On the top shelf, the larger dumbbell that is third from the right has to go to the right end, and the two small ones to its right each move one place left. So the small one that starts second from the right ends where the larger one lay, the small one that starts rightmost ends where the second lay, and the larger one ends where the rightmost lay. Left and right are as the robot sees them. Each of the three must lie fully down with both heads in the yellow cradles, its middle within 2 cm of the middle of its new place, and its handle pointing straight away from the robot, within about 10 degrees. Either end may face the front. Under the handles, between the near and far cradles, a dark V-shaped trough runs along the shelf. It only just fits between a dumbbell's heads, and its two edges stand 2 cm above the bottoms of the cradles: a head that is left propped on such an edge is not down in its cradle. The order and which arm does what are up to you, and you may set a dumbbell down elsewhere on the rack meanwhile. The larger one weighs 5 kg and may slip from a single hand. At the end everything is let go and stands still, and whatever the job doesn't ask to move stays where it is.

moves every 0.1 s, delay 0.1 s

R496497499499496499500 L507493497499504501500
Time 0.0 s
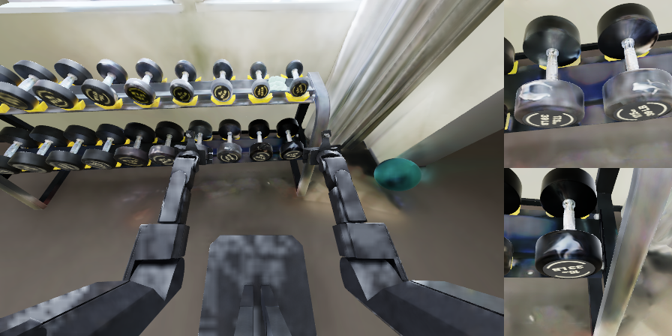C560 R573630349507554584599485501099e580607231 L439630350492552585599514501099e433607232

R491493500498492499500 L514487492497508502500
R490487500498488498500 L520476489497512503500
R488483500498486496500 L522473486497515505500
R491483502499489496500 L517479487498512504500
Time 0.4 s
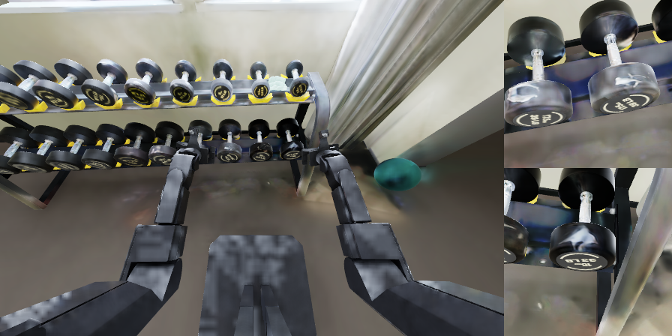C560 R569630348499559581598485513099e583606232 L445624347500557582598516489099e431607232

R488480503500488498500 L519480486497512504495
R485481502498485497500 L524480483495514504495
R491483502499488496500 L519481487498512504500
R490481504500488497494 L518479488499512504500
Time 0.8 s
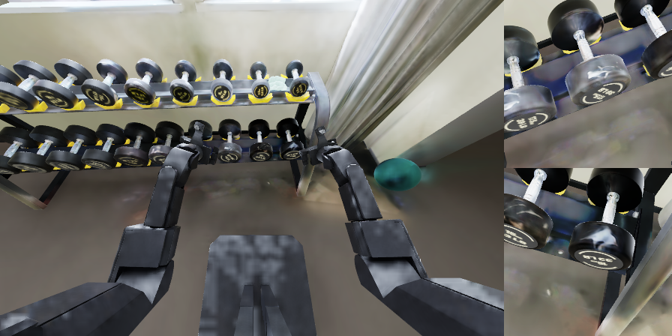C560 R565626347487563577594482530099e589603234 L453616342511562578594519472094e426605232

R485482501498486498494 L523480484496514504500
R489485502499489497500 L518480490498511504500
R490483502499488497500 L519477492499512504500
R485484499497485497500 L523478488497515504500
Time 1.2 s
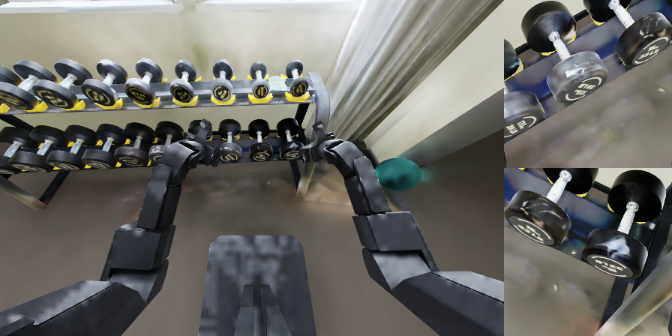C560 R560622347477567571587482546093e594601238 L461611336520567571588520456094e423604234

R491485502500489497500 L518481491499512504500
R491483503500489497500 L518481491499512504494
R485485498497485497500 L524483485496515504494
R490486502499489497500 L517484491499511504500
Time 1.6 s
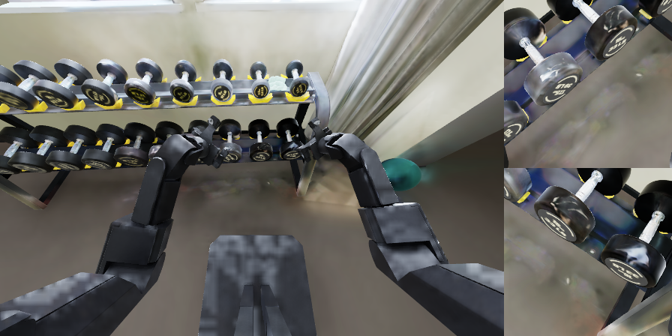C560 R555617345467570563577482561093e598597244 L469605331530573562578520440090e420602239

R492486503498489497494 L517484490499511504500
R487489497495485496494 L522486483496515505500
R493490502498490497500 L518487490499512503500e482486520
R495490503498490497500 L518486491499511503500e479482524
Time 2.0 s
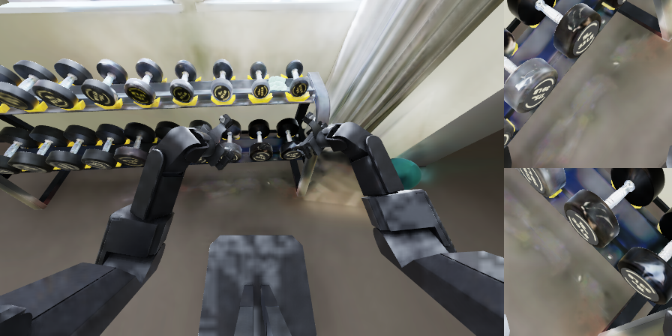C560 R549611345459574554564482574087e601593251 L478599326537576553566519427088e419600245

R490492497495486496500 L519491482495516507500
R494494501497491497500 L517491489499512504500
R494489503498490498500 L520490489499511503494e488483524
R491492497495486496500 L525493481495515504494e488479531
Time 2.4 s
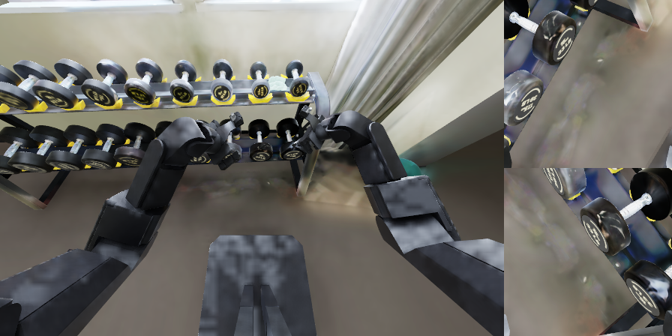C560 R545607344453577544551483584087e603589258 L485596321541580543553517417087e414594254

R489489501495484495494 L527489479497520507494
R488484502496483496494 L526490481496518506500
R489488501495484495494 L530494478494518505500e494468542
R490490500494484495500e509465533 L528495479496518506500e495463545
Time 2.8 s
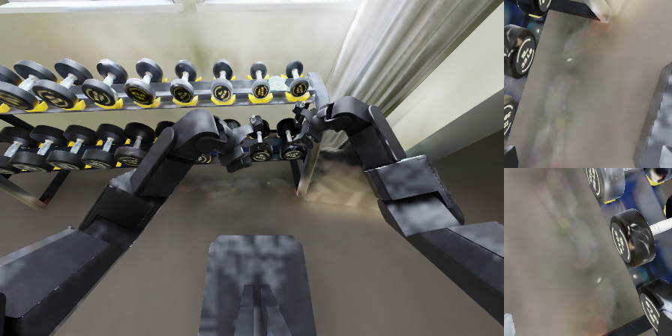C560 R538602342448581527529487595081e604581269 L497592313545586525530512405081e413586267

R489489500495484495500e509460535 L522499480496517507495
R494489501495484493500 L524502477495518506495
R492490500496489495495 L527503478496513504495e514480530
R491493501498495497495 L527503483497507503500e516484526
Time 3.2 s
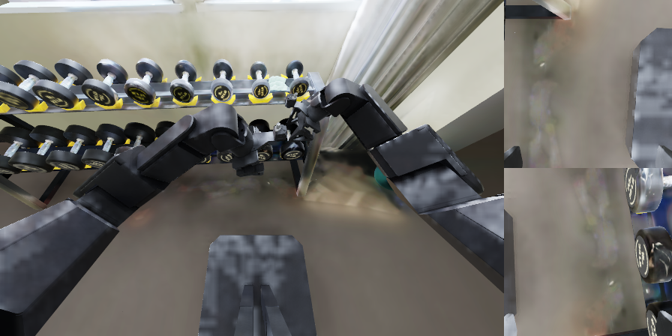C560 R533596341449585509506493600078e605569281 L507590304543590510507507401075e414576281

R487493497498496500500e504475515 L521504484498505502500
R487493498498496499500e506471516 L518503484499505501500
R502495501500497496500 L511502489499503500500e505486514
R503496501 L509502491e501481516
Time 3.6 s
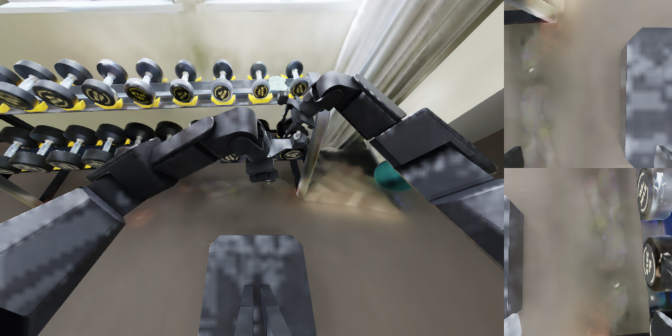C560 R527593341449586504500495600074e605561287 L515591299542590505502504400074e420572288

R500499498 L503502494501502503500
R498498497e506485504 L503504493
R497498497e507483505 L506504490e502486511
R501495498 L508502490e503481514
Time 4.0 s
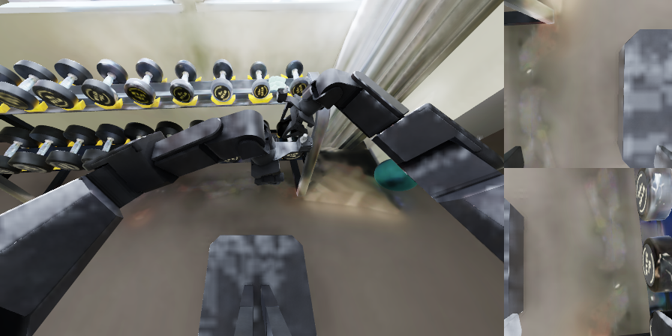C560 R526593341450586504501496600074e605559288 L517592297542591505502504400074e421568292

R499494499 L505501492502503501500
R498496497 L505502493
R498496498 L505504491e503485511
R498496498e504489503 L505502492e503484511
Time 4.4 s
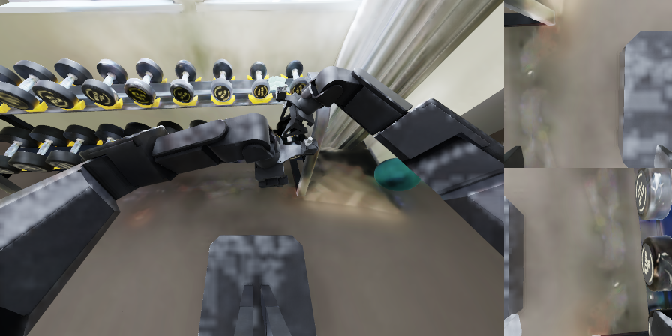C560 R526592341450586504501496600074e606556289 L520592295542591506502505400074e422563295

R499497499e504490503 L499500496501503502500
R503497498 L499501498
R503498499 L499501497
R502499498 L499501498
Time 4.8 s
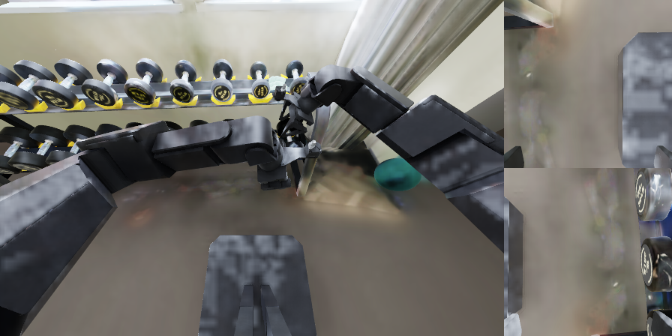C560 R525591341450587504500496600074e606554290 L520592295541591505500506400074e423560298

L499501498
hold
hold
hold
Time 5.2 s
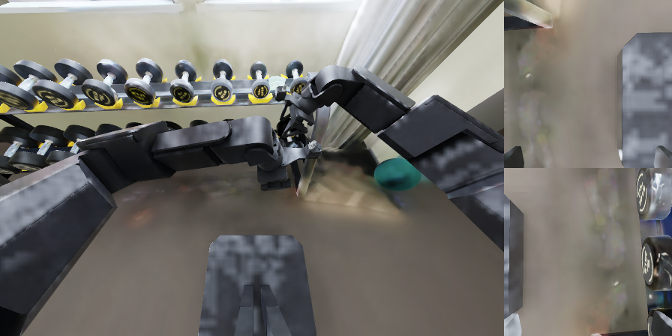C560 R526591340450587504500496600074e607554290 L521592294541591505500505400074e423560298

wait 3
B505500500
B510500500
B515500500
B519501501
B520501501
B520501501
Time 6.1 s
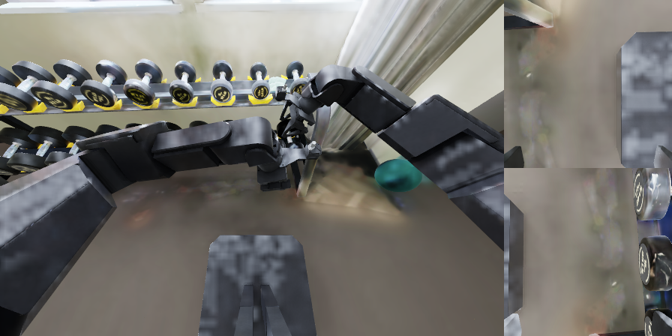C560 R525590342450587503498495600074e607553293 L520591296541591505502505400074e422559298

B520501500
B520501500
B520501501
B520501501
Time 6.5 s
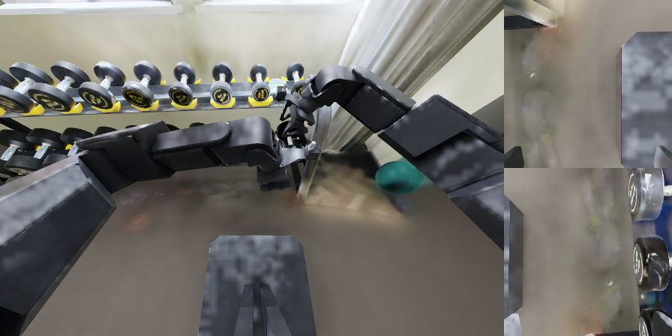C560 R523587341450587504499495600074e604550291 L518589295541591505501505400074e420556298

B520501501
B520501501
B520501501
B520501501
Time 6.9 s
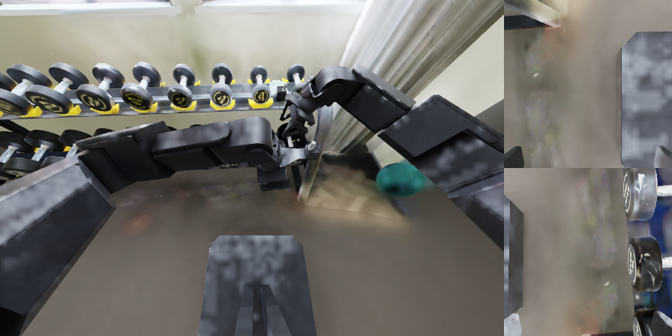C560 R525591341450587504500495600074e607554290 L520592295541591505500505400074e422560298

B520501501
B520501501
B520501501
B520502501
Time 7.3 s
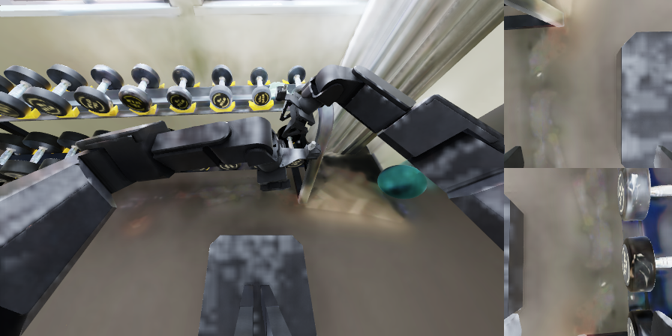C560 R529590344450587503499495600074e611553294 L524591298541591505501505400074e426559300

B520502501
B520502501
B520501501
B520501501
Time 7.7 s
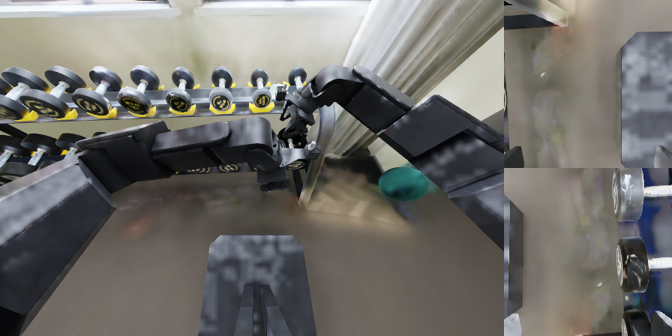C560 R525590343450587503499495600074e607552293 L521591296541591505501505400074e423558299

B520501501
B520501501
B520501501
B520501501
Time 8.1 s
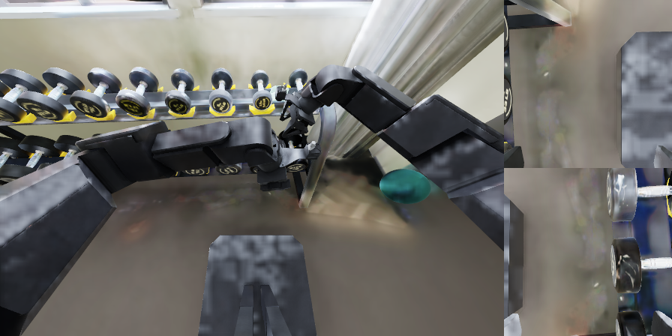C559 R529584341450587504500495600074e610547290 L523586294541591505500505400074e426553298

B520501501
B520501501
B520501501
B520502501
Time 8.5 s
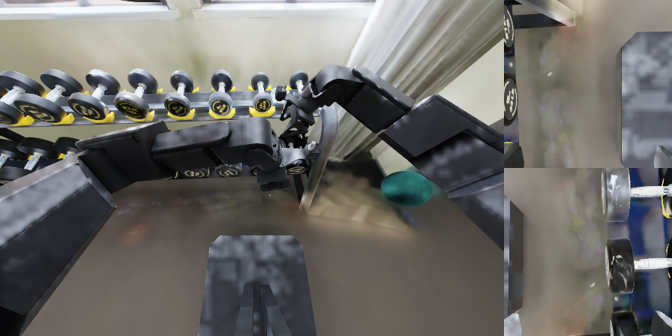C560 R527590342450587504499495600074e608553292 L521591296541591505501505400074e424559299

B520502501
B520502501
B520501502
B520501501
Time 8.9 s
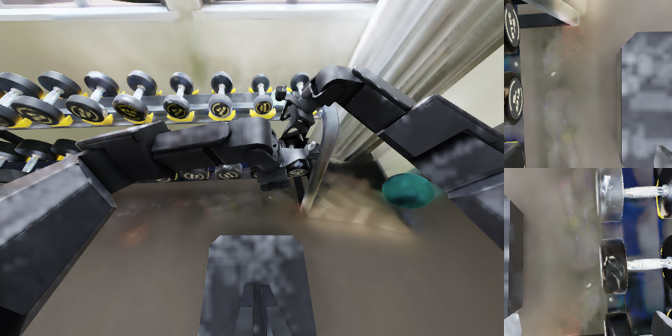C560 R526589343450587504499495600074e607551292 L520590296541591505501505400074e423558299

B520501501
B520501501
B520501501
B520501501
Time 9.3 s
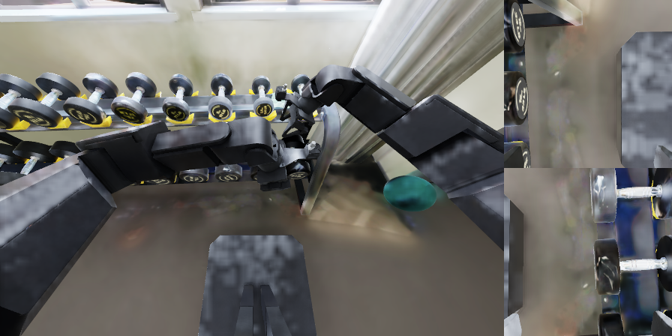C560 R525589342450587504500495600074e606552291 L520590296541591505500505400074e422558299

B520501501
B520502501
B520502501
B520502501
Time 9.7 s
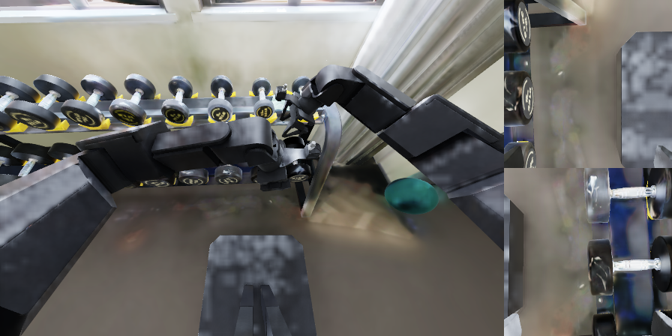C560 R522592341450587504499495600074e603555291 L517593295541591505501505400074e419561298

B520501501
B520501501
B520501501
B520501501
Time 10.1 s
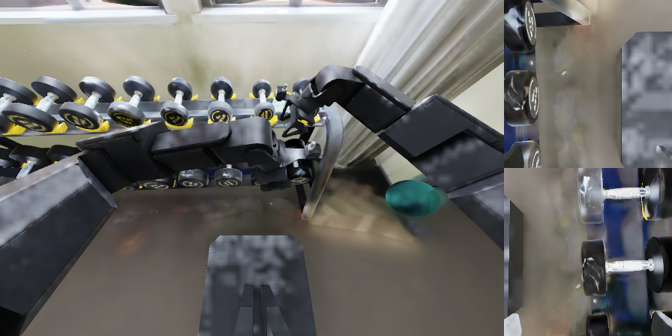C560 R525591340450587504499495600074e606554290 L520592294541591505501505400074e422560297

B520501501
B520501502
B520501501
B520501501
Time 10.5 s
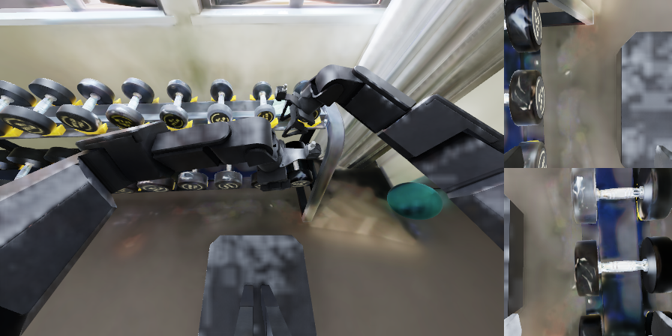C560 R529591345450587504500495600074e610554294 L523592298541591505500505400074e426560301

B520502501
B520502501
B520502501
B520501502
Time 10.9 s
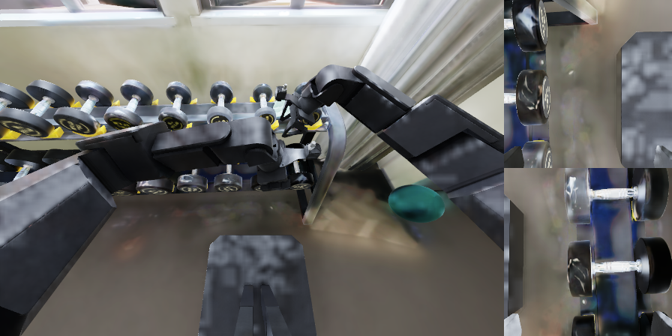C560 R525589342450587504499495600074e607552292 L520590295541591505501505400074e423558298

B520501501
B520501501
B521501501
B521501501
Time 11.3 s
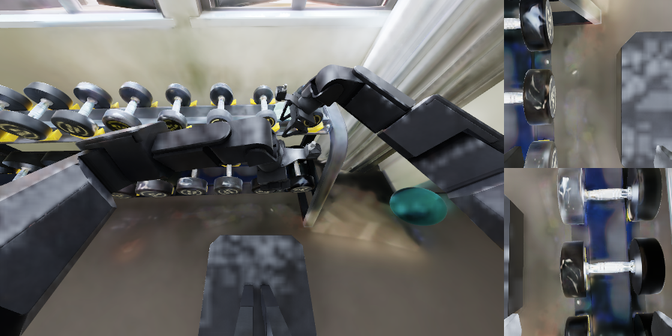C560 R526589342450587504500495600074e607552291 L520590296541591505500505400074e422558300

B521501501
B520501501
B520501501
B520502502
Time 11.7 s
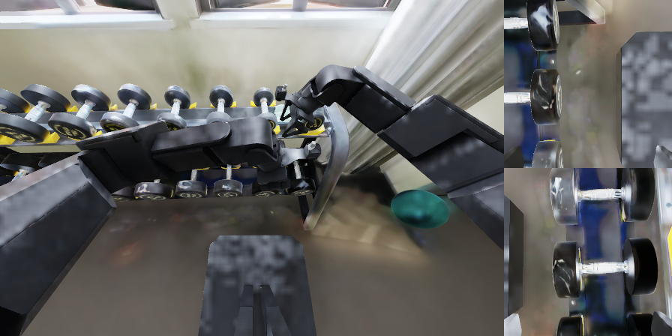C560 R521587342450587503498495600074e603550293 L517588296541591506502505400074e419556297

B520502501
B520502501
B520501501
B520501501
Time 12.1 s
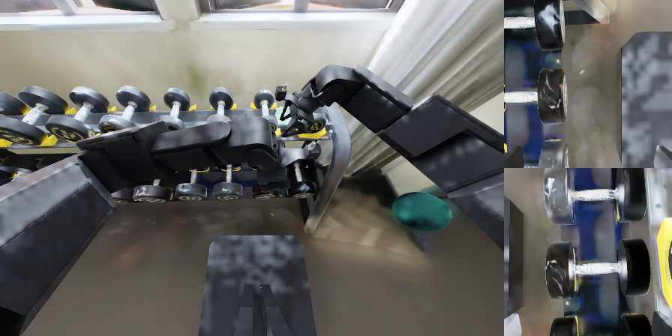C560 R525589341450587504500495600074e606552291 L519591295541591505500505400074e422558298

B520501501
B520501501
B520501501
B520501501
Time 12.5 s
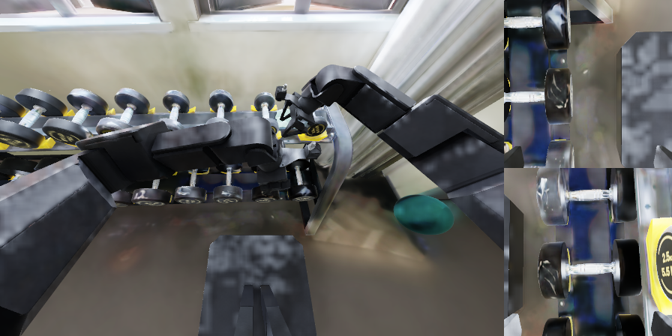C560 R524590342450587504500495600074e605553291 L519591296541591505500505400074e421559299

B520501502
B520502501
B520502501
B520502501
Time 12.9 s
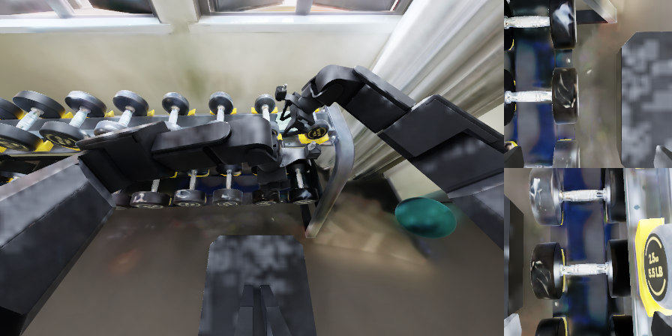C560 R527590343450587504500495600074e609553292 L522591296541591505500505400074e424559300

B520501501
B520501501
B520501501
B520501501
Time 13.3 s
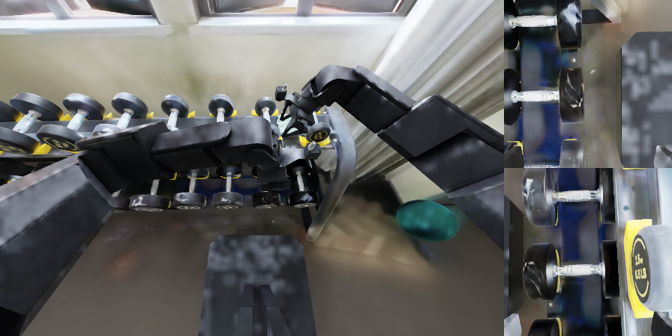C560 R528592342450587504500495600074e610554291 L523593295541591505500505400074e425560298

B520501501
B520501501
B520501501
B520501501
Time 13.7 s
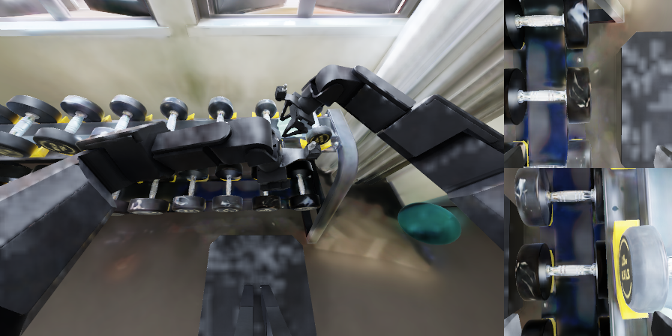C560 R526589343450587504500495600074e607552293 L521590297541591505500505400074e423558300

B520502501
B520502501
B520502501
B520501501
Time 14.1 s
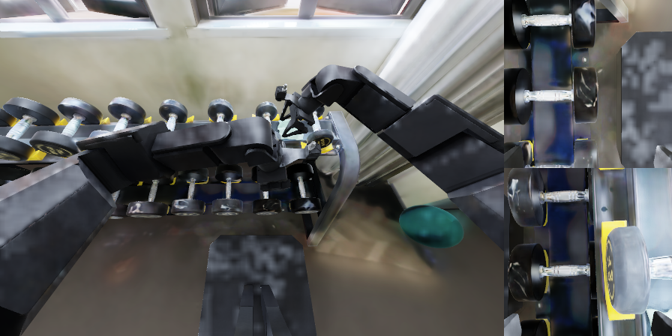C559 R525590345450587503498495600074e607553296 L520592298541591505502505400074e423559300

B520501502
B520501502
B520501501
B520501501
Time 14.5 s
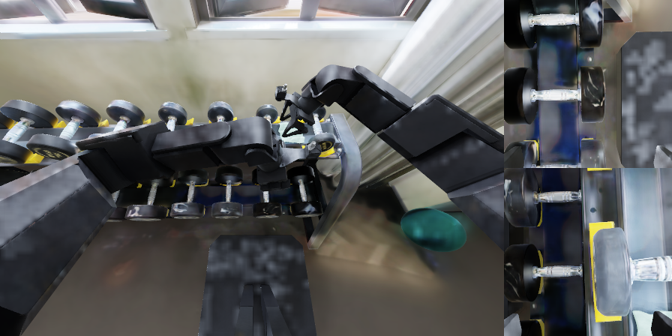C560 R526589344450587504500495600074e607552294 L521590298541591505500505400074e423558301

B520501501
B520501501
B520502501
B520502501
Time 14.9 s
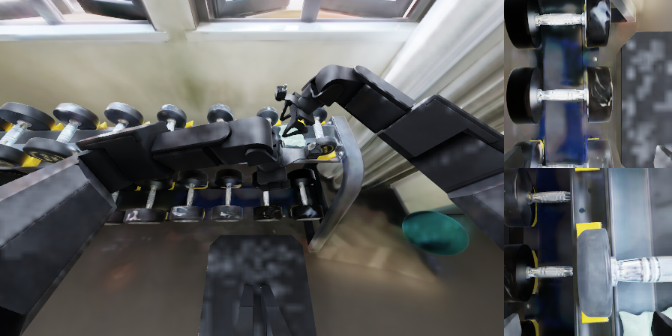C560 R525587342450587503499495600074e607550292 L520589296541591505501505400074e423556298

B520502501
B520501501
B520501501
B520501501
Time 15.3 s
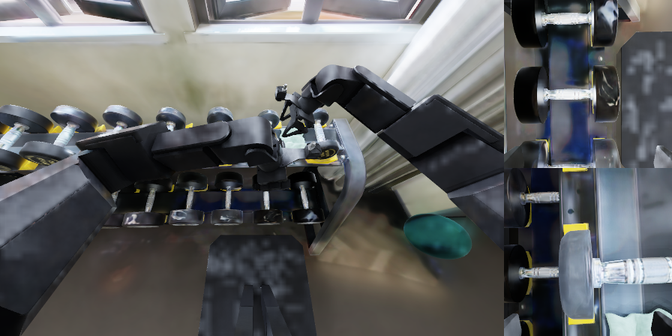C560 R523586344450587504500495600074e604549293 L517587298541591505500505400074e419555301

B520501501
B520501501
B520501501
B520501501
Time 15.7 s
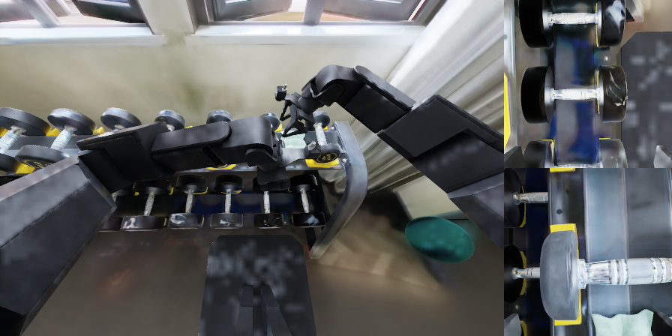C560 R526591342450587504500495600074e608554292 L521593296541591505500505400074e423560299

B520501501
B520502501
B520502502
B520502502
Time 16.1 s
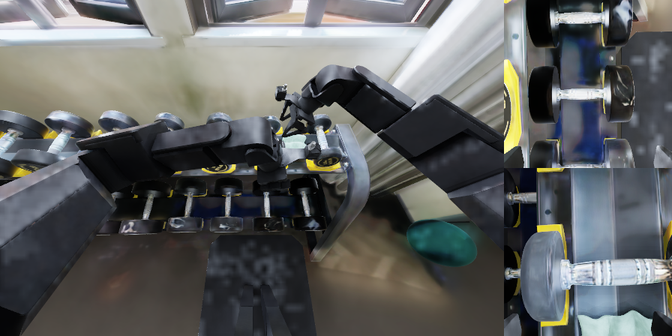C559 R526591344450587504500495600074e608554293 L521592297541591505500505400074e423560301

B520501501
B520501501
B520501501
B520501501
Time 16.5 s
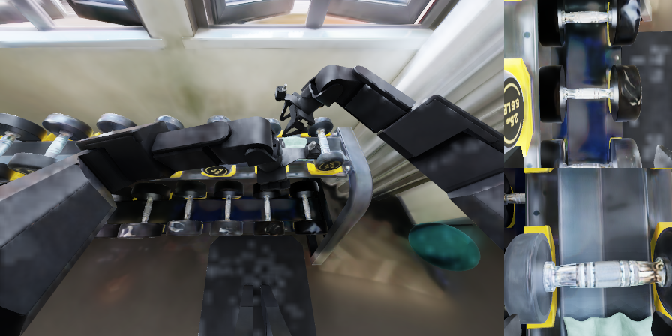C560 R525589341450587504499495600074e607552291 L520590295541591505500505400074e423558298

B520501501
B520501501
B520501501
B520502501
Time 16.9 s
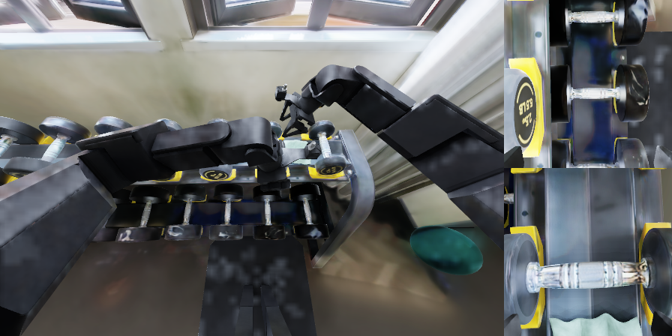C560 R523590344450587504499495600074e605553294 L518591298541591505501505400074e420559301

B520502501
B520502501
B521501501
B521501501
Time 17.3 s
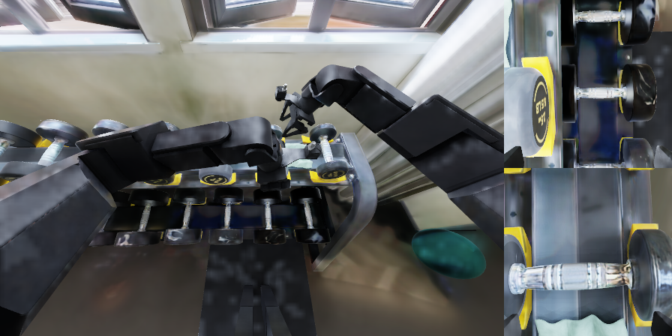C559 R526590344450587504500495600074e607552294 L520591298541591505500505400074e423558301

B521501501
B520501501
B520501501
B520501502
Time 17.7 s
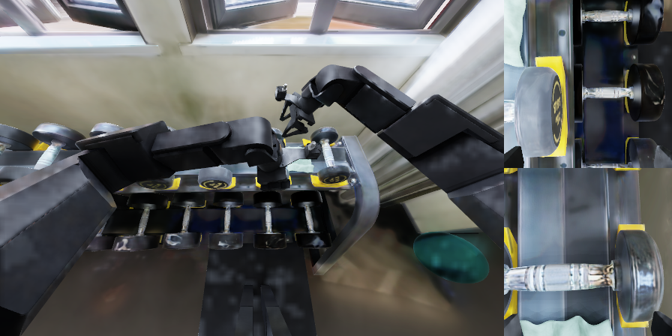C560 R526589342450587504499495600074e607552292 L521590296541591505501505400074e423558299

B520501502
B520501501
B520502501
B520502501
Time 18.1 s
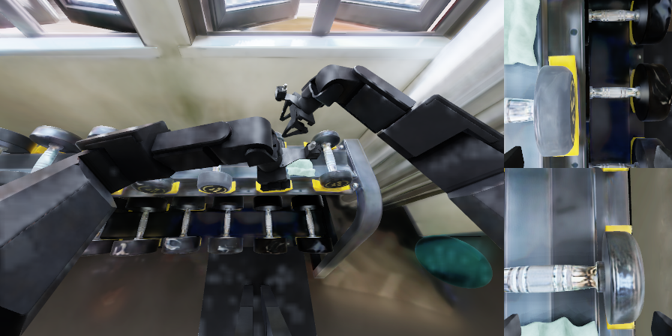C560 R525591343450587504499495600074e606553292 L520592296541591505501505400074e422559299

B520502501
B520501501
B520501501
B515501501
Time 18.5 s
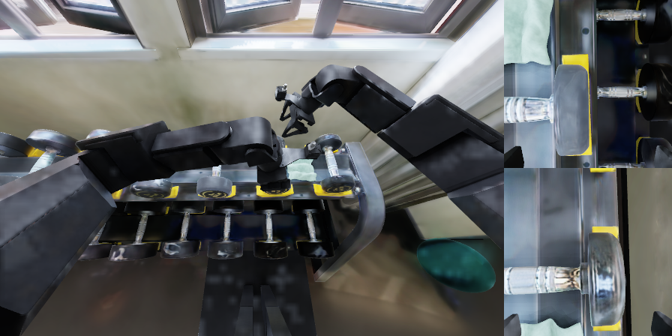C560 R527590343450587504499495600074e609552293 L522591296541591505501505400074e424559299

B510501501
B505501501
hold
hold
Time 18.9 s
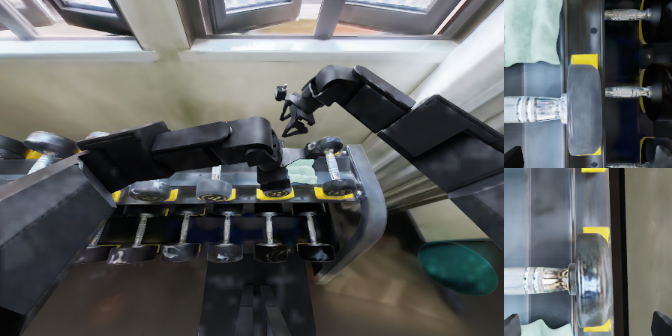C560 R524587342450587504500495600074e605550292 L519589296541591505500505400074e421556299

hold
R499508504 L499509502
R498516507 L498518505
R498529508 L495533506499498502500e496500498
R496536505499500500500 L494543504497497502500e496504496
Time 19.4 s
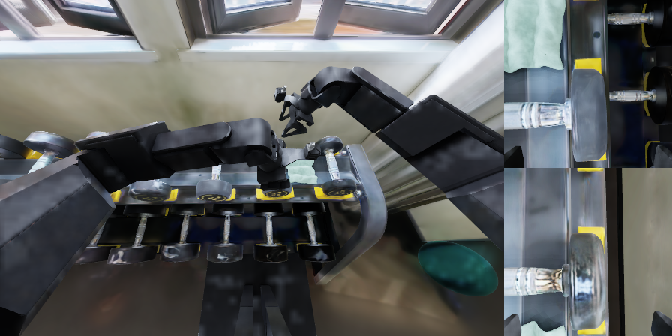C560 R524590344450587505499493600074e604551292 L520591297544590506499507400074e421556299

R498532500 L494535501498498503500
R500528500 L496530501498498503500
R500523502 L498530497
R499524500 L498530497
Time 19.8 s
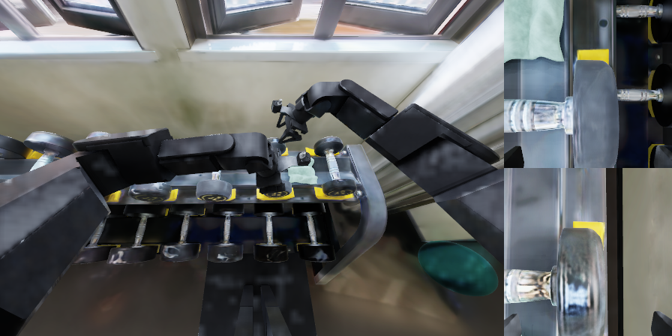C560 R523600346450587505498493600074e602555292 L519601299542590506501506400074e420557298

R498523498 L498525497
R499516499 L498518497
R499513499 L498517496
R500512499 L499516496
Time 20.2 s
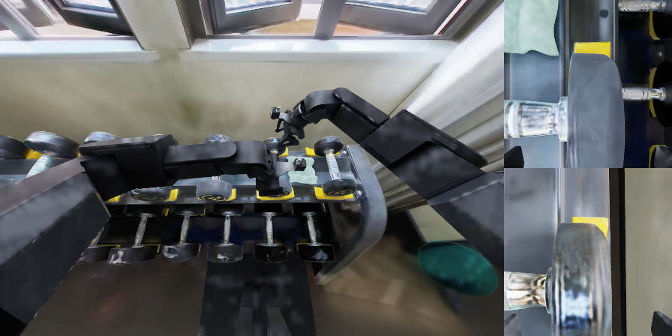C560 R523606346450587505498494600074e600558291 L519608299542591506501506400074e420560297

R499514498 L498517496
R499514498 L499516496
R499513498 L499515496
R499513498 L499515496
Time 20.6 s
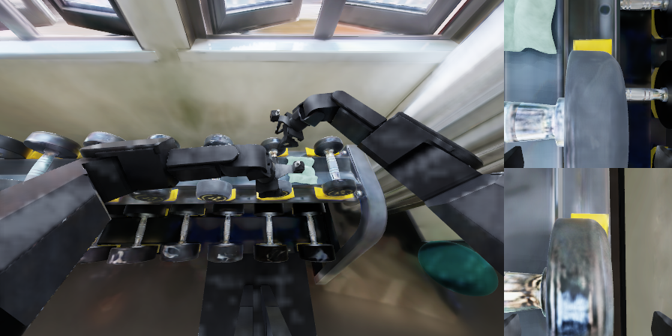C560 R523609346450587505498494600074e599559291 L519611299542591506501506400074e420561296

R499511498 L499513496
R499508497 L499511495
R499506498 L500508495
R499506498 L500507495
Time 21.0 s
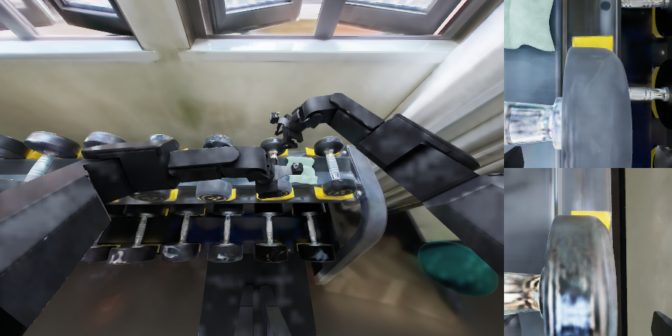C560 R523610346450587505499494600074e599560291 L518613299541591506501505400074e420561296

R499506498 L500507495
R499506498 L500507495
R499504498 L500506496
L501503499
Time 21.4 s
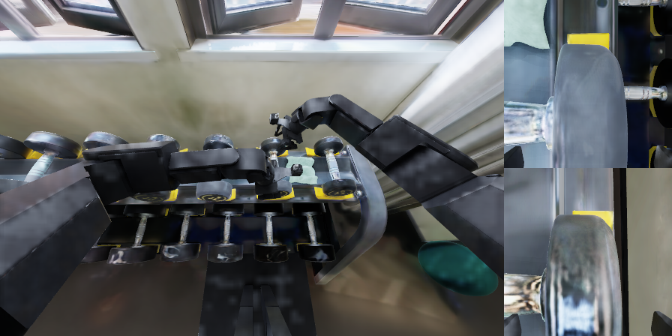C560 R523611345450587504499495600074e599560291 L518614298541591505502505400074e420562296

hold
hold
hold
hold
R500501500500500500460 L501500499500500499460
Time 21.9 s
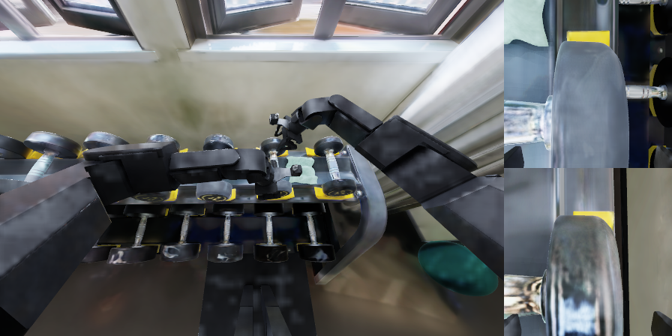C560 R523611345450587504499495600074e599561291 L518615299541591505502504400074e420562295

R500501500500500500460 L501500499500500499460
R500500500500499500460 L500500499500500500460
R500500500500500500462 L500499500500500500460
R500500501500500500465 L500499499500500500464
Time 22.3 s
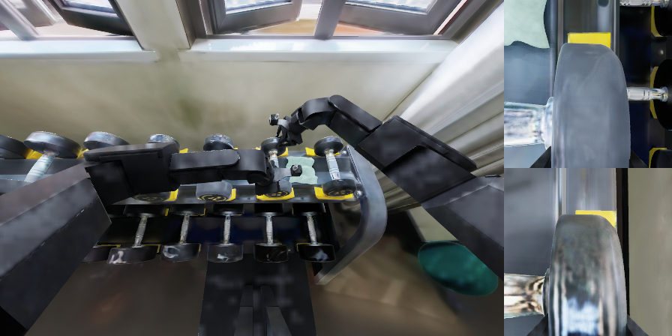C560 R523612345450587504498495600036e598561291 L518615299541591505502505400036e420563295

R500500501500500500465 L500499499500500500464
R500500501500500500465 L500499498500501500464
R498495504501500501490 L502496501501501499490
R496490508502500502490 L503493504501500498490
R495485512502500503490 L505489508502500498490
R493480516503500504490 L506486512502501497490
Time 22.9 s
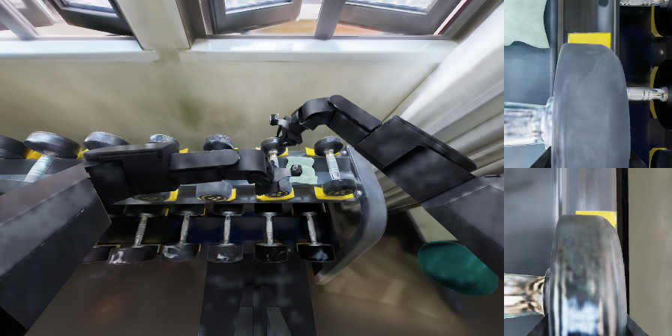C560 R523612345450586503498495600036e598561291 L518615299541591505502505400036e420563295

R493474517503501504490 L506481512502501497490
R493468517504501503490 L505476512503500497490
R493462517504501503490 L505471512503500497490
R494457516505501504490 L506466510504500497490
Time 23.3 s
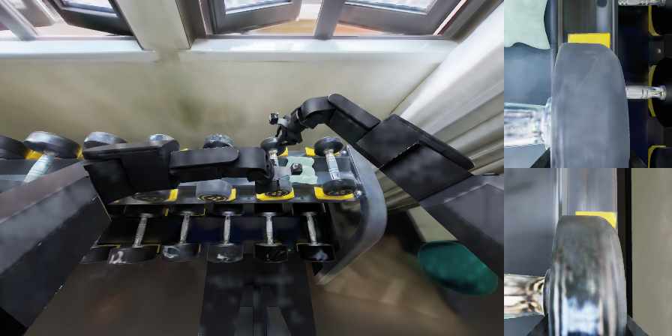C560 R523612346450587501498497600036e598560292 L518614299541591503501503400036e420561296

R494451517506500504490 L507461510504500496490
R494447516507500504490 L508459510504500495490
R495445515507500504490 L508457509505500495490
R494443514507500505490 L508456508505501495490
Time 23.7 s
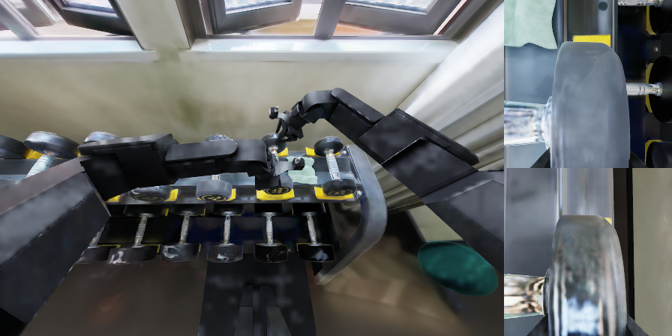C560 R522606346451587500498499600036e598558293 L518607300540592503501503400036e420559297

R485448512507500505490 L497459507504501495490
R475452510507501504490 L486463505504502495490
R464460506506500504490 L473470501504502496490
R458467504506500503490 L467476499504501496490
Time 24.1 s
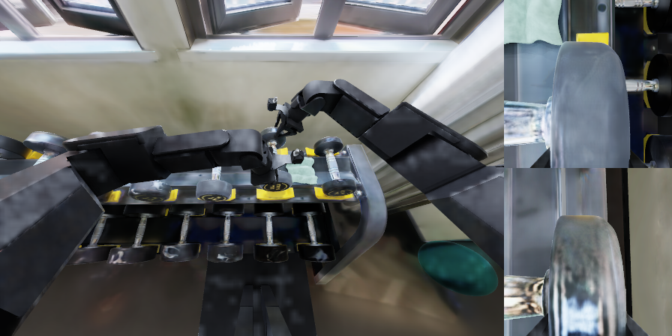C560 R519599346451587502501498600036e598555294 L513601300540592503500503400036e415555297

R466470505505499503490 L475479500504501496490
R472473505505499503490 L480482501503501496490
R477477507505500503490 L483485502503501496490
R476478506505500503490 L483486503503501497490
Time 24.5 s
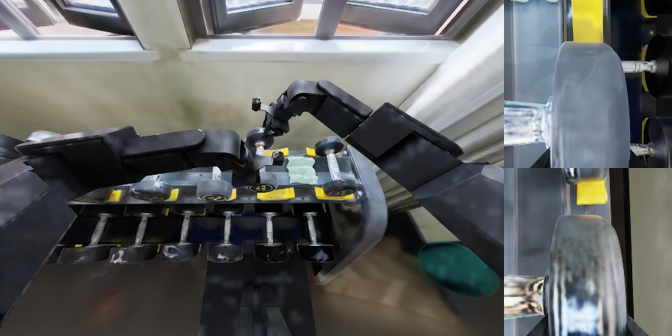C560 R508598345451587502501498600036e591557297 L502600298540592502499503400036e405551292

R479478505505499503490 L486486501503501497490
R484480504504499503490 L491486501503501497490
R486481505504499503490 L494488501503500497490
R488484505504499503490 L496490501503500497490
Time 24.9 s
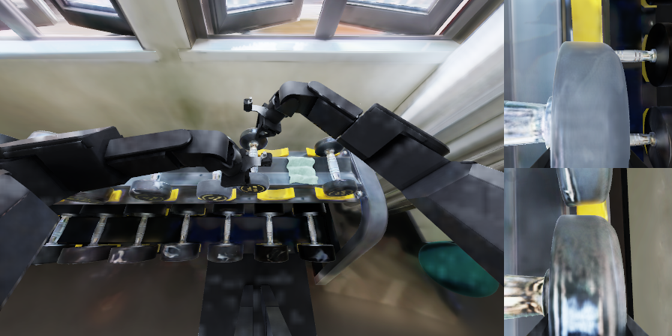C560 R502598345451587503502498600036e588558298 L496600298540592502498503400036e399549289

R489485505504499503490 L497492502503501497490
R490486506504500503490 L497492502502501497490
R490485506504500502490 L497492503503500497490
R490486506503499502490 L497492504503500497490
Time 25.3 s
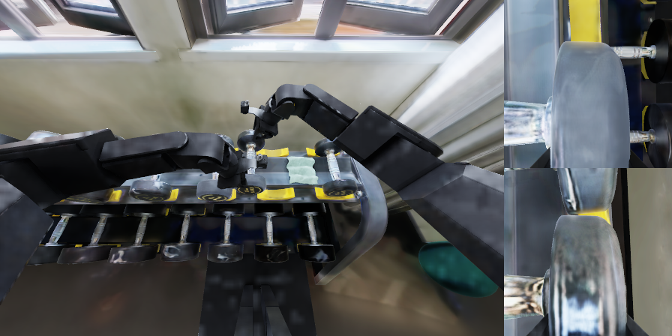C560 R500600344451587504502497600036e586559298 L493602298540592502498503400036e397549287

R492484506503499502490 L499491503503500497490
R494482507503500503490 L501489504503500498490
R496481508504500503490 L502488504503501498490
R496481508504500503490 L503487504503501497490
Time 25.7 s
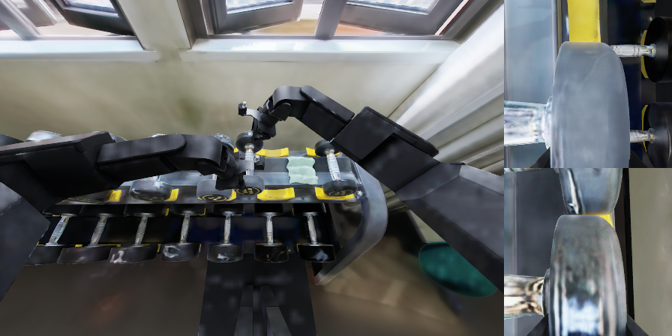C560 R498601344451587503501497600036e585560299 L492603297540591502499503400036e396549286

R496480508504500503490 L503487505503500497490
R496480508504500503490 L503487505503500497490
R496480507504500503490 L503487505503500497490
R497481507504500502490 L503488504503501497490
R498485506503500502490 L503490503502501498490
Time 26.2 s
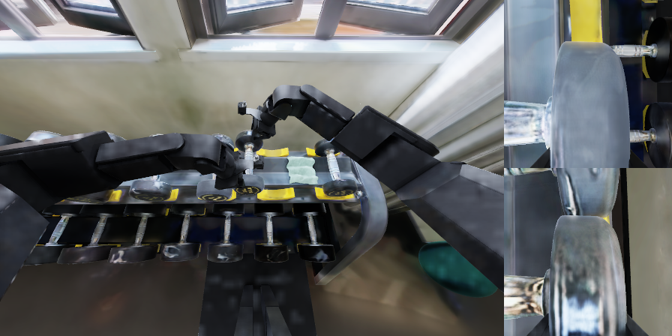C560 R498600344451587504501496600036e585559299 L492602298541591503499504400036e395549286

R499491503 L504494501
R499496501 L503498498
R499498500 L503499497
L503499497
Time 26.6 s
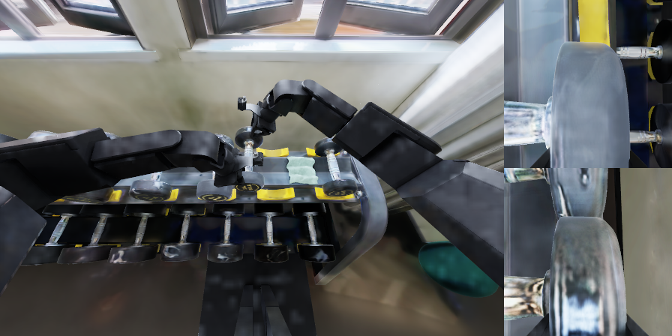C560 R498597346450586506501494600036e585558299 L492600299542591505499506400036e395548286

R500504499 L503505496
R500509498 L503510495
R501512497 L503512495
R501516495498501499490 L502514493
R501517495 L502515493
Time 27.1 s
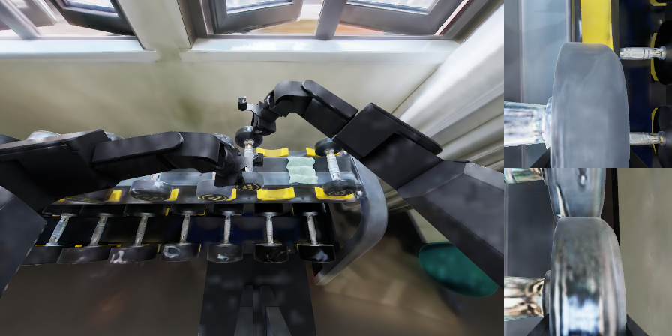C560 R498598346449586507501492600036e585559299 L492601299542590506499507400036e395548286

R501517495 L502515494
R501516496 L502514494498501500490
R501517496 L502515494
R501516496 L502514494
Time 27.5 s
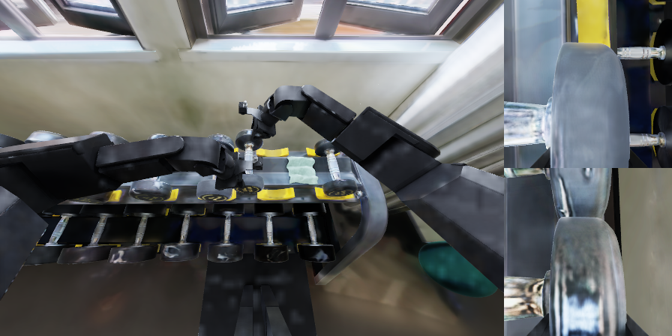C560 R498600345449586507502492600036e585560298 L492604299542590506499507400036e395549285

R501514496497501499490 L502511494
R501512496 L502509495
R501511497 L502508495
R501510497 L502508495
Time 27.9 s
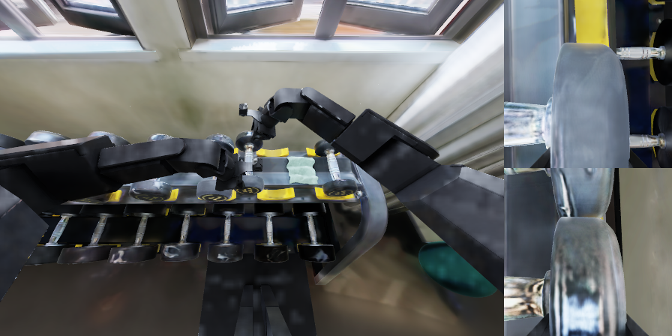C560 R498602345449586507502493600036e585561298 L492605299543590506499507400036e395550285

R501510497 L502508496
R501510497 L502508495
R501510497 L502508495
R501510497 L502508495
R502517498497502499490 L502513496497502501490
R502522499496502499490 L501517497496503501490
R502521498496502499490 L502516497496502501490
R501519497497501498490 L503516496
R499519497 L502517495
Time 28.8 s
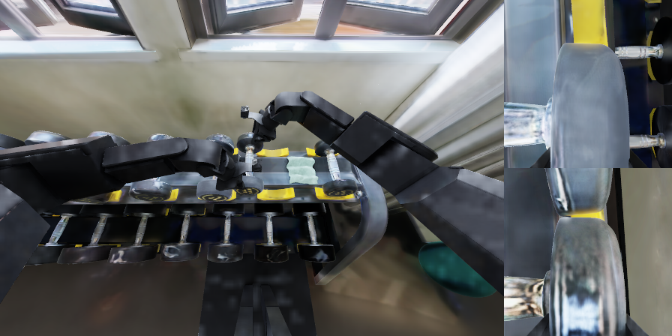C560 R499605345448585507504495600036e585562297 L492608299543590503496505400036e395550285

R499520497 L502518495
R499521495497500498490 L502518494
R499521495497500498490 L502518494
R499519496 L502516494
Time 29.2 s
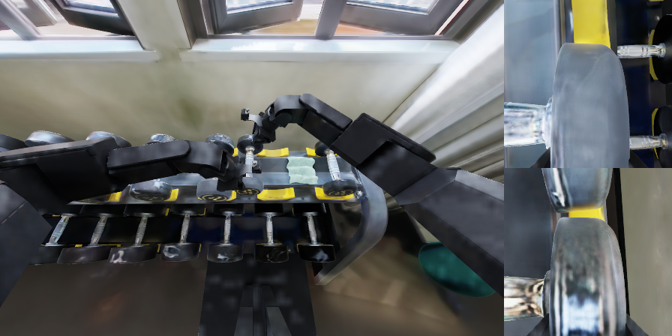C560 R499608346448585507504494600036e585562297 L492611299543590503496505400036e396551285

R499516496 L501513494499500501490
R499516495499500498490 L500512495
R499516495 L499512494499500500490
R500516494499500498490 L498511494
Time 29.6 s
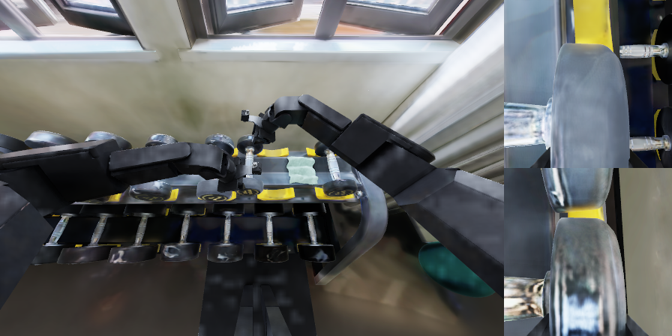C560 R499608346448585507503493600036e585563297 L492612300543590504497506400036e396552285

R500515494 L498510494
R501515493498500498490 L498509493
R501515493498500498490 L498509493
R501515493498500498490 L498509493
R501515493498500498490 L498509493
R501515493498500498490 L499509493
R502515493497500498490 L499508494
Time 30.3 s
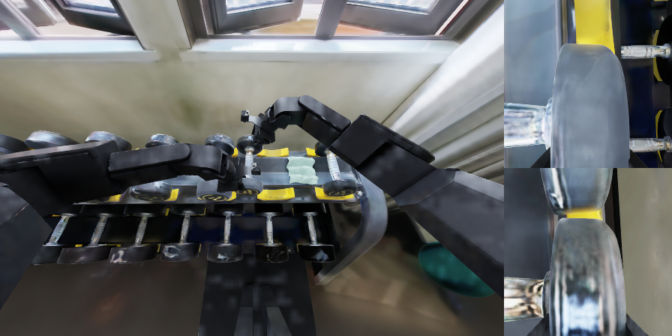C560 R498608346447584508503492600036e585563297 L492612300544590505497507400036e396552284

R502515493497500498490 L499507494
R502515494498500497490 L499508494
R502515494498500497537 L499508494499500501536
R502515494498500498537 L499507494499499501536
R502516493497500497533 L497508495498500502533
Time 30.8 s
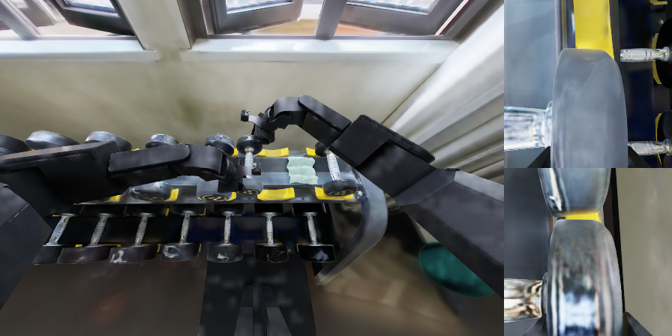C560 R498607347445583510504491600050e585563297 L493612298546589504497507400049e396552284

R505527486495498494512 L493511501499499503512
R504527486495499495500 L493510505499497503500
R504522489496500497500 L494508504499498503500
R504513494498500498500 L496506502
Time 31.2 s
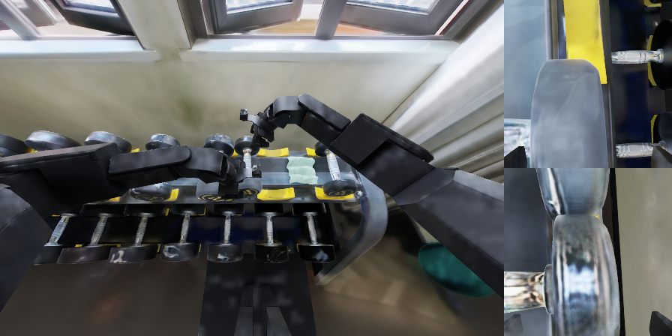C560 R497608346447584508503492600071e584563297 L493613298545589504497506400070e396553284

R503506499 L498503501
R503490501 L500489500
R503477501 L501476500
R513461500500500499500 L516461502502501497500
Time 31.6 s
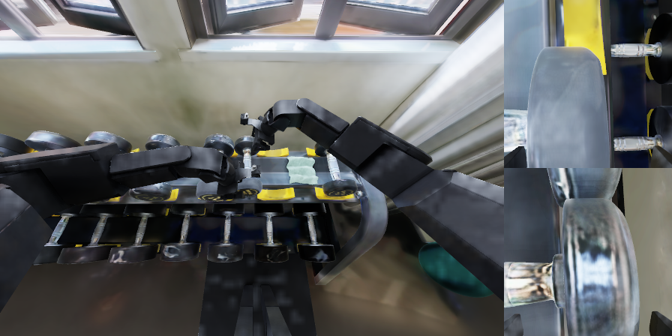C560 R498610344449586506504495600071e585563296 L491613297542591501498503400070e396553284

R527450504502499497500 L530449505504501494500
R538459508504499493500 L541460503504502489500
R538474506504500490500 L544474500503503487500
R534484500502499490500 L538486500501501489500
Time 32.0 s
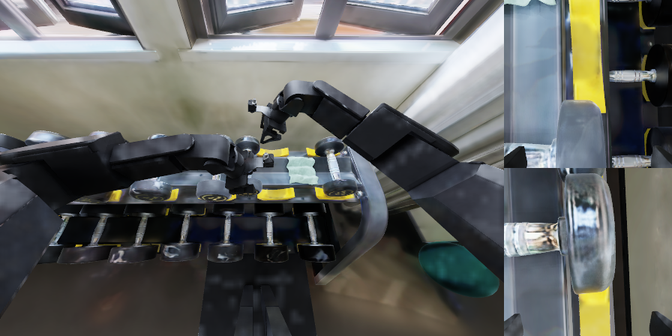C560 R509598345457590505503496600071e591556297 L502600298550587503498504400070e401553288

R534489498501499490500 L538491501501500489500e522522504
R537491501501499489500e523468502 L538496501500500490500e524525503
R538492501501499489500e523464502 L539498501499499490500
R526492502502499492500 L523498504501499494500
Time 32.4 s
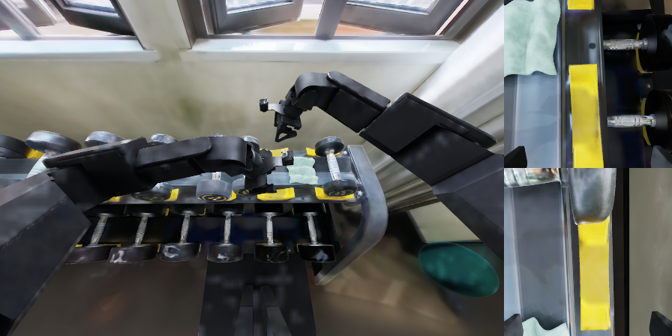C560 R523596344471596504502496600071e598549297 L518597297562578502498505400070e409560291

R523494499501499495500 L522499504500499495500
R528497496500498494500 L528500505500499494500
R538497498500500492500e520470496 L539501503500500493500
R540494502501501492500e520465497 L540500501500500493500
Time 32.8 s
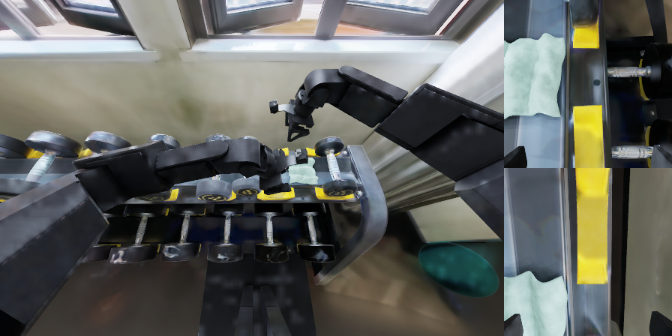C560 R533596344481598504501496600071e603542297 L529597297569573503499505400070e418564292

R541493502502499491500 L537502502500499494500
R536497499501499494500 L536504502499499495500
R522499498500500496500 L522504501499500497500
R525499499500500496500e511481496 L522504501500500498500e520511498
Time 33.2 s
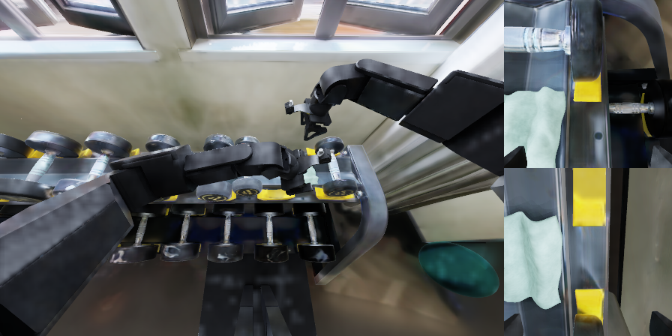C560 R548595345491599504500496600071e610533295 L544597297575566503499505400070e430570294

R530498500501499496500e512477495 L527506502500499498500e524512498
R544496502501501494500 L539504500499499495500
R543497502501501496500 L540501501500500496500
R537500502501502497500 L532504504500500498500
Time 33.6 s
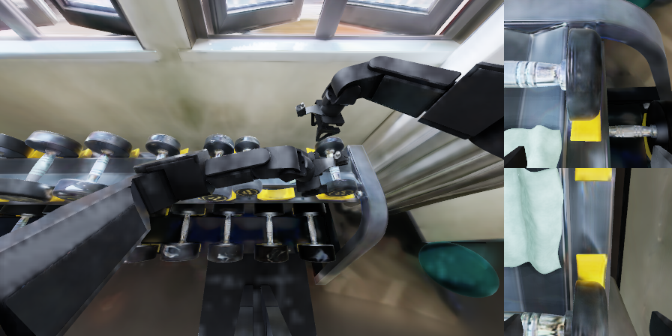C560 R559596344496600504498496600071e614528293 L556598297578562503499505400070e440574294

R532499503501502497500 L526506503
R526498502 L520506502
R518497502 L514503502
R517497502e505490496 L511502502500499500500
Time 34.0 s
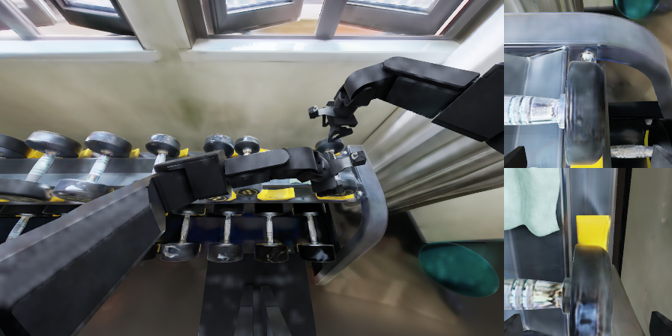C560 R569597344499600504498496600071e617527290 L566599297579561502499505400070e450574295

R516497503e505490497 L510502503e510503498
R517496503 L510502501
R514497502 L510501500
R513497501 L508500502
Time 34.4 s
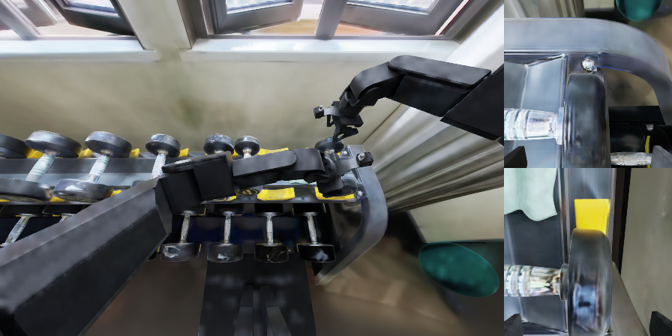C560 R573597344499600504499496600071e619525288 L570600297579561503500504400070e454575294

R513497502 L507501503
R513497502501502499500 L507500503
R511497502 L507499502
R508497502 L504499503
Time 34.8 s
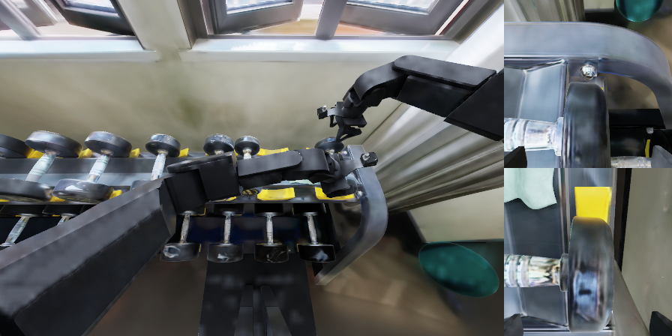C560 R576597344499600504499496600071e620524288 L573600297579561503500504400070e457575294

R506496502 L502499503
R505496502 L500499503
R504496502 L500499503
R504496502 L500498502
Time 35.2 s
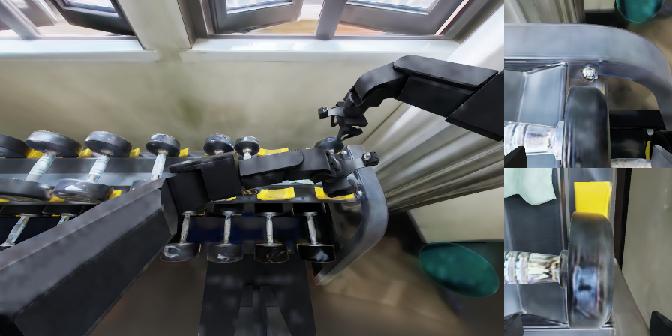C560 R576597344500600504499496600071e620524287 L573600297579561503501504400070e458575294

R505496502 L500498502
R504496501 L500498502
R502497501 L500499501
hold
hold
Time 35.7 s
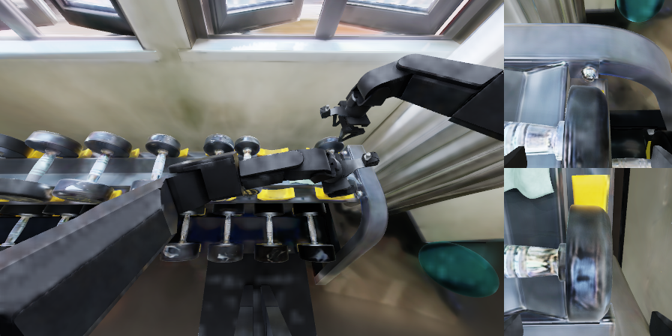C560 R578597344500600504500496600071e620524287 L573600298579561503501504400070e458575294

hold
R501507502 L500507503500502499500
R504514504500501500500 L500515505
R504521503 L498526509500501501500
R501525500 L498528505
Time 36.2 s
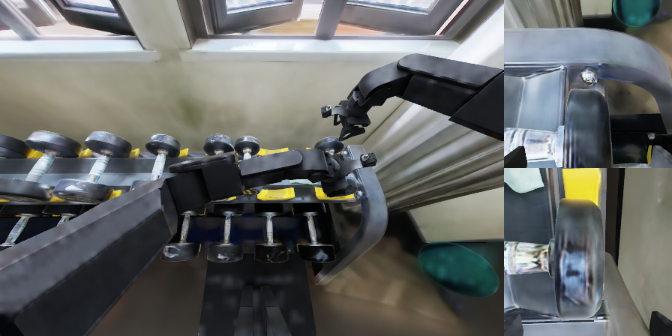C560 R580598346501600507501493600071e620524287 L574603298581559501498505400070e458575294

R496524497 L497526503
R495518499498501501500 L498521501
R495513500 L498516498
R496513499 L499515496
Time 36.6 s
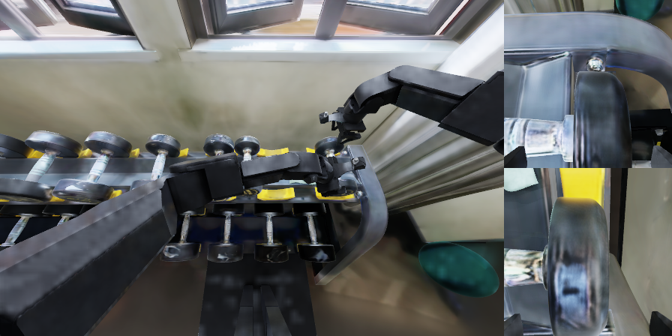C560 R581604346501600505502495600071e619528287 L574610301580560502498506400070e458575294

R496513498 L499513496
R496513498 L499513496
R495513498 L500513496
R494513499 L500513496
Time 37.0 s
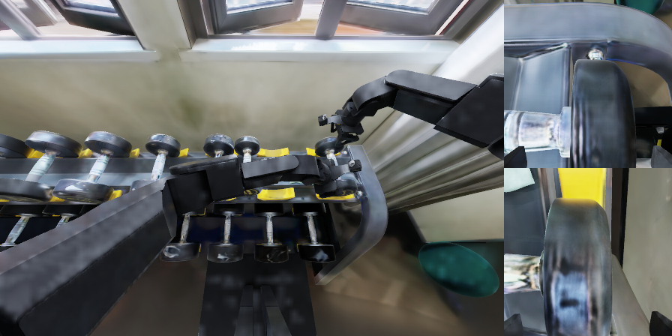C560 R581607346501600505502495600071e619529288 L574613301580560502498506400070e458576293

R495513498 L500513495
R495511498 L500510495
R496508498 L500507495
R495506498 L500504495
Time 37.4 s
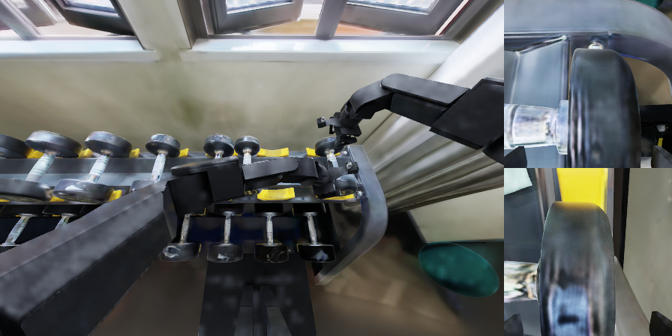C560 R581609346501600505502495600071e618530288 L574615301580560502498506400070e458577293

R495506498 L500504495
R495505498 L500504495
R495506498 L500503496
R496504499 L500501498
R498502499
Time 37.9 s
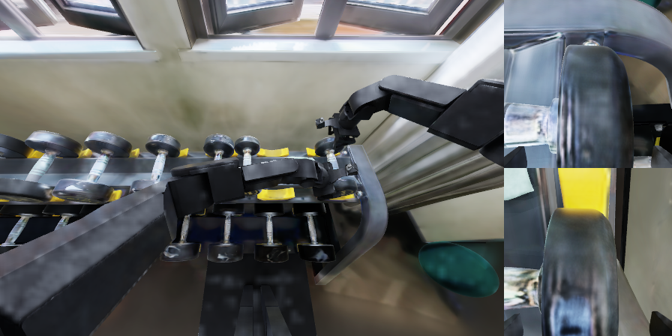C560 R580610346500600505502495600071e618531288 L574616300580560501498505400070e458577292

hold
hold
R500501499500500500489 L500500497500501500489
R500501498500500500489 L500501495500501500489
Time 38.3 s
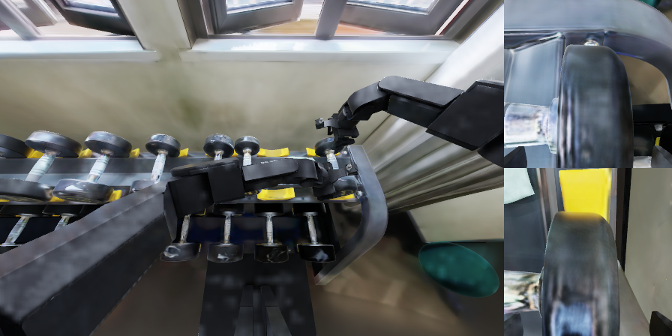C560 R580611346500600504502496600069e618531288 L574616300580560501498505400068e458577292

R500500499500500500460 L500500496500500500460
R500500499500500500460 L501499497500500500460
R500499499500500500460 L501498498500501500460
R500499501501500500465 L501497497500501499464
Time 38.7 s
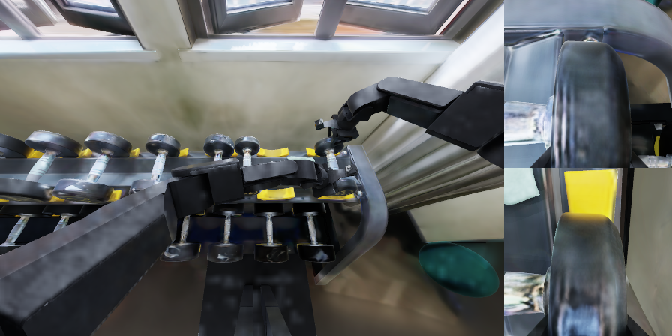C560 R579611345500600504502496600036e618531288 L573617299580561502498505400036e459577292

R500499501501500500465 L501497497500501499464
R501499501501500499465 L501497497500501500464
R501495504502501500490 L503493498500501498490
R500491508 L506487499501502496490
R499487512504501501490 L508482501501502496490
R498484514504501501490 L510476503501501494490
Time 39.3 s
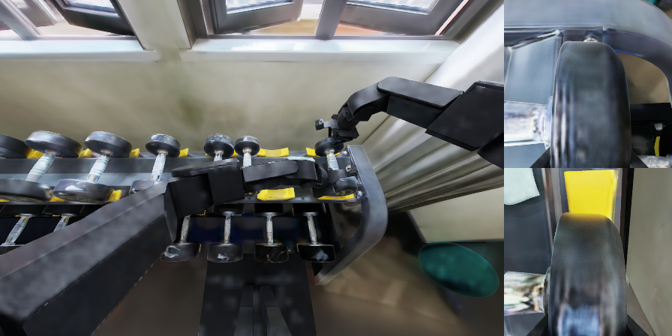C560 R579611345500600504502496600036e618531288 L573617299580560501498505400036e458577292

R498478515504501501490 L510471503501501494490
R498473516504501501490 L511466503501502494490
R498467516505501501490 L511459503502502494490
R498460517506500502490 L511455503502501494490
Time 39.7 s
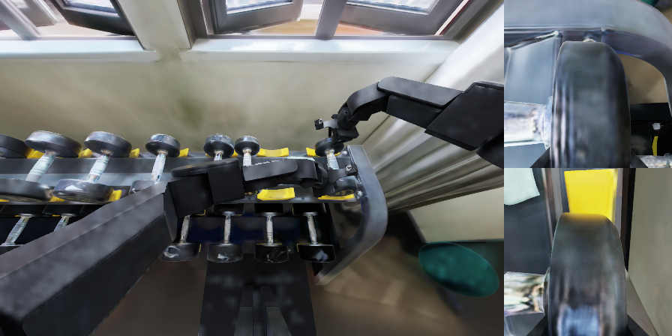C560 R579611345500600502503498600036e617531289 L573616299579561500497504400036e458577292

R498455517506500502490 L512450503502501493490
R498452517507500502490 L511448503503502493490
R498451516507500502490 L511447502503502493490
R498450515506500502490 L511445501502501493490
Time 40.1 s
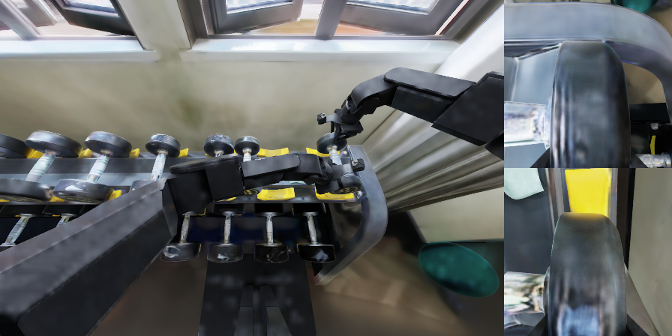C560 R579604346500600502503498600036e618528289 L573610300579562500497504400036e458575294

R486450514506499505490 L498445500502501496490
R474451514507499509490 L486447500503501500490
R464458513507499512490 L474454500503501503490
R460464513507498513490 L470459499503500504490
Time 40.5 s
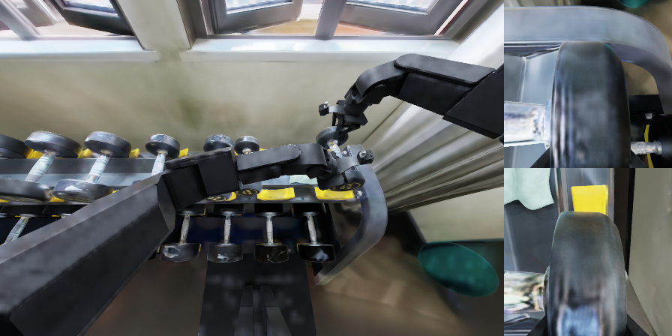C560 R575596345495600501502499600036e619525289 L568601299574568500497503400036e455573296

R459467513507498513490 L469463500503500504490
R458471512506499514490 L467467499503501503490
R459475510506499514490e496507503 L467471498503501504490
R459477508505499513490e495509504 L466473497503501504490
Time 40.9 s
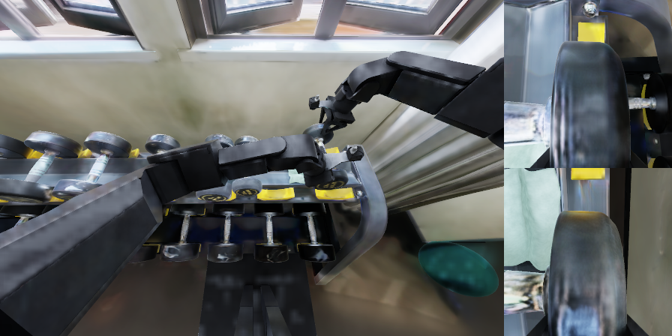C560 R560594345479598502501498600036e617526290 L554598299562578502499504400036e446569298

R473476509505499509490 L481473498
R473476510505499509490 L481475500503501500490
R468478510505500512490 L474477500503501503490
R458480508505499513490 L465479499503501505490
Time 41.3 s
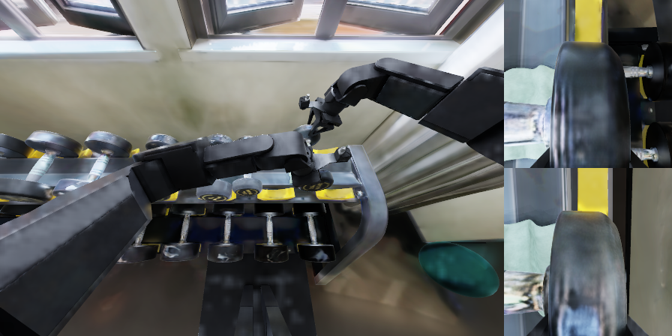C560 R549595344469595502500498600036e614531292 L543598298554584502499503400036e439567298

R471478509505499509490 L478479500504501501490
R475480510505499507490 L482482501504501499490
R475482510506500508490 L481485502504501500490
R469484509505500509490 L476487501504501501490e477477507
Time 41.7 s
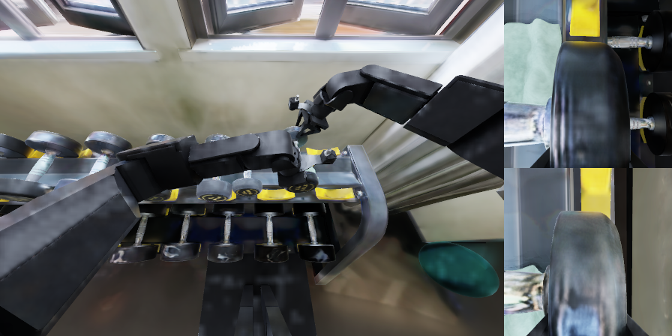C560 R539596344460592502500498600036e611535293 L533599298546589502500503400036e432565298

R473484508504499507490 L480486500504501500490e480475508
R480480511505500506490 L485483503504502500490
R486481512505500505490 L490485504504502498490
R489484511504500504490 L493487504503501497490
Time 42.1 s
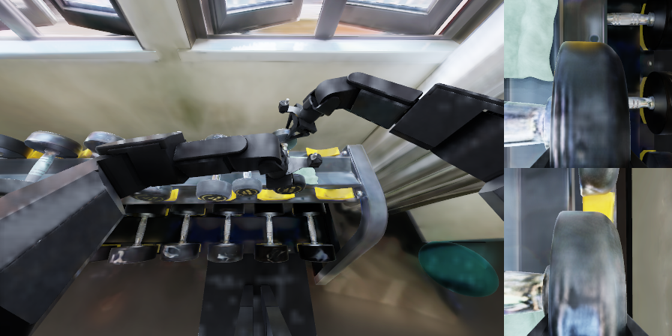C560 R530599344456590502499498600036e607539295 L525601297542591503501503400036e426561299

R490485510504500504490 L495488503503501497490
R491484511504500503490 L496487503503501497490e492485505
R491485510504500503490 L497488501503501496490e492485505
R491484511504500503490 L496487503504502497490
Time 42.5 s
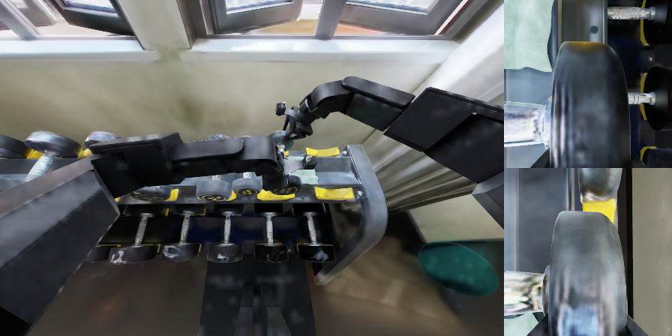C560 R528601343455589502499498600036e606541295 L523603297541591503501503400036e424560299

R491482511505500504490 L495486504504501497490
R493481511505500503490 L498484503503501497490
R495479510504500503490 L500483503503501497490
R496478511504500503490 L501482504503501496490
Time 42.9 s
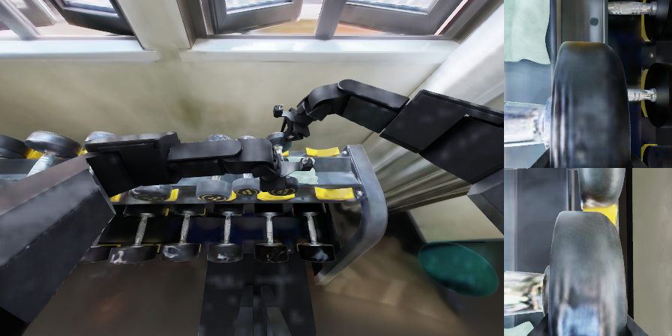C560 R527603343454589502499498600036e605542296 L521605297541591503501503400036e423559299

R496478511504500503490 L501482503503502496490
R496478511504501503490 L501482504503501496490
R497478511504501503490 L502482504503501496490
R497479510504500503490 L502483503503501497490
R497480509504500503490 L503483503503501497490
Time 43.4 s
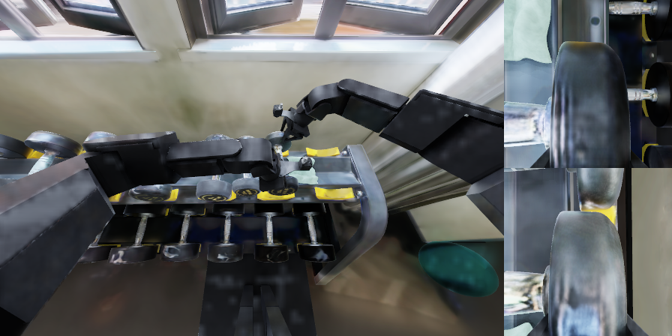C560 R526602344454589502499497600036e605542296 L521604297541591503501503400036e422558299

R498482508503500502490 L503485502502501497490
R498486507503500501490 L503487500502501497490
R499488506 L503490499501501497490
R500492505 L503493498
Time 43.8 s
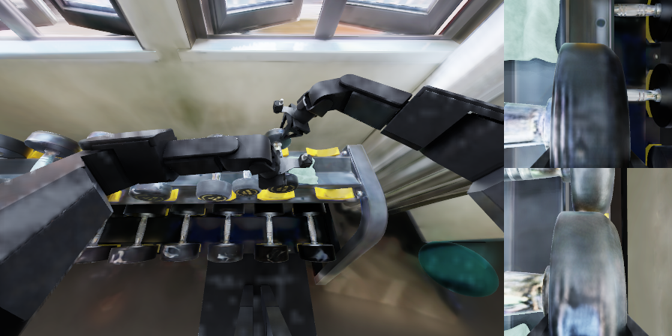C560 R525599345453588503499495600036e605541296 L520602298542591505501505400036e422557299

R500493504 L504494498
R500493504 L504494498
R500493504 L504494498
R500494504 L504495498
R501495503 L503496497
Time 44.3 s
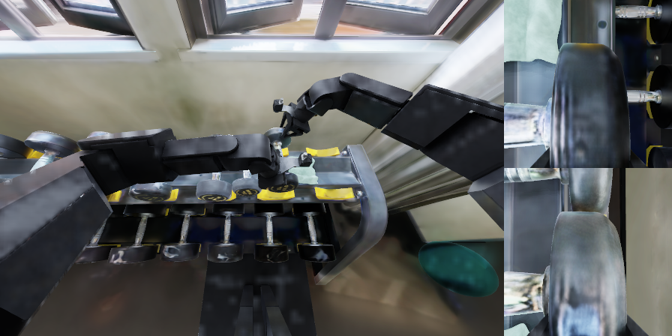C560 R525598345453588504499495600036e605540296 L520601299542590505501505400036e421557299

R501497503 L503496497
R501497502 L503497497
R501497502 L503497497
R501498502 L503497497
R502504502500501501490 L503502496
R502509502 L503507496499503499490
R502511501499502500490 L503509496
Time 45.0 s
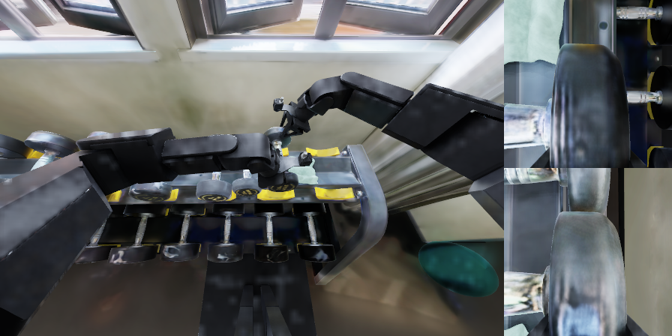C560 R525598346452588505499494600036e605540296 L520601299543590506501506400036e421557299

R503514499 L503511494
R503515498 L503512493
R503517498497502499490 L503513493498502501490
R503518497497502499490 L503513492497502501490
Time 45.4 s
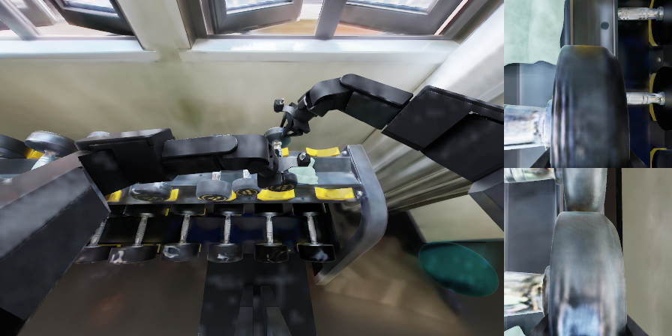C560 R526599346452587505499494600036e605541296 L520603299544590505500506400036e421557299

R503518498497502499490 L503514492498502501490
R502517497498502499490 L503514493498502501490
R502514498 L503511493
R501511499 L503508493
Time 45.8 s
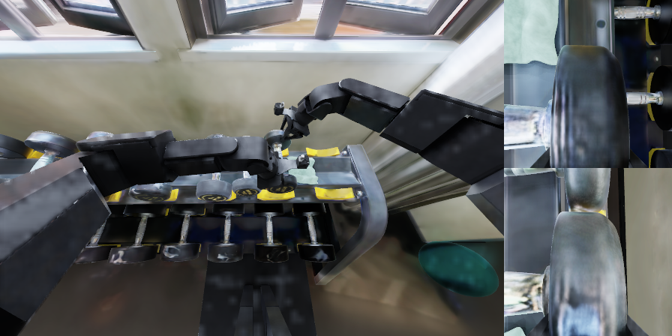C560 R526602345452587505501495600036e605542295 L520605299544590504499505400036e421558298

R501509499 L503507494
R501509499 L503507494
R501509499 L503507494
R501509499 L503507494
R501509499 L503507494
R501509499 L503507494
R501516498498501500490 L503512493
R501522498497501499490 L503518493497502500490
R501528497496501499490 L503522491496502500490
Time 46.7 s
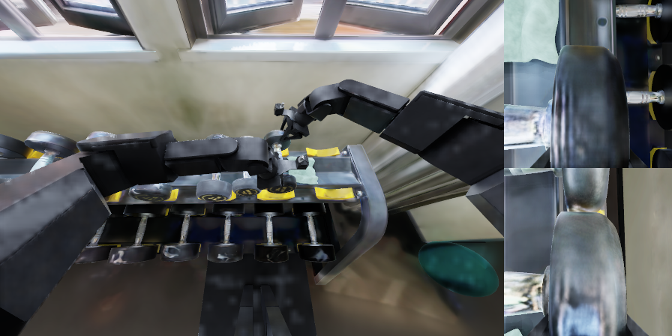C560 R526603346452587505501495600036e605543295 L520606299544590504499505400036e421558298

R499528496497501499490 L501523492497501501490
R499521496 L502518491
R499519496 L502516492
R499518498 L502516493
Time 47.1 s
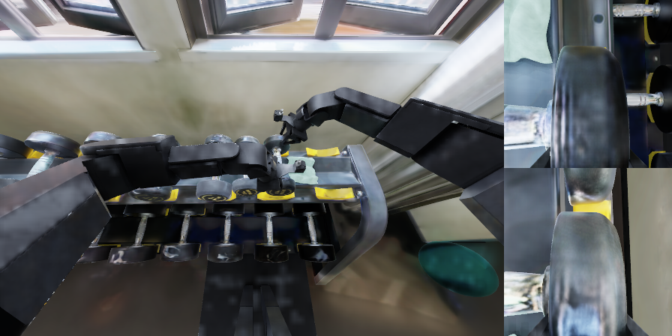C560 R527608345452587504502496600036e604545295 L520611299544590502498504400036e421560297

R499518498 L502516493
R499519496 L502516491
R500519497 L502516492
R500517497 L503514492
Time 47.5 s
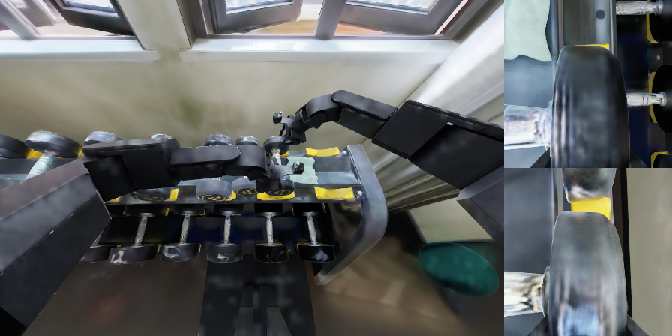C560 R526611346451587504502496600036e603546295 L520613299544590503498504400036e421561297

R500514496 L502512492
R501515495 L501512493
R501516494499500499490 L499513493499501501490
R502516493 L498513494
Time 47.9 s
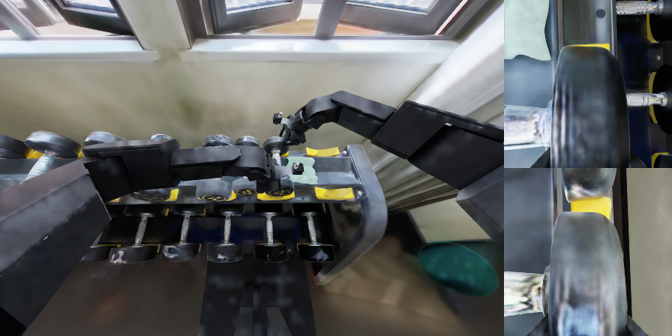C560 R526611346451587505501495600036e603547295 L520614299545589503498504400036e421561297

R502516493 L498512493
R503516493 L498511494
R503517493 L499511494
R503516493 L499511494
R503516493 L499511494
R503516493 L499511494
R503516493 L499511494
R504516493 L499510494
R503516493498501498537 L499510494499501502536
R503516493498501498537 L499510494498501502536
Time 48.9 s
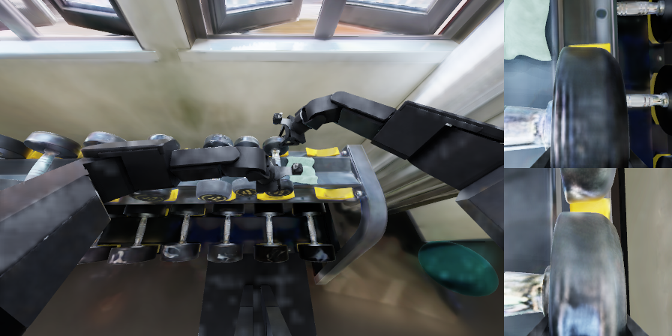C560 R526611346451587505501495600038e603547295 L520614299546589503498505400037e421561296

R503516493498501498533 L498511495498500502532
R504522486496498497512 L493514502499498504512
R503521486496499497500 L491513502499497504500
R503518489497500497500 L493510504499498503500
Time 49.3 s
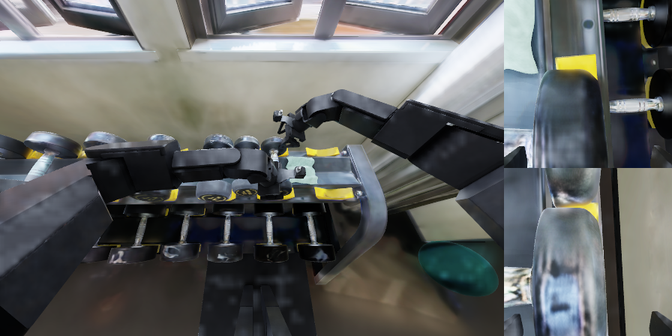C560 R526611347450586507503493600071e603547295 L522614297547588501495504400070e422562296

R502512492 L495506504
R501504497 L497504504
R500490499 L498490502
R500479499 L498477501
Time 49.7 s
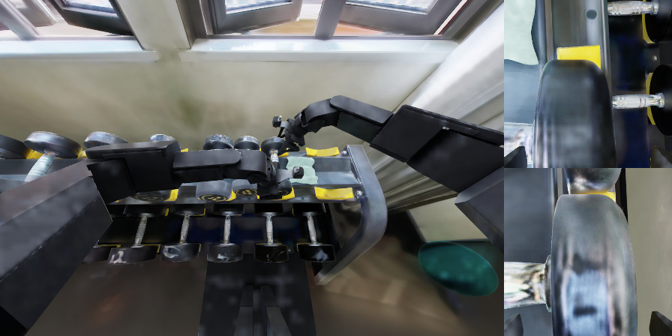C560 R527614345452588505503495600071e603548295 L520616297544590501496503400070e421561296

R492460500 L495458501
R488446504 L490442505503500497500
R476452505503498503500 L478451507504500497500
R467467502503498503500 L471466503504501498500
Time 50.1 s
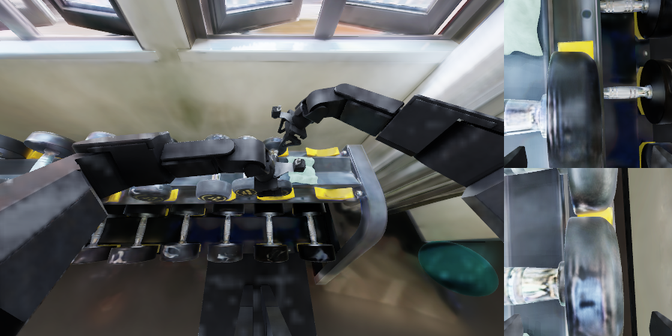C560 R524602345453588504503497600071e604544296 L517604297543590500497501400070e418557297

R465479500501498503500 L468478501
R457483497501496504507 L468482501502500499508
R457486501501498503507 L467484503503500498508e465487481
R460488502501498503505e475507511 L465488502502499499505e465488479
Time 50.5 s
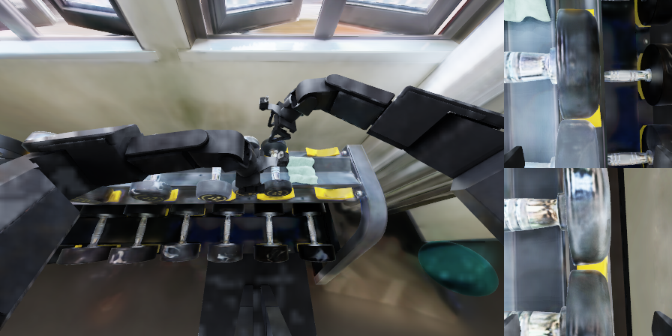C560 R512597345451587505502496600076e598543300 L504598297543590501497503400075e406551293

R460490502501499503500e473508511 L465491501
R461493505501501503500 L466495495
R465500502 L466496497
R463501502500500501505 L465497498501500499505
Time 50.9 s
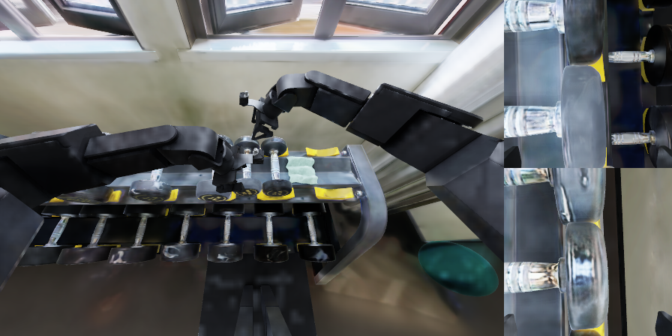C560 R497593345448585505501495600078e588545304 L490597298543590503498504400077e393545285

R463501503500500501505 L465497498501500499505
R465502503 L465498498
R466502503 L467498499
R470502503 L470499500
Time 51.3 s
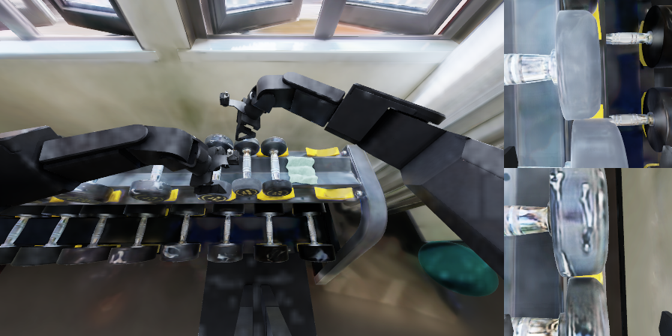C560 R483594345447585505500495600083e576546307 L477597297544590502497504400081e383539276

R474502503 L473500501
R478500503e479504502 L477500503e487495481
R486499504e486503501 L484500504e492498486
R487497503 L487500504
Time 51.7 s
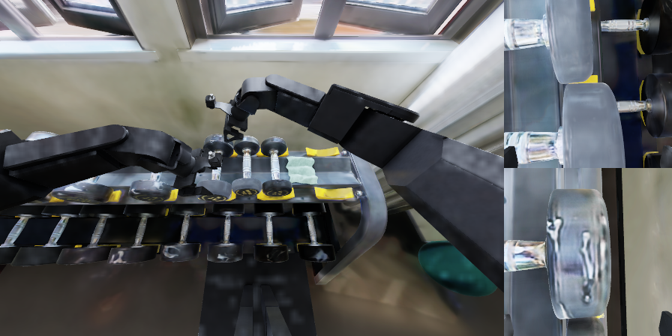C560 R474595346448585505500494600083e568547309 L468597296544590502496504400081e377535269

R489500502 L487499504
R489500502 L486499504
R489499501 L488500504
R490499502 L489500503
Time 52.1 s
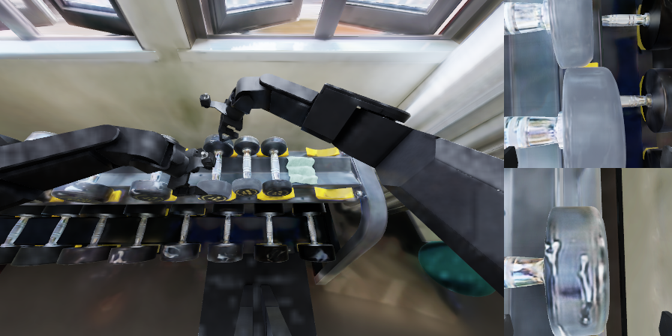C560 R470595346448585505500495600083e564547309 L465597296544590502497504400081e375534266

R491499503 L490499503
R490498503 L488499503
R492498502 L491499504
R495498502 L494499504
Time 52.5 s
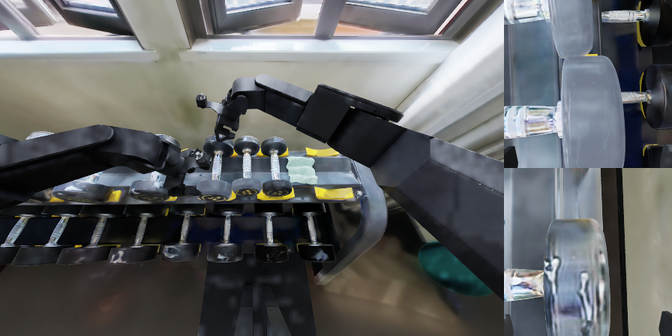C560 R467596346448585504501495600083e561548310 L462598296544590502497504400081e374533264

R498498502 L497499503
R499498502 L498499503
R499498501 L498499502
R499498501 L498499502
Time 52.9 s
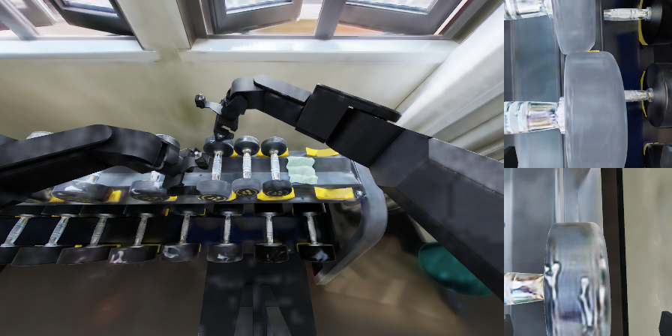C560 R467596346448585504501495600083e561548310 L461598297544590503497504400081e374533263

R499498501 L498499501
R499498501
R499498501
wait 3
R500506501500499501500 L500508497500498500500
R499514500 L500516494500497499500
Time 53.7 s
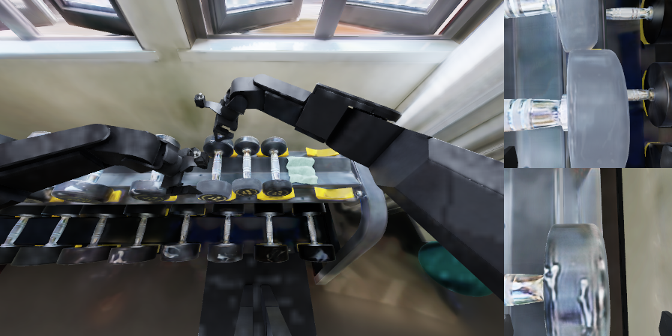C560 R466596346447585505500495600083e560548310 L461598297544590504498505400081e374533263

R501522499499499500500 L501524491
R501525496 L501524493499499500500
R502526495 L501522496
R501523494 L504518494
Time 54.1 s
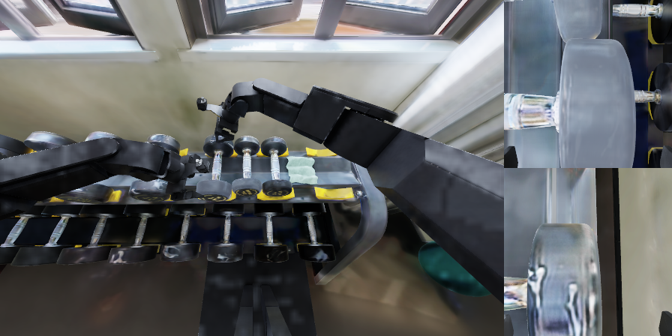C560 R466600348446584505499493600083e559548310 L459605296544589507502507400081e373535261

R501517495 L506513496
R500515495 L507511497
R500515495 L507511497
R501516494 L506512496
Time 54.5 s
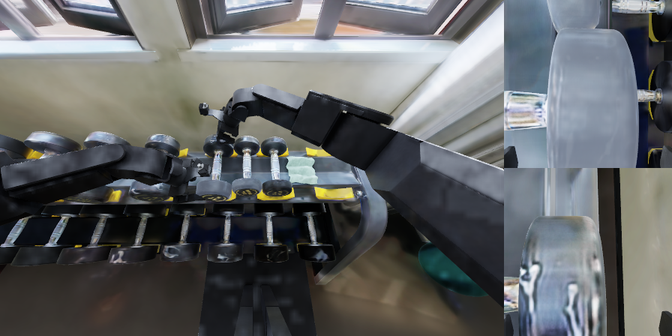C560 R466604348446584505500493600083e558550309 L459609296544590507502507400081e374537261

R501516494 L507511496
R501515494 L507510496
R501515494 L507510496
R500512494 L507508497
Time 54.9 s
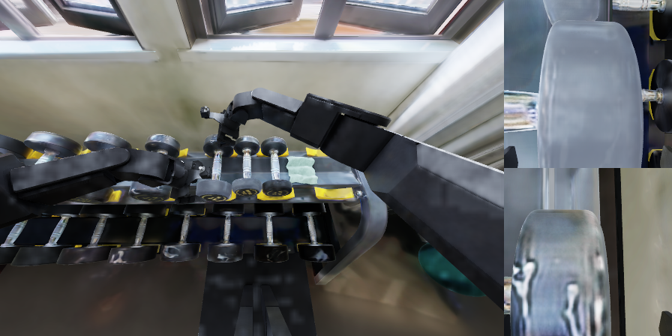C560 R466607348446584505500494600083e557550309 L459612296544590507502506400081e374539262

R500510494 L507506496
R500508494 L507503497
R500508494 L507503496
R501508494 L507503496
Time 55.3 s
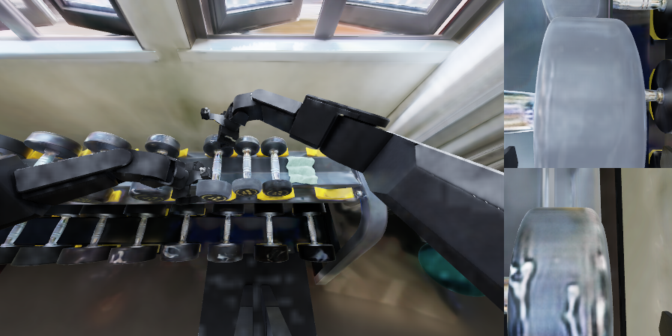C560 R466608348446584505500494600083e557551309 L459613296544590507502506400081e375539262

R500506495 L507503496
R500502498 L506502497
L503501499
hold
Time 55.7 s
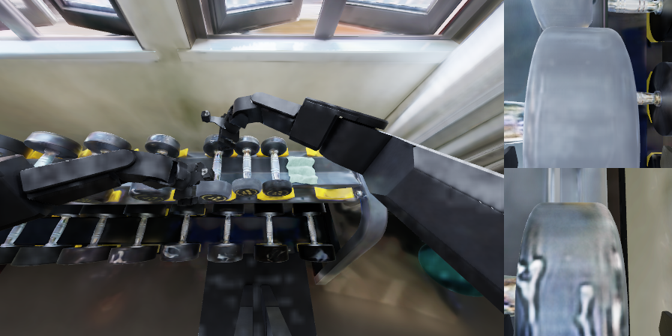C560 R466610347447584504499495600083e557552308 L460614295545589505501505400081e375540263

hold
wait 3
R500500498500499500489 L500500500500499500490
R500500495500499500489 L500500499500499500490
R500500496500500500460 L500500498500500500460
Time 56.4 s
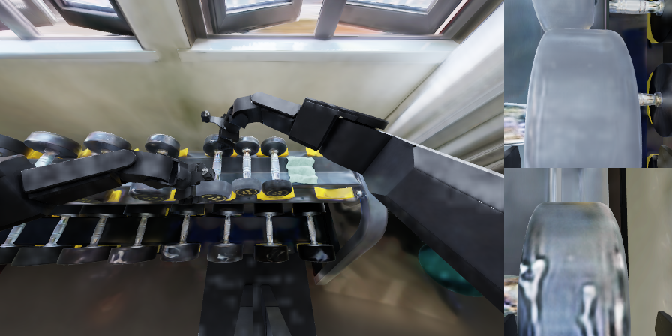C560 R466610346447584504499495600074e557552308 L461614295545589506502506400074e375540263

R500500497500499501460 L500499499500500500460
R501500498500499501460 L500499499500500500460
R502500501500500500460 L500499498499501500460
R502500501500500500460 L500499498500501500460
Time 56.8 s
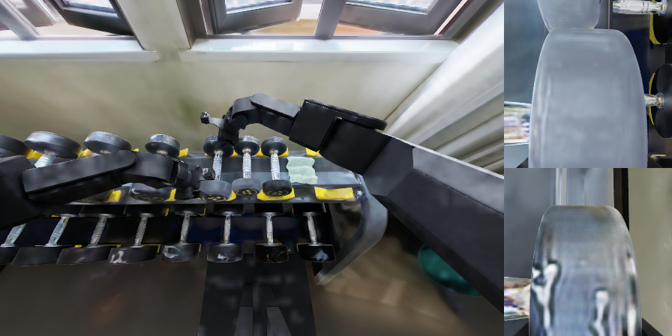C560 R466610345446584503498495600047e557552308 L461614296545589507503506400047e375540263

R502500501500501500460 L500499498500500500460
R498492503501500502490 L501496501500500499490
R494485506501500503490 L503492504501500498490
R492478508502500505490 L504488507502500497490
R490474510502500505490 L505486509503500497490
R488469513503500506490 L506483511503501496490
R485463515503500507490 L507480513503501496490
R484459517504500507490 L507478515504500496490
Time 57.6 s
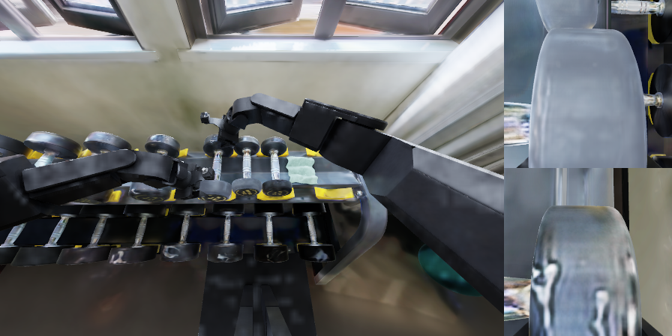C560 R465610345446584503498495600047e557552308 L461614296545589506502505400047e375540263

R482456518504500507490 L507477517505499495490
R481453519505500508490 L508475518505500495490
R479450520505500508490 L508473519506500495490
R479448519505500508490 L508473519506499495490
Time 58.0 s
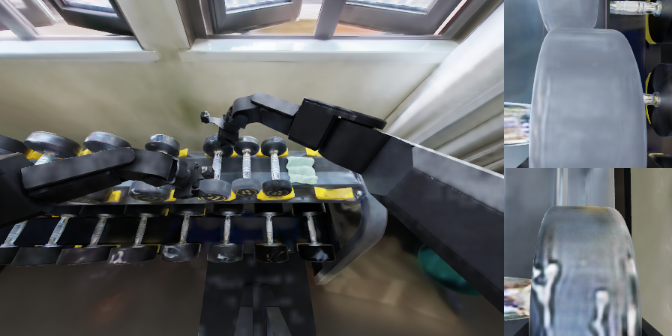C560 R465610345446584501497497600048e556552308 L460613296545589504502504400047e375540263

R479447519506500508490 L508472518506499495490
R478445519506500508490 L508470518507500495490
R477443519506500508490 L508469518507500495490
R476442520506500508490 L508467519507499495490
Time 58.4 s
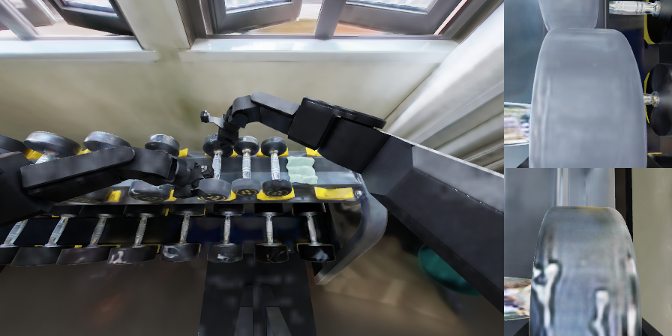C560 R465610346446584501497497600048e556551308 L460613296545589504501503400047e375539263

R476440520506500509490 L508466519507499495490
R475437520507500509490 L508464518507500495490
R475434520507500509490 L509462518508500494490
R476435520507500509490 L509463518508500494490
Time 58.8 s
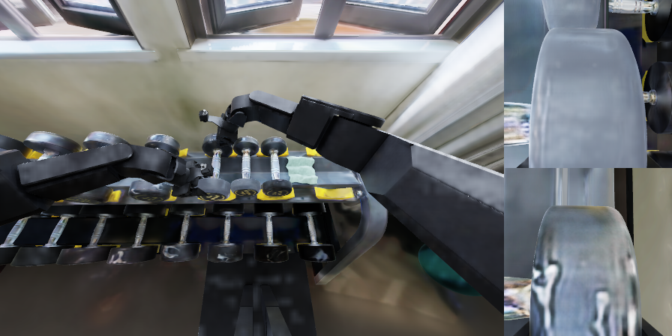C560 R465609346447585501498498600047e555551309 L460612297544590503502502400047e375539263

R476432519507500510490 L509460517508500494490
R476434518507500510490 L510462516508500495490
R476431518507499510490 L510460516509500495490
R477433519507499510490e497469510 L510461516509501494490
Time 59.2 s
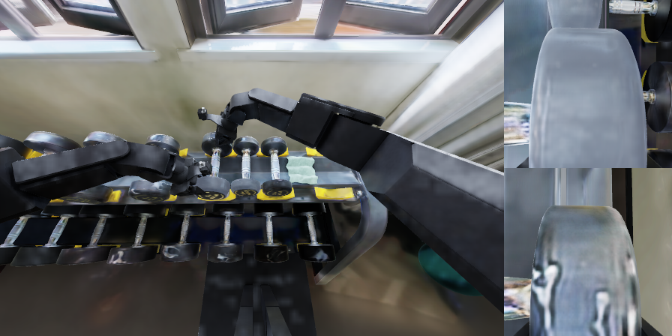C560 R464608346447585501498498600047e555550309 L459610297544590502502502400047e375538263

R477434519507500510490 L510463516509501494490
R478429518507500510490 L510458516509500494490
R478432516506500510490 L511459514508501494490
R478434517507499511490 L511462514508501494490
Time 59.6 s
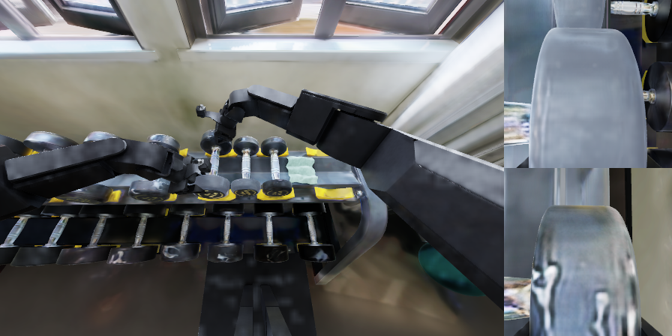C560 R464605347448585500498498600047e554548310 L459607297544590503502502400047e374536263

R480429518507500511490 L512458516509501494490
R480430517507500510490 L513459515508501494490
R480432517508499510490 L513461515509501494490
R479423518508499510490 L512453515509501494490
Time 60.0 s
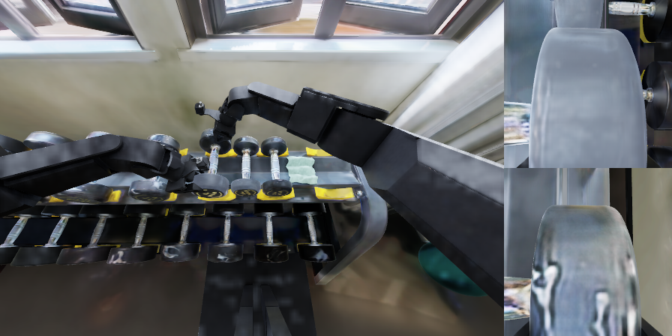C560 R464603347448585500498498600047e555547310 L459605297544590502502502400047e374535263

R479426516507499510490 L513454514508501494490
R479429517508499511490 L512458514509501493490
R480423517508500511490 L512453514509501493490
R480427514507500511490 L512455512509501494490
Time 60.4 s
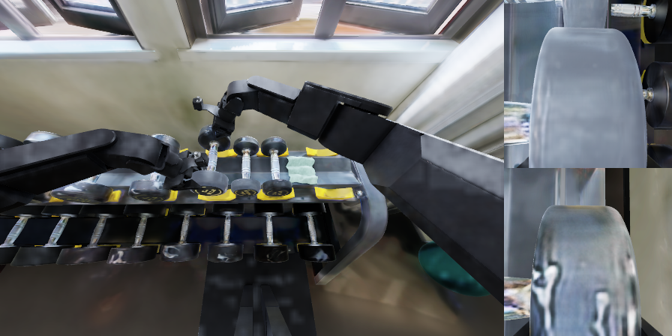C560 R463599347448585501498498600047e555545311 L459601298544590502502501400047e374533263

R480429515507499511490 L513459513509501494490
R485422516507500510490e504465509 L517452514509501493490
R486425515507500510490 L517454513509502493490
R484428516509499510490 L516459514510502493490
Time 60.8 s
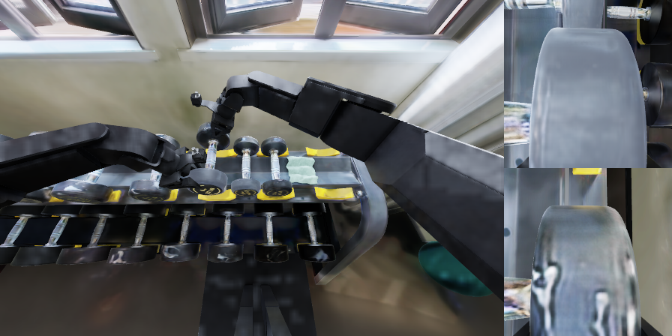C560 R464595347448585500498499600047e556544311 L459596297544590502503501400047e373531262

R486423516508499509490 L517453513509501493490
R485428512506499509490 L517456510508501493490
R485431514508500510490 L516460511509502493490
R499422514508500509490 L528452512510502492490
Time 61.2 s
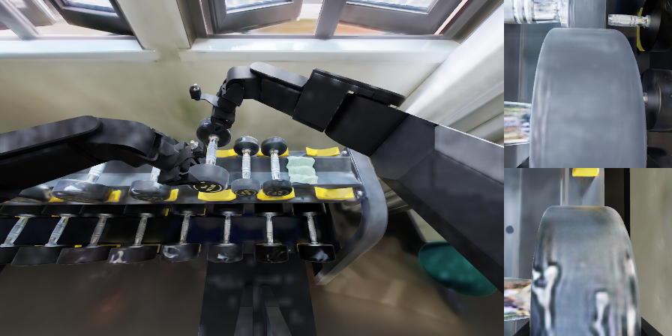C560 R465590347449586500497498600048e558540312 L461592298545589503503501400047e373530263

R498425513507500509490 L528453511509502492490
R494429514508500509490 L525458511509503491490e502499505
R502422516508501508490 L530452513509502491490e506500511
R500427513507500507490 L530455510508501491490
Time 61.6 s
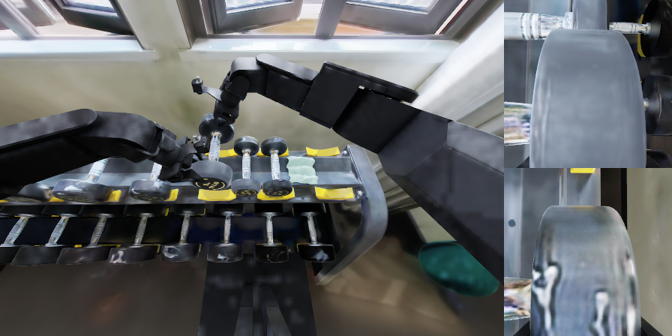C560 R469585347450587501498498600048e562538312 L464587298546589503503502400047e374531265

R509426513508500508490 L540455508509503489490
R514426514508500507490 L541455510510503490490
R507429511507500507490 L536457507509503490490
R509428513508500507490 L537456508509503490490
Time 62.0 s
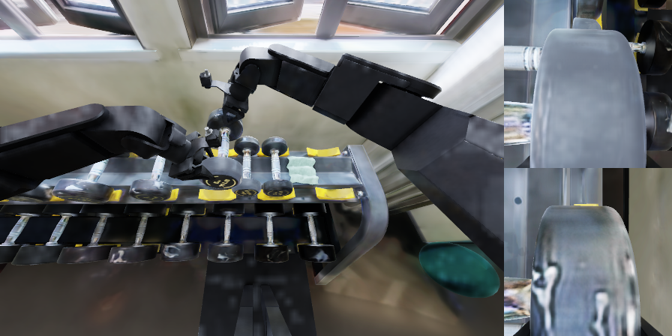C559 R481582349454589500498499600048e571537314 L477584300550587503503501400047e380535272

R499432512508500508490 L526459508509502492490
R508432511508500508490 L536458506509503490490
R516432512508500506490 L543458506509503489490
R524431511508500505490 L552456505509503487490
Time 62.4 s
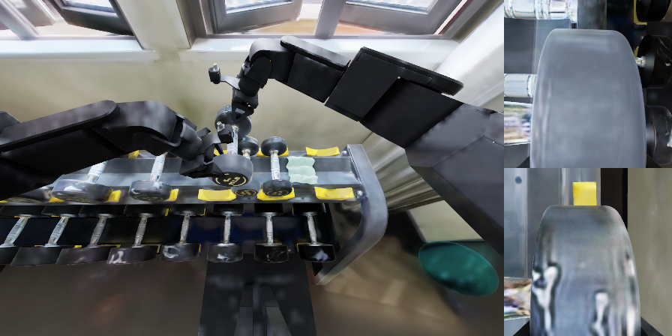C560 R485578347457590500498499600048e575534311 L481580298552586503504501400047e382536275

R512433512509501507490 L539458506509503489490
R511435512509501507490 L537460505509503489490
R515437511508500506490 L541460504509503489490e523509522
R525437511508500504490e528459495 L551460503509503487490e532514527
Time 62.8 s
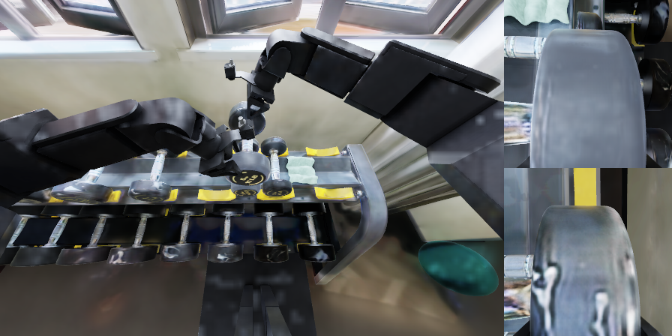C560 R497575347461592501498499600048e584531309 L493578297555583503503501400047e389541283

R515439512509500506490e521458496 L541461503508503487490
R514442512509501505490 L539463502507503487490
R517445511509500504490 L542465502507502487490
R526447510508500503490 L551465499506503486490
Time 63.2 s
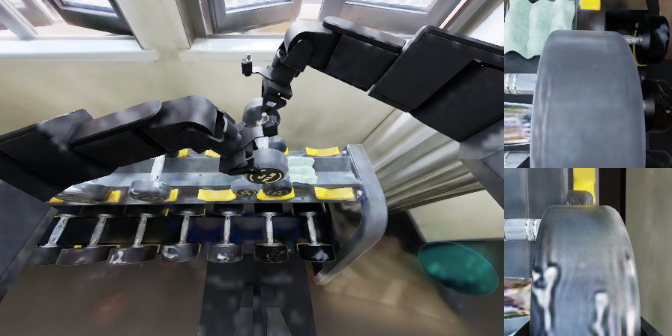C560 R508572347464593502499498600048e592525307 L504575298560580504503503400047e398546289

R516448511508501504490 L540465500506503488490
R515449511508501504490e517463492 L539466500506503488490
R519450512509500503490e518460491 L543466499506503487490
R528450512509500502490 L552466499506503485490
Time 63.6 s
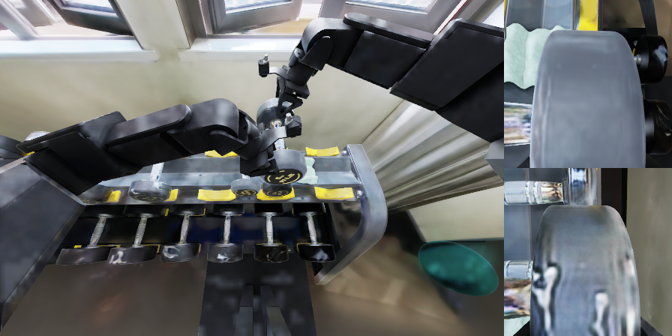C560 R520572346469595501499498600048e599522304 L516575297563578504502503400047e408551295

R517451512509501504490 L541465499506503487490e531509513
R515453511508501504490 L539466498505503487490e530509510
R519454512508500503490e516470489 L542466499505502486490
R527455513509501502490e519468486 L551466499505502485490
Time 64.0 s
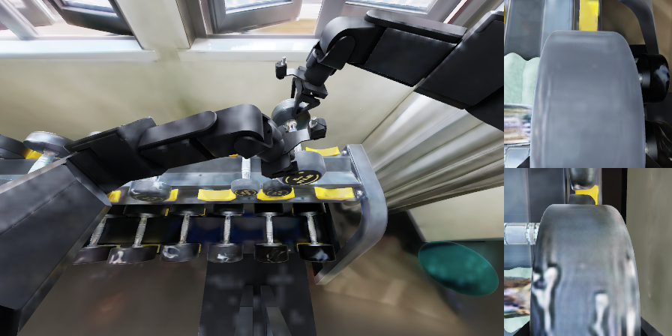C560 R532573346473596502499498600048e606518300 L527576296567575503501503400047e419556298

R517453515509501503490 L540464499505502486490
R516455515509501504490 L538465499505502487490
R519458516509501503490 L541467499505502486490
R528460516509502502490 L550468499505502485490
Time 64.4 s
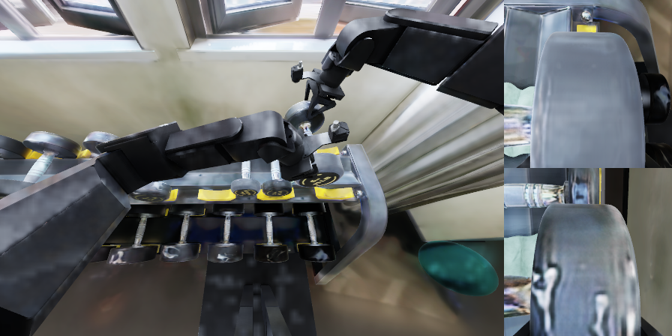C560 R543574345477597502499498600047e611515296 L539578296570571503501503400047e429560300

R517459517509502503490 L539466500504502487490
R516461517509502504490e510477489 L537467499504502487490
R519464518509501503490e510479489 L541470500504501487490
R528466517509501501490 L550471499504501486490
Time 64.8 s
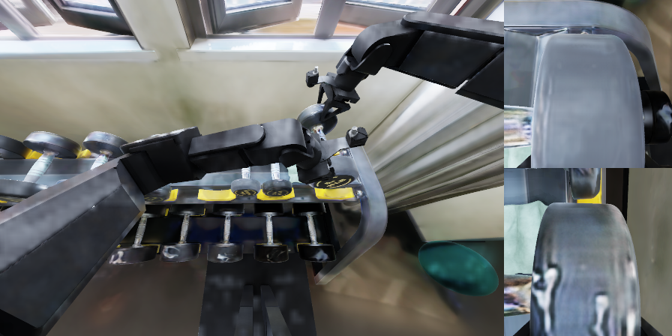C560 R554577345481598502499498600048e616514292 L549581295573568503500504400047e438563301

R517461518509502503490 L539466499504502487490e531503502
R515467518509502504490 L535470499504502488490e527503500
R517473518509501504490 L538475500503501488490
R524478518508502503490 L546478499503501487490
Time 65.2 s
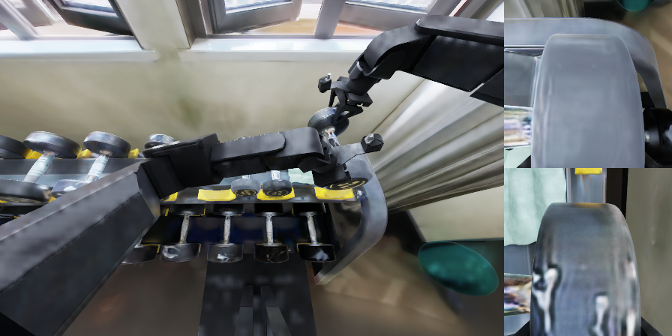C560 R565580345484599503499497600048e619514289 L560585296575566503500505400047e447567300

R523479517508502504490 L543479497503501488490
R515478519509502505490 L535478499503501489490
R508477520509502505490 L529476500503502489490
R506473520509502505490 L527472500503501489490
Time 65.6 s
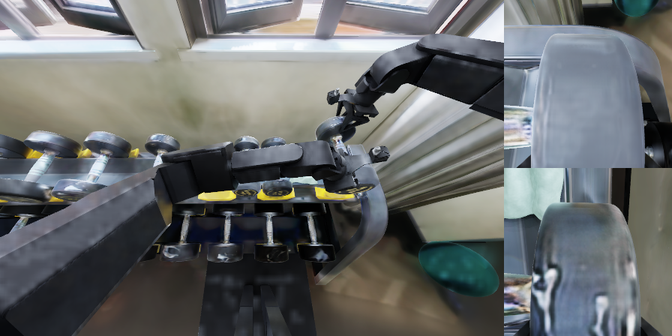C560 R575588344486599503500497600048e622518286 L570593295577564503500504400047e455570298

R504468521509501505490 L526467500503501489490
R501466521509501505490 L523465500503501489490
R498466522509501505490 L520465501503501489490
R496466521509501506490 L518465500503501489490
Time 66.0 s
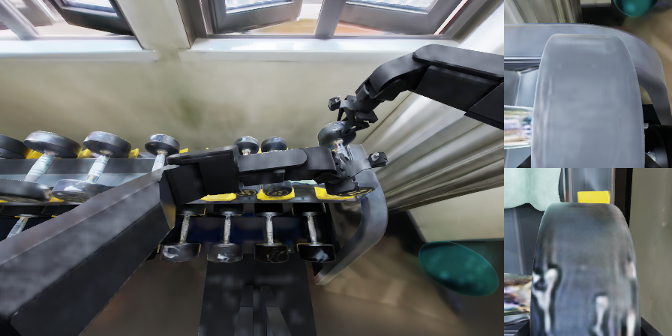C560 R578593344487599503500497600048e622521285 L573597295577564502500504400047e458571297

R496466521509501505490 L518465500503501489490
R496465521509501505490 L518464500503501489490
R496465522509501505490 L519464501503501489490
R496463523509501505490 L518462501503501489490
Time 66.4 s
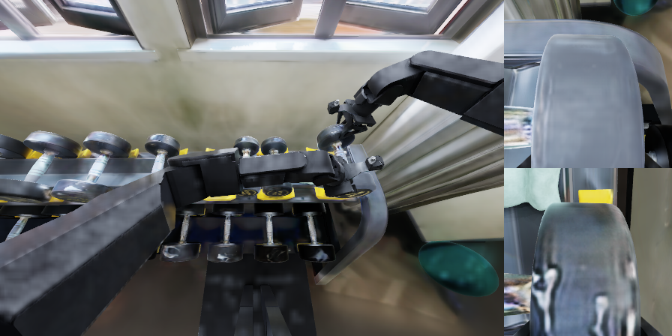C560 R578596344486599503500497600048e622523285 L573600294577564502499504400047e458572297

R495461522509501505490 L518460501503500489490
R494459523509501505490 L517458501503500489490
R494458523510501505490 L517457502503501490490e508489507
R494458523510501505490 L517457502503501490490e508489507
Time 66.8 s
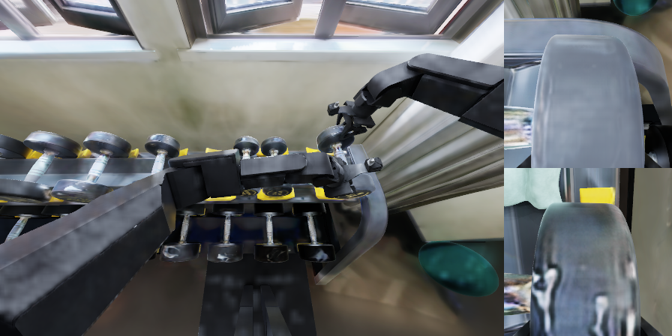C560 R579597343486599502500498600048e622523285 L573601294577564502499504400047e458572296

R494458523510501505490 L517456503504501489490
R494457523509501505490 L516457502503501490490
R494459522509501505490 L515459501503501491490
R493459522509501505490 L515460501503501491490
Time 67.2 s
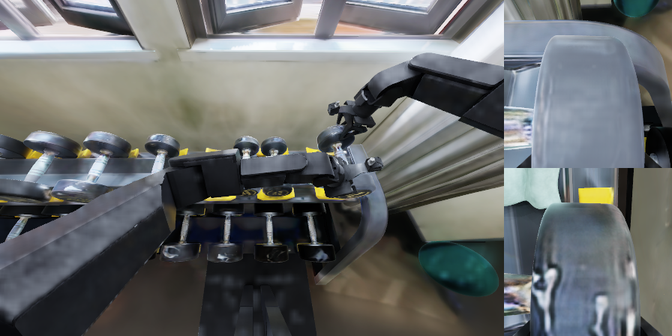C560 R579596344486599503500497600048e623523285 L574601294578563503500505400047e459572297

R493462521508501504490 L514461500503501491490
R493465519508501504490 L513463499502501491490
R493467518507501504490 L512467498502502492490
R493470517507501504490 L512469497502502493490
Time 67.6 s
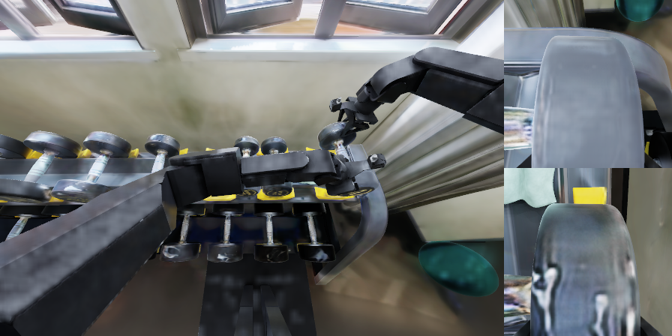C560 R579594345486599504500496600048e623522284 L575599296579562504501505400047e459571297

R493472516506501504490 L511470496502502493490
R493475514506501504490 L511472494501502493490
R493476514506501504490 L511473494501502493490
R493476513506500504490 L511473494502502493490
R493476513505500504490 L511473494501502493490
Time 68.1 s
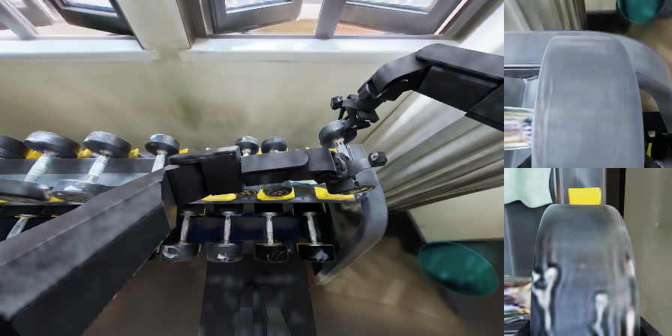C560 R579592346485599506500494600048e623522284 L575598296579561504501506400047e459571297

R493477513505501503490 L511473493501502493490
R493478513505501503490 L510475493501502494490
R493479512505501503490 L510475493501503494490
R493479512505501503490 L510476493501503494490
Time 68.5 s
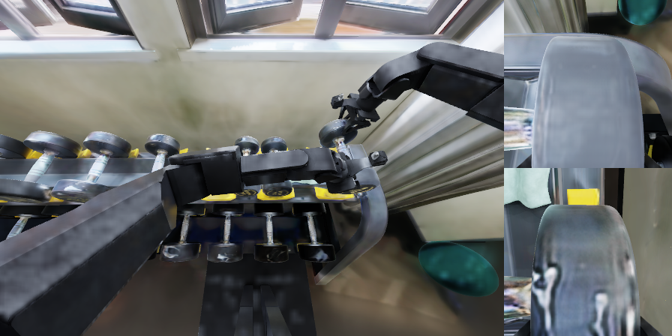C560 R579592346485599506500494600048e623522284 L575597297579561505501506400047e459571297

R493486512505501503490 L509484493502503494490
R493491513506501503490 L509490494502503494490
R493494512505502503490 L508493494502503495490
R493498509504502503490 L507495490500503496490
R493499508503501503490 L507495489500503496490
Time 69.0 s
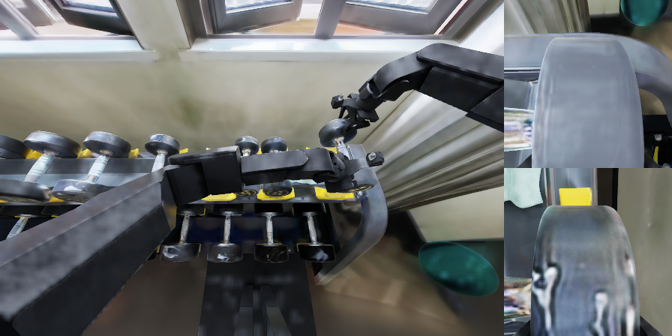C560 R579593347484598508500491600048e623522284 L575599298580560505501508400047e459571297

R493497509503501502490 L508494490500503495490
R493495510503501502490 L508492491500503495490
R491495511504501502490 L507492491501502496490
R491496511504500502490 L507493491501502496490
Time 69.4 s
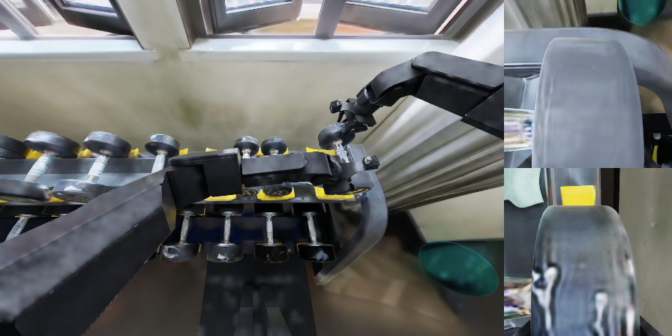C560 R580596346484598508501492600048e623524283 L575602297580560505500508400047e459572297

R491496510503500502490 L507493491500502496490
R491493510503501502490 L507489491500503495490
R492490510503501502490 L507486491500503495490
R491489511503500502490 L507485491500502496490
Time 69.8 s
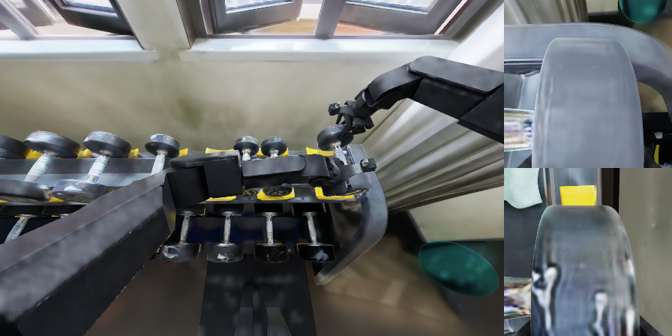C560 R580598346484598509501491600048e623525283 L575605297580560505500508400047e459573296

R491489510503500502490 L507485491500502496490
R491489511503500502490 L507485491500502496490
R491488510503500502490 L507485491500502496490
R491489510503500502490 L507485491500503496490
R492489510503501502490 L507485491500503496490
R492489510503501502490 L507485491500502496490
R491496509503501502490 L505492490500503496490
R490503507503502502490 L503499489500504496490
R490509507503502502490 L504505488500504496490
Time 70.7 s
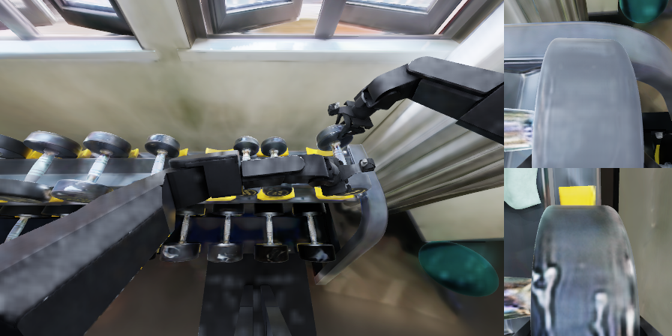C560 R579599347484598509502491600048e623526284 L575606298580559505500508400047e459573296

R491511506503500502490 L506506487500503496490
R493507507502500502490 L508502488499502496490
R494503508 L509498488499503496490
R495499507 L508495490500503496490
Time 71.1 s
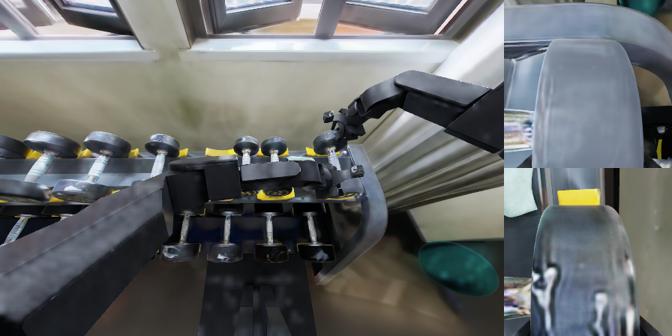C560 R579606346484598509503491600048e622530284 L573613297580560504499508400047e458574295

R496497506 L508494490500502497490
R497499504 L507496490499502497490
R498501502501500500490 L506499491
R499504500 L504503492499501499490
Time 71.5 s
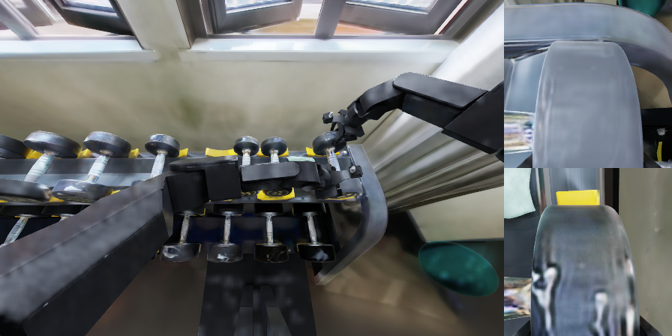C560 R579607347483598510502490600048e622530284 L574613298581558504499508400047e458575295

R499507499 L502507493
R499507498 L502508493
R500509497499500499490 L501511494499501501490
R500510495 L499514494
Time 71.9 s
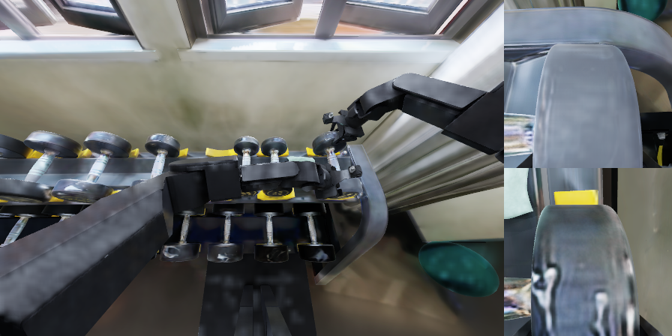C560 R579607347483598510502490599048e622531284 L574613298582557504499508400047e458575294

R501512494 L498516495499500503490
R502514493498499499490 L497519496499500504490
R501514493 L497519495499500504490
R502513493497500498490 L496519495499500504490
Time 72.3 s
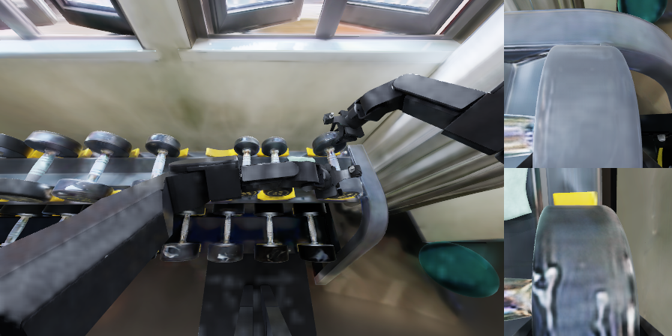C560 R579608347482598511502489599048e622531284 L574613298583556504499508400047e458575294

R502513492497500498490 L496519496499500504490
R501513493498500498490 L496519495499500504490
R501513492498500498490 L496519495499500505490
R501513492497500498490 L496519495499500505490
R500512493497500498490 L497519495499500504490
R500512493 L497519495499500504490
R500512492 L496519495500500505490
R499510494 L496519495499500505490
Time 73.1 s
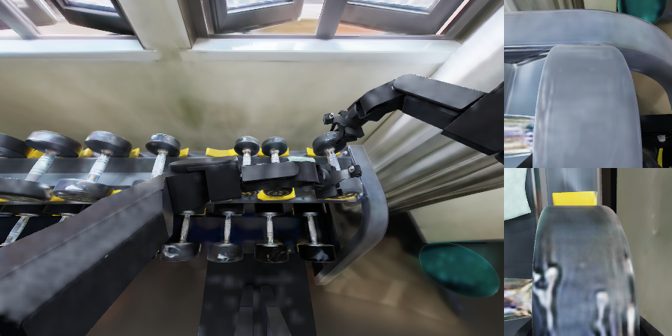C559 R582609349482598511502489599048e625532285 L577614300583556503499508400047e460576296

R499510494 L496519495499500505490
R499510494498499499537 L497519495499500504537
R499510493498499499537 L497519495499500504537
R500509492497499499532 L494523494499500507532
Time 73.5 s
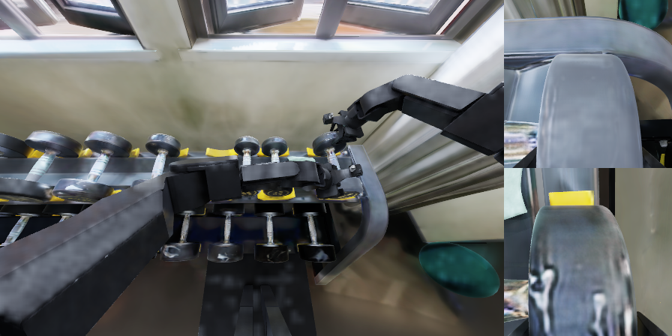C559 R581609350482598512503488599062e625532286 L580610299585552504499509400061e461576296

R503508490497499499512 L478544500498498512512
R504507492 L474545507498497511500
R504503495 L480534508498497508500
R503501497 L490519501499498505500
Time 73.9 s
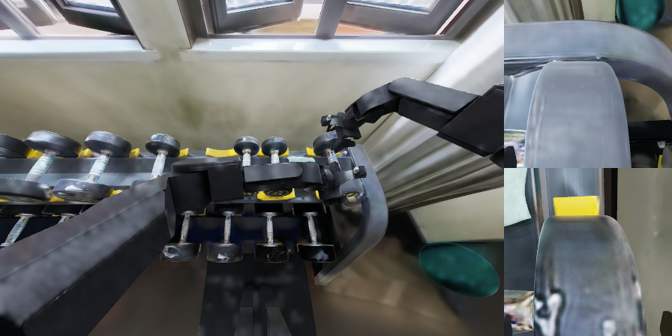C560 R578610347482598511502490599084e621532284 L576613297583555504499508400082e459575294

R503501498 L498506496
R502491498 L500489496
R502481499 L500476498
R494467500 L494455499
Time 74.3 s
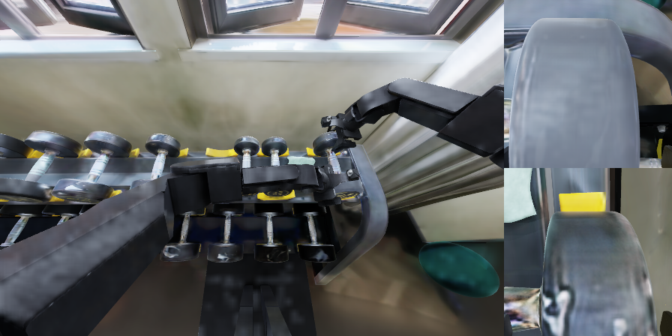C560 R578610345483598509502492600084e622531284 L574616296580560504499507400082e458575294

R485455504 L487443504
R472461505502498504500 L475449509502500501500
R466475503501497506500 L469463507502500506500
R467485501500498505500 L469473504502500507500
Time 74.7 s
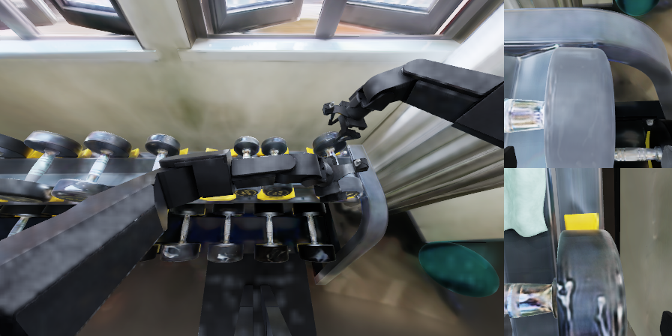C560 R573597345480598508504492600084e622527284 L567603296577564503499506400082e452572297

R459488501500497506495 L468478504501500507496e476490504
R456488502501496507495 L465481504501500508500e475491503
R458490502501496507500 L466484505501499507500
R457492501501497507500e487510511 L465486504501499507500
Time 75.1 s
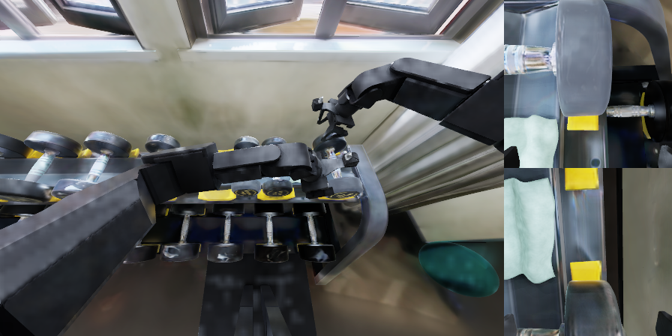C560 R560595345473596507503494600079e619528288 L553599296567574503499505400079e443569298

R456493501500498507500e486512511 L464485505501499507500
R455495499500497508500 L465487505502500507500
R456497499500497506500 L465488506502500506495
R457496499500498506500 L464489505502499506495
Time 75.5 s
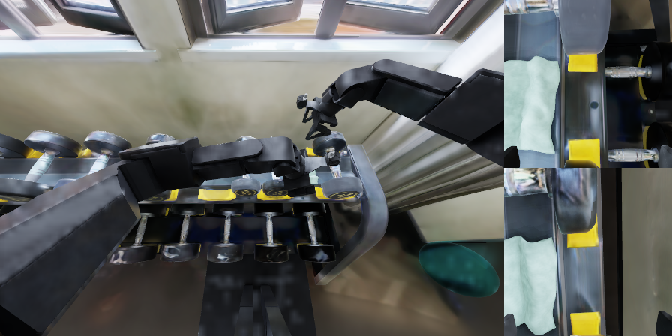C560 R546595346466594507502494600079e614531292 L539598297558582503499504400078e433565298

R456495498500497506500 L464490505502499506500
R456496498500497506495 L464491504501500505500
R456497499500498506495 L464490505502500504500
R457497499499498505500 L464491506502499504500
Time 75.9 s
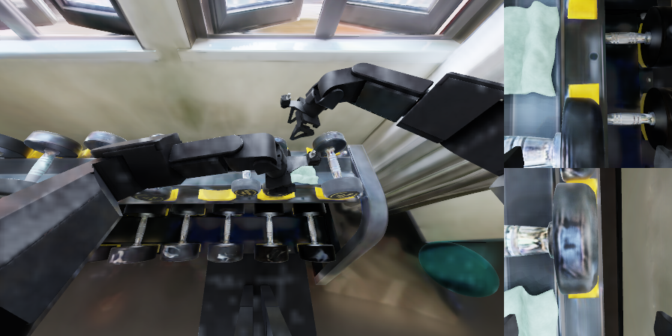C560 R532595346461592506501494600075e607534296 L525599297550587503499503400074e423561297

R458498499499498504500 L464492505501499504500
R458498500500499504500 L464492505502500503500
R462500501500500503500e477513509 L464492506502500503500
R463501501499500503500e476514509 L465492506
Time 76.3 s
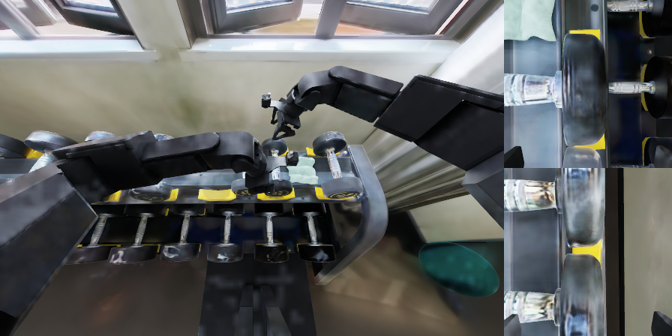C560 R516595345456590504499495600074e599538301 L510599298544590502499503400074e411557294

R466500503 L470491506502499501500
R472499504 L474491505
R478498504501500501500 L479491504
R485498503 L487491504
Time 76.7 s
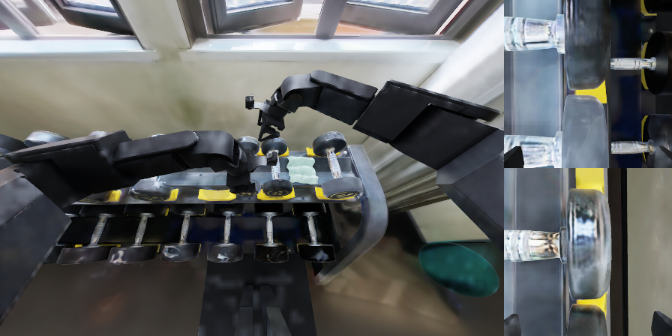C560 R504596345454589503499496600074e591542304 L499600298541591503500503400074e401553289

R487498503 L489491504502500500500
R487499503 L491491504
R487499502 L490491504
R489499502 L490491505
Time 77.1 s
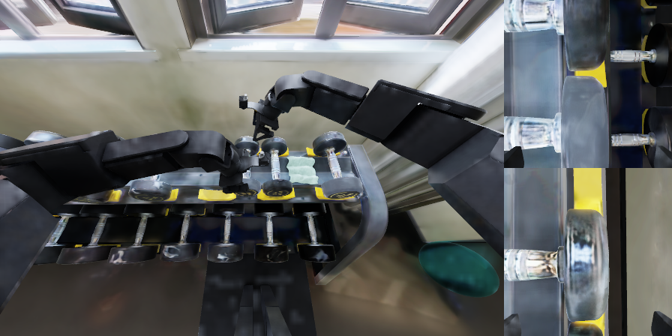C560 R499596345453588504499495600074e588542305 L494600298541591503499503400074e397551287

R491500502 L492491504
R491500503 L493491504
R490499502 L492491505
R491499501 L494491505
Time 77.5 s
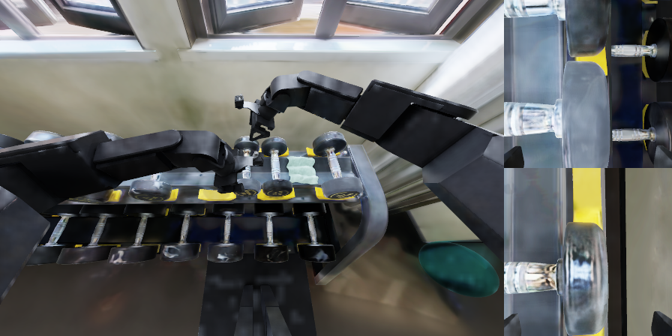C560 R497596346453588504499495600074e585542306 L491600298541591503499503400074e395549285

R494499501 L497491505
R497499502 L500490504
R498499502 L500490504
R498499502 L500490504
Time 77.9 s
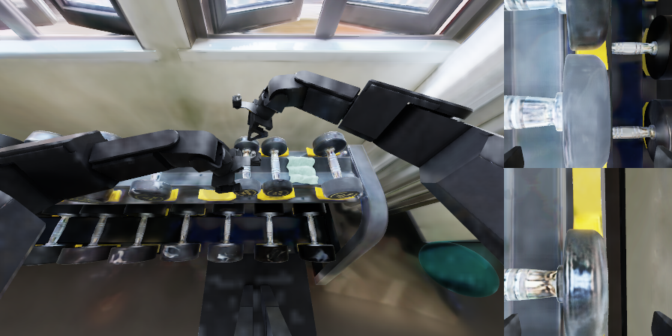C560 R495596346453588504499495600074e584543306 L490600299541591503500503400074e394549284

R497499501 L500493503
R498499502 L500496501
R498499501 L500498500
hold
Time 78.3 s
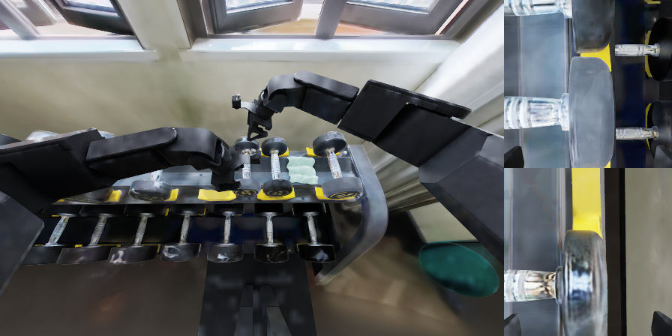C560 R495596346453588504499495600074e584543306 L490599299541591504500504400074e393548284

hold
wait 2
R500507500500500501500 L500507500
R501514500 L500515500500499501500
R502521499 L499525498
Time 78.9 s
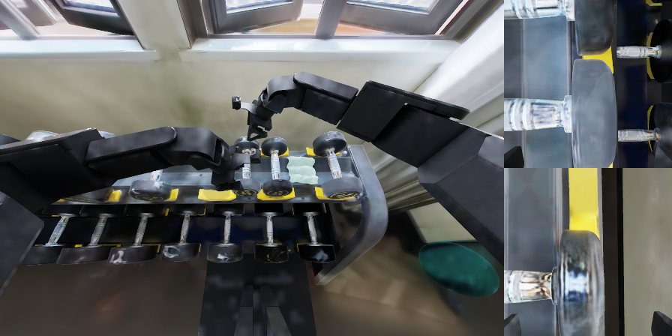C560 R495598346453588505500494600074e583544306 L490598300542591505499506400074e393548284

R501520500 L499530495498499502500
R500517499 L499530494497499502500
R500515499499499500500 L501524494497500501500
R501510499 L502519495497500501500
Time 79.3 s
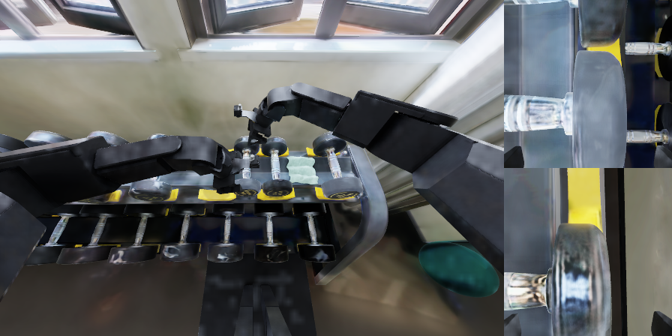C560 R495605346452588504500495600074e582547305 L489605301541591507501508400074e394550283

R502508500 L502518494497500501500
R501507499 L503517495
R501508499 L504517494
R500509499 L504517494
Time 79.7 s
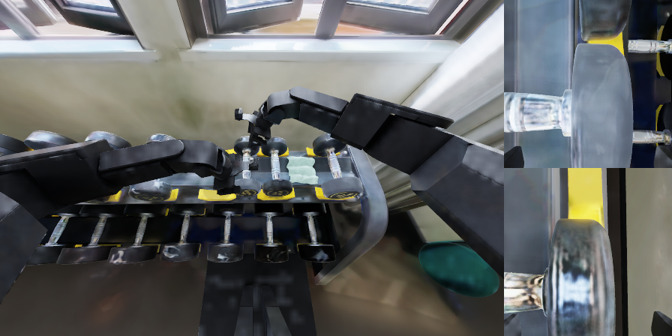C560 R495608347452588504499495600074e581548305 L489609301541591507502507400074e394552282

R500508499 L505516494
R501508498 L504516493
R501504498 L504513494
R501502499 L504511493
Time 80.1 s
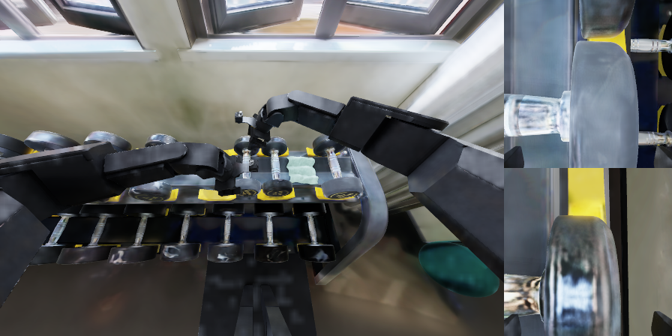C560 R495611347452588504499495600074e581549305 L489611301541591507502507400074e394553282

L504509494
L504509493
L504509494
L504509494
L503506495
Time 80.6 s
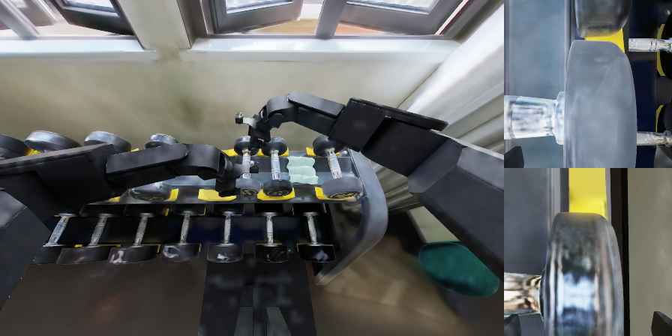C560 R495611346452588504499495600074e581549305 L489613300541591506501506400074e395553282

L501502498
hold
hold
R500498500
R500498500
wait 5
R500499500500500500486 L500499499500500500485
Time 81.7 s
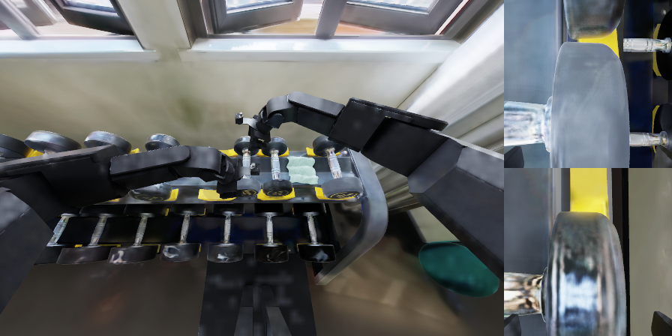C560 R495612346452588504499495600074e581549305 L490614300541591505501505400074e395554282

R500499500500500500486 L500499498500500500485
R500499499500500500460 L500499498500500500460
R500498500500500500460 L501498498500500500460
R500499500500500500460 L501498499500500500460
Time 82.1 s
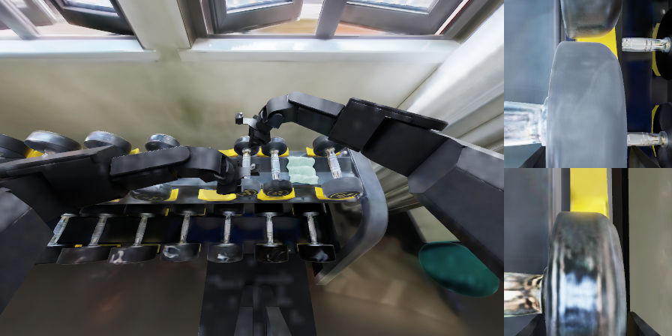C560 R495612346452588503499496600041e581549305 L490614300540591505501505400041e395555282

R500499500501500500465 L501498498500501499464
R500499500500500500465 L501498498500501499464
R500498501501500500465 L500498498500500500464
R497494503501500501490 L501495500
R494489505502500502490 L503492502501501498490
R492484508502500503490 L505488506502501497490
R489479511502500504490 L505485508502500497490
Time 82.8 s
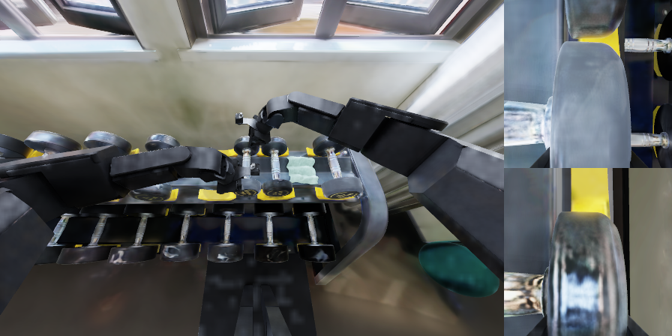C560 R495612346452588503499496600036e581549305 L490614300541591506502505400036e395555282

R489474512503500504490 L505481508502500497490
R488467512503500504490 L505475508502500497490
R489462512503500504490 L506470508503501497490
R489456513504500505490 L506466509504501497490
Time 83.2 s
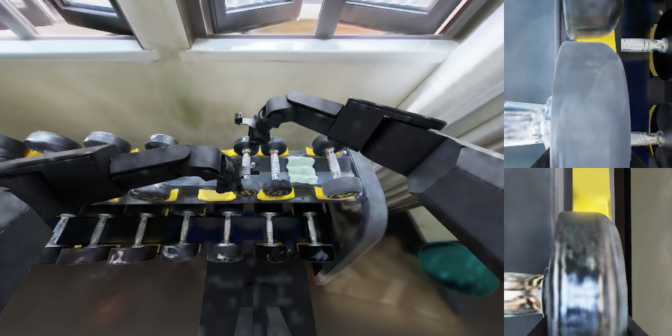C560 R495611346453588502499497600036e580549305 L490613299540592503501503400036e395554283

R489450514505500505490 L506461510505500496490
R490446514505500505490 L506458510505500496490
R489443514505500506490 L506455510505501496490
R489442514506500506490 L505454510506501496490
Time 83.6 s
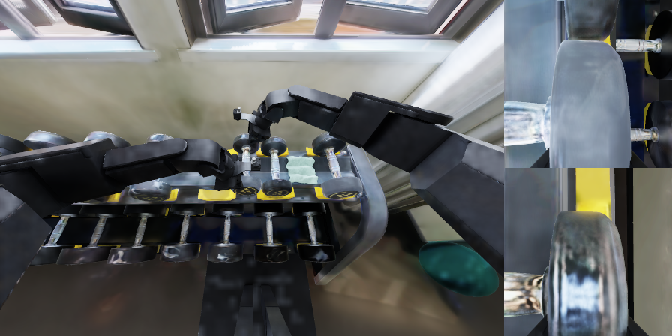C560 R495606346454589501499498600036e581546306 L490607299539592502501502400036e395551283

R477444512506500506490 L492457508506501496490
R466448509505500506490 L480460505505501496490
R456458506504500506490 L469468503505500496490
R454465505504500506490e472496508 L466475502505500496490e468478470
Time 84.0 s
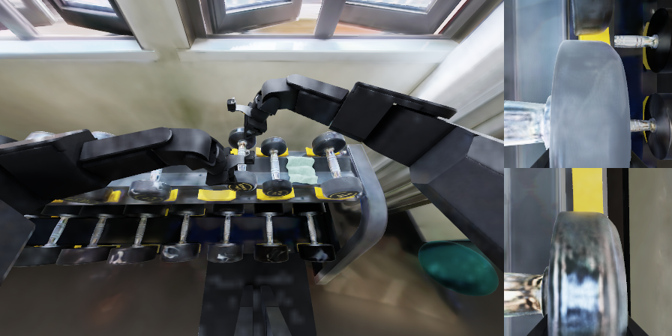C560 R490598346454589502500497600036e578544308 L484600299540592502500503400036e390546281

R459470506504500505490e474498506 L470479503505500497490e474481472
R462476505503500505490 L473485502504500497490
R466483503502500505490 L476489501503500497490
R470484503502500505490 L479491502503499498490
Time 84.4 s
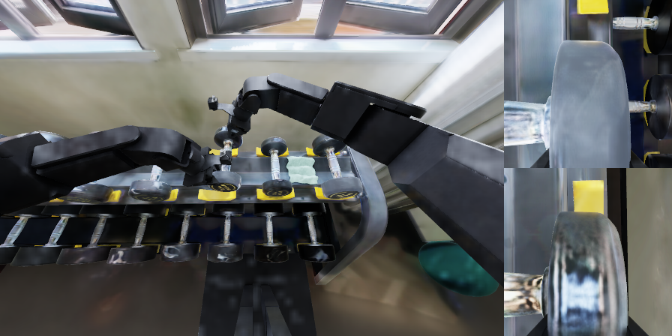C560 R477597345454589503500496600036e569545309 L471599298540591503500504400036e380540272

R475483504502500504490 L484490503503499498490
R479482506502500504490 L488489504503500498490
R482484507502500504490 L491491506504500498490
R486485507502500504490 L493493506504499498490
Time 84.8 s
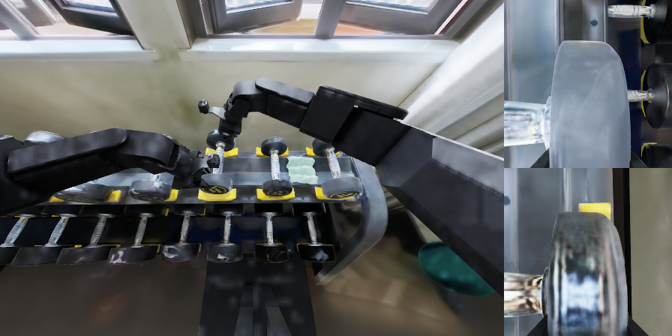C560 R470599344454589503500496600036e562547310 L464601297540592503500503400036e377537267

R488486506502500504490 L496493504503500498490
R488486506502500504490 L495492505503500498490
R487485507502500504490 L495492505503500498490
R487485506502500504490 L495492505503499498490
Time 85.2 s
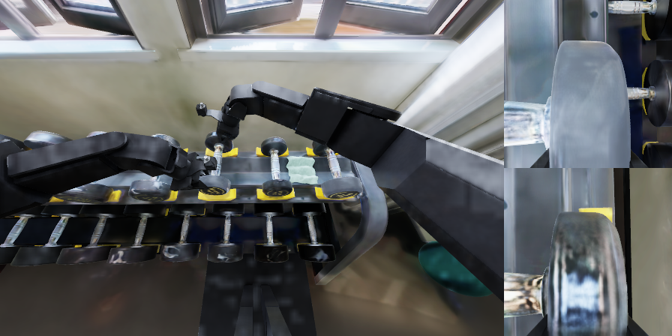C560 R468601344454589503500497600036e560548310 L462603297540591503500503400036e376537265

R488485506502500504490 L496492505503499499490
R490483506502500504490 L498489505503500499490
R491480507502500504490 L499488506504500498490
R492479507502500504490 L499487507504500498490
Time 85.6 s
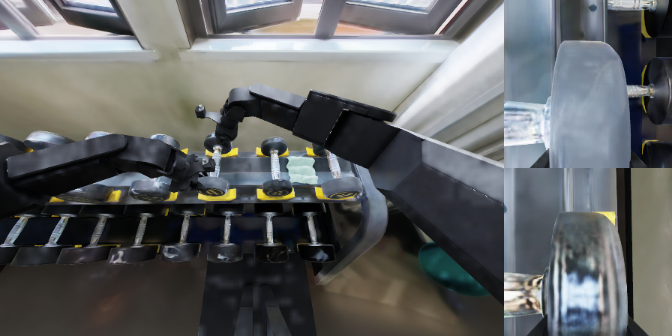C560 R467603343454589503500497600036e559548310 L461605297540592503500503400036e375538265

R492479507503500503490 L500486506503500498490
R492479507502500504490 L499486506503500499490
R492479507502500504490 L500486506503499498490
R493480507502500503490 L501486506503500498490
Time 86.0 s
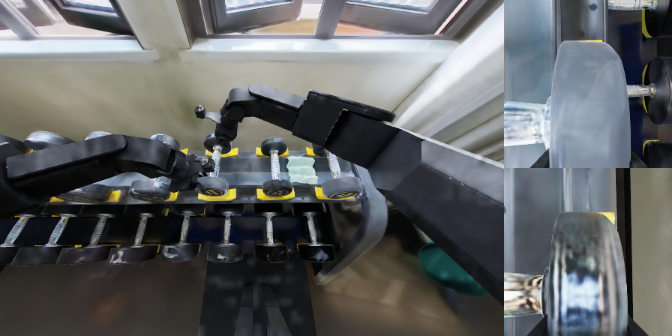C560 R467603343454589503500497600036e558548310 L461605297540591503500503400036e375537264

R495482507502500503490 L501488505503500499490
R496486506 L502491505
R497492502 L503495501
R498495500 L503498499
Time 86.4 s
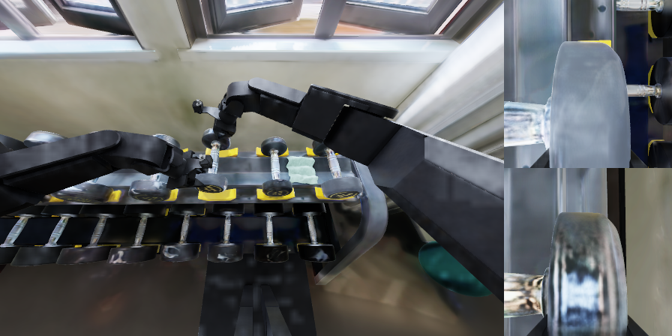C560 R466599345452588505499495600036e558546310 L460602299541591506500506400036e375536264

R498496500 L503498499
R498496500 L503498499
R498502499 L502503497
R499506498 L502506497499501499490
R500508497499501500490 L502508496
R501512496498501500490 L502510495
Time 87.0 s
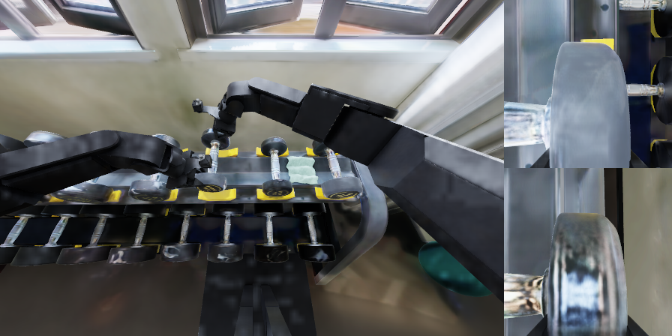C560 R465599345451587505500494600036e558546310 L460602299541591507501507400036e374536263

R501514495497501500490 L502511494497501500490
R501515495497501500490 L502512494497502500490
R502515496497502499490 L503512494497502499490
R502515496497501499490 L504513494497501500490
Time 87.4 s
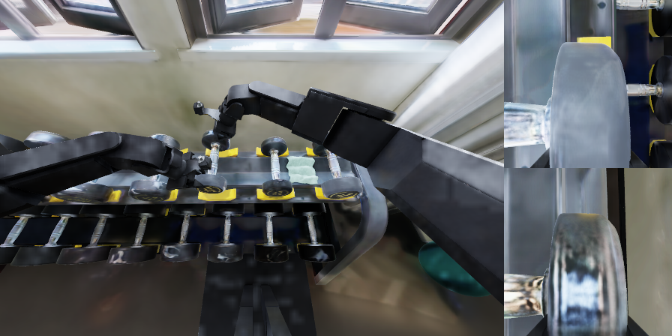C560 R465601345451587505500495600036e558548310 L459604299541591505500506400036e374536263

R501513496 L504511495
R501510497 L504509495
R501508497 L504508496
R501508497 L504508496
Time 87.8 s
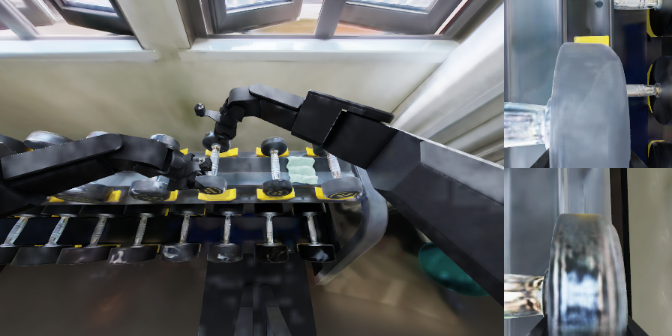C560 R465602345450587504501496600036e558549309 L460605298541591505499505400036e375537263

R501508497 L504508496
R501508497 L504508496
R500507497 L503506496
R500505497 L503505497
R500504498 L503505497
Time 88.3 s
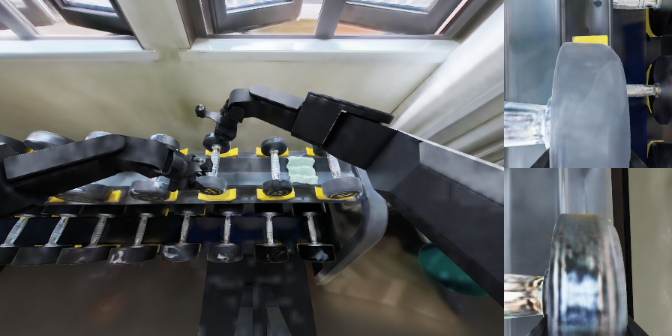C560 R466603344451587503501497600036e558549309 L460606298541591504499505400036e375537264

R502512499499501499490 L503511498498502500490
R503519499499502499490 L503517498498503500490
R503518498 L504516497497502500490
R501518496 L504515495
R500515497 L504515496
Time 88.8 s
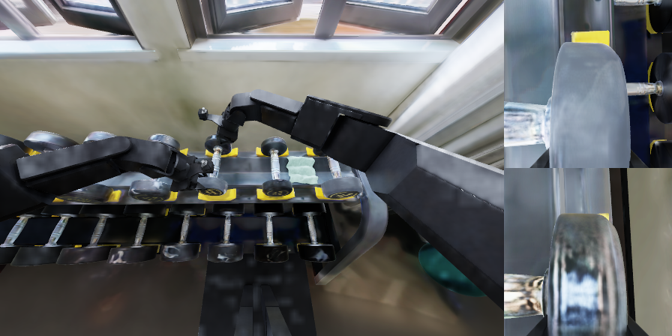C560 R466607345450587504503497600036e558551309 L459609299541591503497504400036e376539265

R500515497 L504515496
R500515496 L504514495
R500514496 L504513495
R499512496 L504512496
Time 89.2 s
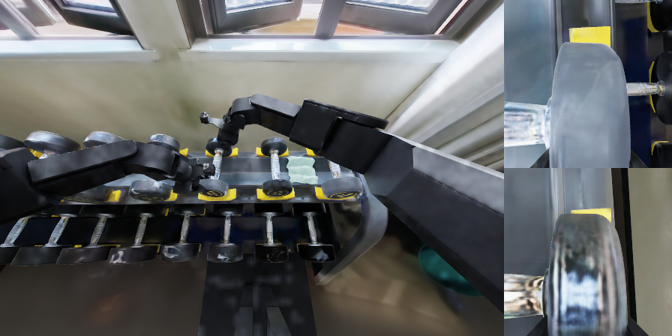C560 R466611345450587504503497600036e557552308 L460613299541591503497504400036e377541265

R500509497 L504509496
R500508496 L502507495
R500509496 L501508496
R501511496 L500508496499500500490
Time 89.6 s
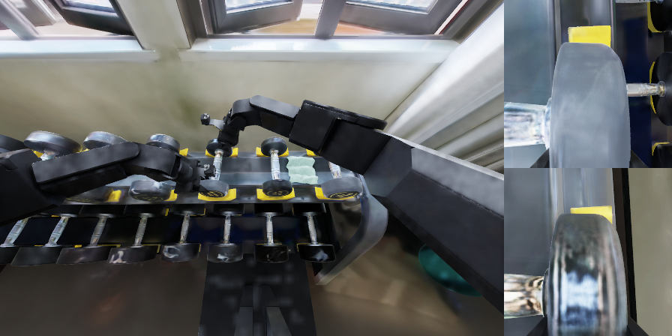C560 R467612345450587504503497600036e557552308 L460614299541591503497504400036e377541265

R502512495500500500490 L499508496
R501512495 L499507496
R503512495 L499506495
R503512495 L499506495
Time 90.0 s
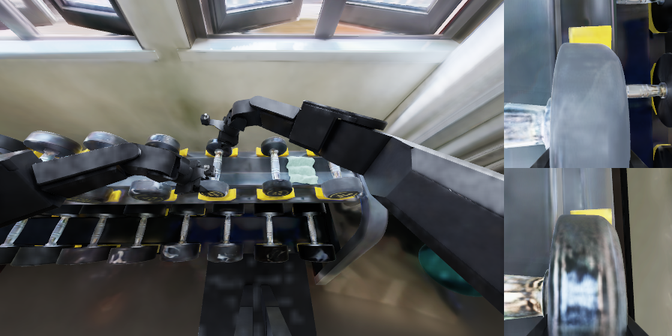C560 R466612345449586504502496600036e557552308 L460615299542591503497505400036e377541265

R503512495 L499506495
R503512495 L499506496
R503512495 L499506496
R504512495 L499506496
R504512495 L499506496
R503512495499500498537 L500506496499499500536
R503512495499500498537 L499506496499499500536
R505513494499500497532 L498506495499500502532
R510521490498499495512 L494510496498499503512
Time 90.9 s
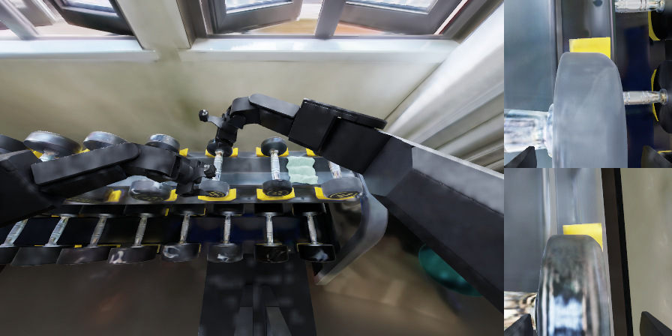C560 R464609347446584506504495600065e556552308 L461614298544590504497506400064e377541265

R510520490497499495500 L495508497
R508517492498499496500 L496506499
R506510497 L496505500
R505505500 L498503500
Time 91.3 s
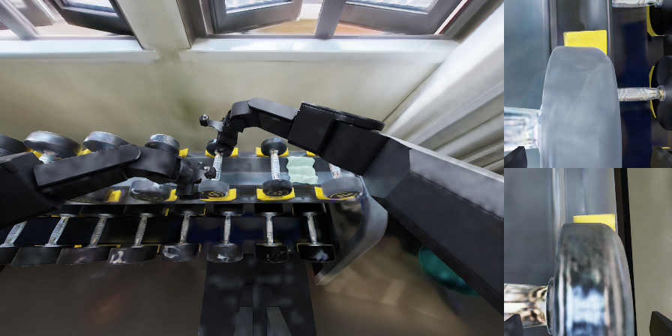C560 R465613344449586504503497600072e556553308 L460615298543590503497505400070e377542264

R505493501 L499491500
R505482501 L499479500
R502462501 L498461501
R497446501 L497446504
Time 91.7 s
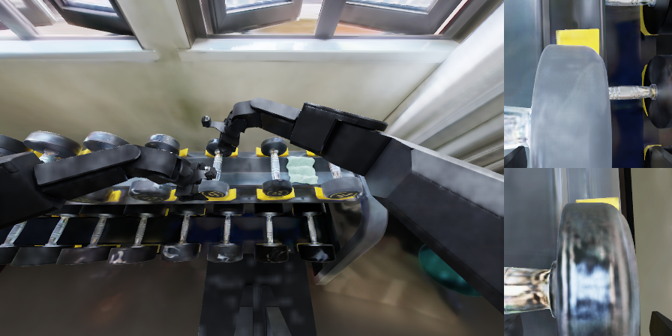C560 R468613343452588503503499600072e558552308 L461613296542591500498501400070e376541264

R495436504503499504500 L494441507505500500500
R497437503503499503500 L496442505504501500500
R499449501502499502500 L497450503504501500500
R497457501502498503500 L497458505505501500500
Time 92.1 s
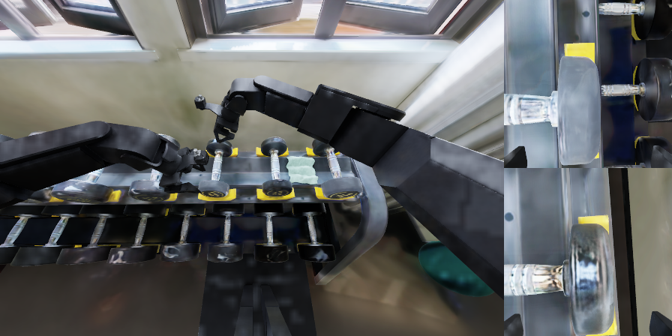C560 R468594344452587503504498600072e562547310 L460595297542591500498501400070e374533263

R497472501e502494501 L497474502
R498484502e501498500 L498485503503500500500
R498491501 L497491501
R498494499 L498491501
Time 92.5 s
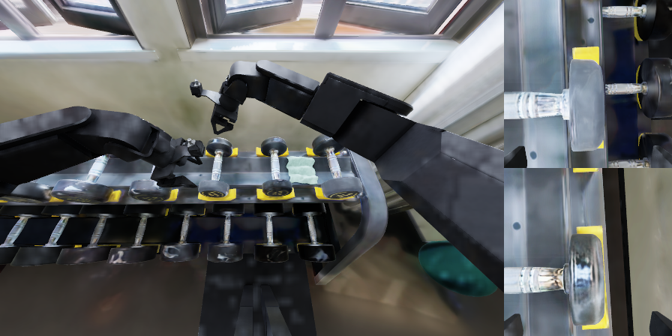C560 R468586344450586503503498600072e563544311 L459589297542591501497502400070e373529263

R498494499 L498491501
R498494499 L498491501
R499495500 L498493501
R499496501 L498496501
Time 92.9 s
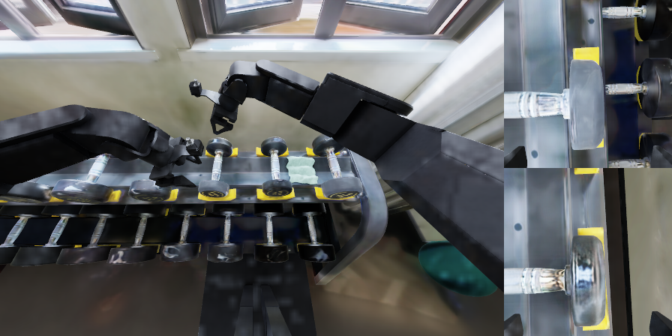C560 R468586344450586503502497600072e563544311 L459587297542591502497503400070e372529262

R500497501 L499497500
R500498501 L500498501
R500498500 L500498500
hold
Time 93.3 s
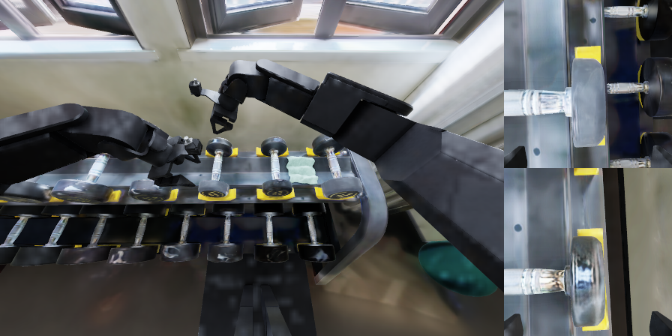C560 R468585344449586504502497600072e563544311 L459587297542591502497504400070e372528262

hold
hold
hold
hold
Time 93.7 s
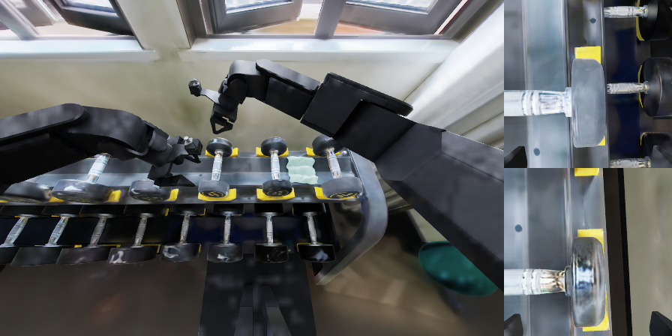C560 R467585344449586504502497600072e563544311 L459587297542591502497504400070e372528262

hold
hold
hold
hold
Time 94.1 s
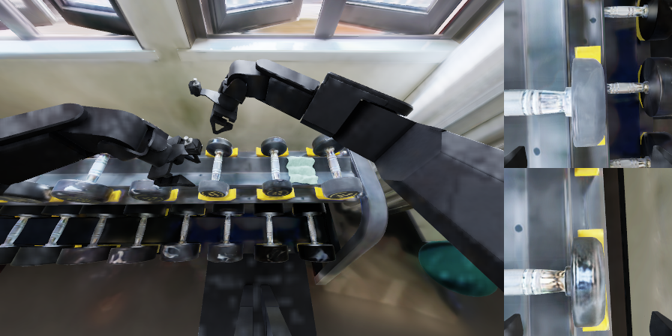C560 R467585344449586504502497600072e563544311 L459587297542591502497504400070e372528262

hold
hold
hold
hold
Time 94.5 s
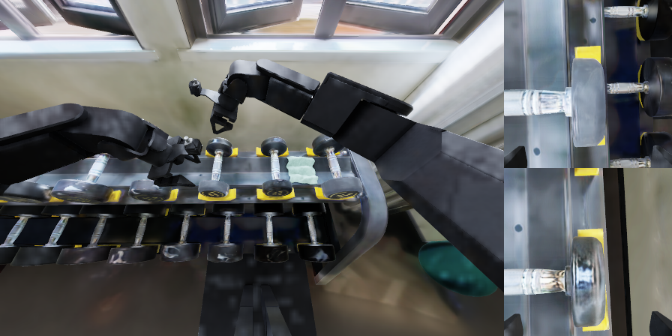C560 R468585344449586504502497600072e563544311 L459587297542591502497504400070e372528262

done
